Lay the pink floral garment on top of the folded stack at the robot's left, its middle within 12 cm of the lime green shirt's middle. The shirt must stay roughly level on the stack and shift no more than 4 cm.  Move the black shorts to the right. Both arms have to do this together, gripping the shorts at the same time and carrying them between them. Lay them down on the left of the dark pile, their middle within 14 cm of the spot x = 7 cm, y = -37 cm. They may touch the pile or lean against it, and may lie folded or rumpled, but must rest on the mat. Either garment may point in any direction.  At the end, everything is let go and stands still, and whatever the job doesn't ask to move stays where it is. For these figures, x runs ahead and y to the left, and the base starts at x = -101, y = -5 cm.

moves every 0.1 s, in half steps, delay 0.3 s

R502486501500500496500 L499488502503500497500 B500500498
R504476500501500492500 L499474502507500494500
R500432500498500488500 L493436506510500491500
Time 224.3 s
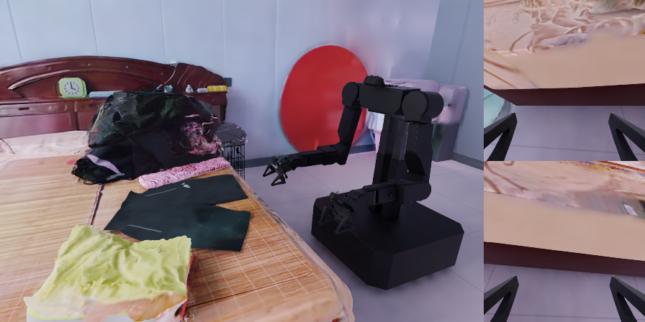C519 R532663645421556475462485591099e638636696 L584660520428555458461517590099e694636560

R498404504498500484500 L487406510515500489500
R491370507499502487500 L474370506516500492500
R492362508498502484500 L475358503517498490500
R494358504498500484500 L476358505517498490500
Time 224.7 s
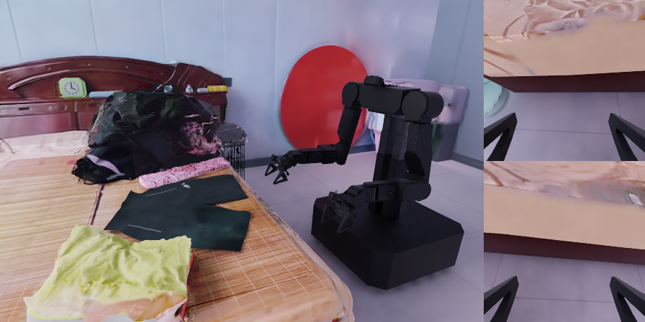C519 R535659645429567477461490591099e636636695 L586658523436567463462514592099e692635559

R497362507501502483500 L478364510517498490500
R496366505502500484500 L470374520515502489500
R498368499502496486500 L462378528514506488500
R497378523525486493500 L477392503488516471500e433212219
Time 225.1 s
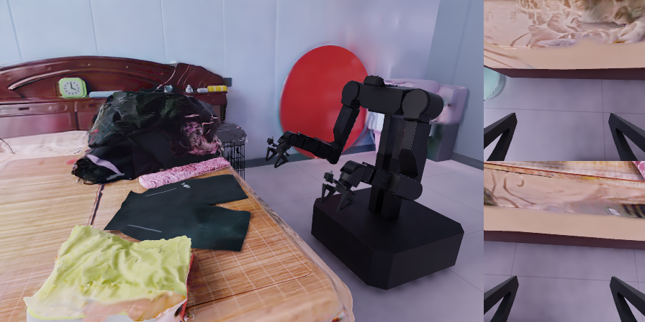C519 R536636647444580478461497592099e623630697 L585637526449582474462506592099e680630550

R508382512524486490500e337226616 L469394517492516473500e402230329
R515396485513480499500e405318541 L444406546493518486500e395322434
R512410477506478511500 L429418544488516504500
R515454474496482509500 L437462552496512509500
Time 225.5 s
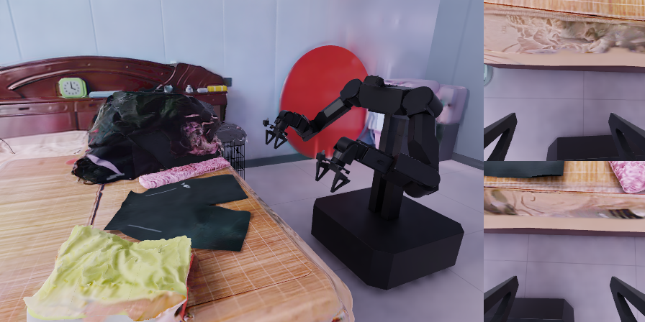C519 R536611648457588478461505592099e592599721 L578616533457590489465495593099e667600516

R511466474494484515500 L439478548496510514500e445474518
R509470478490486513500e495466513 L442472534495506517500e454464511
R507478483492488508500e494456515 L461472516494504510500
R502480501502492512500 L466480518496504509500
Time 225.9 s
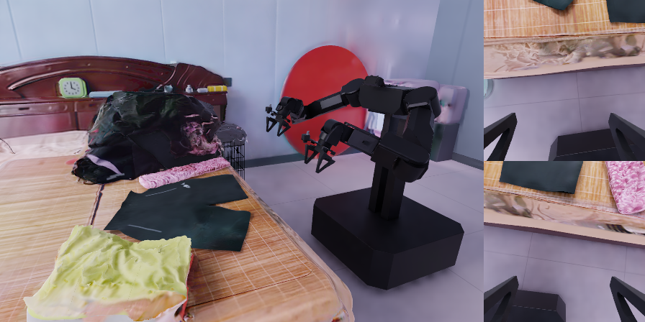C519 R537595644455586474451500587099e581577725 L566603544454588490475498597099e651580511

R504488491498492510500 L466486520497504512500
R509492484496490509500 L464484520495504511500e473472508
R507492488495492507500e499476508 L472486516496502509500e477464503
R508496490496494505500e498470510 L476480505495502507500
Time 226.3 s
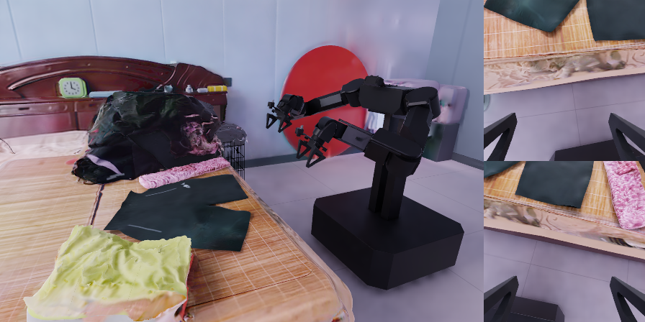C519 R537590641451580467445501584099e581571727 L558600548446583489478499598099e645576513

R504492502501496507500 L482486506498502506500
R505496498 L484490508
R507498494501496503500 L484490508498502504500
R505496493500494504500 L482488508498502506500e486478503
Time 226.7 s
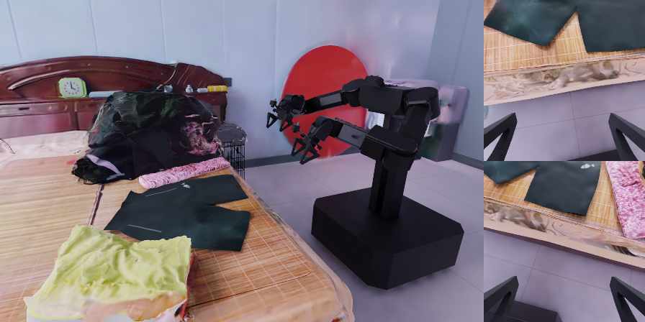C519 R538588639448577462442502581099e580568728 L553598551441580488480500598099e641573514

R506496492498494506500 L482486506498500506500e487476501
R506496496498496504500e500484506 L486484503496500505500
R507502499e500484506 L489488500
R503500503 L494494500
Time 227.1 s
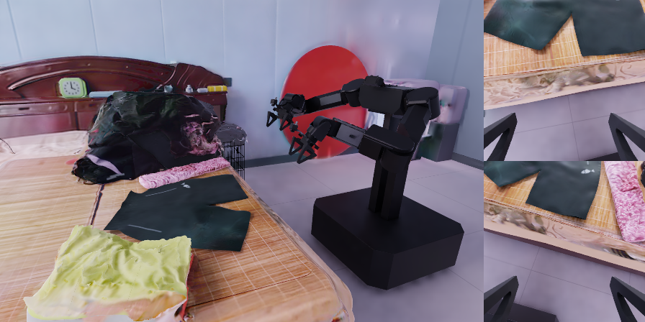C519 R538586638447575460441501580099e580568729 L551598554439578489482499598099e639572515

R503502499 L493492497
R504504500 L494492498
R504502500 L494492498
L494492498
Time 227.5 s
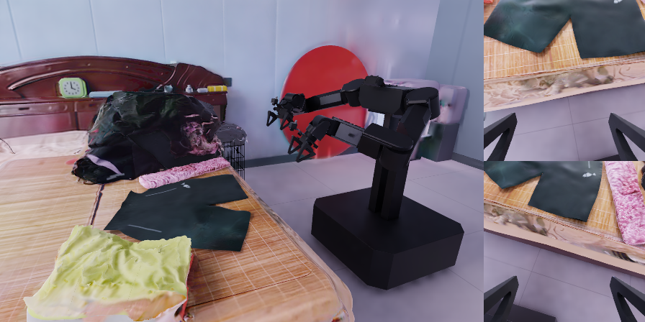C519 R538586638447574459440501580099e580566729 L550597555438578489482500598099e638571515

L494492498
L496494498
hold
hold
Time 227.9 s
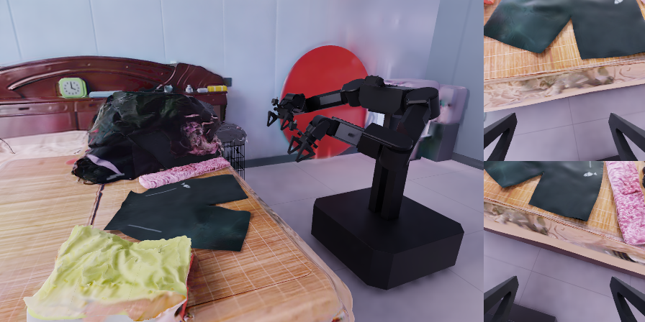C519 R538586638447574459439500579099e580566729 L550596554438577488481500598099e638570515

hold
B504502495
B509504490
B514505486
B517507484
B519507483
B520508483
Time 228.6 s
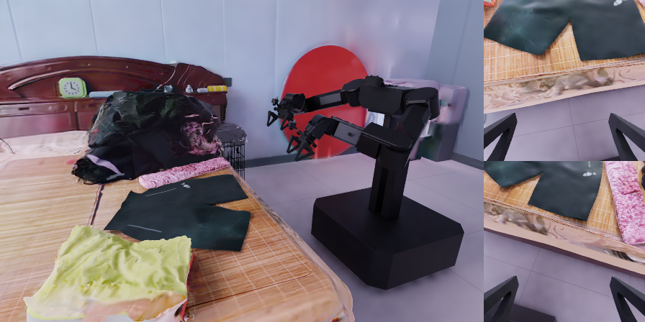C519 R538586639447574460440500580099e581566730 L548596555437577488482500598099e636570515

B520508482
B520508482
B520508482
B520508482
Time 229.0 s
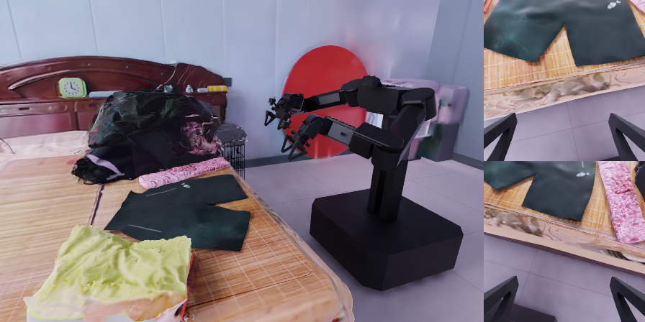C519 R535586641446574461442500582099e580566731 L542596557437577491485500599099e629570514

B519508482
B519508483
B519508483
B519508483
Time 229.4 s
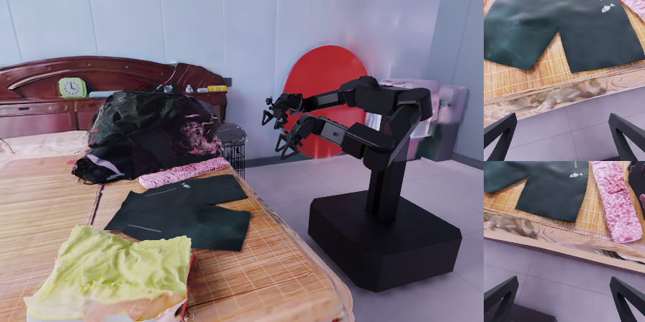C519 R531586644444574463445500584099e580566731 L535596559437577493489500599099e620570514

B520508483
B520508482
B520508482
B520508482
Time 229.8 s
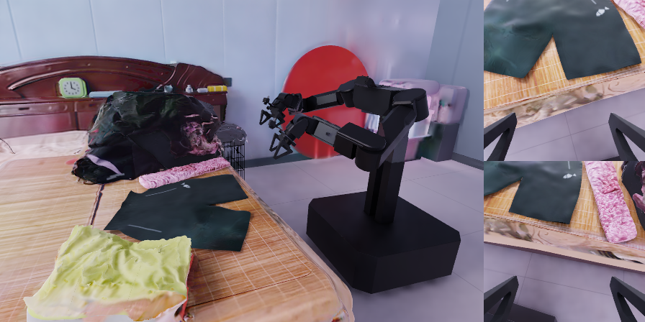C519 R528586646443574465448500586099e579566732 L529596561436577495492500600099e612570513

B520508482
B519508482
B519508483
B519508483
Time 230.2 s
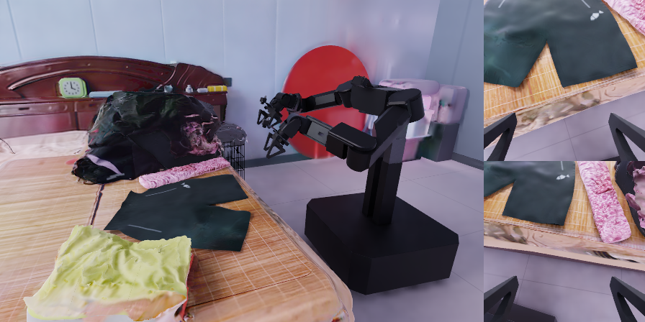C519 R524586648442574467451500587099e579566733 L522596564436577497496500600099e604570513

B519508483
B520508482
B520508482
B520508482
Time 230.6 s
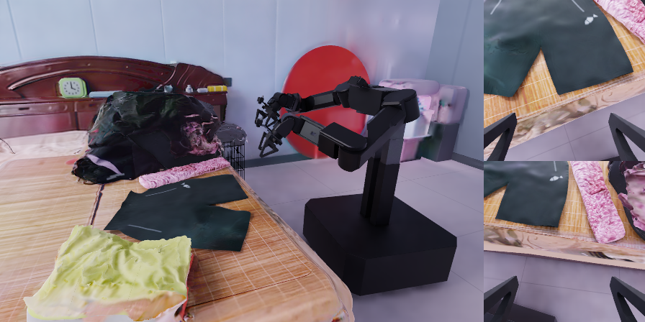C519 R521586651441574469454500589099e579566733 L516596567436577500500500600099e596570512

B520508482
B520508482
B519508483
B519508483
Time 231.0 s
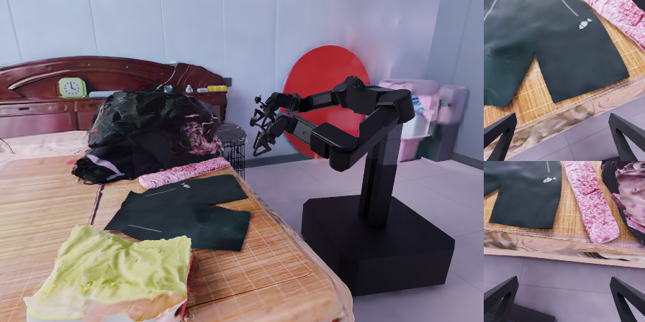C519 R517586654440574472458500591099e578566734 L510596570436577502503500600099e588570513

B519508483
B519508482
B519508482
B520508482
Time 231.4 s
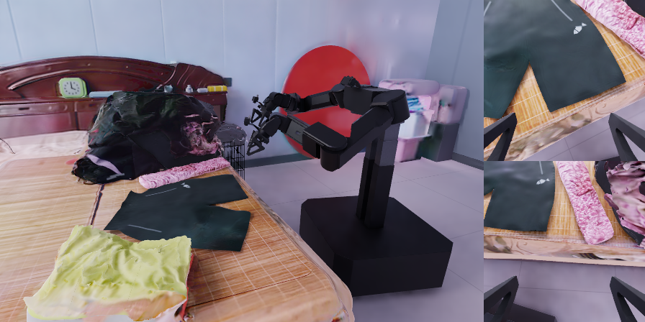C519 R514586657439574474461500592099e578566735 L504596573436577504507500600099e579570513

B520508482
B520508483
B520508482
B519508483
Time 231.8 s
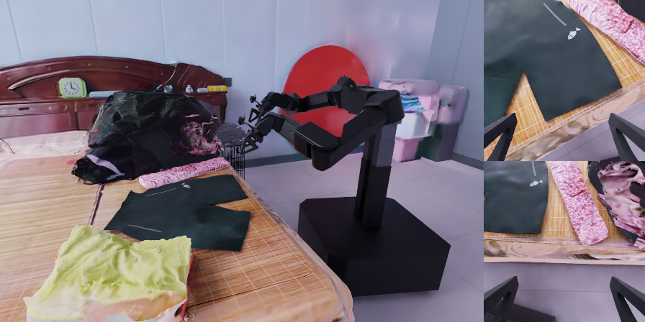C519 R511586660438574476464500593099e578566736 L498596576437577506510500599099e571570514

B519508483
B519508482
B519508482
B519508482
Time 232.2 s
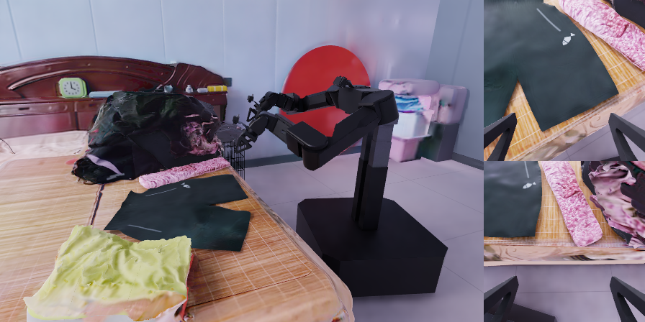C519 R508586663437574478468500595099e577566736 L492596580437577509514500599099e563570515

B519509482
B519509482
B519509483
B519508483
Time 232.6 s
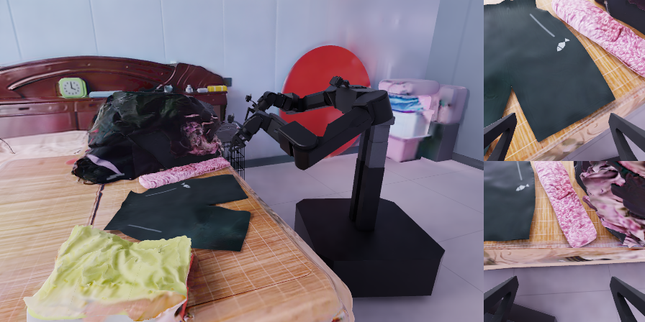C519 R505586666436574480471500596099e577566737 L486596584437577511517500599099e555570517

B520508483
B520508483
B520508482
B520508482
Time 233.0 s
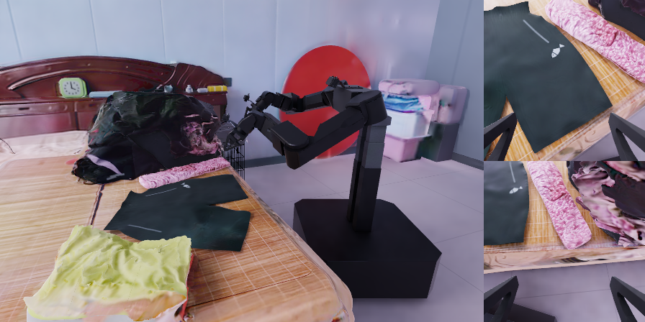C519 R503586669435574483474500597099e577566738 L481596588438577513521500598099e547570518

B519508482
B519508482
B519508483
B519508482
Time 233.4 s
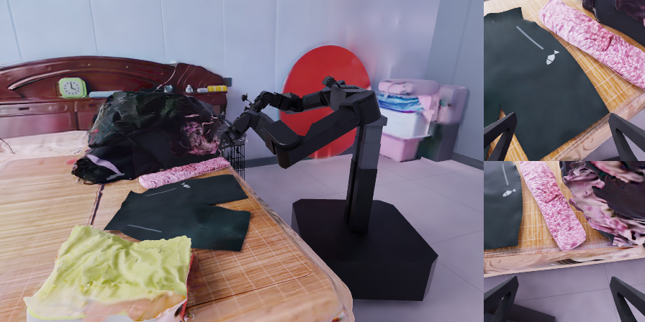C519 R500586673435574485478500597099e576566738 L475596592438577515524500597099e539570520

B520507483
B520507482
B520507482
B520507482
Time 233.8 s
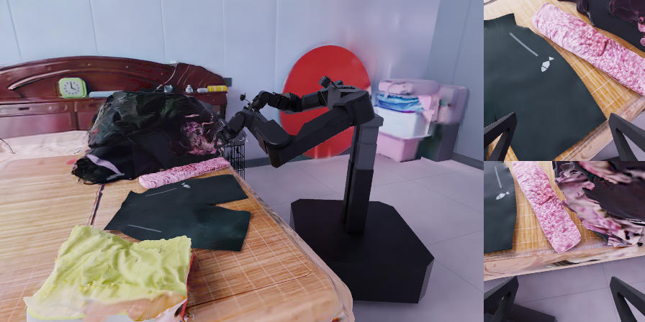C519 R498586676434574487481500598099e576566739 L470596596439577517527500596099e531570522

B520507482
B520507482
B520507483
B520507483
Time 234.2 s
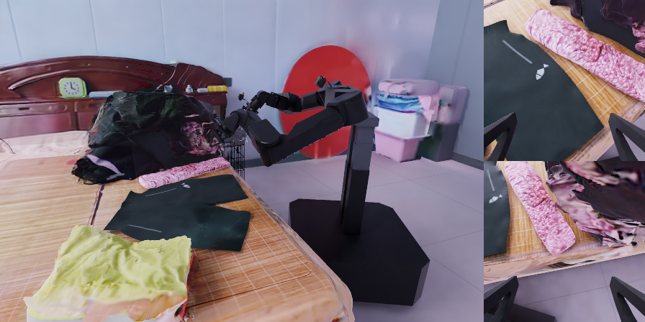C519 R496586680434574490485500599099e576566739 L465596601439577520531500595099e524570524

B520507483
B520507483
B520507482
B519508482
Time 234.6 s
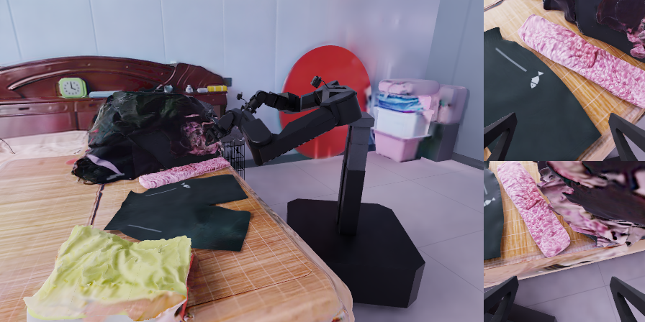C519 R493586683434574492488500599099e576566740 L460596605440577522534500594099e516570527

B519508482
B519508482
B520507483
B520507483
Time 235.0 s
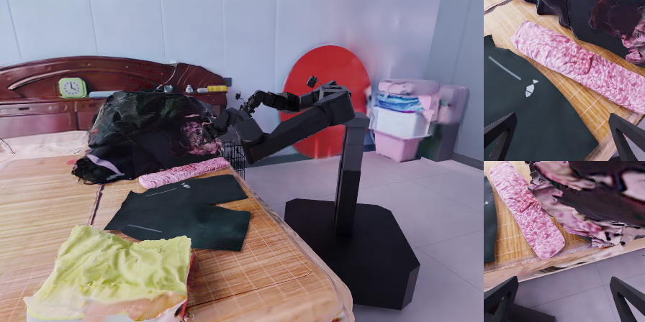C519 R491586687433574494492500600099e576566741 L455596610441577524537500593099e508570530

B520507483
B520507482
B515506487
B510504492
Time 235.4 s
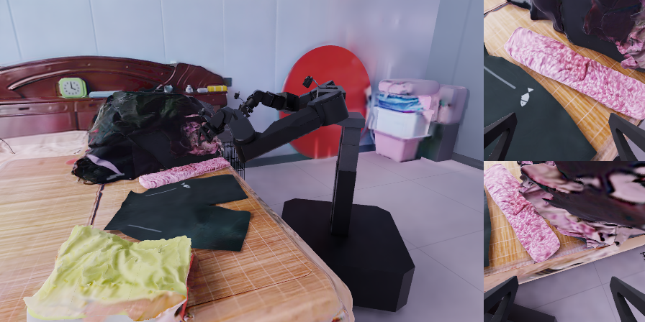C519 R489586690433574497495500600099e576566741 L450596615442577526541500591099e501570533

B506502496
hold
hold
hold
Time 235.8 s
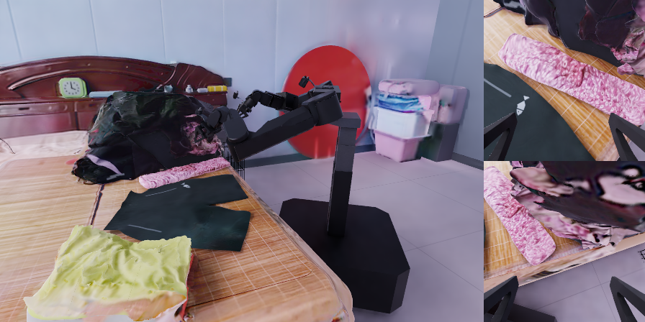C519 R488586693433574498498500600099e576566742 L447596619442577527543500590099e495570535

hold
L480524503504496501500
L460544506509492502500
L460566506509488496500
L463576509509488494500
L459570510510488498500
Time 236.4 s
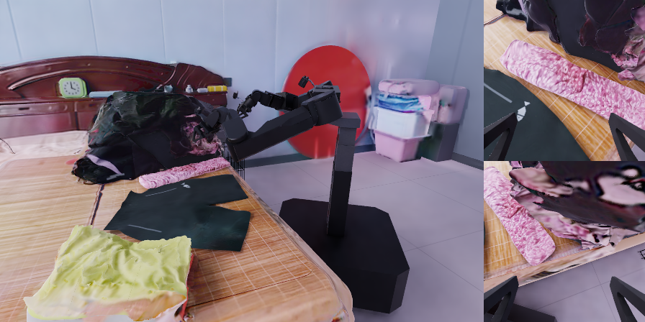C519 R488586693433574498498500600099e576566742 L443596620439574528542500591099e495571536

L461566508509488496500
L462572505509488494493
L460568506509488496493
L465566507509488496500
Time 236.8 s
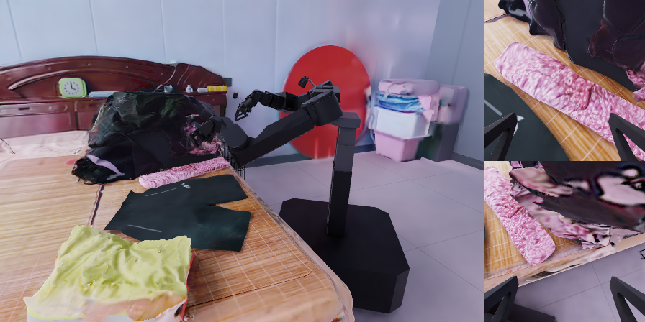C519 R488586693433574498498500600099e576566742 L434606621435571528535495593099e496579541

L482550502507492494500
L488544503504494493500
L484538504505494497500
L487542507507494496500e510528522
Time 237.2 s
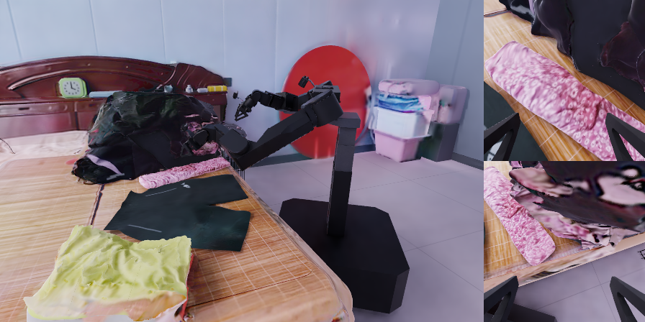C519 R488586693433574498498500600099e576566742 L425615623432568528529490595092e498585546

L493542506505496495500
L494538501503496495500
L494528499
L497526503503496497500
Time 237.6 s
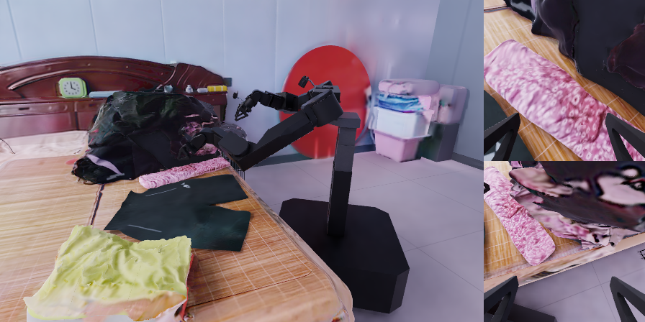C519 R488586693433574498498500600099e576566742 L422620624431567528526486596092e498587549

L497526505503496497500
L499528506503498495500
L501528504
L502524501
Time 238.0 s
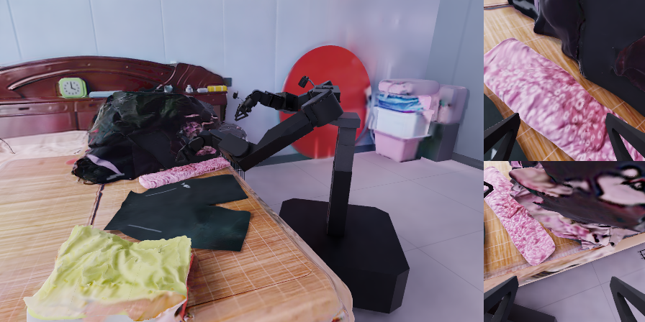C519 R488586693433574498498500600099e576566742 L419622623430566527524486596092e499589551

L507520502
L510516506
L510514506
L510514506
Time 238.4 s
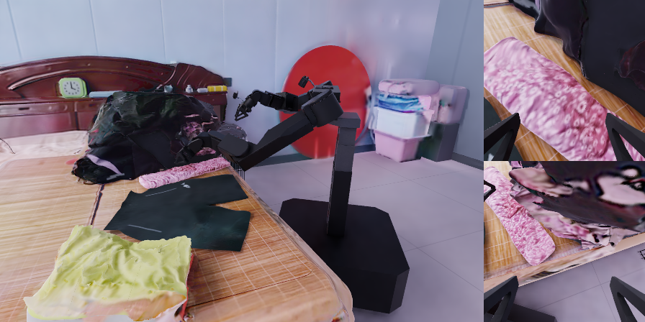C519 R488586693433574498498500600099e576566742 L417624623430566526523486596092e499589552

L510514506
L508512506
L505508505
hold
hold
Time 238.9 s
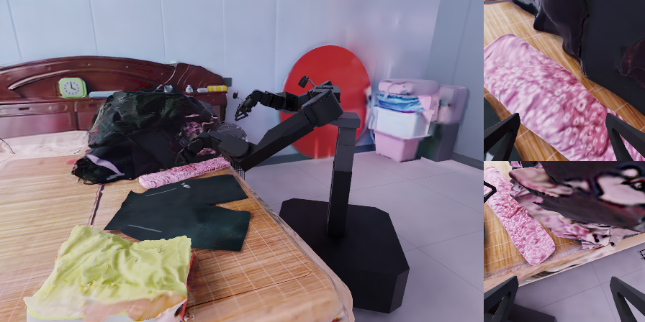C519 R488586693433574498498500600099e576566742 L418625624431567527523485596092e499589552

hold
L489528505
L480552509
L488550501
L489548497499496496500
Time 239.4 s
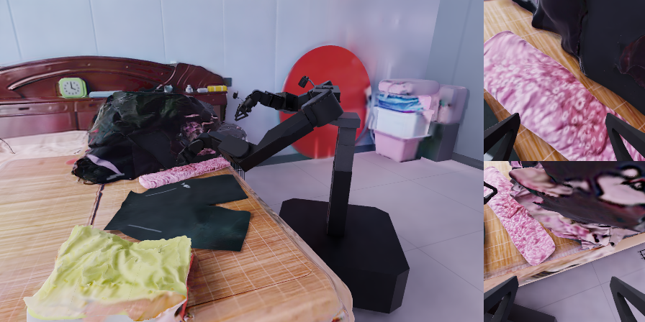C519 R488586693433574498498500600099e576566742 L418626625431567528524484596092e499590553

L482540500
L482544500
L487530499
L492522494
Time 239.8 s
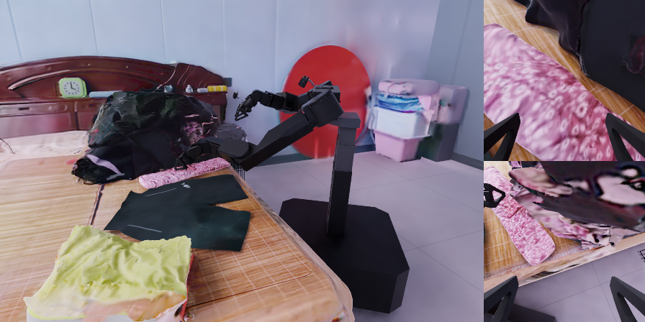C519 R488586693433574498498500600099e576566742 L415634627431566529524483596092e500591558

L492518494
L497520495
L499522496
L501522496
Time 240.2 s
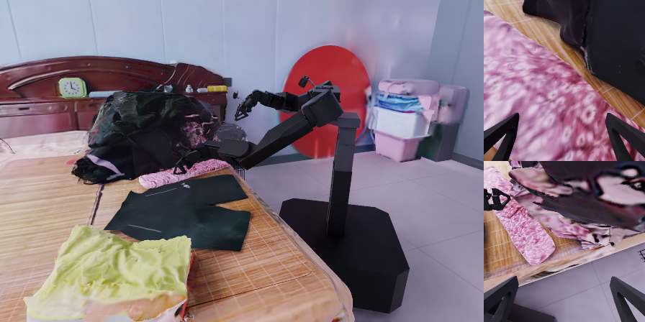C519 R488586693433574498498500600099e576566742 L413640627431567529524483596092e500592561

L502528493
L502532493
L504534493
L506532492497498495500
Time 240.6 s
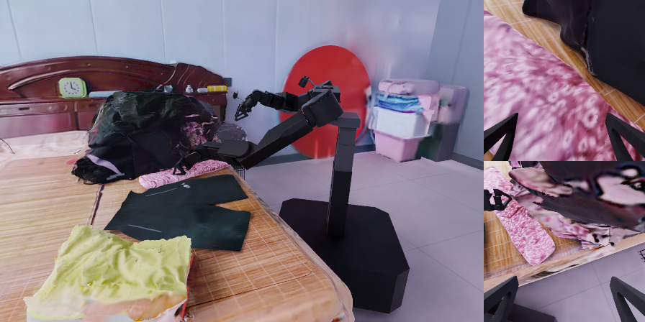C519 R488586693433574498498500600099e576566742 L413641628430565529524483596092e500592562

L508528490497498495500
L508526490497498495500
L508524492497498495500
L508526492497498495500
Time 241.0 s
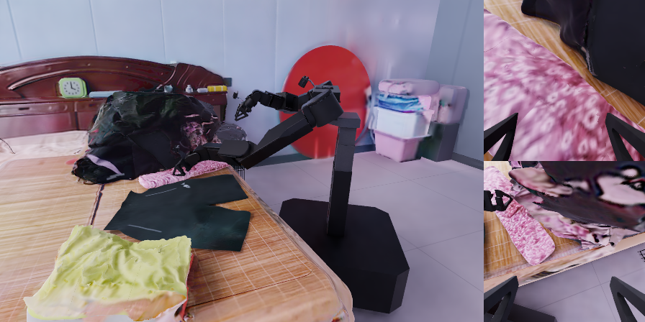C519 R488586693433574498498500600099e576566742 L412642628430565529524483596092e500592563

L508524492
L508524492
L506524492
L506524492
L508524492
L508524492
L508524492
L508524492
L508524492499498494460
L508524492499498494460
L509524494497500495460
L506526482495498495460
L506516492498500499460
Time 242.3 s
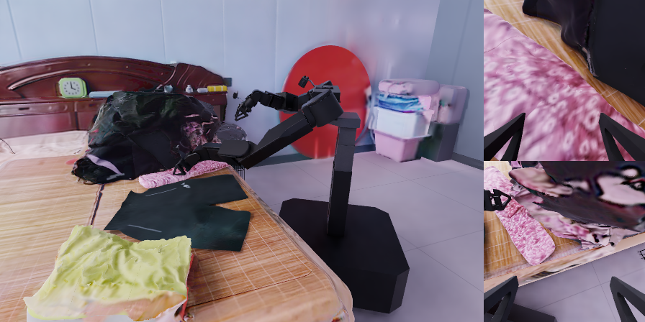C519 R488586693433574498498500600099e576566742 L412642629430565529524482596069e500592563

L508516500498502499473
L510514506500502498486
L506512501498500499491
L506512499498500499492
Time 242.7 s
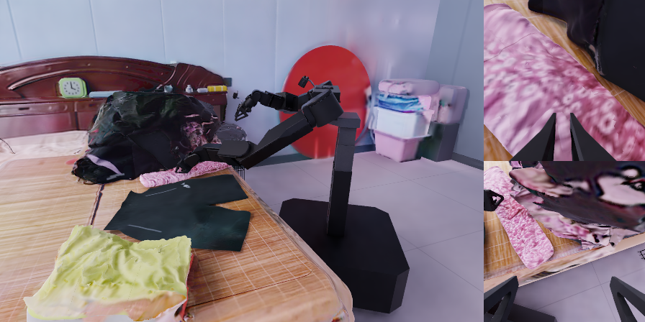C519 R488586693433574498498500600099e575566742 L412643626430566527522483596012e500592563

L506512501500500498492
L506510501
L506510501
L506510501
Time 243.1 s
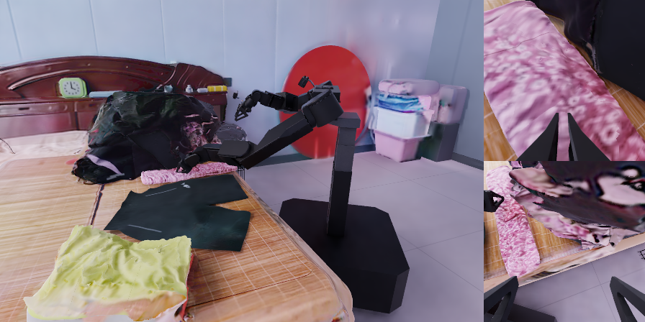C519 R488586693433574498498500600099e575566742 L412644627430566528522483596009e500592563

L506510501
L506510501
L506510501
L506510501
L506510501
L504510501
L506510501
L506510499
L506510501
L506510501
L506500501
L507492502
L507468504
L505446503
L501418506501504506492
L492390508502504510492
L487362514503504514492
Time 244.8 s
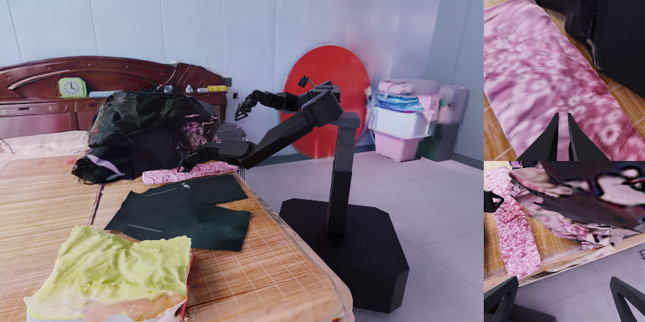C519 R488586693433574498498500600099e575566742 L415643627433569526520483596009e500592563

L483344514503502514492
L473360515504504517492
L472348513505504519492
L482342500504500516492e478452485
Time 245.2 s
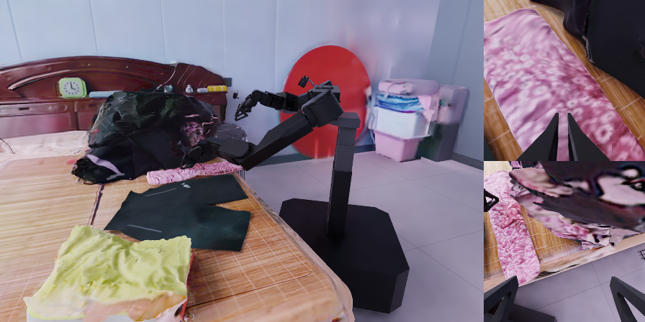C519 R488586693433574498498500600099e575566742 L419635627437573525519484597009e499591559

L474356502505502519492e483460488
L476342510509502518492
L484334500505500513492
L478348501507500519492
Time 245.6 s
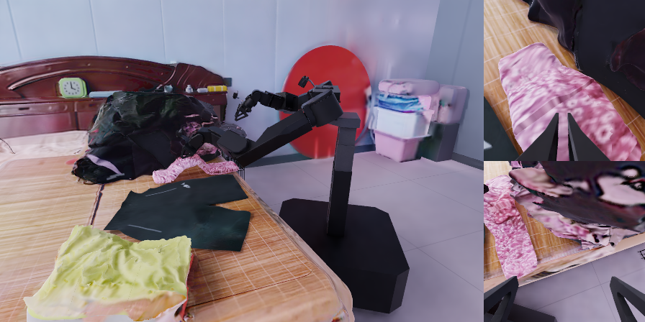C519 R488586693433574498498500600099e575566742 L420621628436573525521485597009e497586557

L476336502505500521492
L490340500503500514492
L484354500505500519492
L483338498505500521492
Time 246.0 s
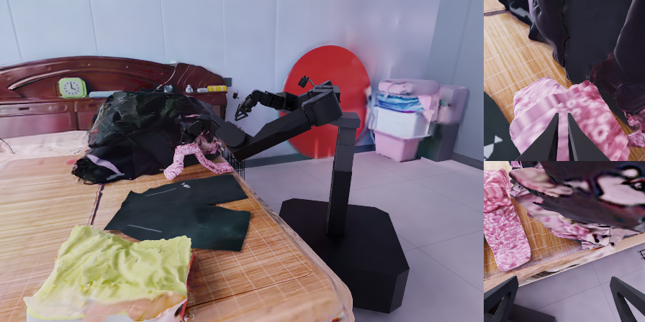C519 R488586693433574498498500600099e575566742 L420605629437573526521483596009e494579556

L494340491504500516492
L486354493505500519492e486442493
L489344480505496521492e488440486
L501352469508494515492
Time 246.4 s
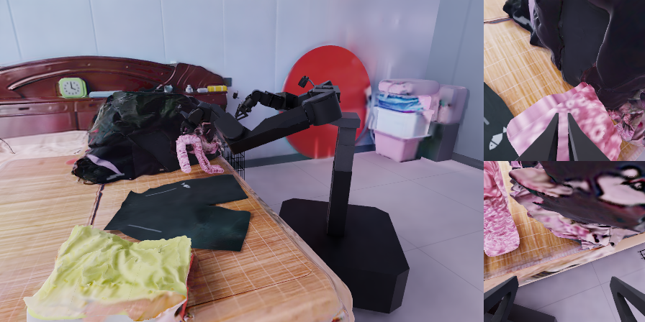C519 R488586693433574498498500600099e576566742 L422591629438574526521484596009e492572556

L500328449507492521492
L493350456506494523492
L498362451504494524492
L507376445504492516492
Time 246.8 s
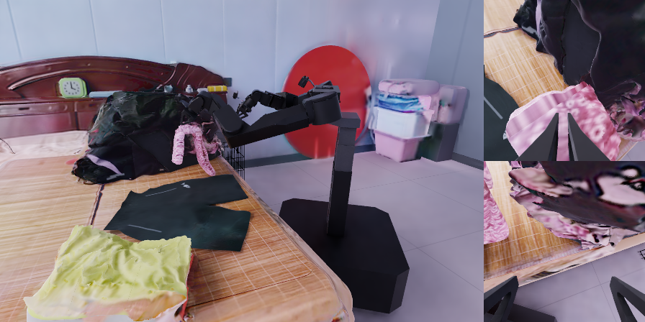C519 R488586693433574499498500600099e576566742 L423576625437574524518484597009e490564554

L507354436505490521492e503408446
L501358444506490523492e505408452
L506382464501496520492
L505420486502500516492
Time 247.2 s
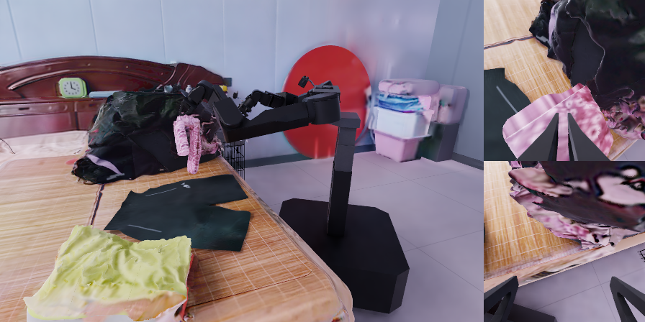C519 R488586693433574499498500600099e576566742 L424563616434572521512483598009e490556548

L503436497503502514492
L502436500505502513492
L501436498503502514492
L501436498503500514492
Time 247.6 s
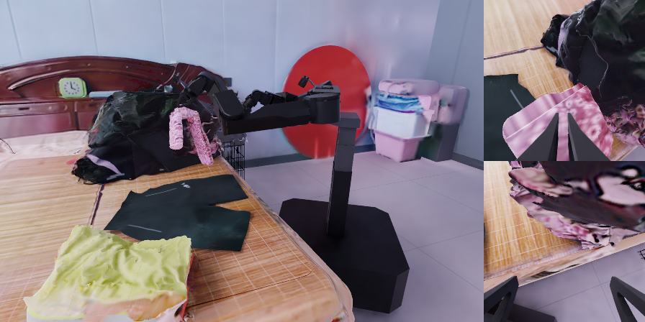C519 R488586693433574499498500600099e576566742 L424554609430570518509484598009e490548542

L501436498503500514492
L501446498503500512492
L501468496502500508492
L499488494
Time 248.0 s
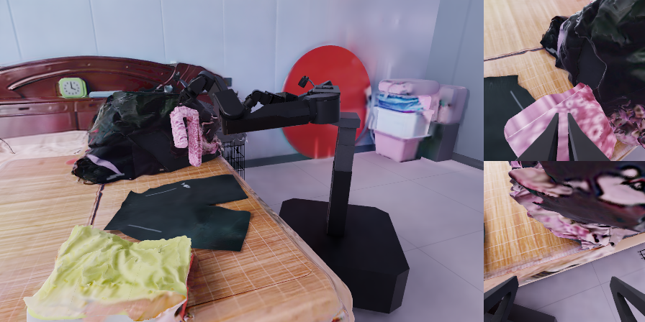C519 R488586693433574499498500600099e576566742 L424552610429568518510484598009e490547542

L499492494
L500494498
L500496500
L500496500
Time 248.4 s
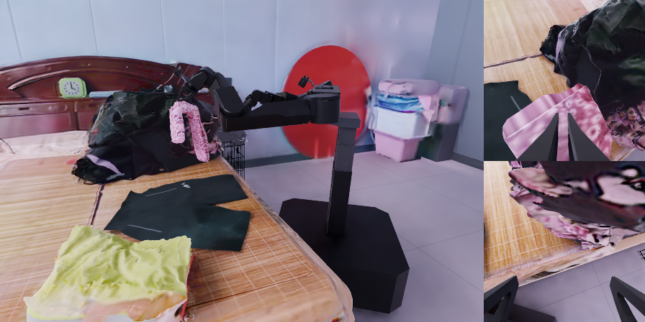C519 R488586693433574499498500600099e576566742 L424547609427566519511484598009e491545542

hold
hold
hold
hold
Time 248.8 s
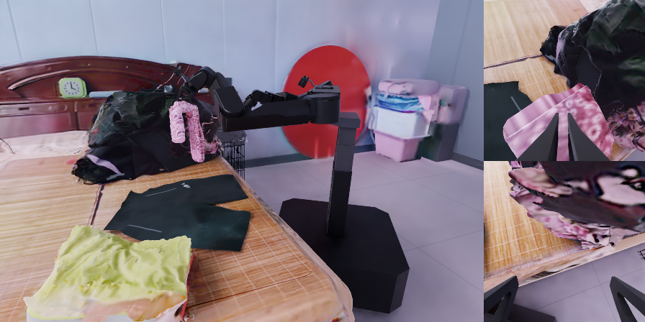C519 R488586693433574499498500600099e576566742 L424547609427565519511484598009e491545542

hold
hold
hold
hold
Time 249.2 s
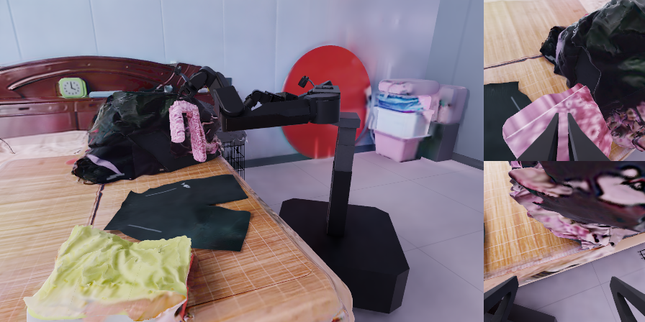C519 R488586693433574499498500600099e576566742 L424546609427565519511484598009e491545542

hold
hold
hold
hold
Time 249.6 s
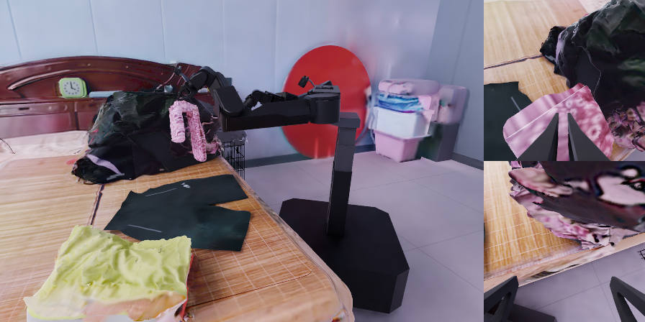C519 R488586693433574499498500600099e576566742 L424546609427565519511484598009e491545542

hold
hold
hold
hold
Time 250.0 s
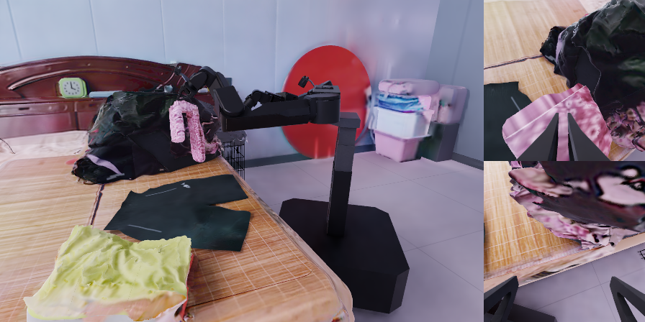C519 R488586693433574499498500600099e576566742 L424546609427565519511484598009e491545542

hold
hold
hold
hold
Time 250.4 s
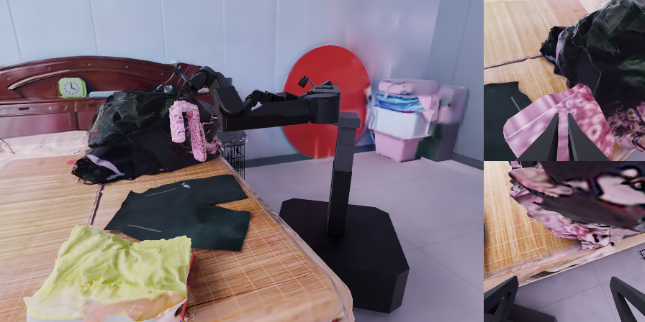C519 R488586693433574499498500600099e576566742 L424546609427565519511484598009e491545542

hold
hold
hold
hold
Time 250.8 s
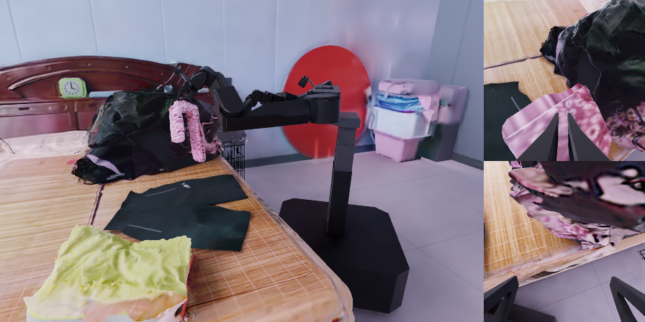C519 R488586693433574499498500600099e576566742 L424546609427565519511484598009e491545542

hold
hold
hold
hold
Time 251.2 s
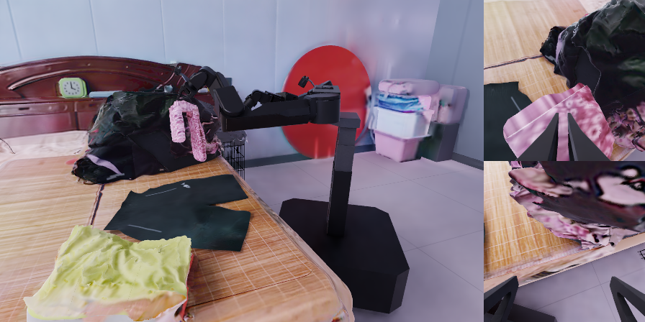C519 R488586693433574499498500600099e576566742 L424546609427565519511484598009e491545542

hold
hold
hold
hold
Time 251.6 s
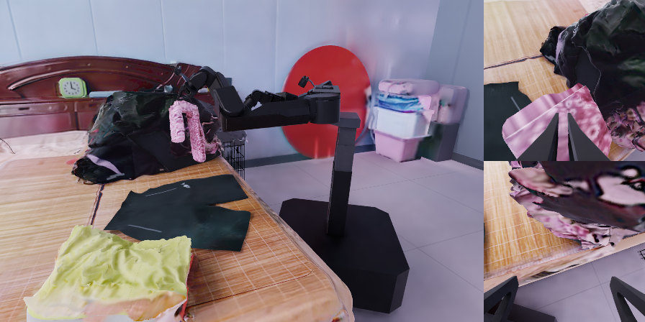C519 R488586693433574499498500600099e576566742 L424546609427565519511484598009e491545542

hold
hold
hold
hold
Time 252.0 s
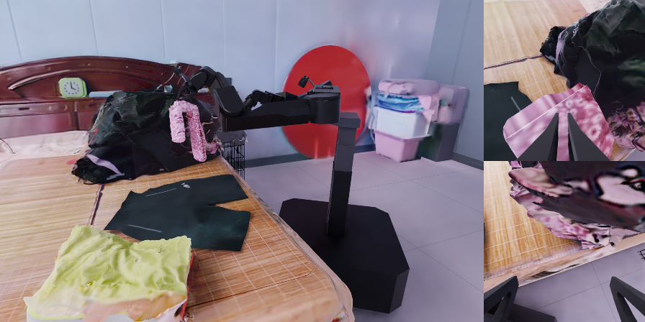C519 R488586693433574499498500600099e575566742 L424546609427565519511483598009e491545541

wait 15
B501503505
B501505511
B501508516
B501510517
B501511521
B501511521
B501511521
B501511521
B501511520
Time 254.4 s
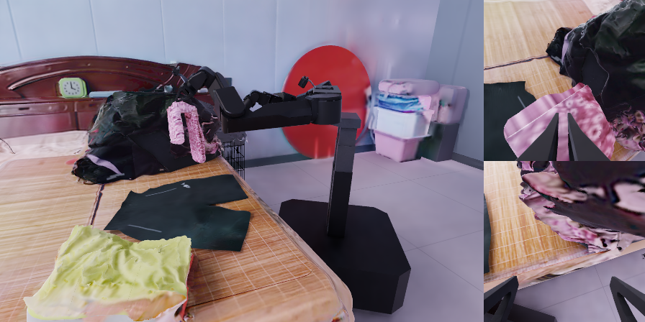C519 R484586687433574496495500600099e571566739 L423546601426565517508483598009e492545536

B501511520
B501511520
B501511520
B501511521
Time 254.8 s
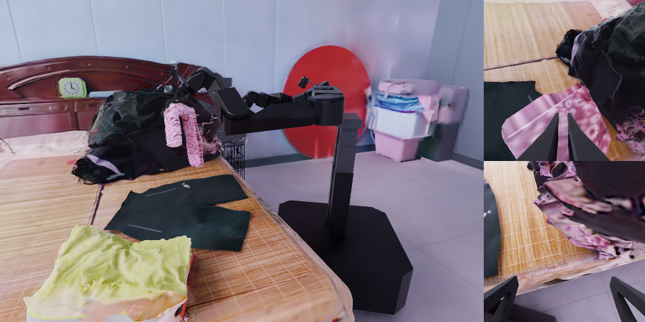C519 R480586679433574494491500600099e565566734 L423546591425565514504483599009e494545528

B501511521
B501511521
B501510521
B501510520
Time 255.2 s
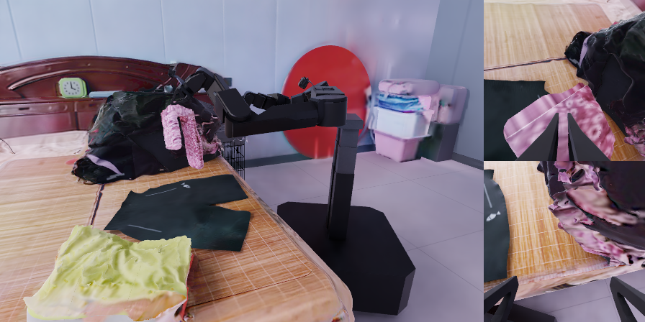C519 R477586671434574491487500599099e559566729 L423546580425565511500483599009e497545520

B501510520
B501511520
B501511520
B501511520
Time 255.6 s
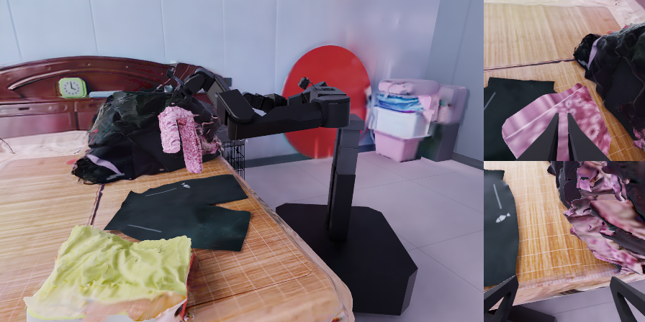C519 R473586662434574488483500598099e553566724 L423546570424565508496483599009e500545513

B501511521
B501511521
B501511521
B501511520
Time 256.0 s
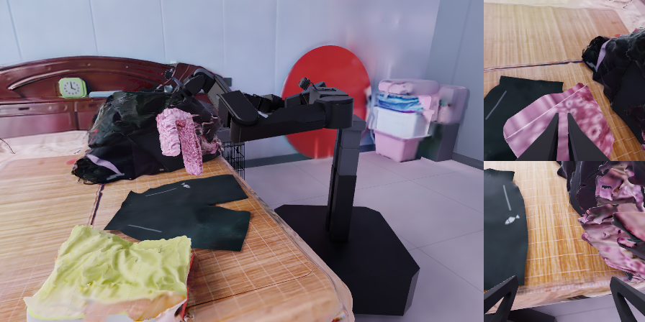C519 R471586654435574486479500598099e548566719 L424546559424565505492483598009e503545506

B501511520
B501510520
B501508515
B501505509
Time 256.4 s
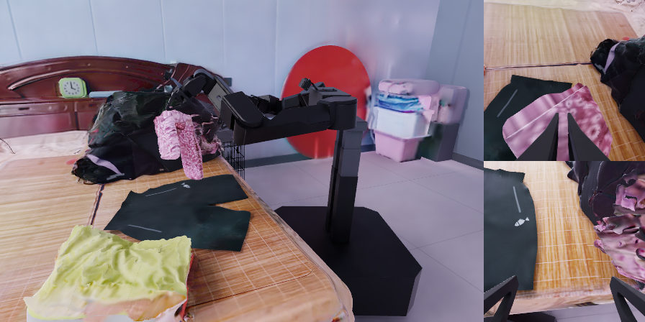C519 R468586645435574483475500597099e542566713 L426546549424565502488483598009e506545499

hold
hold
hold
hold
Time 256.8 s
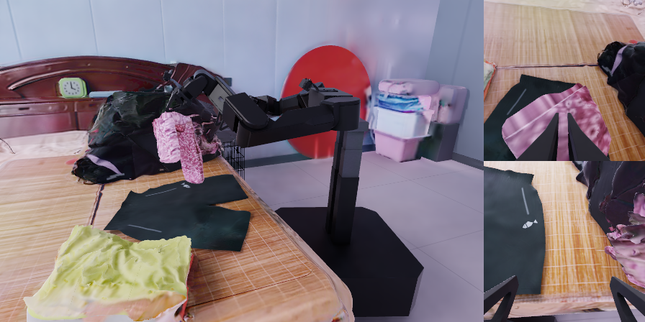C519 R466586639436574481472500596099e538566709 L427546541424565499485483597009e509545493

hold
hold
hold
hold
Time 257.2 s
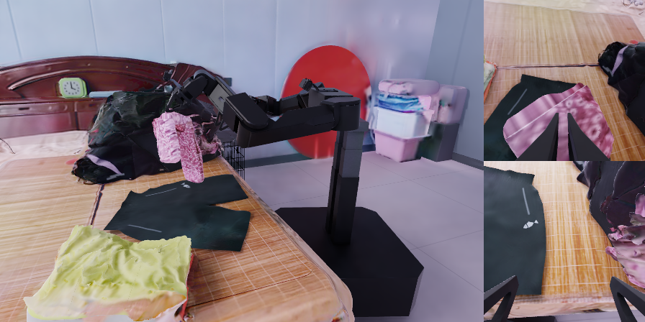C519 R466586638436574481472500596099e538566709 L427546540424565499485484597009e509545493

hold
hold
hold
hold
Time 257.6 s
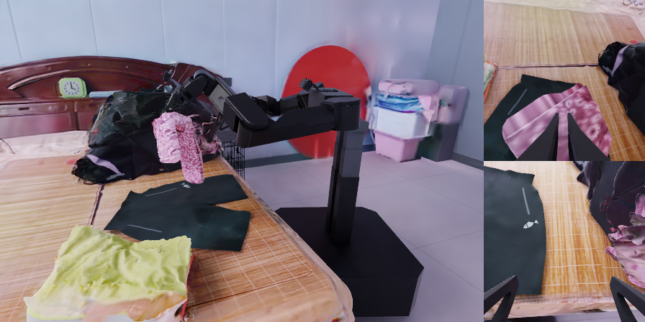C519 R466586638436574481472500596099e538566709 L427546540424565499485484597009e509545493

hold
hold
hold
hold
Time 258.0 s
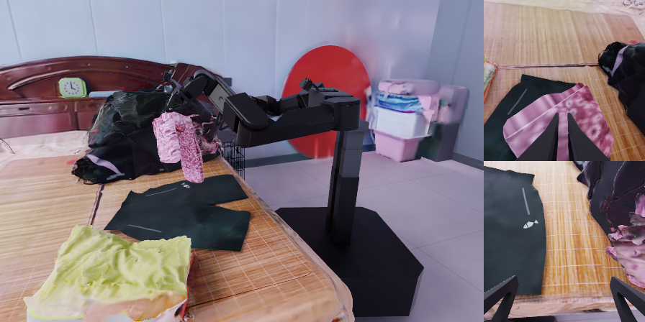C519 R466586638436574481472500596099e538566709 L427546540424565499485483597009e509545493

hold
hold
hold
hold
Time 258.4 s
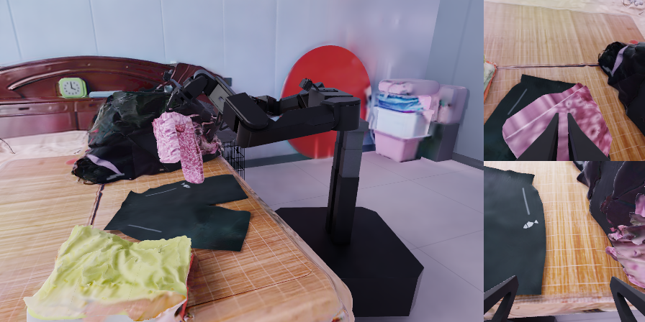C519 R466586638436574481472500596099e538566709 L427546540424565499485483597009e509545493

hold
hold
hold
hold
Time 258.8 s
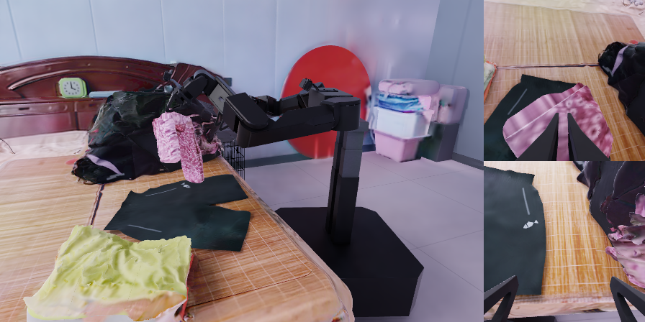C519 R466586638436574481472500596099e538566709 L427546540424565499485483597009e509545493

hold
L496498488502496500492
L493496478502490502492
L483492454500478502492
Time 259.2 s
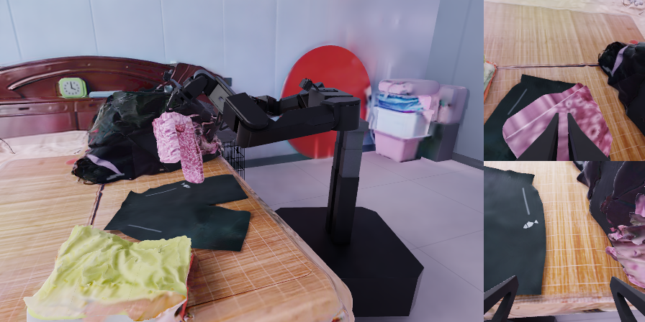C519 R466586638436574481472500596099e538566709 L427546540424565499485483597009e509545493

L476488433500470504492e504466496
L472490423500466502492e506462496
L474494417498466500492
L478498429498472502492
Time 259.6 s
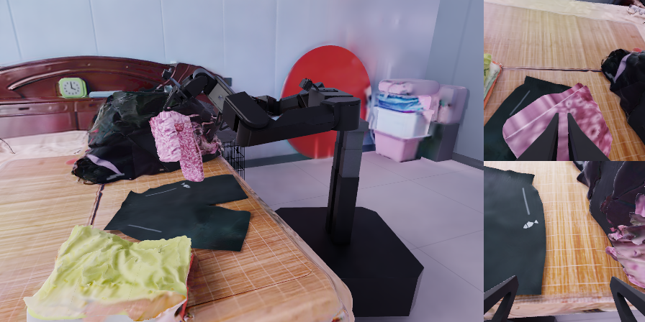C519 R466586638436574481472500596099e538566709 L425544536422563493477481595009e509544493

L478500433500472500492
L476498429500470502492
L478494435500472502492
L480496443500474500492e495478518
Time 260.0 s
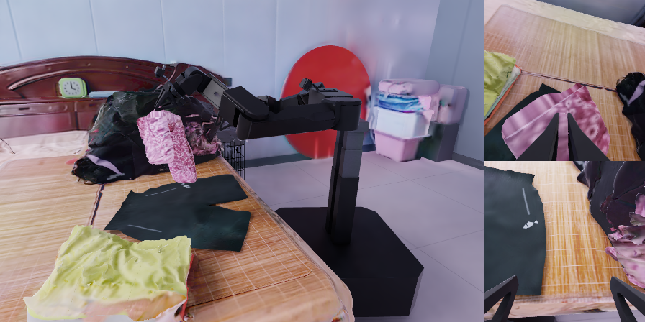C519 R466586638436574481472500596099e538566709 L421542523424561478458480589009e510538493

L476494441500470502492
L479496447500474500492
L480498441500474500492
L478496433500470502492
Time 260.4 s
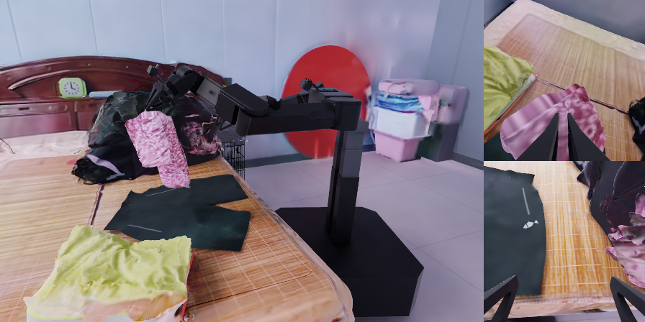C519 R466586638436574481472500596099e538566709 L417539510428559463443479579009e509535495

L482494439502472500492
L484494440504472500492
L480492431502468502492
L486502444506472500492
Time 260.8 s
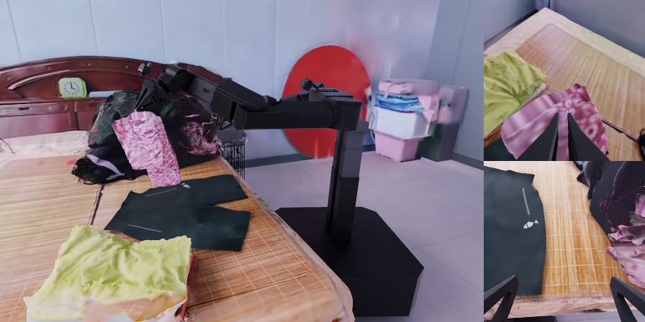C519 R466586638436574481472500596099e538566709 L413537498435557451430478568009e507532501

L496512442508476496492
L496546428504478498492
L508546446508482496492
Re508508498 L513540474510490490492
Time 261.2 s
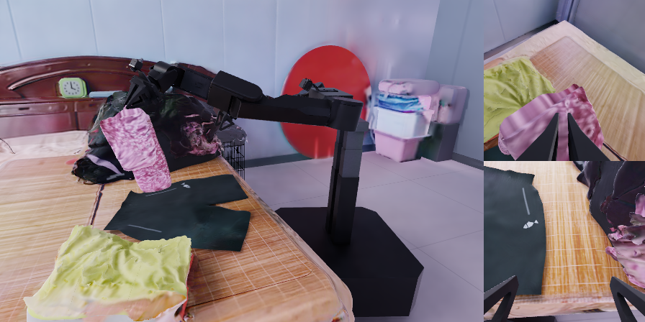C519 R466586638436574481472500596099e538566709 L408533487442554439420475555009e505526512

Re508504498 L502508494
Re506488500 L496492506e496488496
R498482494e498470500 L498480500e500468510
R494480500 L502524488506494498492e496482502
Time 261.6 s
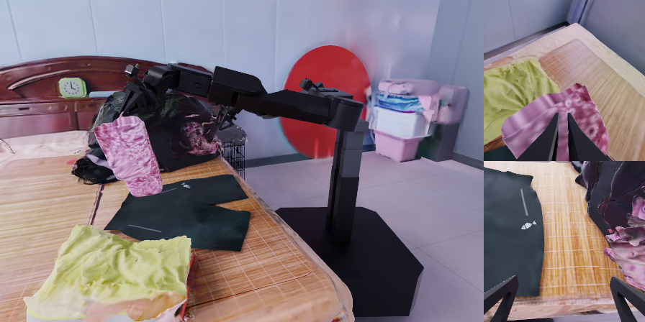C519 R466587639435574482472499596099e539567709 L409537479448556436415474547009e505521518

R502494502e510496500 L498524490e494494500
R498490500 L502510484492496494492
R496492498 L500516494
R500492500 L500516498e494502496
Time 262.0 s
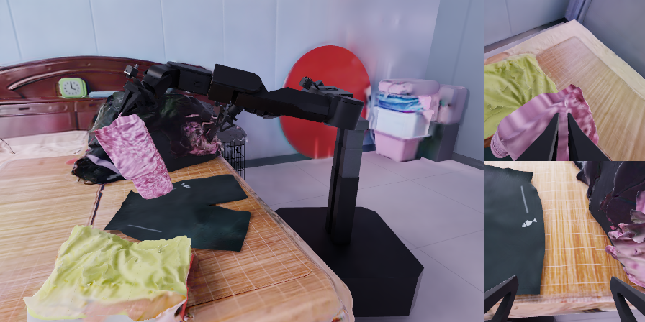C519 R467588639436575481472500596099e539567709 L408537479447557437416472546009e505519518

R496486500 L500514498
R496488500 L496514502
R496492500 L498516502
R496494500e506506498 L500516498
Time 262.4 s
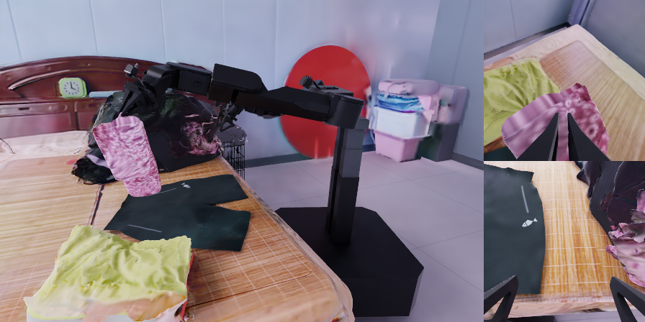C519 R467587639436575481472500596099e539566709 L409537477448556435415474545009e505518518

R496496500e506506498 L498514502
R496498498 L498512504
L498510504
L498508504
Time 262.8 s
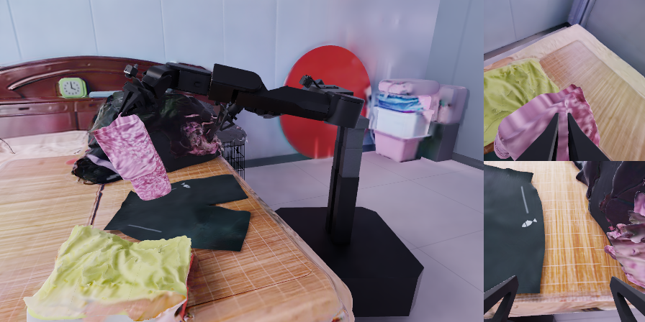C519 R467586639436574481472499596099e539566709 L409537477448556435415474545009e505518518

L498508504
L498506502
L500506500
R500492502
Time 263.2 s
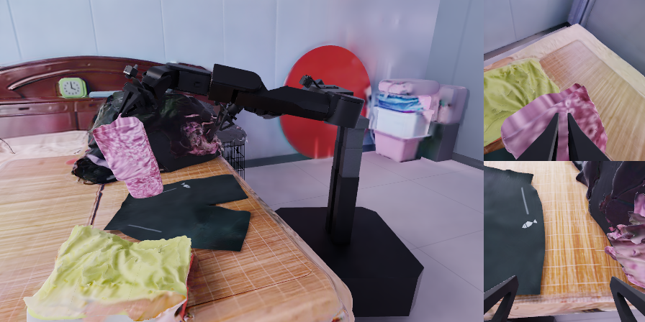C519 R466586639436574481472500596099e539566708 L409538477448556435415474546009e505518519

R498486500 Le498504492
R498490500 Le498506492
R498490500 L496498498
R498490500 L498498496
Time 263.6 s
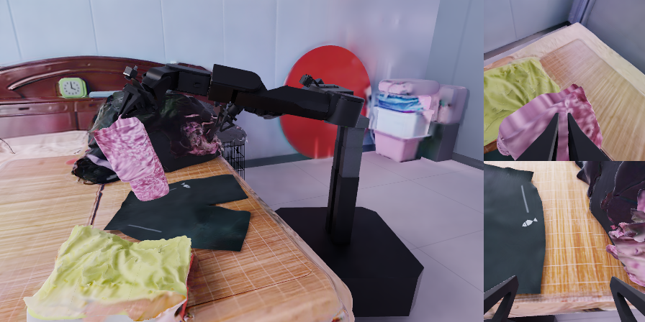C519 R467588639437575481472500596099e540567708 L409539477449557435414475545009e504518519

R498490500 L500498494
R498490500 L502500494
R498490500 L502500496
R498492500
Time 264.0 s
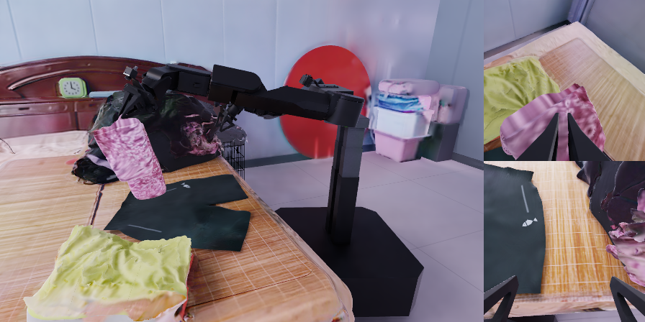C519 R467588639437575481472500596099e540567708 L408539478449557436415475546009e504519519

R498494500
R500496500
R500496500
hold
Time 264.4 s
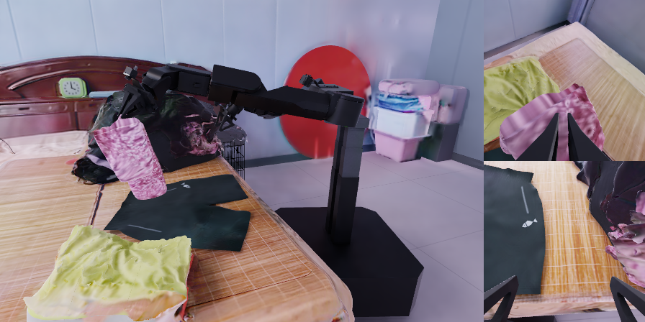C519 R466587639436575481472500596099e539566708 L408539478448556435415475546009e504519519

hold
L500496500
hold
hold
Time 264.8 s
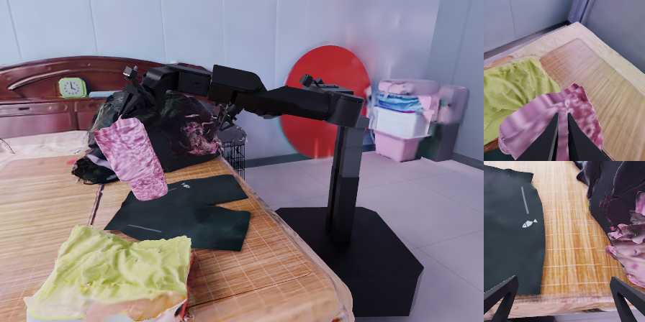C519 R466587639436575481472500596099e539566708 L408539478449556435415475546009e504519519

hold
hold
hold
hold
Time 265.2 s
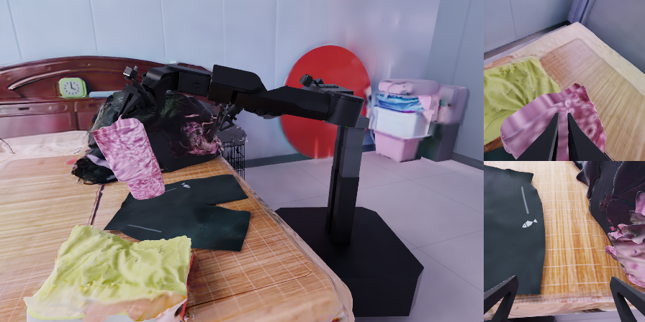C519 R466587639436575481472500596099e539566708 L408539478449556435415475546009e504519519

hold
hold
hold
hold
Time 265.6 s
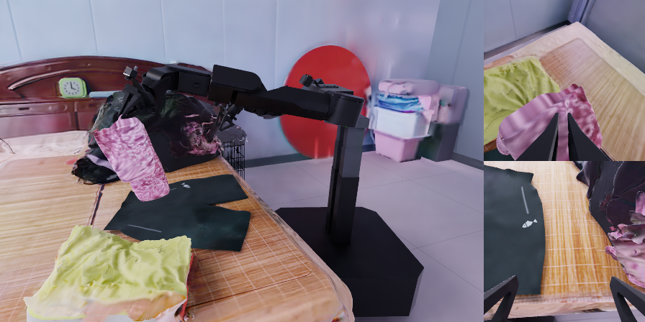C519 R466587639436575481472500596099e539566708 L408539478449557435415475546009e504519519

hold
hold
hold
hold
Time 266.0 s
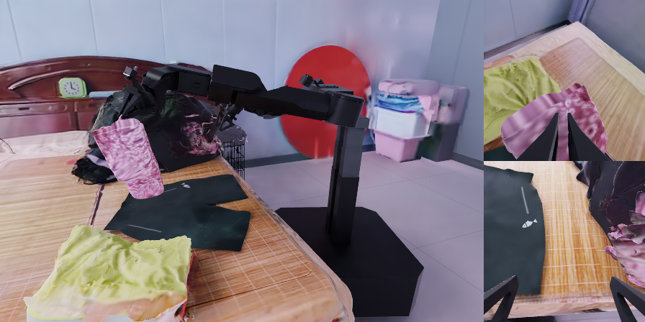C519 R466587639436575481472500596099e539566708 L408539478449557435415475546009e504519519

L498496500
L498494502
L498494502
L500496502
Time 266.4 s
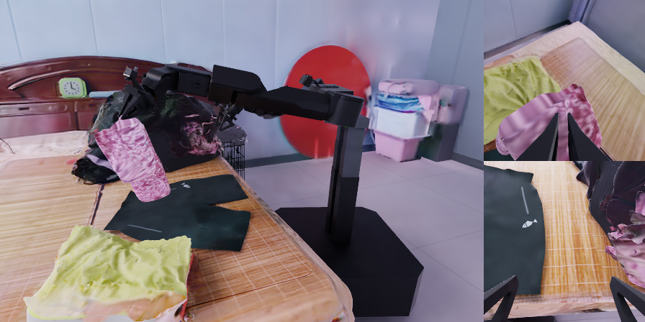C519 R466587639436575481472500596099e539566708 L409540477449557435414475545009e504519518

hold
hold
hold
hold
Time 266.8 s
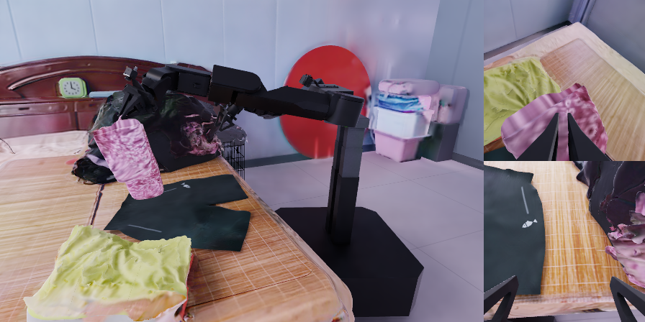C519 R466587639436575481472500596099e539566708 L408539477449556435414475545009e504519518

L500496500
L500496500
L500494500
L500494500
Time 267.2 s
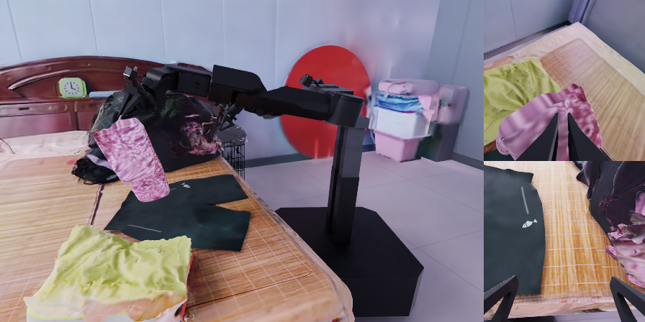C519 R466587639436575481472500596099e539566708 L408539477449556435414475546009e504519518

L500494500
L500494500
L500494500
L500494500
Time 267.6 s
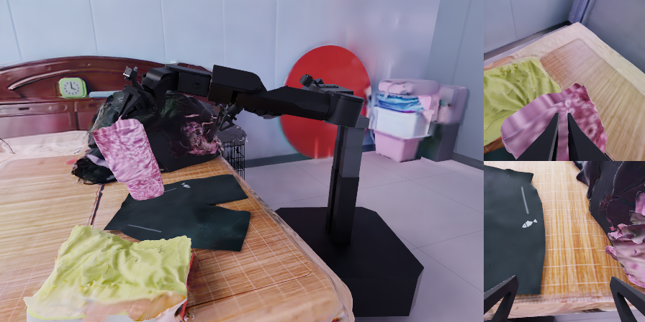C519 R466587639436575481472500596099e539566708 L408540477449556435414475546009e504519518

L500494500
L500492502
L500494502
L500494500
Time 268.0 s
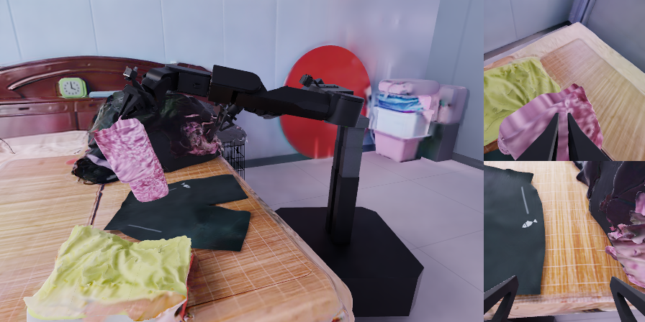C519 R466587639436575481472500596099e539566708 L409540477449556435414475545009e504519518

L500494502
L500494502
L500494500
L500494500
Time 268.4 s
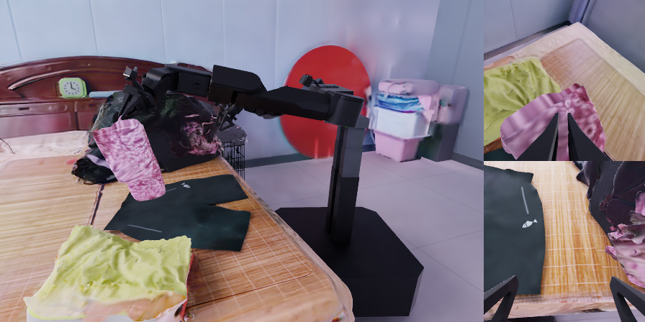C519 R466587639436575481472500596099e539566708 L409540477449556435414475545009e504519518

L500494500
L500496500
hold
hold
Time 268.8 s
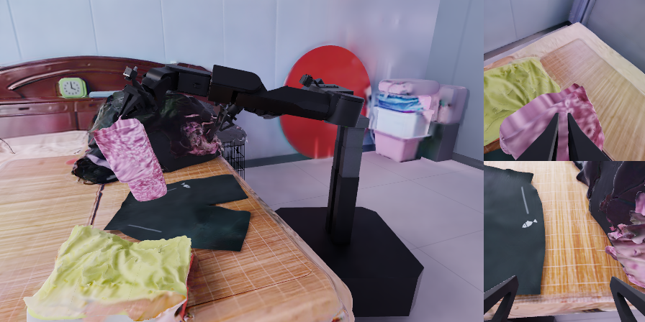C519 R466587639436575481472500596099e539566708 L409539477449556435414475545009e504519518

hold
hold
hold
hold
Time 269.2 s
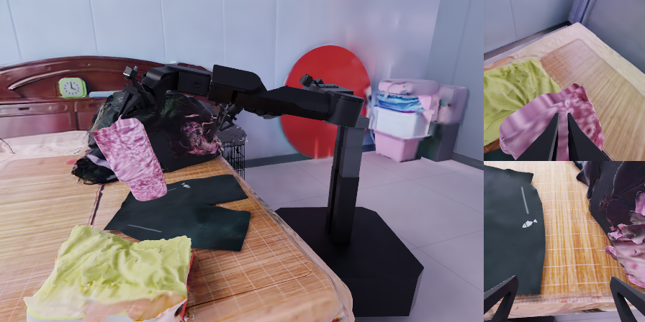C519 R466587639436575481472500596099e539566708 L409539477449556435414475545009e504519518

hold
hold
hold
hold
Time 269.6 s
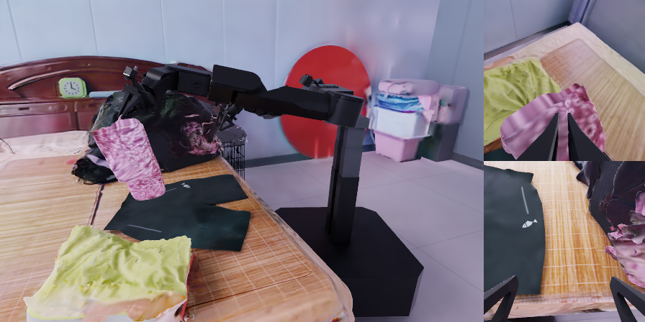C519 R466587639436575481472500596099e539566708 L409539477449556435414475545009e504519518

hold
hold
hold
hold
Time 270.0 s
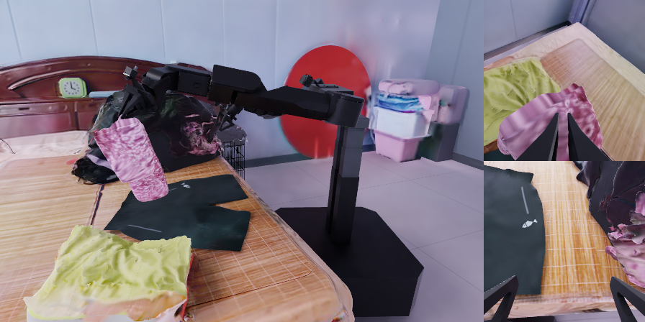C519 R466587639436575481472500596099e539566708 L409539477449556435414475545009e504519518

hold
hold
hold
hold
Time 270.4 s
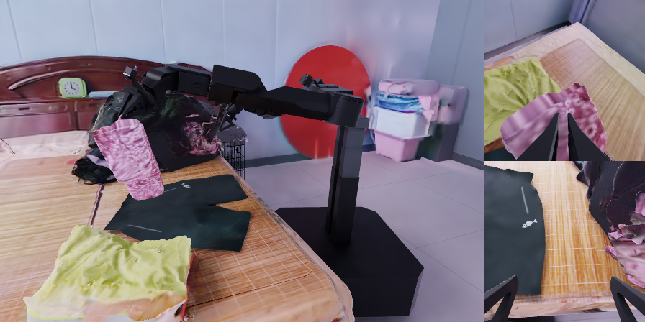C519 R466587639436575481472500596099e539566708 L409539477449556435414475545009e504519518

hold
hold
hold
hold
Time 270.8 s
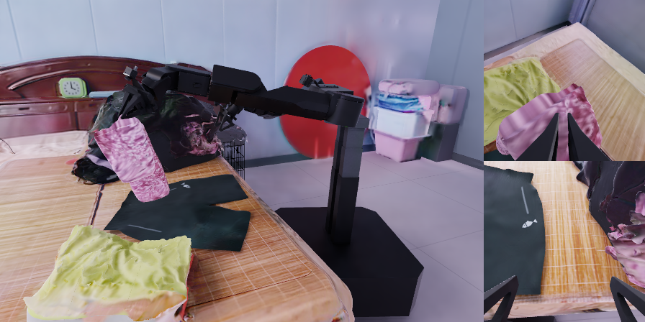C519 R466587639436575481472500596099e539566708 L409539477449556435414475545009e504519518

hold
hold
hold
hold
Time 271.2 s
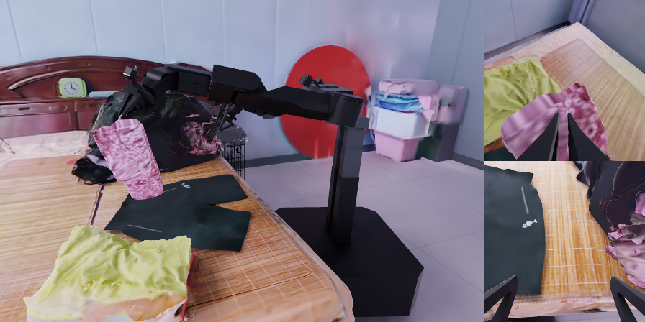C519 R466587639436575481472500596099e539566708 L409539477449556435414475545009e504519518

hold
hold
hold
hold
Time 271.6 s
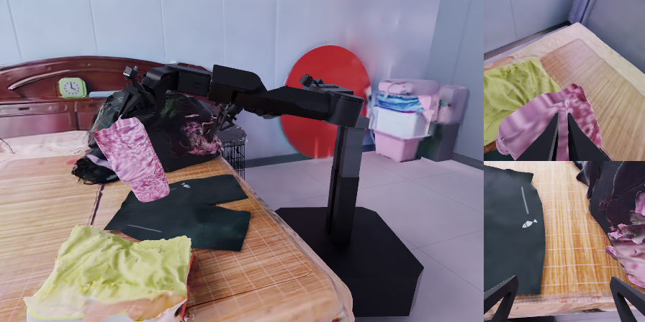C519 R466587639436575481472500596099e539566708 L409539477449556435414475545009e504519518

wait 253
L502496494e500504490
L509490476500498500492e501518464
L519480453498498500492e506534434
L529494451514498502492e515538410
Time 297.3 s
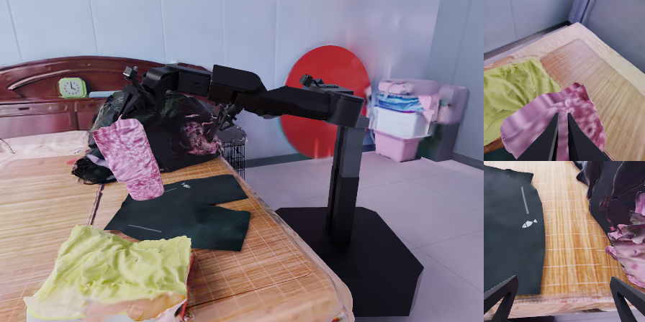C519 R466587639436574481472500596099e539566708 L409539477449557435414475545009e504520517

L538462429484494504492e518546410
L535466459494498508492e520536425
L518470488500502510492e515522448
L504476502496506506492e507508478
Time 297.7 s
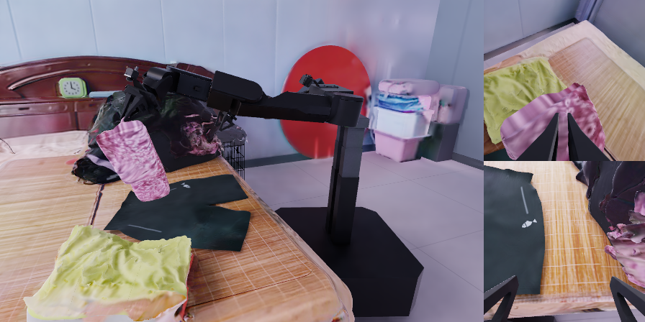C519 R466587639436574481472500596099e540566708 L414539468454559434412478541009e505526507

L498488508
L496494508
L498496506
L498496506
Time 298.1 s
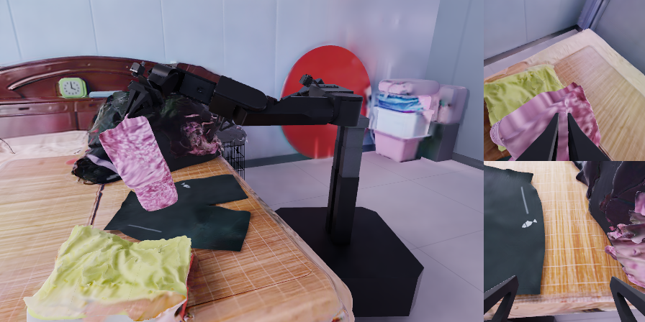C519 R466587639436574481472500596099e540566708 L419535463453557433412475541009e508530497

L498496506
L498498504
hold
hold
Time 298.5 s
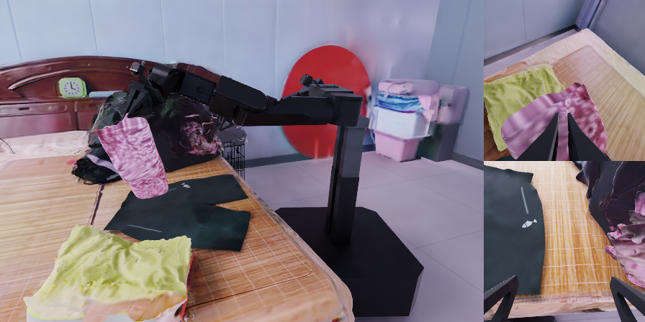C519 R466587639436574481472500596099e540566708 L419535464452557433413475541009e508531497

hold
L500496500
L500496500
L500496500
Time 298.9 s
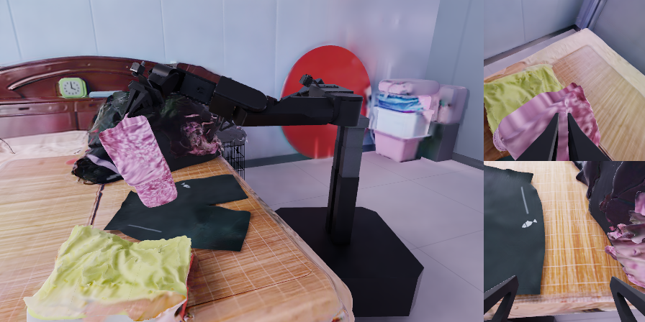C519 R466587639436574481472500596099e540566708 L418535464452557433413475542009e508531497

hold
hold
L500496500
L500496500
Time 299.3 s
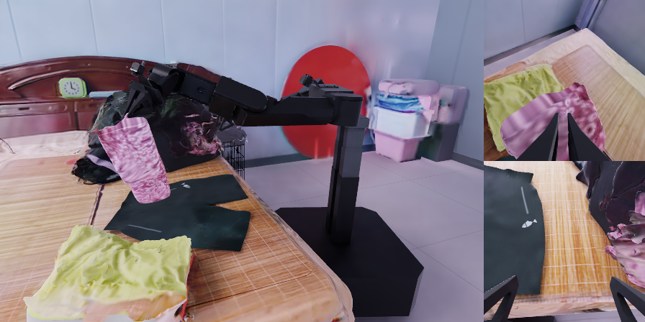C519 R466587639436574481472500596099e540566708 L418535464452557433413475542009e508531497

hold
hold
hold
hold
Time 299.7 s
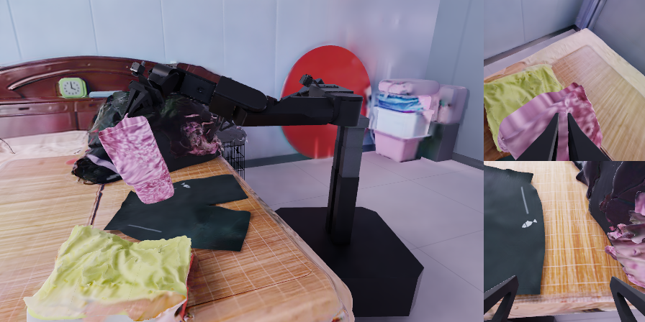C519 R466587639436574481472500596099e540566708 L418535464452557433413475542009e508531497

hold
hold
hold
hold
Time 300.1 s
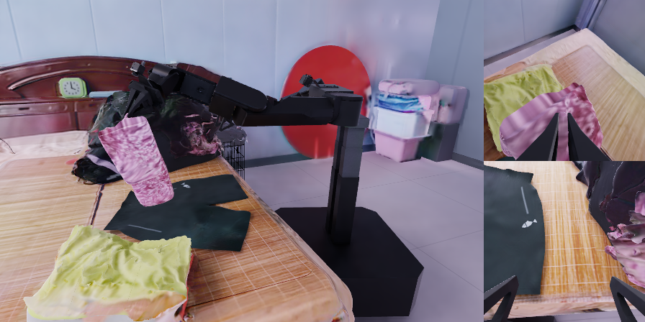C519 R466587639436574481472500596099e540566708 L418535464452557433413475542009e508531497

hold
hold
hold
hold
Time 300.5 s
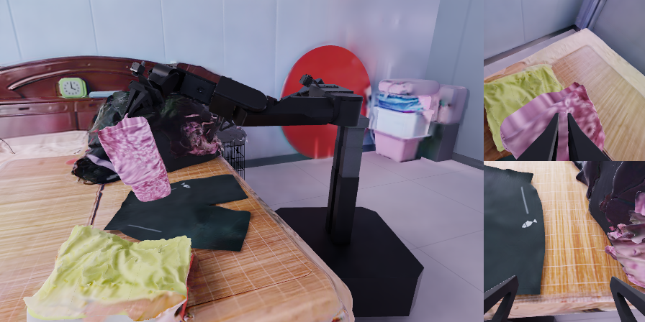C519 R466587639436574481472500596099e540566708 L418535464452557433413475542009e508531497

hold
hold
hold
hold
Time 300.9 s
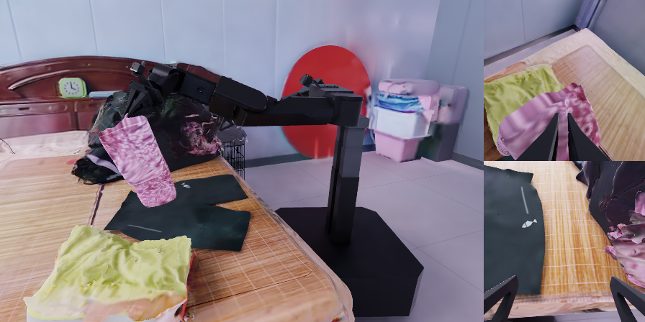C519 R466587639436574481472500596099e540566708 L418535464452557433413475542009e508531497

hold
hold
hold
hold
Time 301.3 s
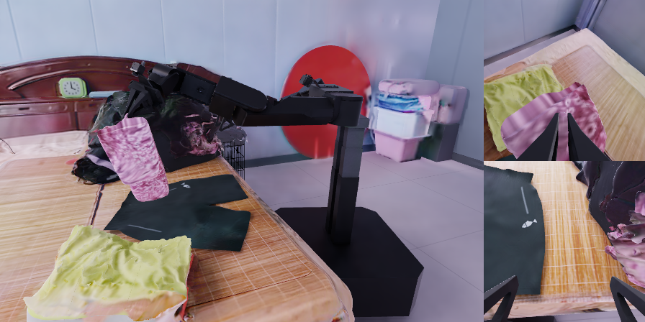C519 R466587639436574481472500596099e540566708 L418535464452557433413475542009e508531497

hold
hold
hold
hold
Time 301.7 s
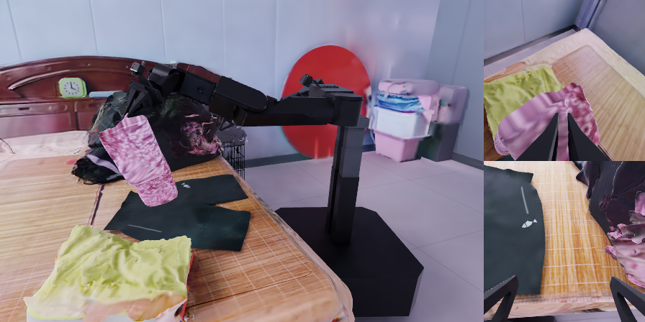C519 R466587639436574481472500596099e540566708 L418535464452557433413475542009e508531497

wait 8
L500502488
L499506476
L501524456
L506544436
L507540448
L507546456
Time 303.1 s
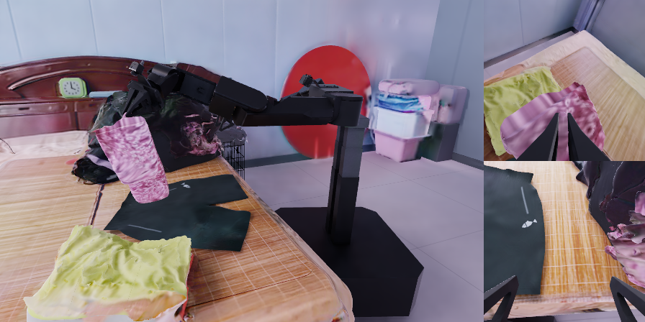C519 R466587639436574481472500596099e540566708 L417535463450555433414475544009e508531497

L501546458
L503546458
L511556448
L511556450
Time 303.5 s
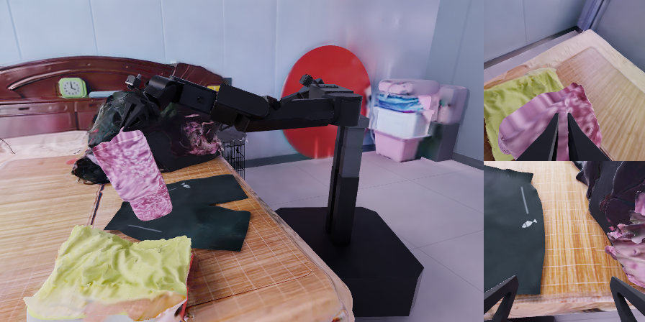C519 R466587639436574481472500596099e540566708 L418544453451556432413475542009e510536493

L511550456
L513550456
L511552456
L513542460
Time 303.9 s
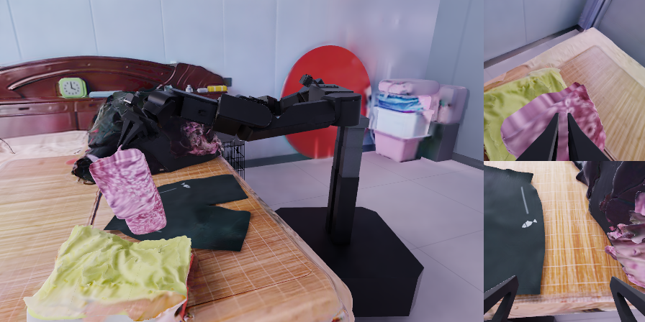C519 R466587639436574481472500596099e540566708 L419555445452556433413476542009e512542489

L517548458
L515548458
L515542462
L519546463
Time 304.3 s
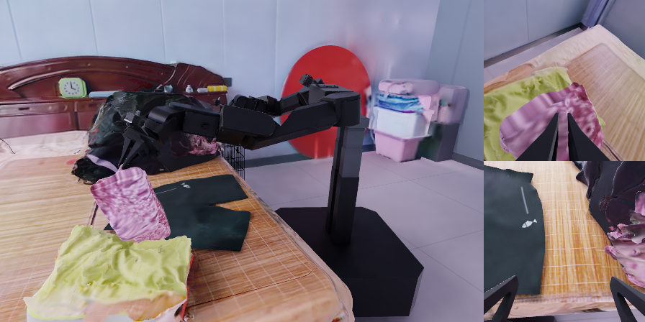C519 R466587639436574481472500596099e540566708 L421565437452556433413476542009e514548485

L519554463
L519552467
L525550463
L523554463
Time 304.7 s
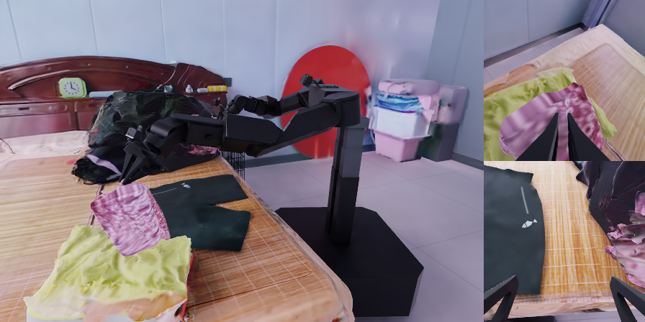C519 R466587639436574481472500596099e540566708 L423573430451556433413475542009e517552481

L523548467
L527550463
L525550461
L529542465
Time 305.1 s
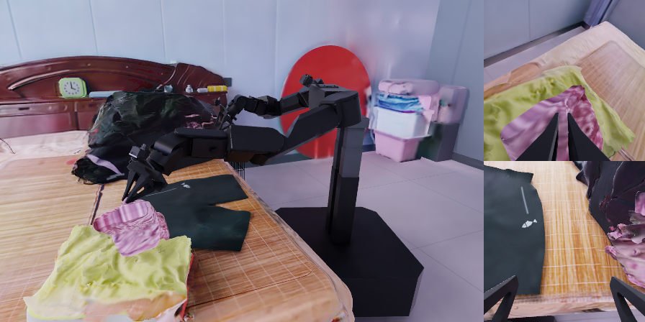C519 R466587639436574481472500596099e540566708 L426583424451556433413475542009e520558478

L537550459502494496492
L535554459
L529542471
L533538467
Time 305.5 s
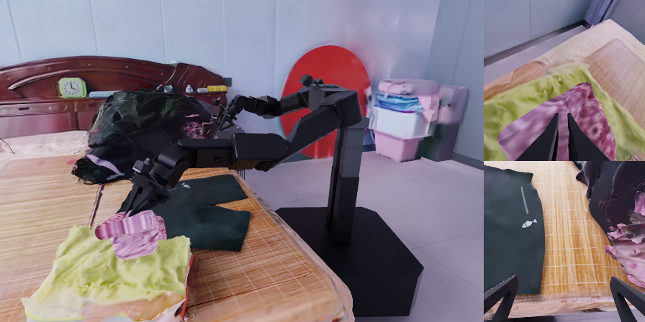C519 R466587639436574481472500596099e540566708 L429590420450555433414475543009e523562476

L529534467
L533536467
L533534469
L525524473
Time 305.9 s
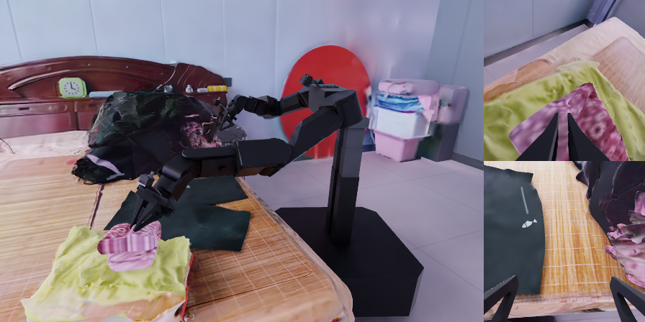C519 R466587639436574481472500596099e540566708 L432597415450555433413475543009e526565474

L519516477
L519516479
L523518479
L521516481
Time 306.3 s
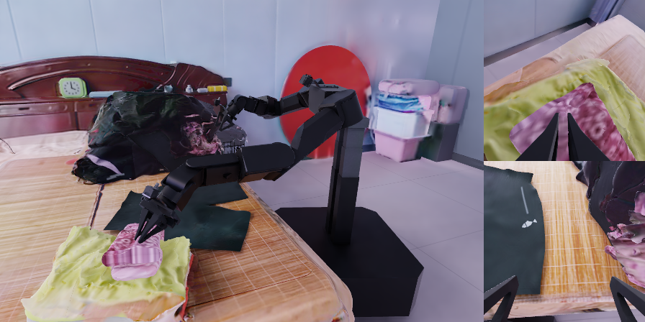C519 R466587639436574481472500596099e540566708 L435602412451556433413475543009e528568472

L521514481
L519514481
L519514481
L518512483
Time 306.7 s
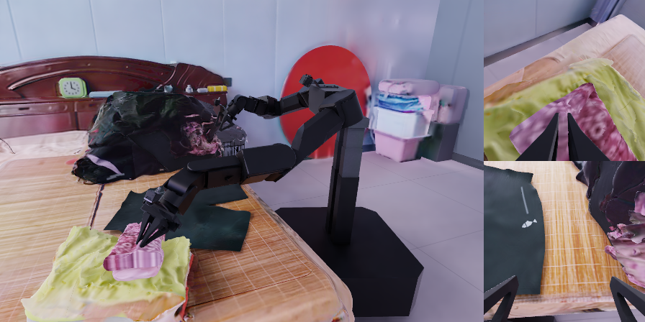C519 R466587639436574481472500596099e540566708 L436604410451556433413475543009e529568472

L516508486
L514508486
L514508486
L514508486
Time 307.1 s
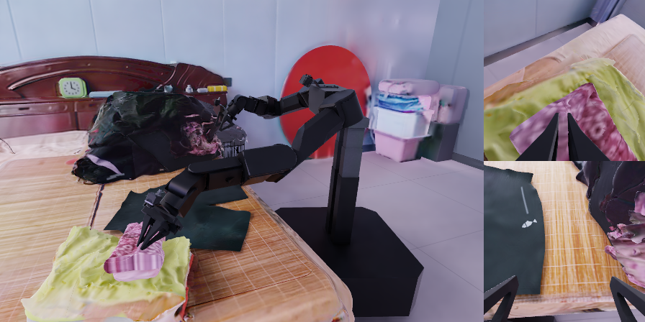C519 R466587639436574481472500596099e540566708 L437605410451556433413475543009e529569471

L514506488
L510506492
L504502498
hold
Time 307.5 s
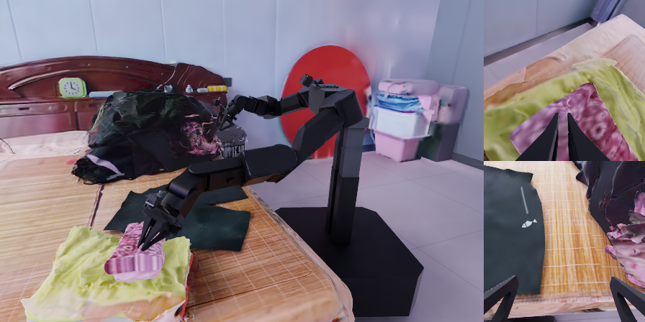C519 R466587639436574481472500596099e540566708 L438605409451556433413475543009e529569471

hold
hold
L500498500500500500527
L498496502500500500527
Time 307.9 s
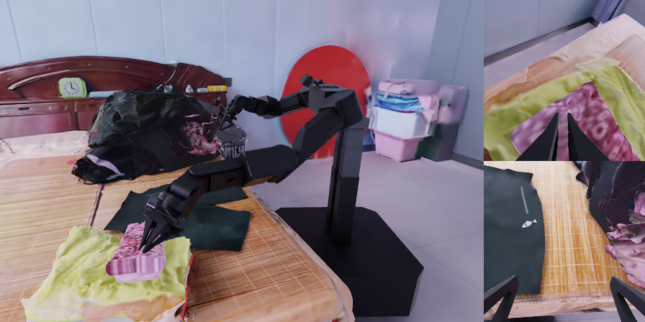C519 R466587639436574481472500596099e540566708 L439606408452556433413475542009e530569471

L498498502500500500521
L496498504
L496498504
L496496504
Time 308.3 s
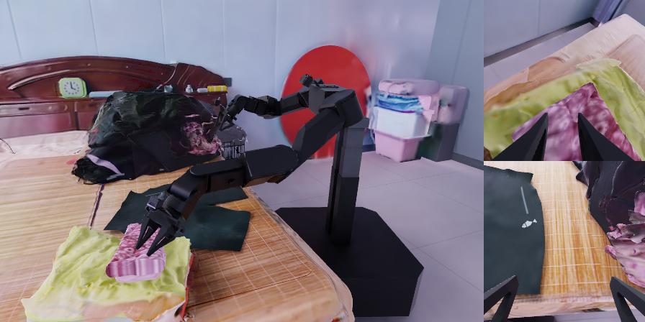C519 R466587639436574481472500596099e540566708 L439606408452556433413475542033e530569471

L496494504
L496494504
L496494502
L498494502
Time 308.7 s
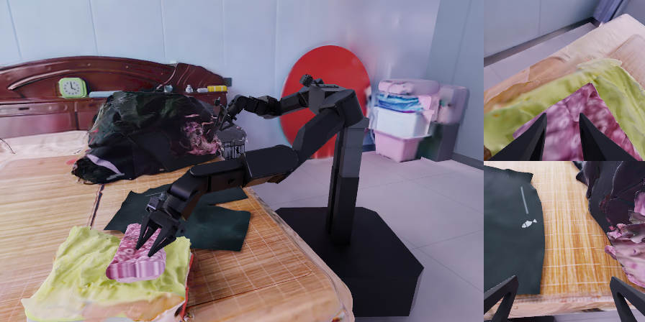C519 R466587639436574481472500596099e540566708 L439606407452556433412475542035e531569470

L500494500
L498494502
L498496502
L498496500
L500496500
L500494500
L498494500
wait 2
L498496500
L506488508
L516480514
L523462531496506504509
L539454535496504502509
L527456529494506504505
R496500496 L519452539494512504507
R490504492 L533458547498512500507
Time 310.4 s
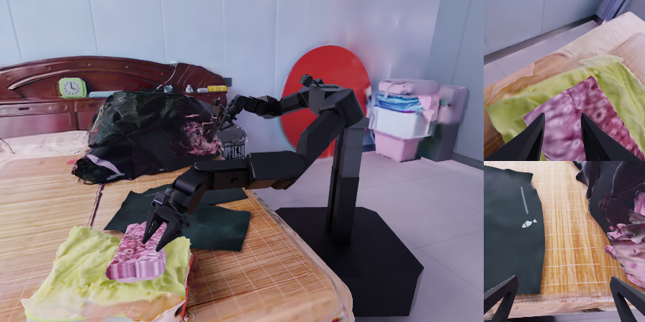C519 R466587639436574481472500596099e540566708 L444604411454559433411476539041e536573467

R490504490 L533466533494510500500
R480512483500498500500e482496488 L525474535492520498505
R473520475500496500500e476500481 L525486547494530492500
R465528469498496496500 L531496547492534490505
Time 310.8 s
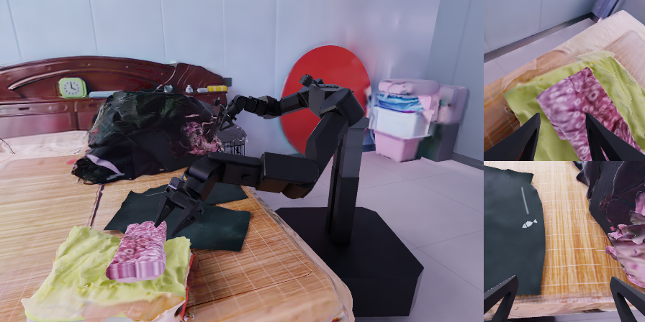C519 R466587638436574481472500596099e539567708 L451597418451559436413474543049e546576462

R463532463498496496500 L525500545494538490500
R461534465498496496493 L523504549494540490500
R461532469500496496493 L527504543494536490500
R461532471500498496494 L529504545496536490506
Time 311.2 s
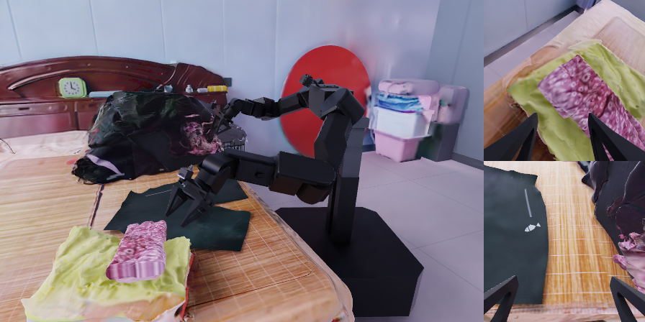C519 R461591633436574479469500595099e535568704 L455595426442560445422479560055e556575456

R459532467500498498500 L527500543496536490506
R459532467500496498500 L529500541496536490506
R459530467 L529502539496536490500
R459528471500498498494 L529502539496534490505
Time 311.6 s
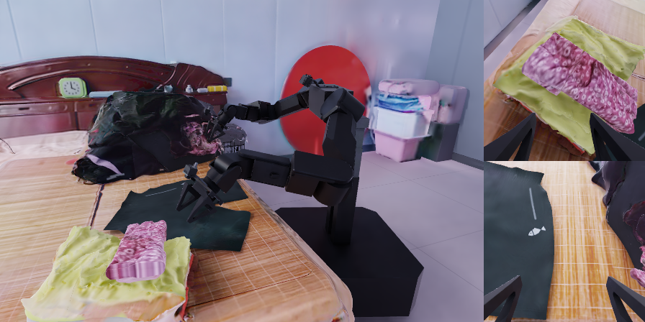C519 R454597626438575476466502594091e529572698 L460597436433563461440486579059e566572451

R461530467500496498494 L529502539496534490500
R459532471500498498495 L529502541496536490500
R461532469500498498500 L531504539496534490500
R461532469500498496500 L529504537496534490505
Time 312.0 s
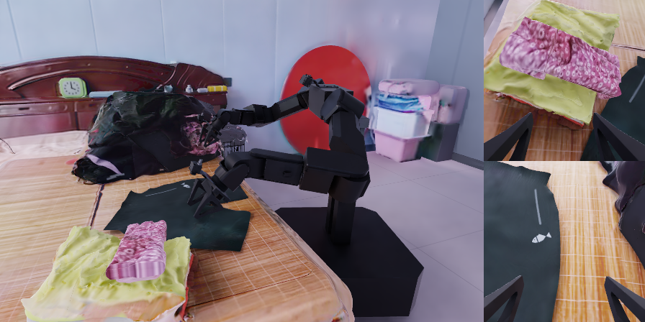C519 R447603619440575473462502592086e524575691 L464597444430568478462491592065e574566447

R461530469500498496500 L529506541498536488505
R459530469498498496494e477514455 L529510537498532488506
R461532469498498496494e479514455 L529514537496530490500
R463532477 L531536543498526490500
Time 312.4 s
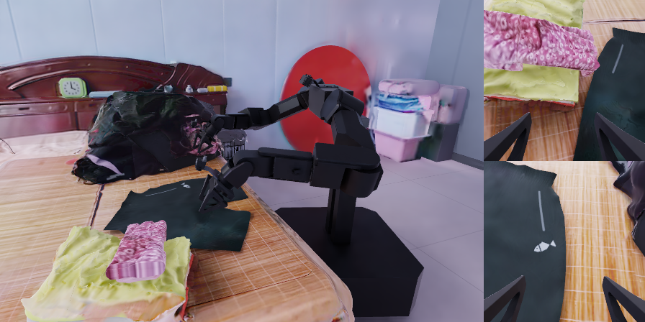C519 R440610613441575471459503591083e519577684 L469598453431572496488494599069e579560445

R468534487502500498500 L533554545498520490500
R480522497 L525544533498510492500
R486518502 L523546529498506496500
R486516496 L521552533
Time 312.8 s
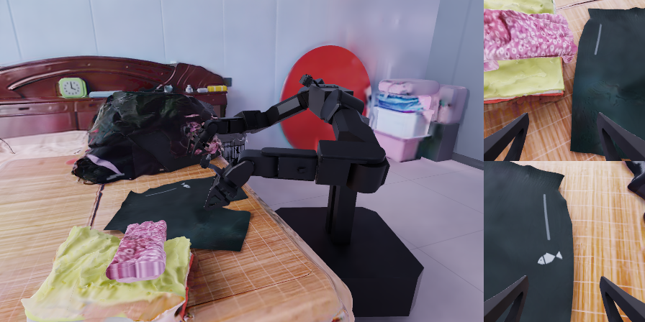C519 R433615606443576468456505590077e515579677 L474601461435575508507495600073e582557444

R486520494 L531572535498504494500
R490514494 L521548529500504494500
R492512498 L515538524
R492512498 L513536524
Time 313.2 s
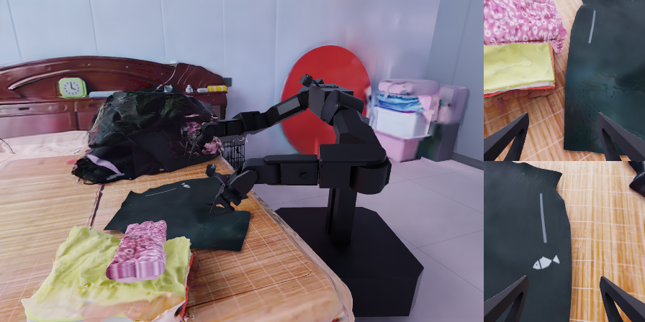C519 R431619606443576469457505590077e514580674 L477610466435576510510496599073e583558444

R492512496 L519546529
R494512496 L517540526
R496508496 L511530520
R496508498 L512524516
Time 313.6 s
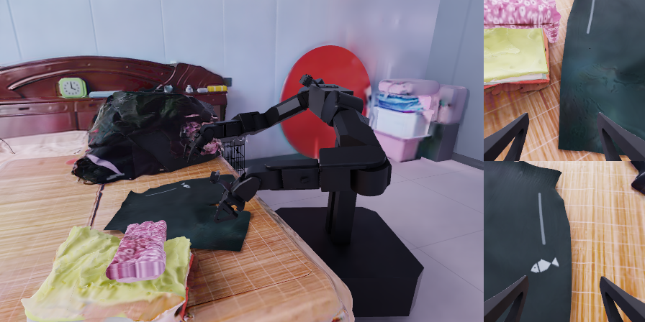C519 R429621605443576469457505590077e513580673 L479616469436576510510496599073e583560445

R496508498 L512524516
R496506496 L512524516
R498506496 L512524516
R498506496 L512524516
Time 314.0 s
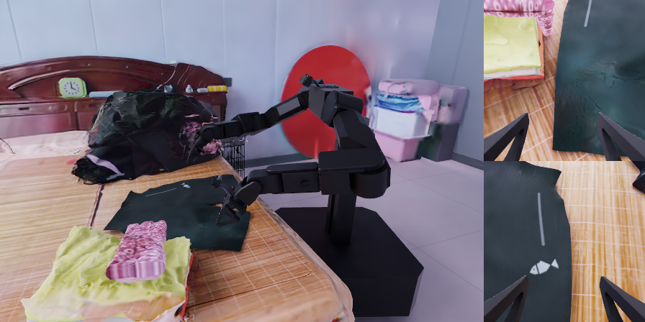C519 R428622605443576469457505590077e513580672 L480620471436576510510496599073e583562445

R498506498 L512522514
R498506498 L510516514
R498506498 L508512510
R500504496 L506510508
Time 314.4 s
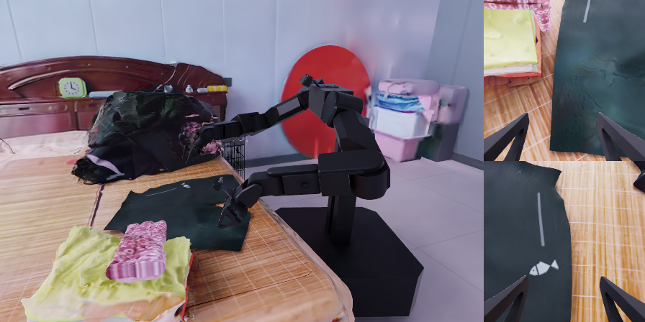C519 R428622605443576469457505590077e513580671 L481623472436576510510496599073e583563445

R500504496 L506510508
R500502496 L506510508
L506508508
L506506506
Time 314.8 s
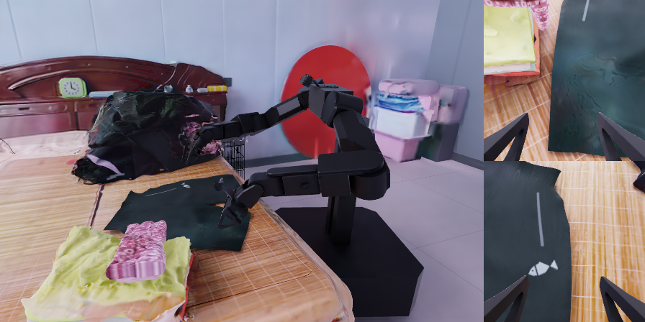C519 R428623605443576469457505590077e513581671 L481624473436576510510496599073e582563445

L504504504
hold
hold
hold
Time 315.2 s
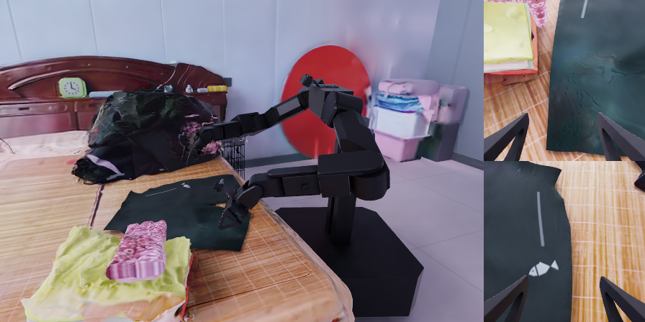C519 R428623604443576469457505590077e513581671 L482625474437577510511496599073e582564445

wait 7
R494524496 L492522496
R488550494 L484548494
R488570494 L480568487
R492578498500504496500 L477560475
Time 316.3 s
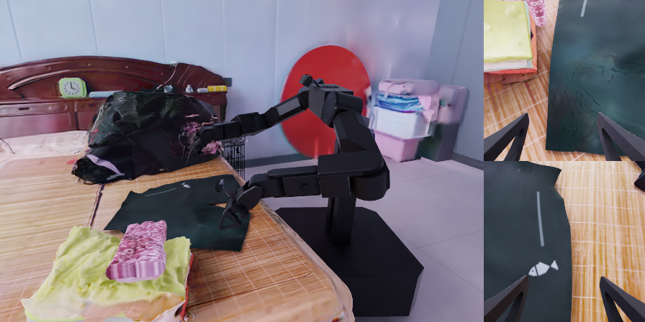C519 R427623604443576469457504590077e512581670 L482626474437577511512496599073e582565446

R496552506500506496500 L477526473
R498542506502504496494 L475516475
R492534502500502500494 L473516479
R494540500 L476522481
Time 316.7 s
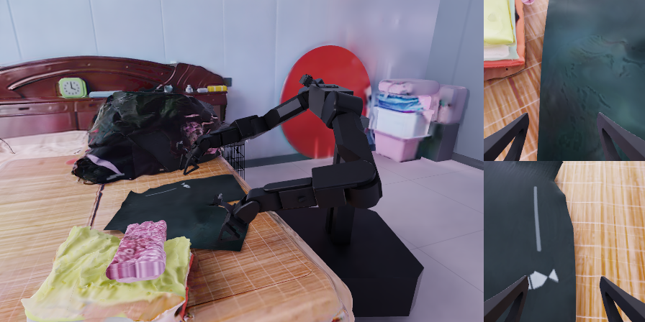C519 R425634602442575468457505590077e511584665 L481639475439578512513495599073e579572448

R500536500 L480514483
R502530506 L482506482
R502524506 L482502486
R504522504 L486502488
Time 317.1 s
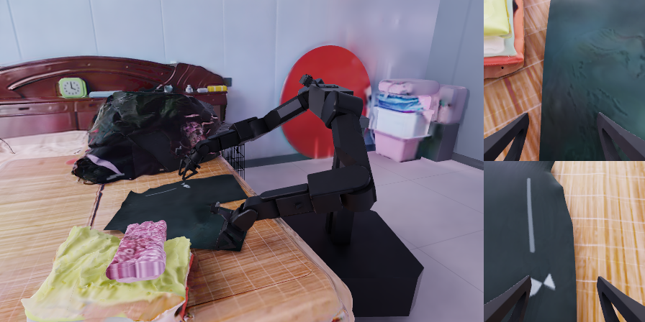C519 R423640601442575469458505590071e511585661 L479645474438578512513495599073e577576450

R504522502 L488506488
R506516500 L490502488
R504516502 L492508488
R504516502 L494514488
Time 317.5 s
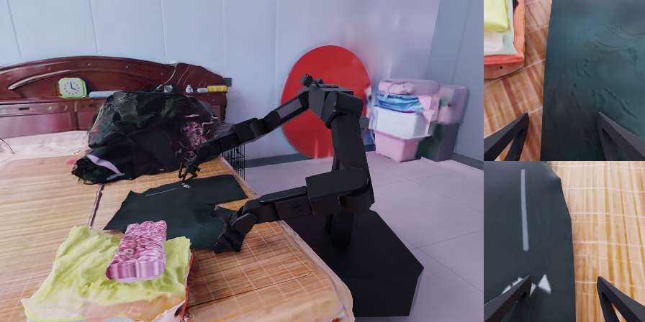C519 R422644602442575469458505591071e511586660 L478647473437577512513495599073e577578451

R504520502 L494516490
R506514500502500498460 L498516490498498496460
R506510500502500498460 L500514490498498496460
R504510508502502498460 L505514480496496496460
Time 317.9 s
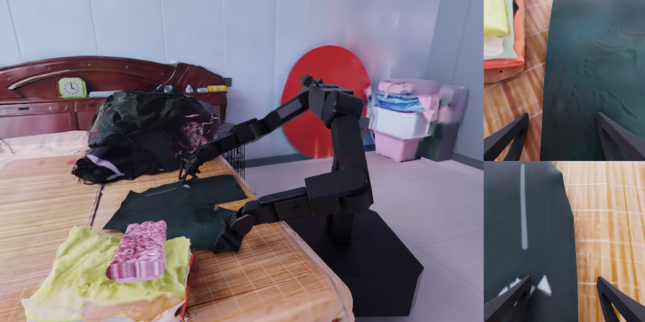C519 R422646602442575469458505591071e511587659 L476647473436576512513495599073e576579451

R506510510500502496464 L510520486498498494460
R510514500500500496479 L512522498500500494475
R514514490498496496492 L512522502502500494492
R514512490498496496492 L512522502502500494492
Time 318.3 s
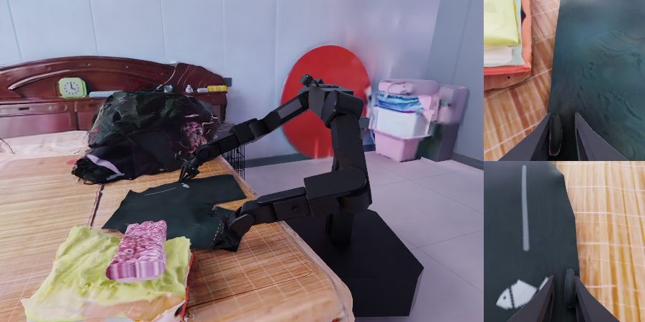C519 R421646602441575470459504591015e511587658 L475646471434575511512497599017e576579451

R512510492500498498492 L512524500500500494492
R510508492 L512524500500498494492
R510508492 L510522500500498494492
R510506492 L512522502502500492492
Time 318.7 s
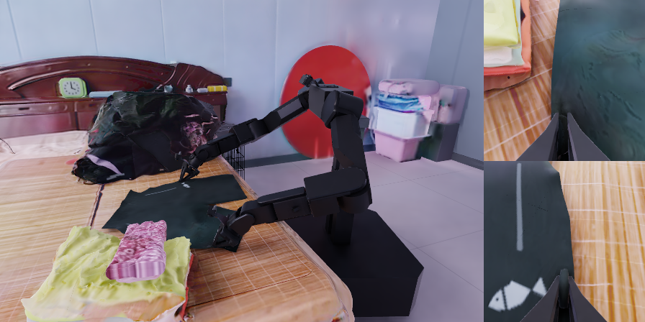C519 R421647603441575471459504591009e511587659 L475646472435575511513497599009e576578451

R510506492 L512522502502500492492
R508506492 L510522500500498494492
R508506492 L510522498500498494492
R508506492 L510522500502500494492
R508506492 L510522500502500494492
R508506492 L510522500500498494492
R508506492 L510522500500498494492
R508506492 L510522502502498494492
R508506492 L512522502502498494492
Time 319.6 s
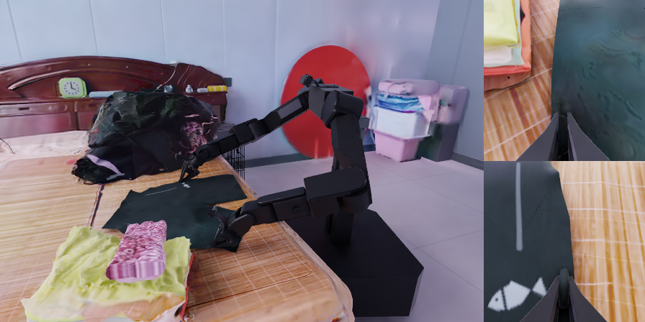C519 R421647603441575471459504591009e511587659 L475647471435575511513497599009e576578451

R508506492 L510522502502500494492
R508496490 L510510506500500494492
R506484488 L508498506
R500454482502498502492 L502470516498498496492
R493426476502498506492 L496442516
R483394470502498510492 L483412524498498506492
R475372465502498514492 L471386529500500512492
R467354461500496518492 L459366541502502516492
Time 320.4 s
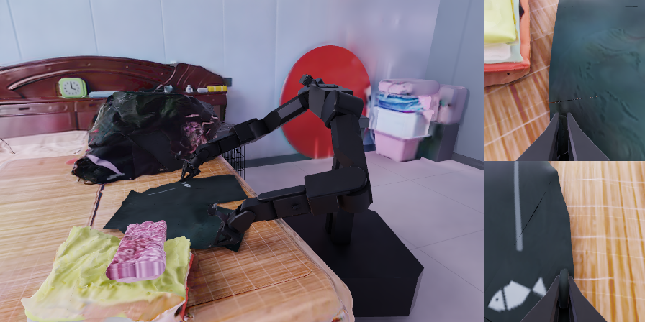C519 R423645603443578473461503592009e511586659 L477645472438578509512498599009e576577451

R467356465498498518492 L457358545502502518492
R465356467498498518492e480460491 L459362549502502518492
R465354463495498520492e480460485 L457362549502500518492
R463350457492500518492 L455356547503500520492
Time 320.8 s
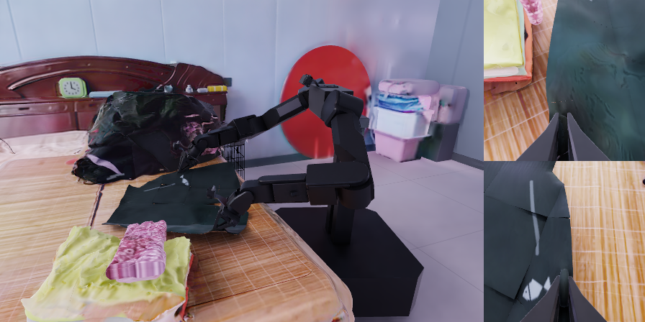C519 R421629598441577475461500592009e508581659 L475630477437578506510500600009e575573449

R461346467494500518492 L455356549503500520492
R456350487495502520492 L458368557502500518492
R456364505498504518492 L460378565501500520492
R461392523502506516492 L466406571502500516492
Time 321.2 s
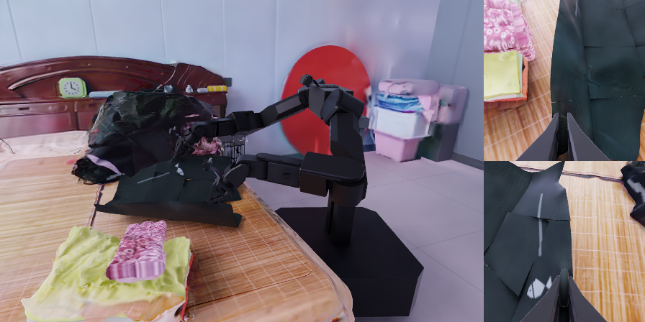C519 R418610590437573474459497591009e505575656 L470610487433574506509500600009e571571449

R465414535504506516492 L474432571502500514492
R467430543506506514492 L478444567502500512492
R467436553508508514492 L480448567502500510492
R462434567510510514492 L478448569502500512492
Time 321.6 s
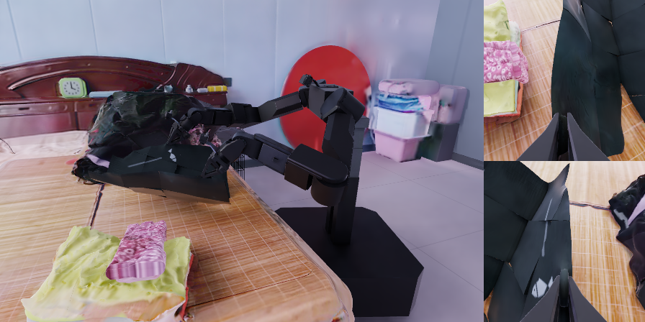C519 R414592588432568473458494591009e502566655 L464593499428569505508501600009e561573453

R462438577510512514492 L480454575502500510492
R466448565508512512492e501480522 L485464552502502508492
R470450561506508510492e503482522 L485462552502502508492
R472446561504508510492 L489468552502498506492
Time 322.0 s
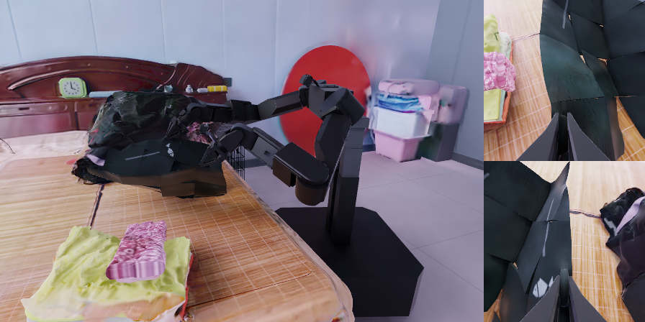C519 R411586591429566477459487590009e501563656 L462588512426567504506501600009e550576459

R468444575506510512492 L484462578504502508492
R470444567504510512492 L487464552502502508492
R474444573504510512492 L491472548504502506492e459476521
R478446575504508512492 L496482552506498504492e457476527
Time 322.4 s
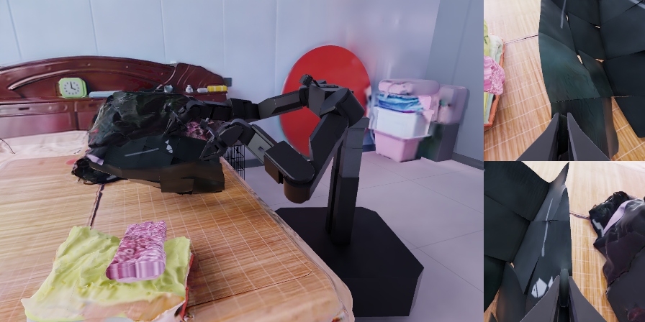C519 R409584597427565481460481589009e502562658 L460586523425566504505500600009e541578466

R480442585504508512492 L496480574506504506492
R482442566502508512492 L496478556506506506492
R486442560502504512492 L499486548508504502492
R490442564502502512492 L503492552510500500492e467486529
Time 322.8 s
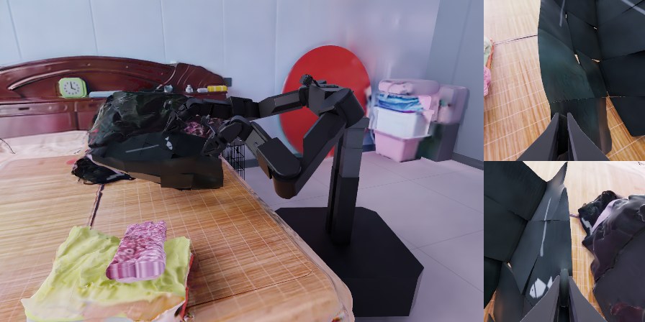C519 R407583607426565485462477590009e503561663 L460586535424564506505496600009e533577472

R492440582502504512492 L504496576510504502492e457488543
R490444568500506510492 L502488554504506502492
R490444562498506510492 L503492550506506500492
R492442562498502510492 L504498558510504500492
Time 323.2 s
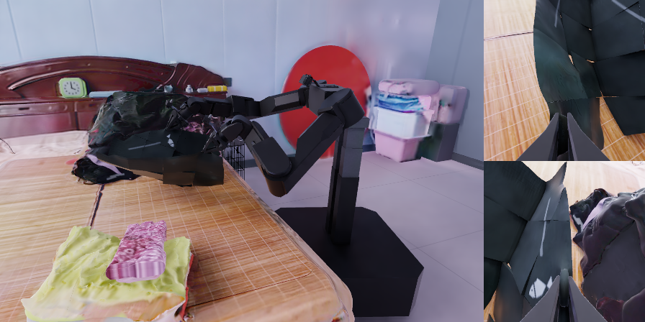C519 R407582615425565487462474589009e505560669 L460587546423563511506490599009e527579479

R492440578498502512492 L506504578512504500492
R488440570498506512492e517488536 L503506548506502498492e479500533
R490444562498508510492e515490530 L503526538504502496492e491512526
R492454556498504510492 L503540538506502494492
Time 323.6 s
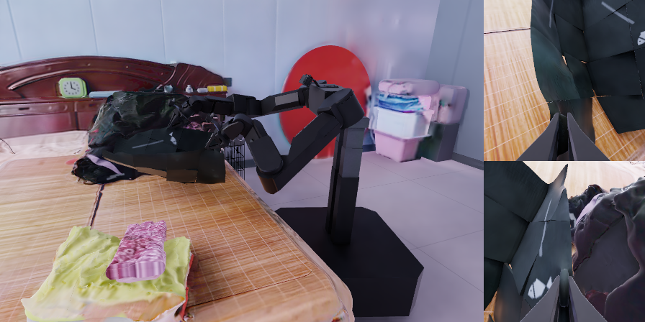C519 R408582624425565487460472588009e507559675 L462587558423562517509484598009e522580486

R493458548498504510492 L503540538506502492492
R491464550498508508492 L503560524504500490492
R491466536496506508492 L498568506500498494492
R489464528496504508492 L500570502500498490492
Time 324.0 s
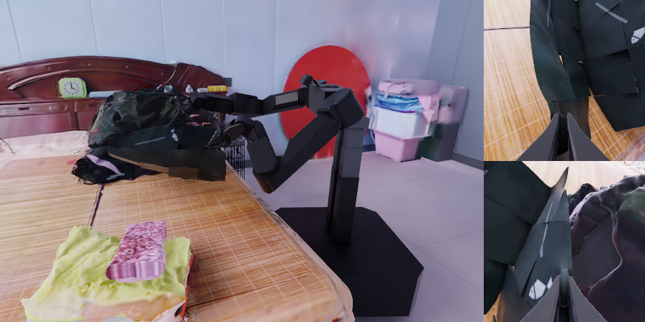C519 R408581632425565488461471587009e510559679 L463591568423560522512480597009e520585494

R489468528496504508492 L500570500500500490492
R489474530496506506492 L494566498
R489476530496506506492 L496568492500496492492
R489484530498506506492 L498576496500496490492
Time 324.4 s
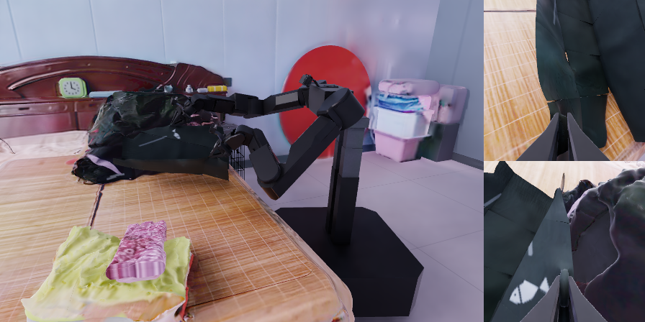C519 R409582634425565488461471587009e511560680 L464602571425562523513479597009e524593496

R487490530498508504492 L496572506500500494492
R487488530498508504492 L498560502500498492492
R485502528498506504492 L494560506500498490492
R485516526498506504492 L488560516502500492492
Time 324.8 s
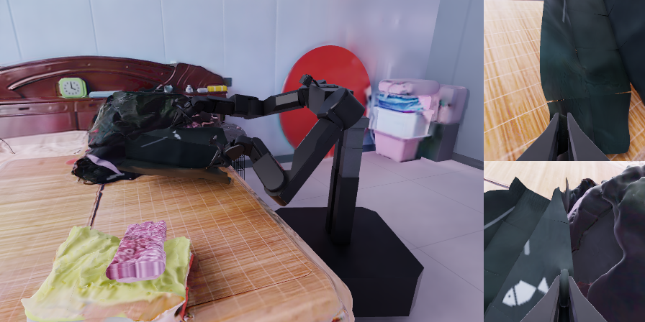C519 R409585634426566487460472587009e511561681 L463615572425562523513479597009e529601497

R485534526500506500492 L491566524502500490492
R487544524500506498492 L493566524502500488492
R485542522500506500492 L493550528504502490492
R487536522502506500492 L497540532504504490492
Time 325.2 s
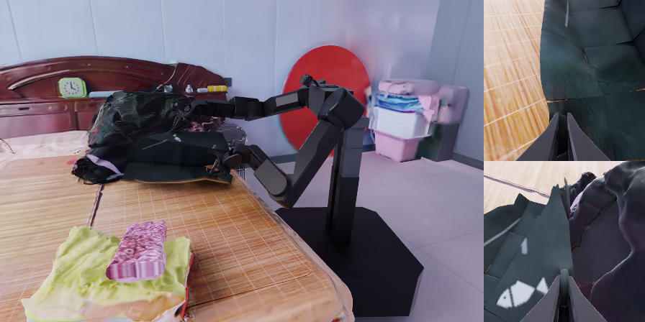C519 R408591635426566487461473588009e511563680 L462626574427564523512478597009e532606500

R487526526502508500492 L503534528502504490492
R487518532502508500492e500512494 L501524528502504492492
R487514538502510502492 L501514530504506496492
R487512538498512500492 L501510530504506496492
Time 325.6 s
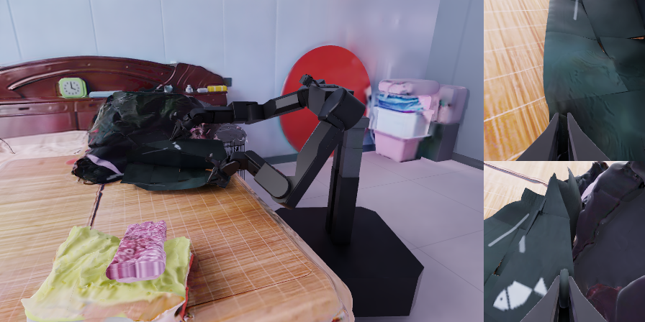C519 R407602632428568486458474587009e510567677 L460635575429567522508477597009e534609504

R487506538502510500492 L501504530504506496492
R487504540502508500492 L499500530504506498492
R488502542502508502492 L501496528504506498492
R488504542502510500492 L501496530504506498492
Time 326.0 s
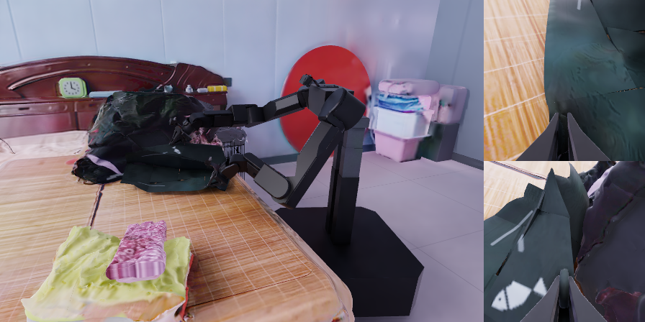C519 R407607629429568485457474587009e510570674 L460639575431569521507477597009e535610505

R488506540504510500492 L499496532506506498492
R488508540504510500492 L499498532506506498492
R490504540502508500492 L499492530504506500492
R490500544502508500492 L499488528504506500492
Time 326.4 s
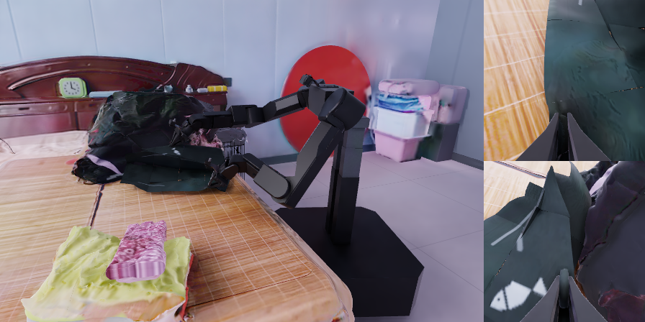C519 R407609629429569485457475587009e510571673 L460640576432570521507477597009e535610506

R490496544502510500492 L499484528504506500492
R492496544502510500492 L499484526504506502492
R492496542502510500492 L499486526504506502492
R492496542502510502492 L499486522504506502492
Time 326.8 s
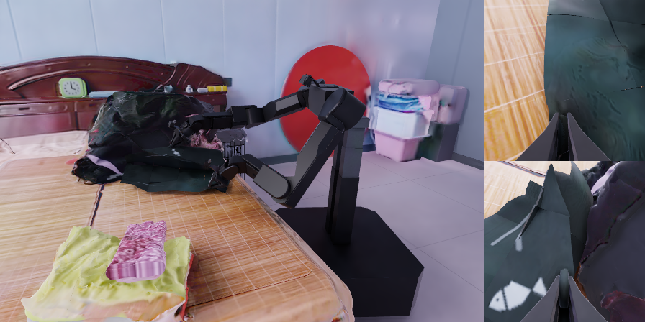C519 R406610629429569485457475587009e509571673 L460642577433571521506477597009e535611507

R493494538502508502492 L499488522504506500491
R495494532502506500492 L499488518
R495494524 L496490504
R496490506 L492492494
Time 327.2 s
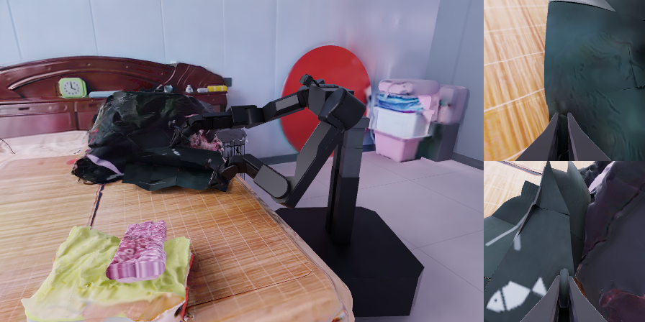C519 R406610631429569486459475587009e509571673 L460641579433570523508476597009e535611507

R496488498 L492492494
R496490496 L494492492
R496490496 L494494492
R498492496 L496496492
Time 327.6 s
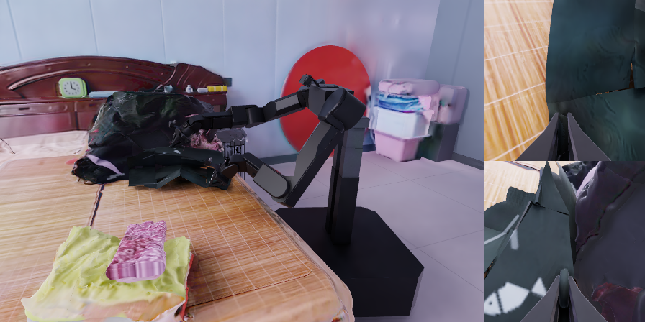C519 R406611635429569489461474588009e510571674 L461641581434571526510474596009e534611509

R498494496 L498498494
R500496496 L498498496
R500498496
R500498496
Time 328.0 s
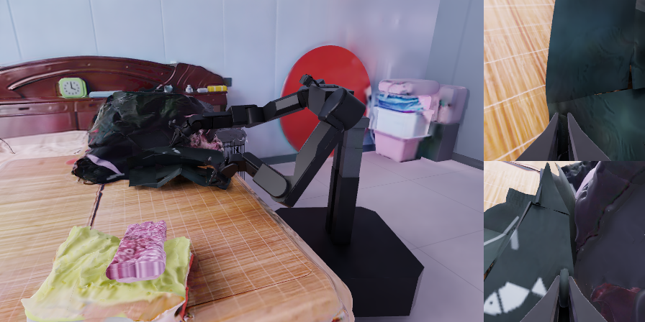C519 R406611635429569489461474588009e510570674 L460640581434570526510474596009e534611509

R500498496
R500498496
R500498496
R500498496
R500498496
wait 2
R500498498500500500514 L500500500500500500514
R500498498500500500512 L500500500500500500512
R500498498500498502510 L500500500500500500509
hold
R500498498
R500496498
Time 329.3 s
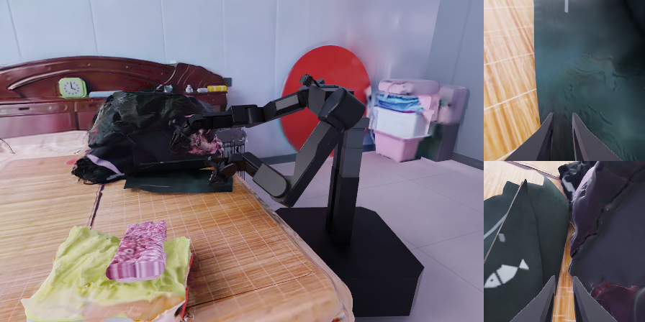C519 R406611635429569489461474588019e510570674 L460640581434570526510474596020e534610509

R500496498500500500521 L502502498500500500520
R500496498500500500521 L502502498500500500520
R500498496500498500512 L502502498500500500511
L502504498
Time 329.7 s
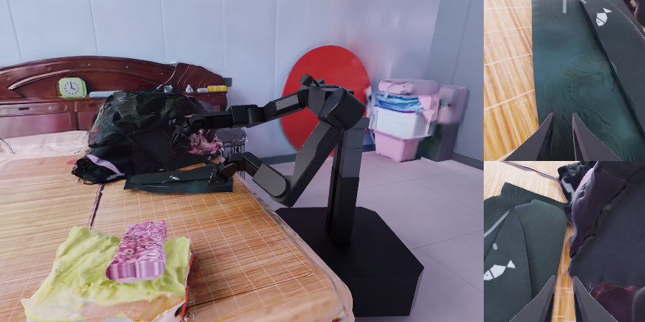C519 R406611636428569489461473588024e510570674 L460639582433570526511474596024e533610509

L504504500
hold
R520460497500500500508 L523464485500500498508
R542422493500500500508 L545428470500500498508
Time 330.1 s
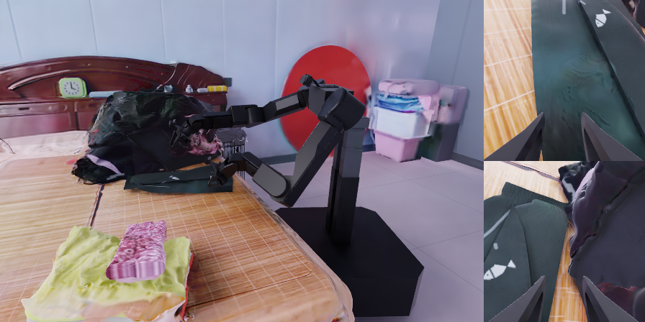C519 R406611635429569489461473588039e510570675 L460639582433570526511474596039e533610508

R553392486498496506513 L549394468500502508512
R553388482496496506510 L547380478502504510509
R553388476496494506513 L547378482502506510512
R551384476498494506509 L549384478502506508509
R553384482498494506512 L549388474502504508512
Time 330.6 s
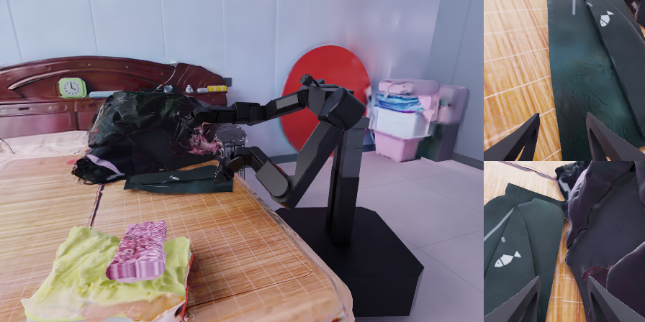C519 R414599637430571492463473589052e514568681 L469629574436573524507475596052e533606501

R553386484498494506509e511478522 L549388474502504508509
R532426489498496506505e508490512 L528426491500506508505
R508464490498498506500 L506464502500506510500
R502492500 L502496504
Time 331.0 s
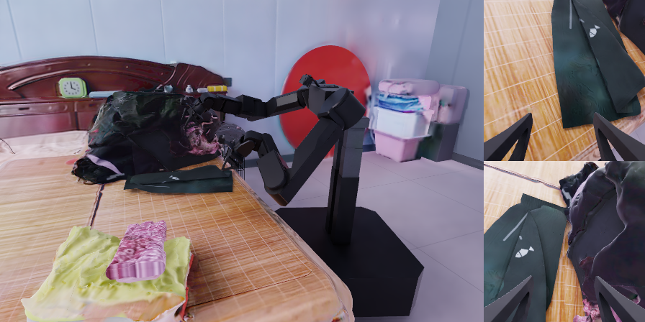C519 R424580634430571491461473588067e516564687 L479609568435572525507474596067e528596493

R502494500 L502502504
R500494500 L500504502
R500494500 L500504502
R500494500 L502504502
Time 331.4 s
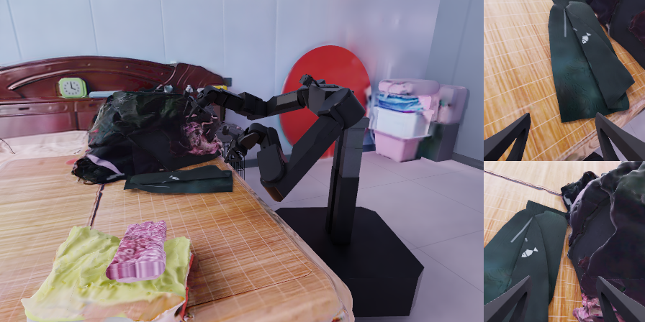C519 R427574633429570489461474588069e517563688 L481601567433569527511474596070e525590490

R500496500
hold
hold
hold
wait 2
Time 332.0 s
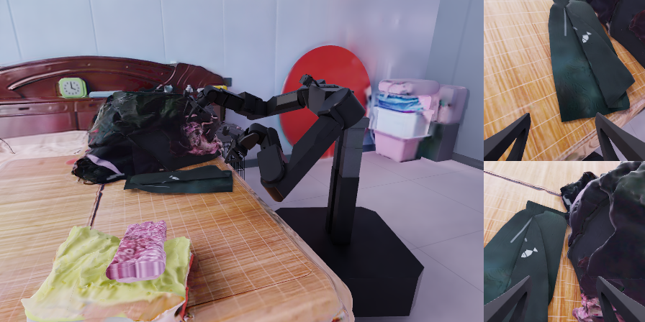C519 R427573633429569489461474588069e517563688 L481602567433570527511474596070e525590490

hold
hold
hold
hold
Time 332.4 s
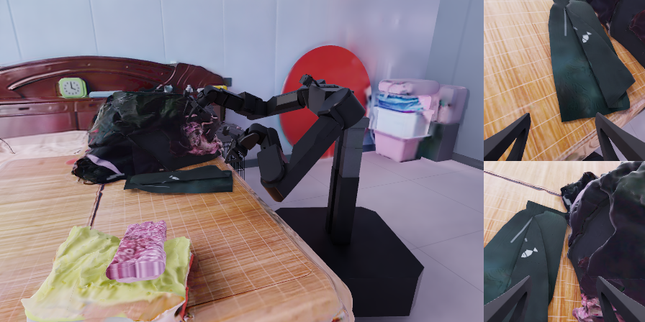C519 R427573633429569489461473588069e517563688 L481602567433570527511474596070e525590490

hold
hold
hold
hold
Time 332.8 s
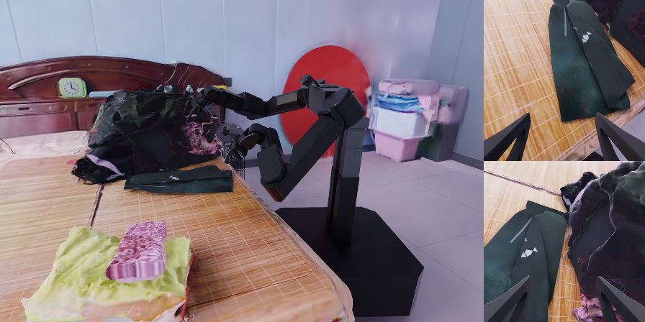C519 R427573633429569489461473588069e517563688 L481602567433570527511474596070e525590490

hold
hold
hold
hold
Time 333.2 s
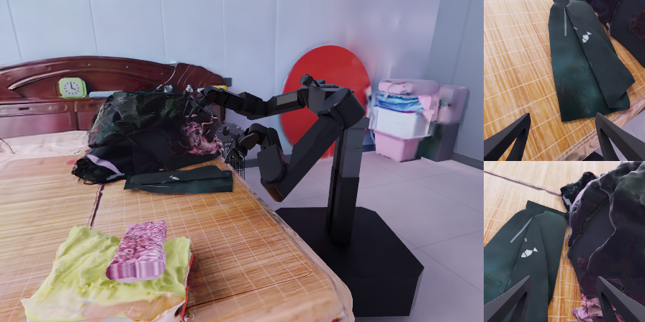C519 R427573633429569489461473588069e517563688 L481602567433570527511474596070e525590490

done
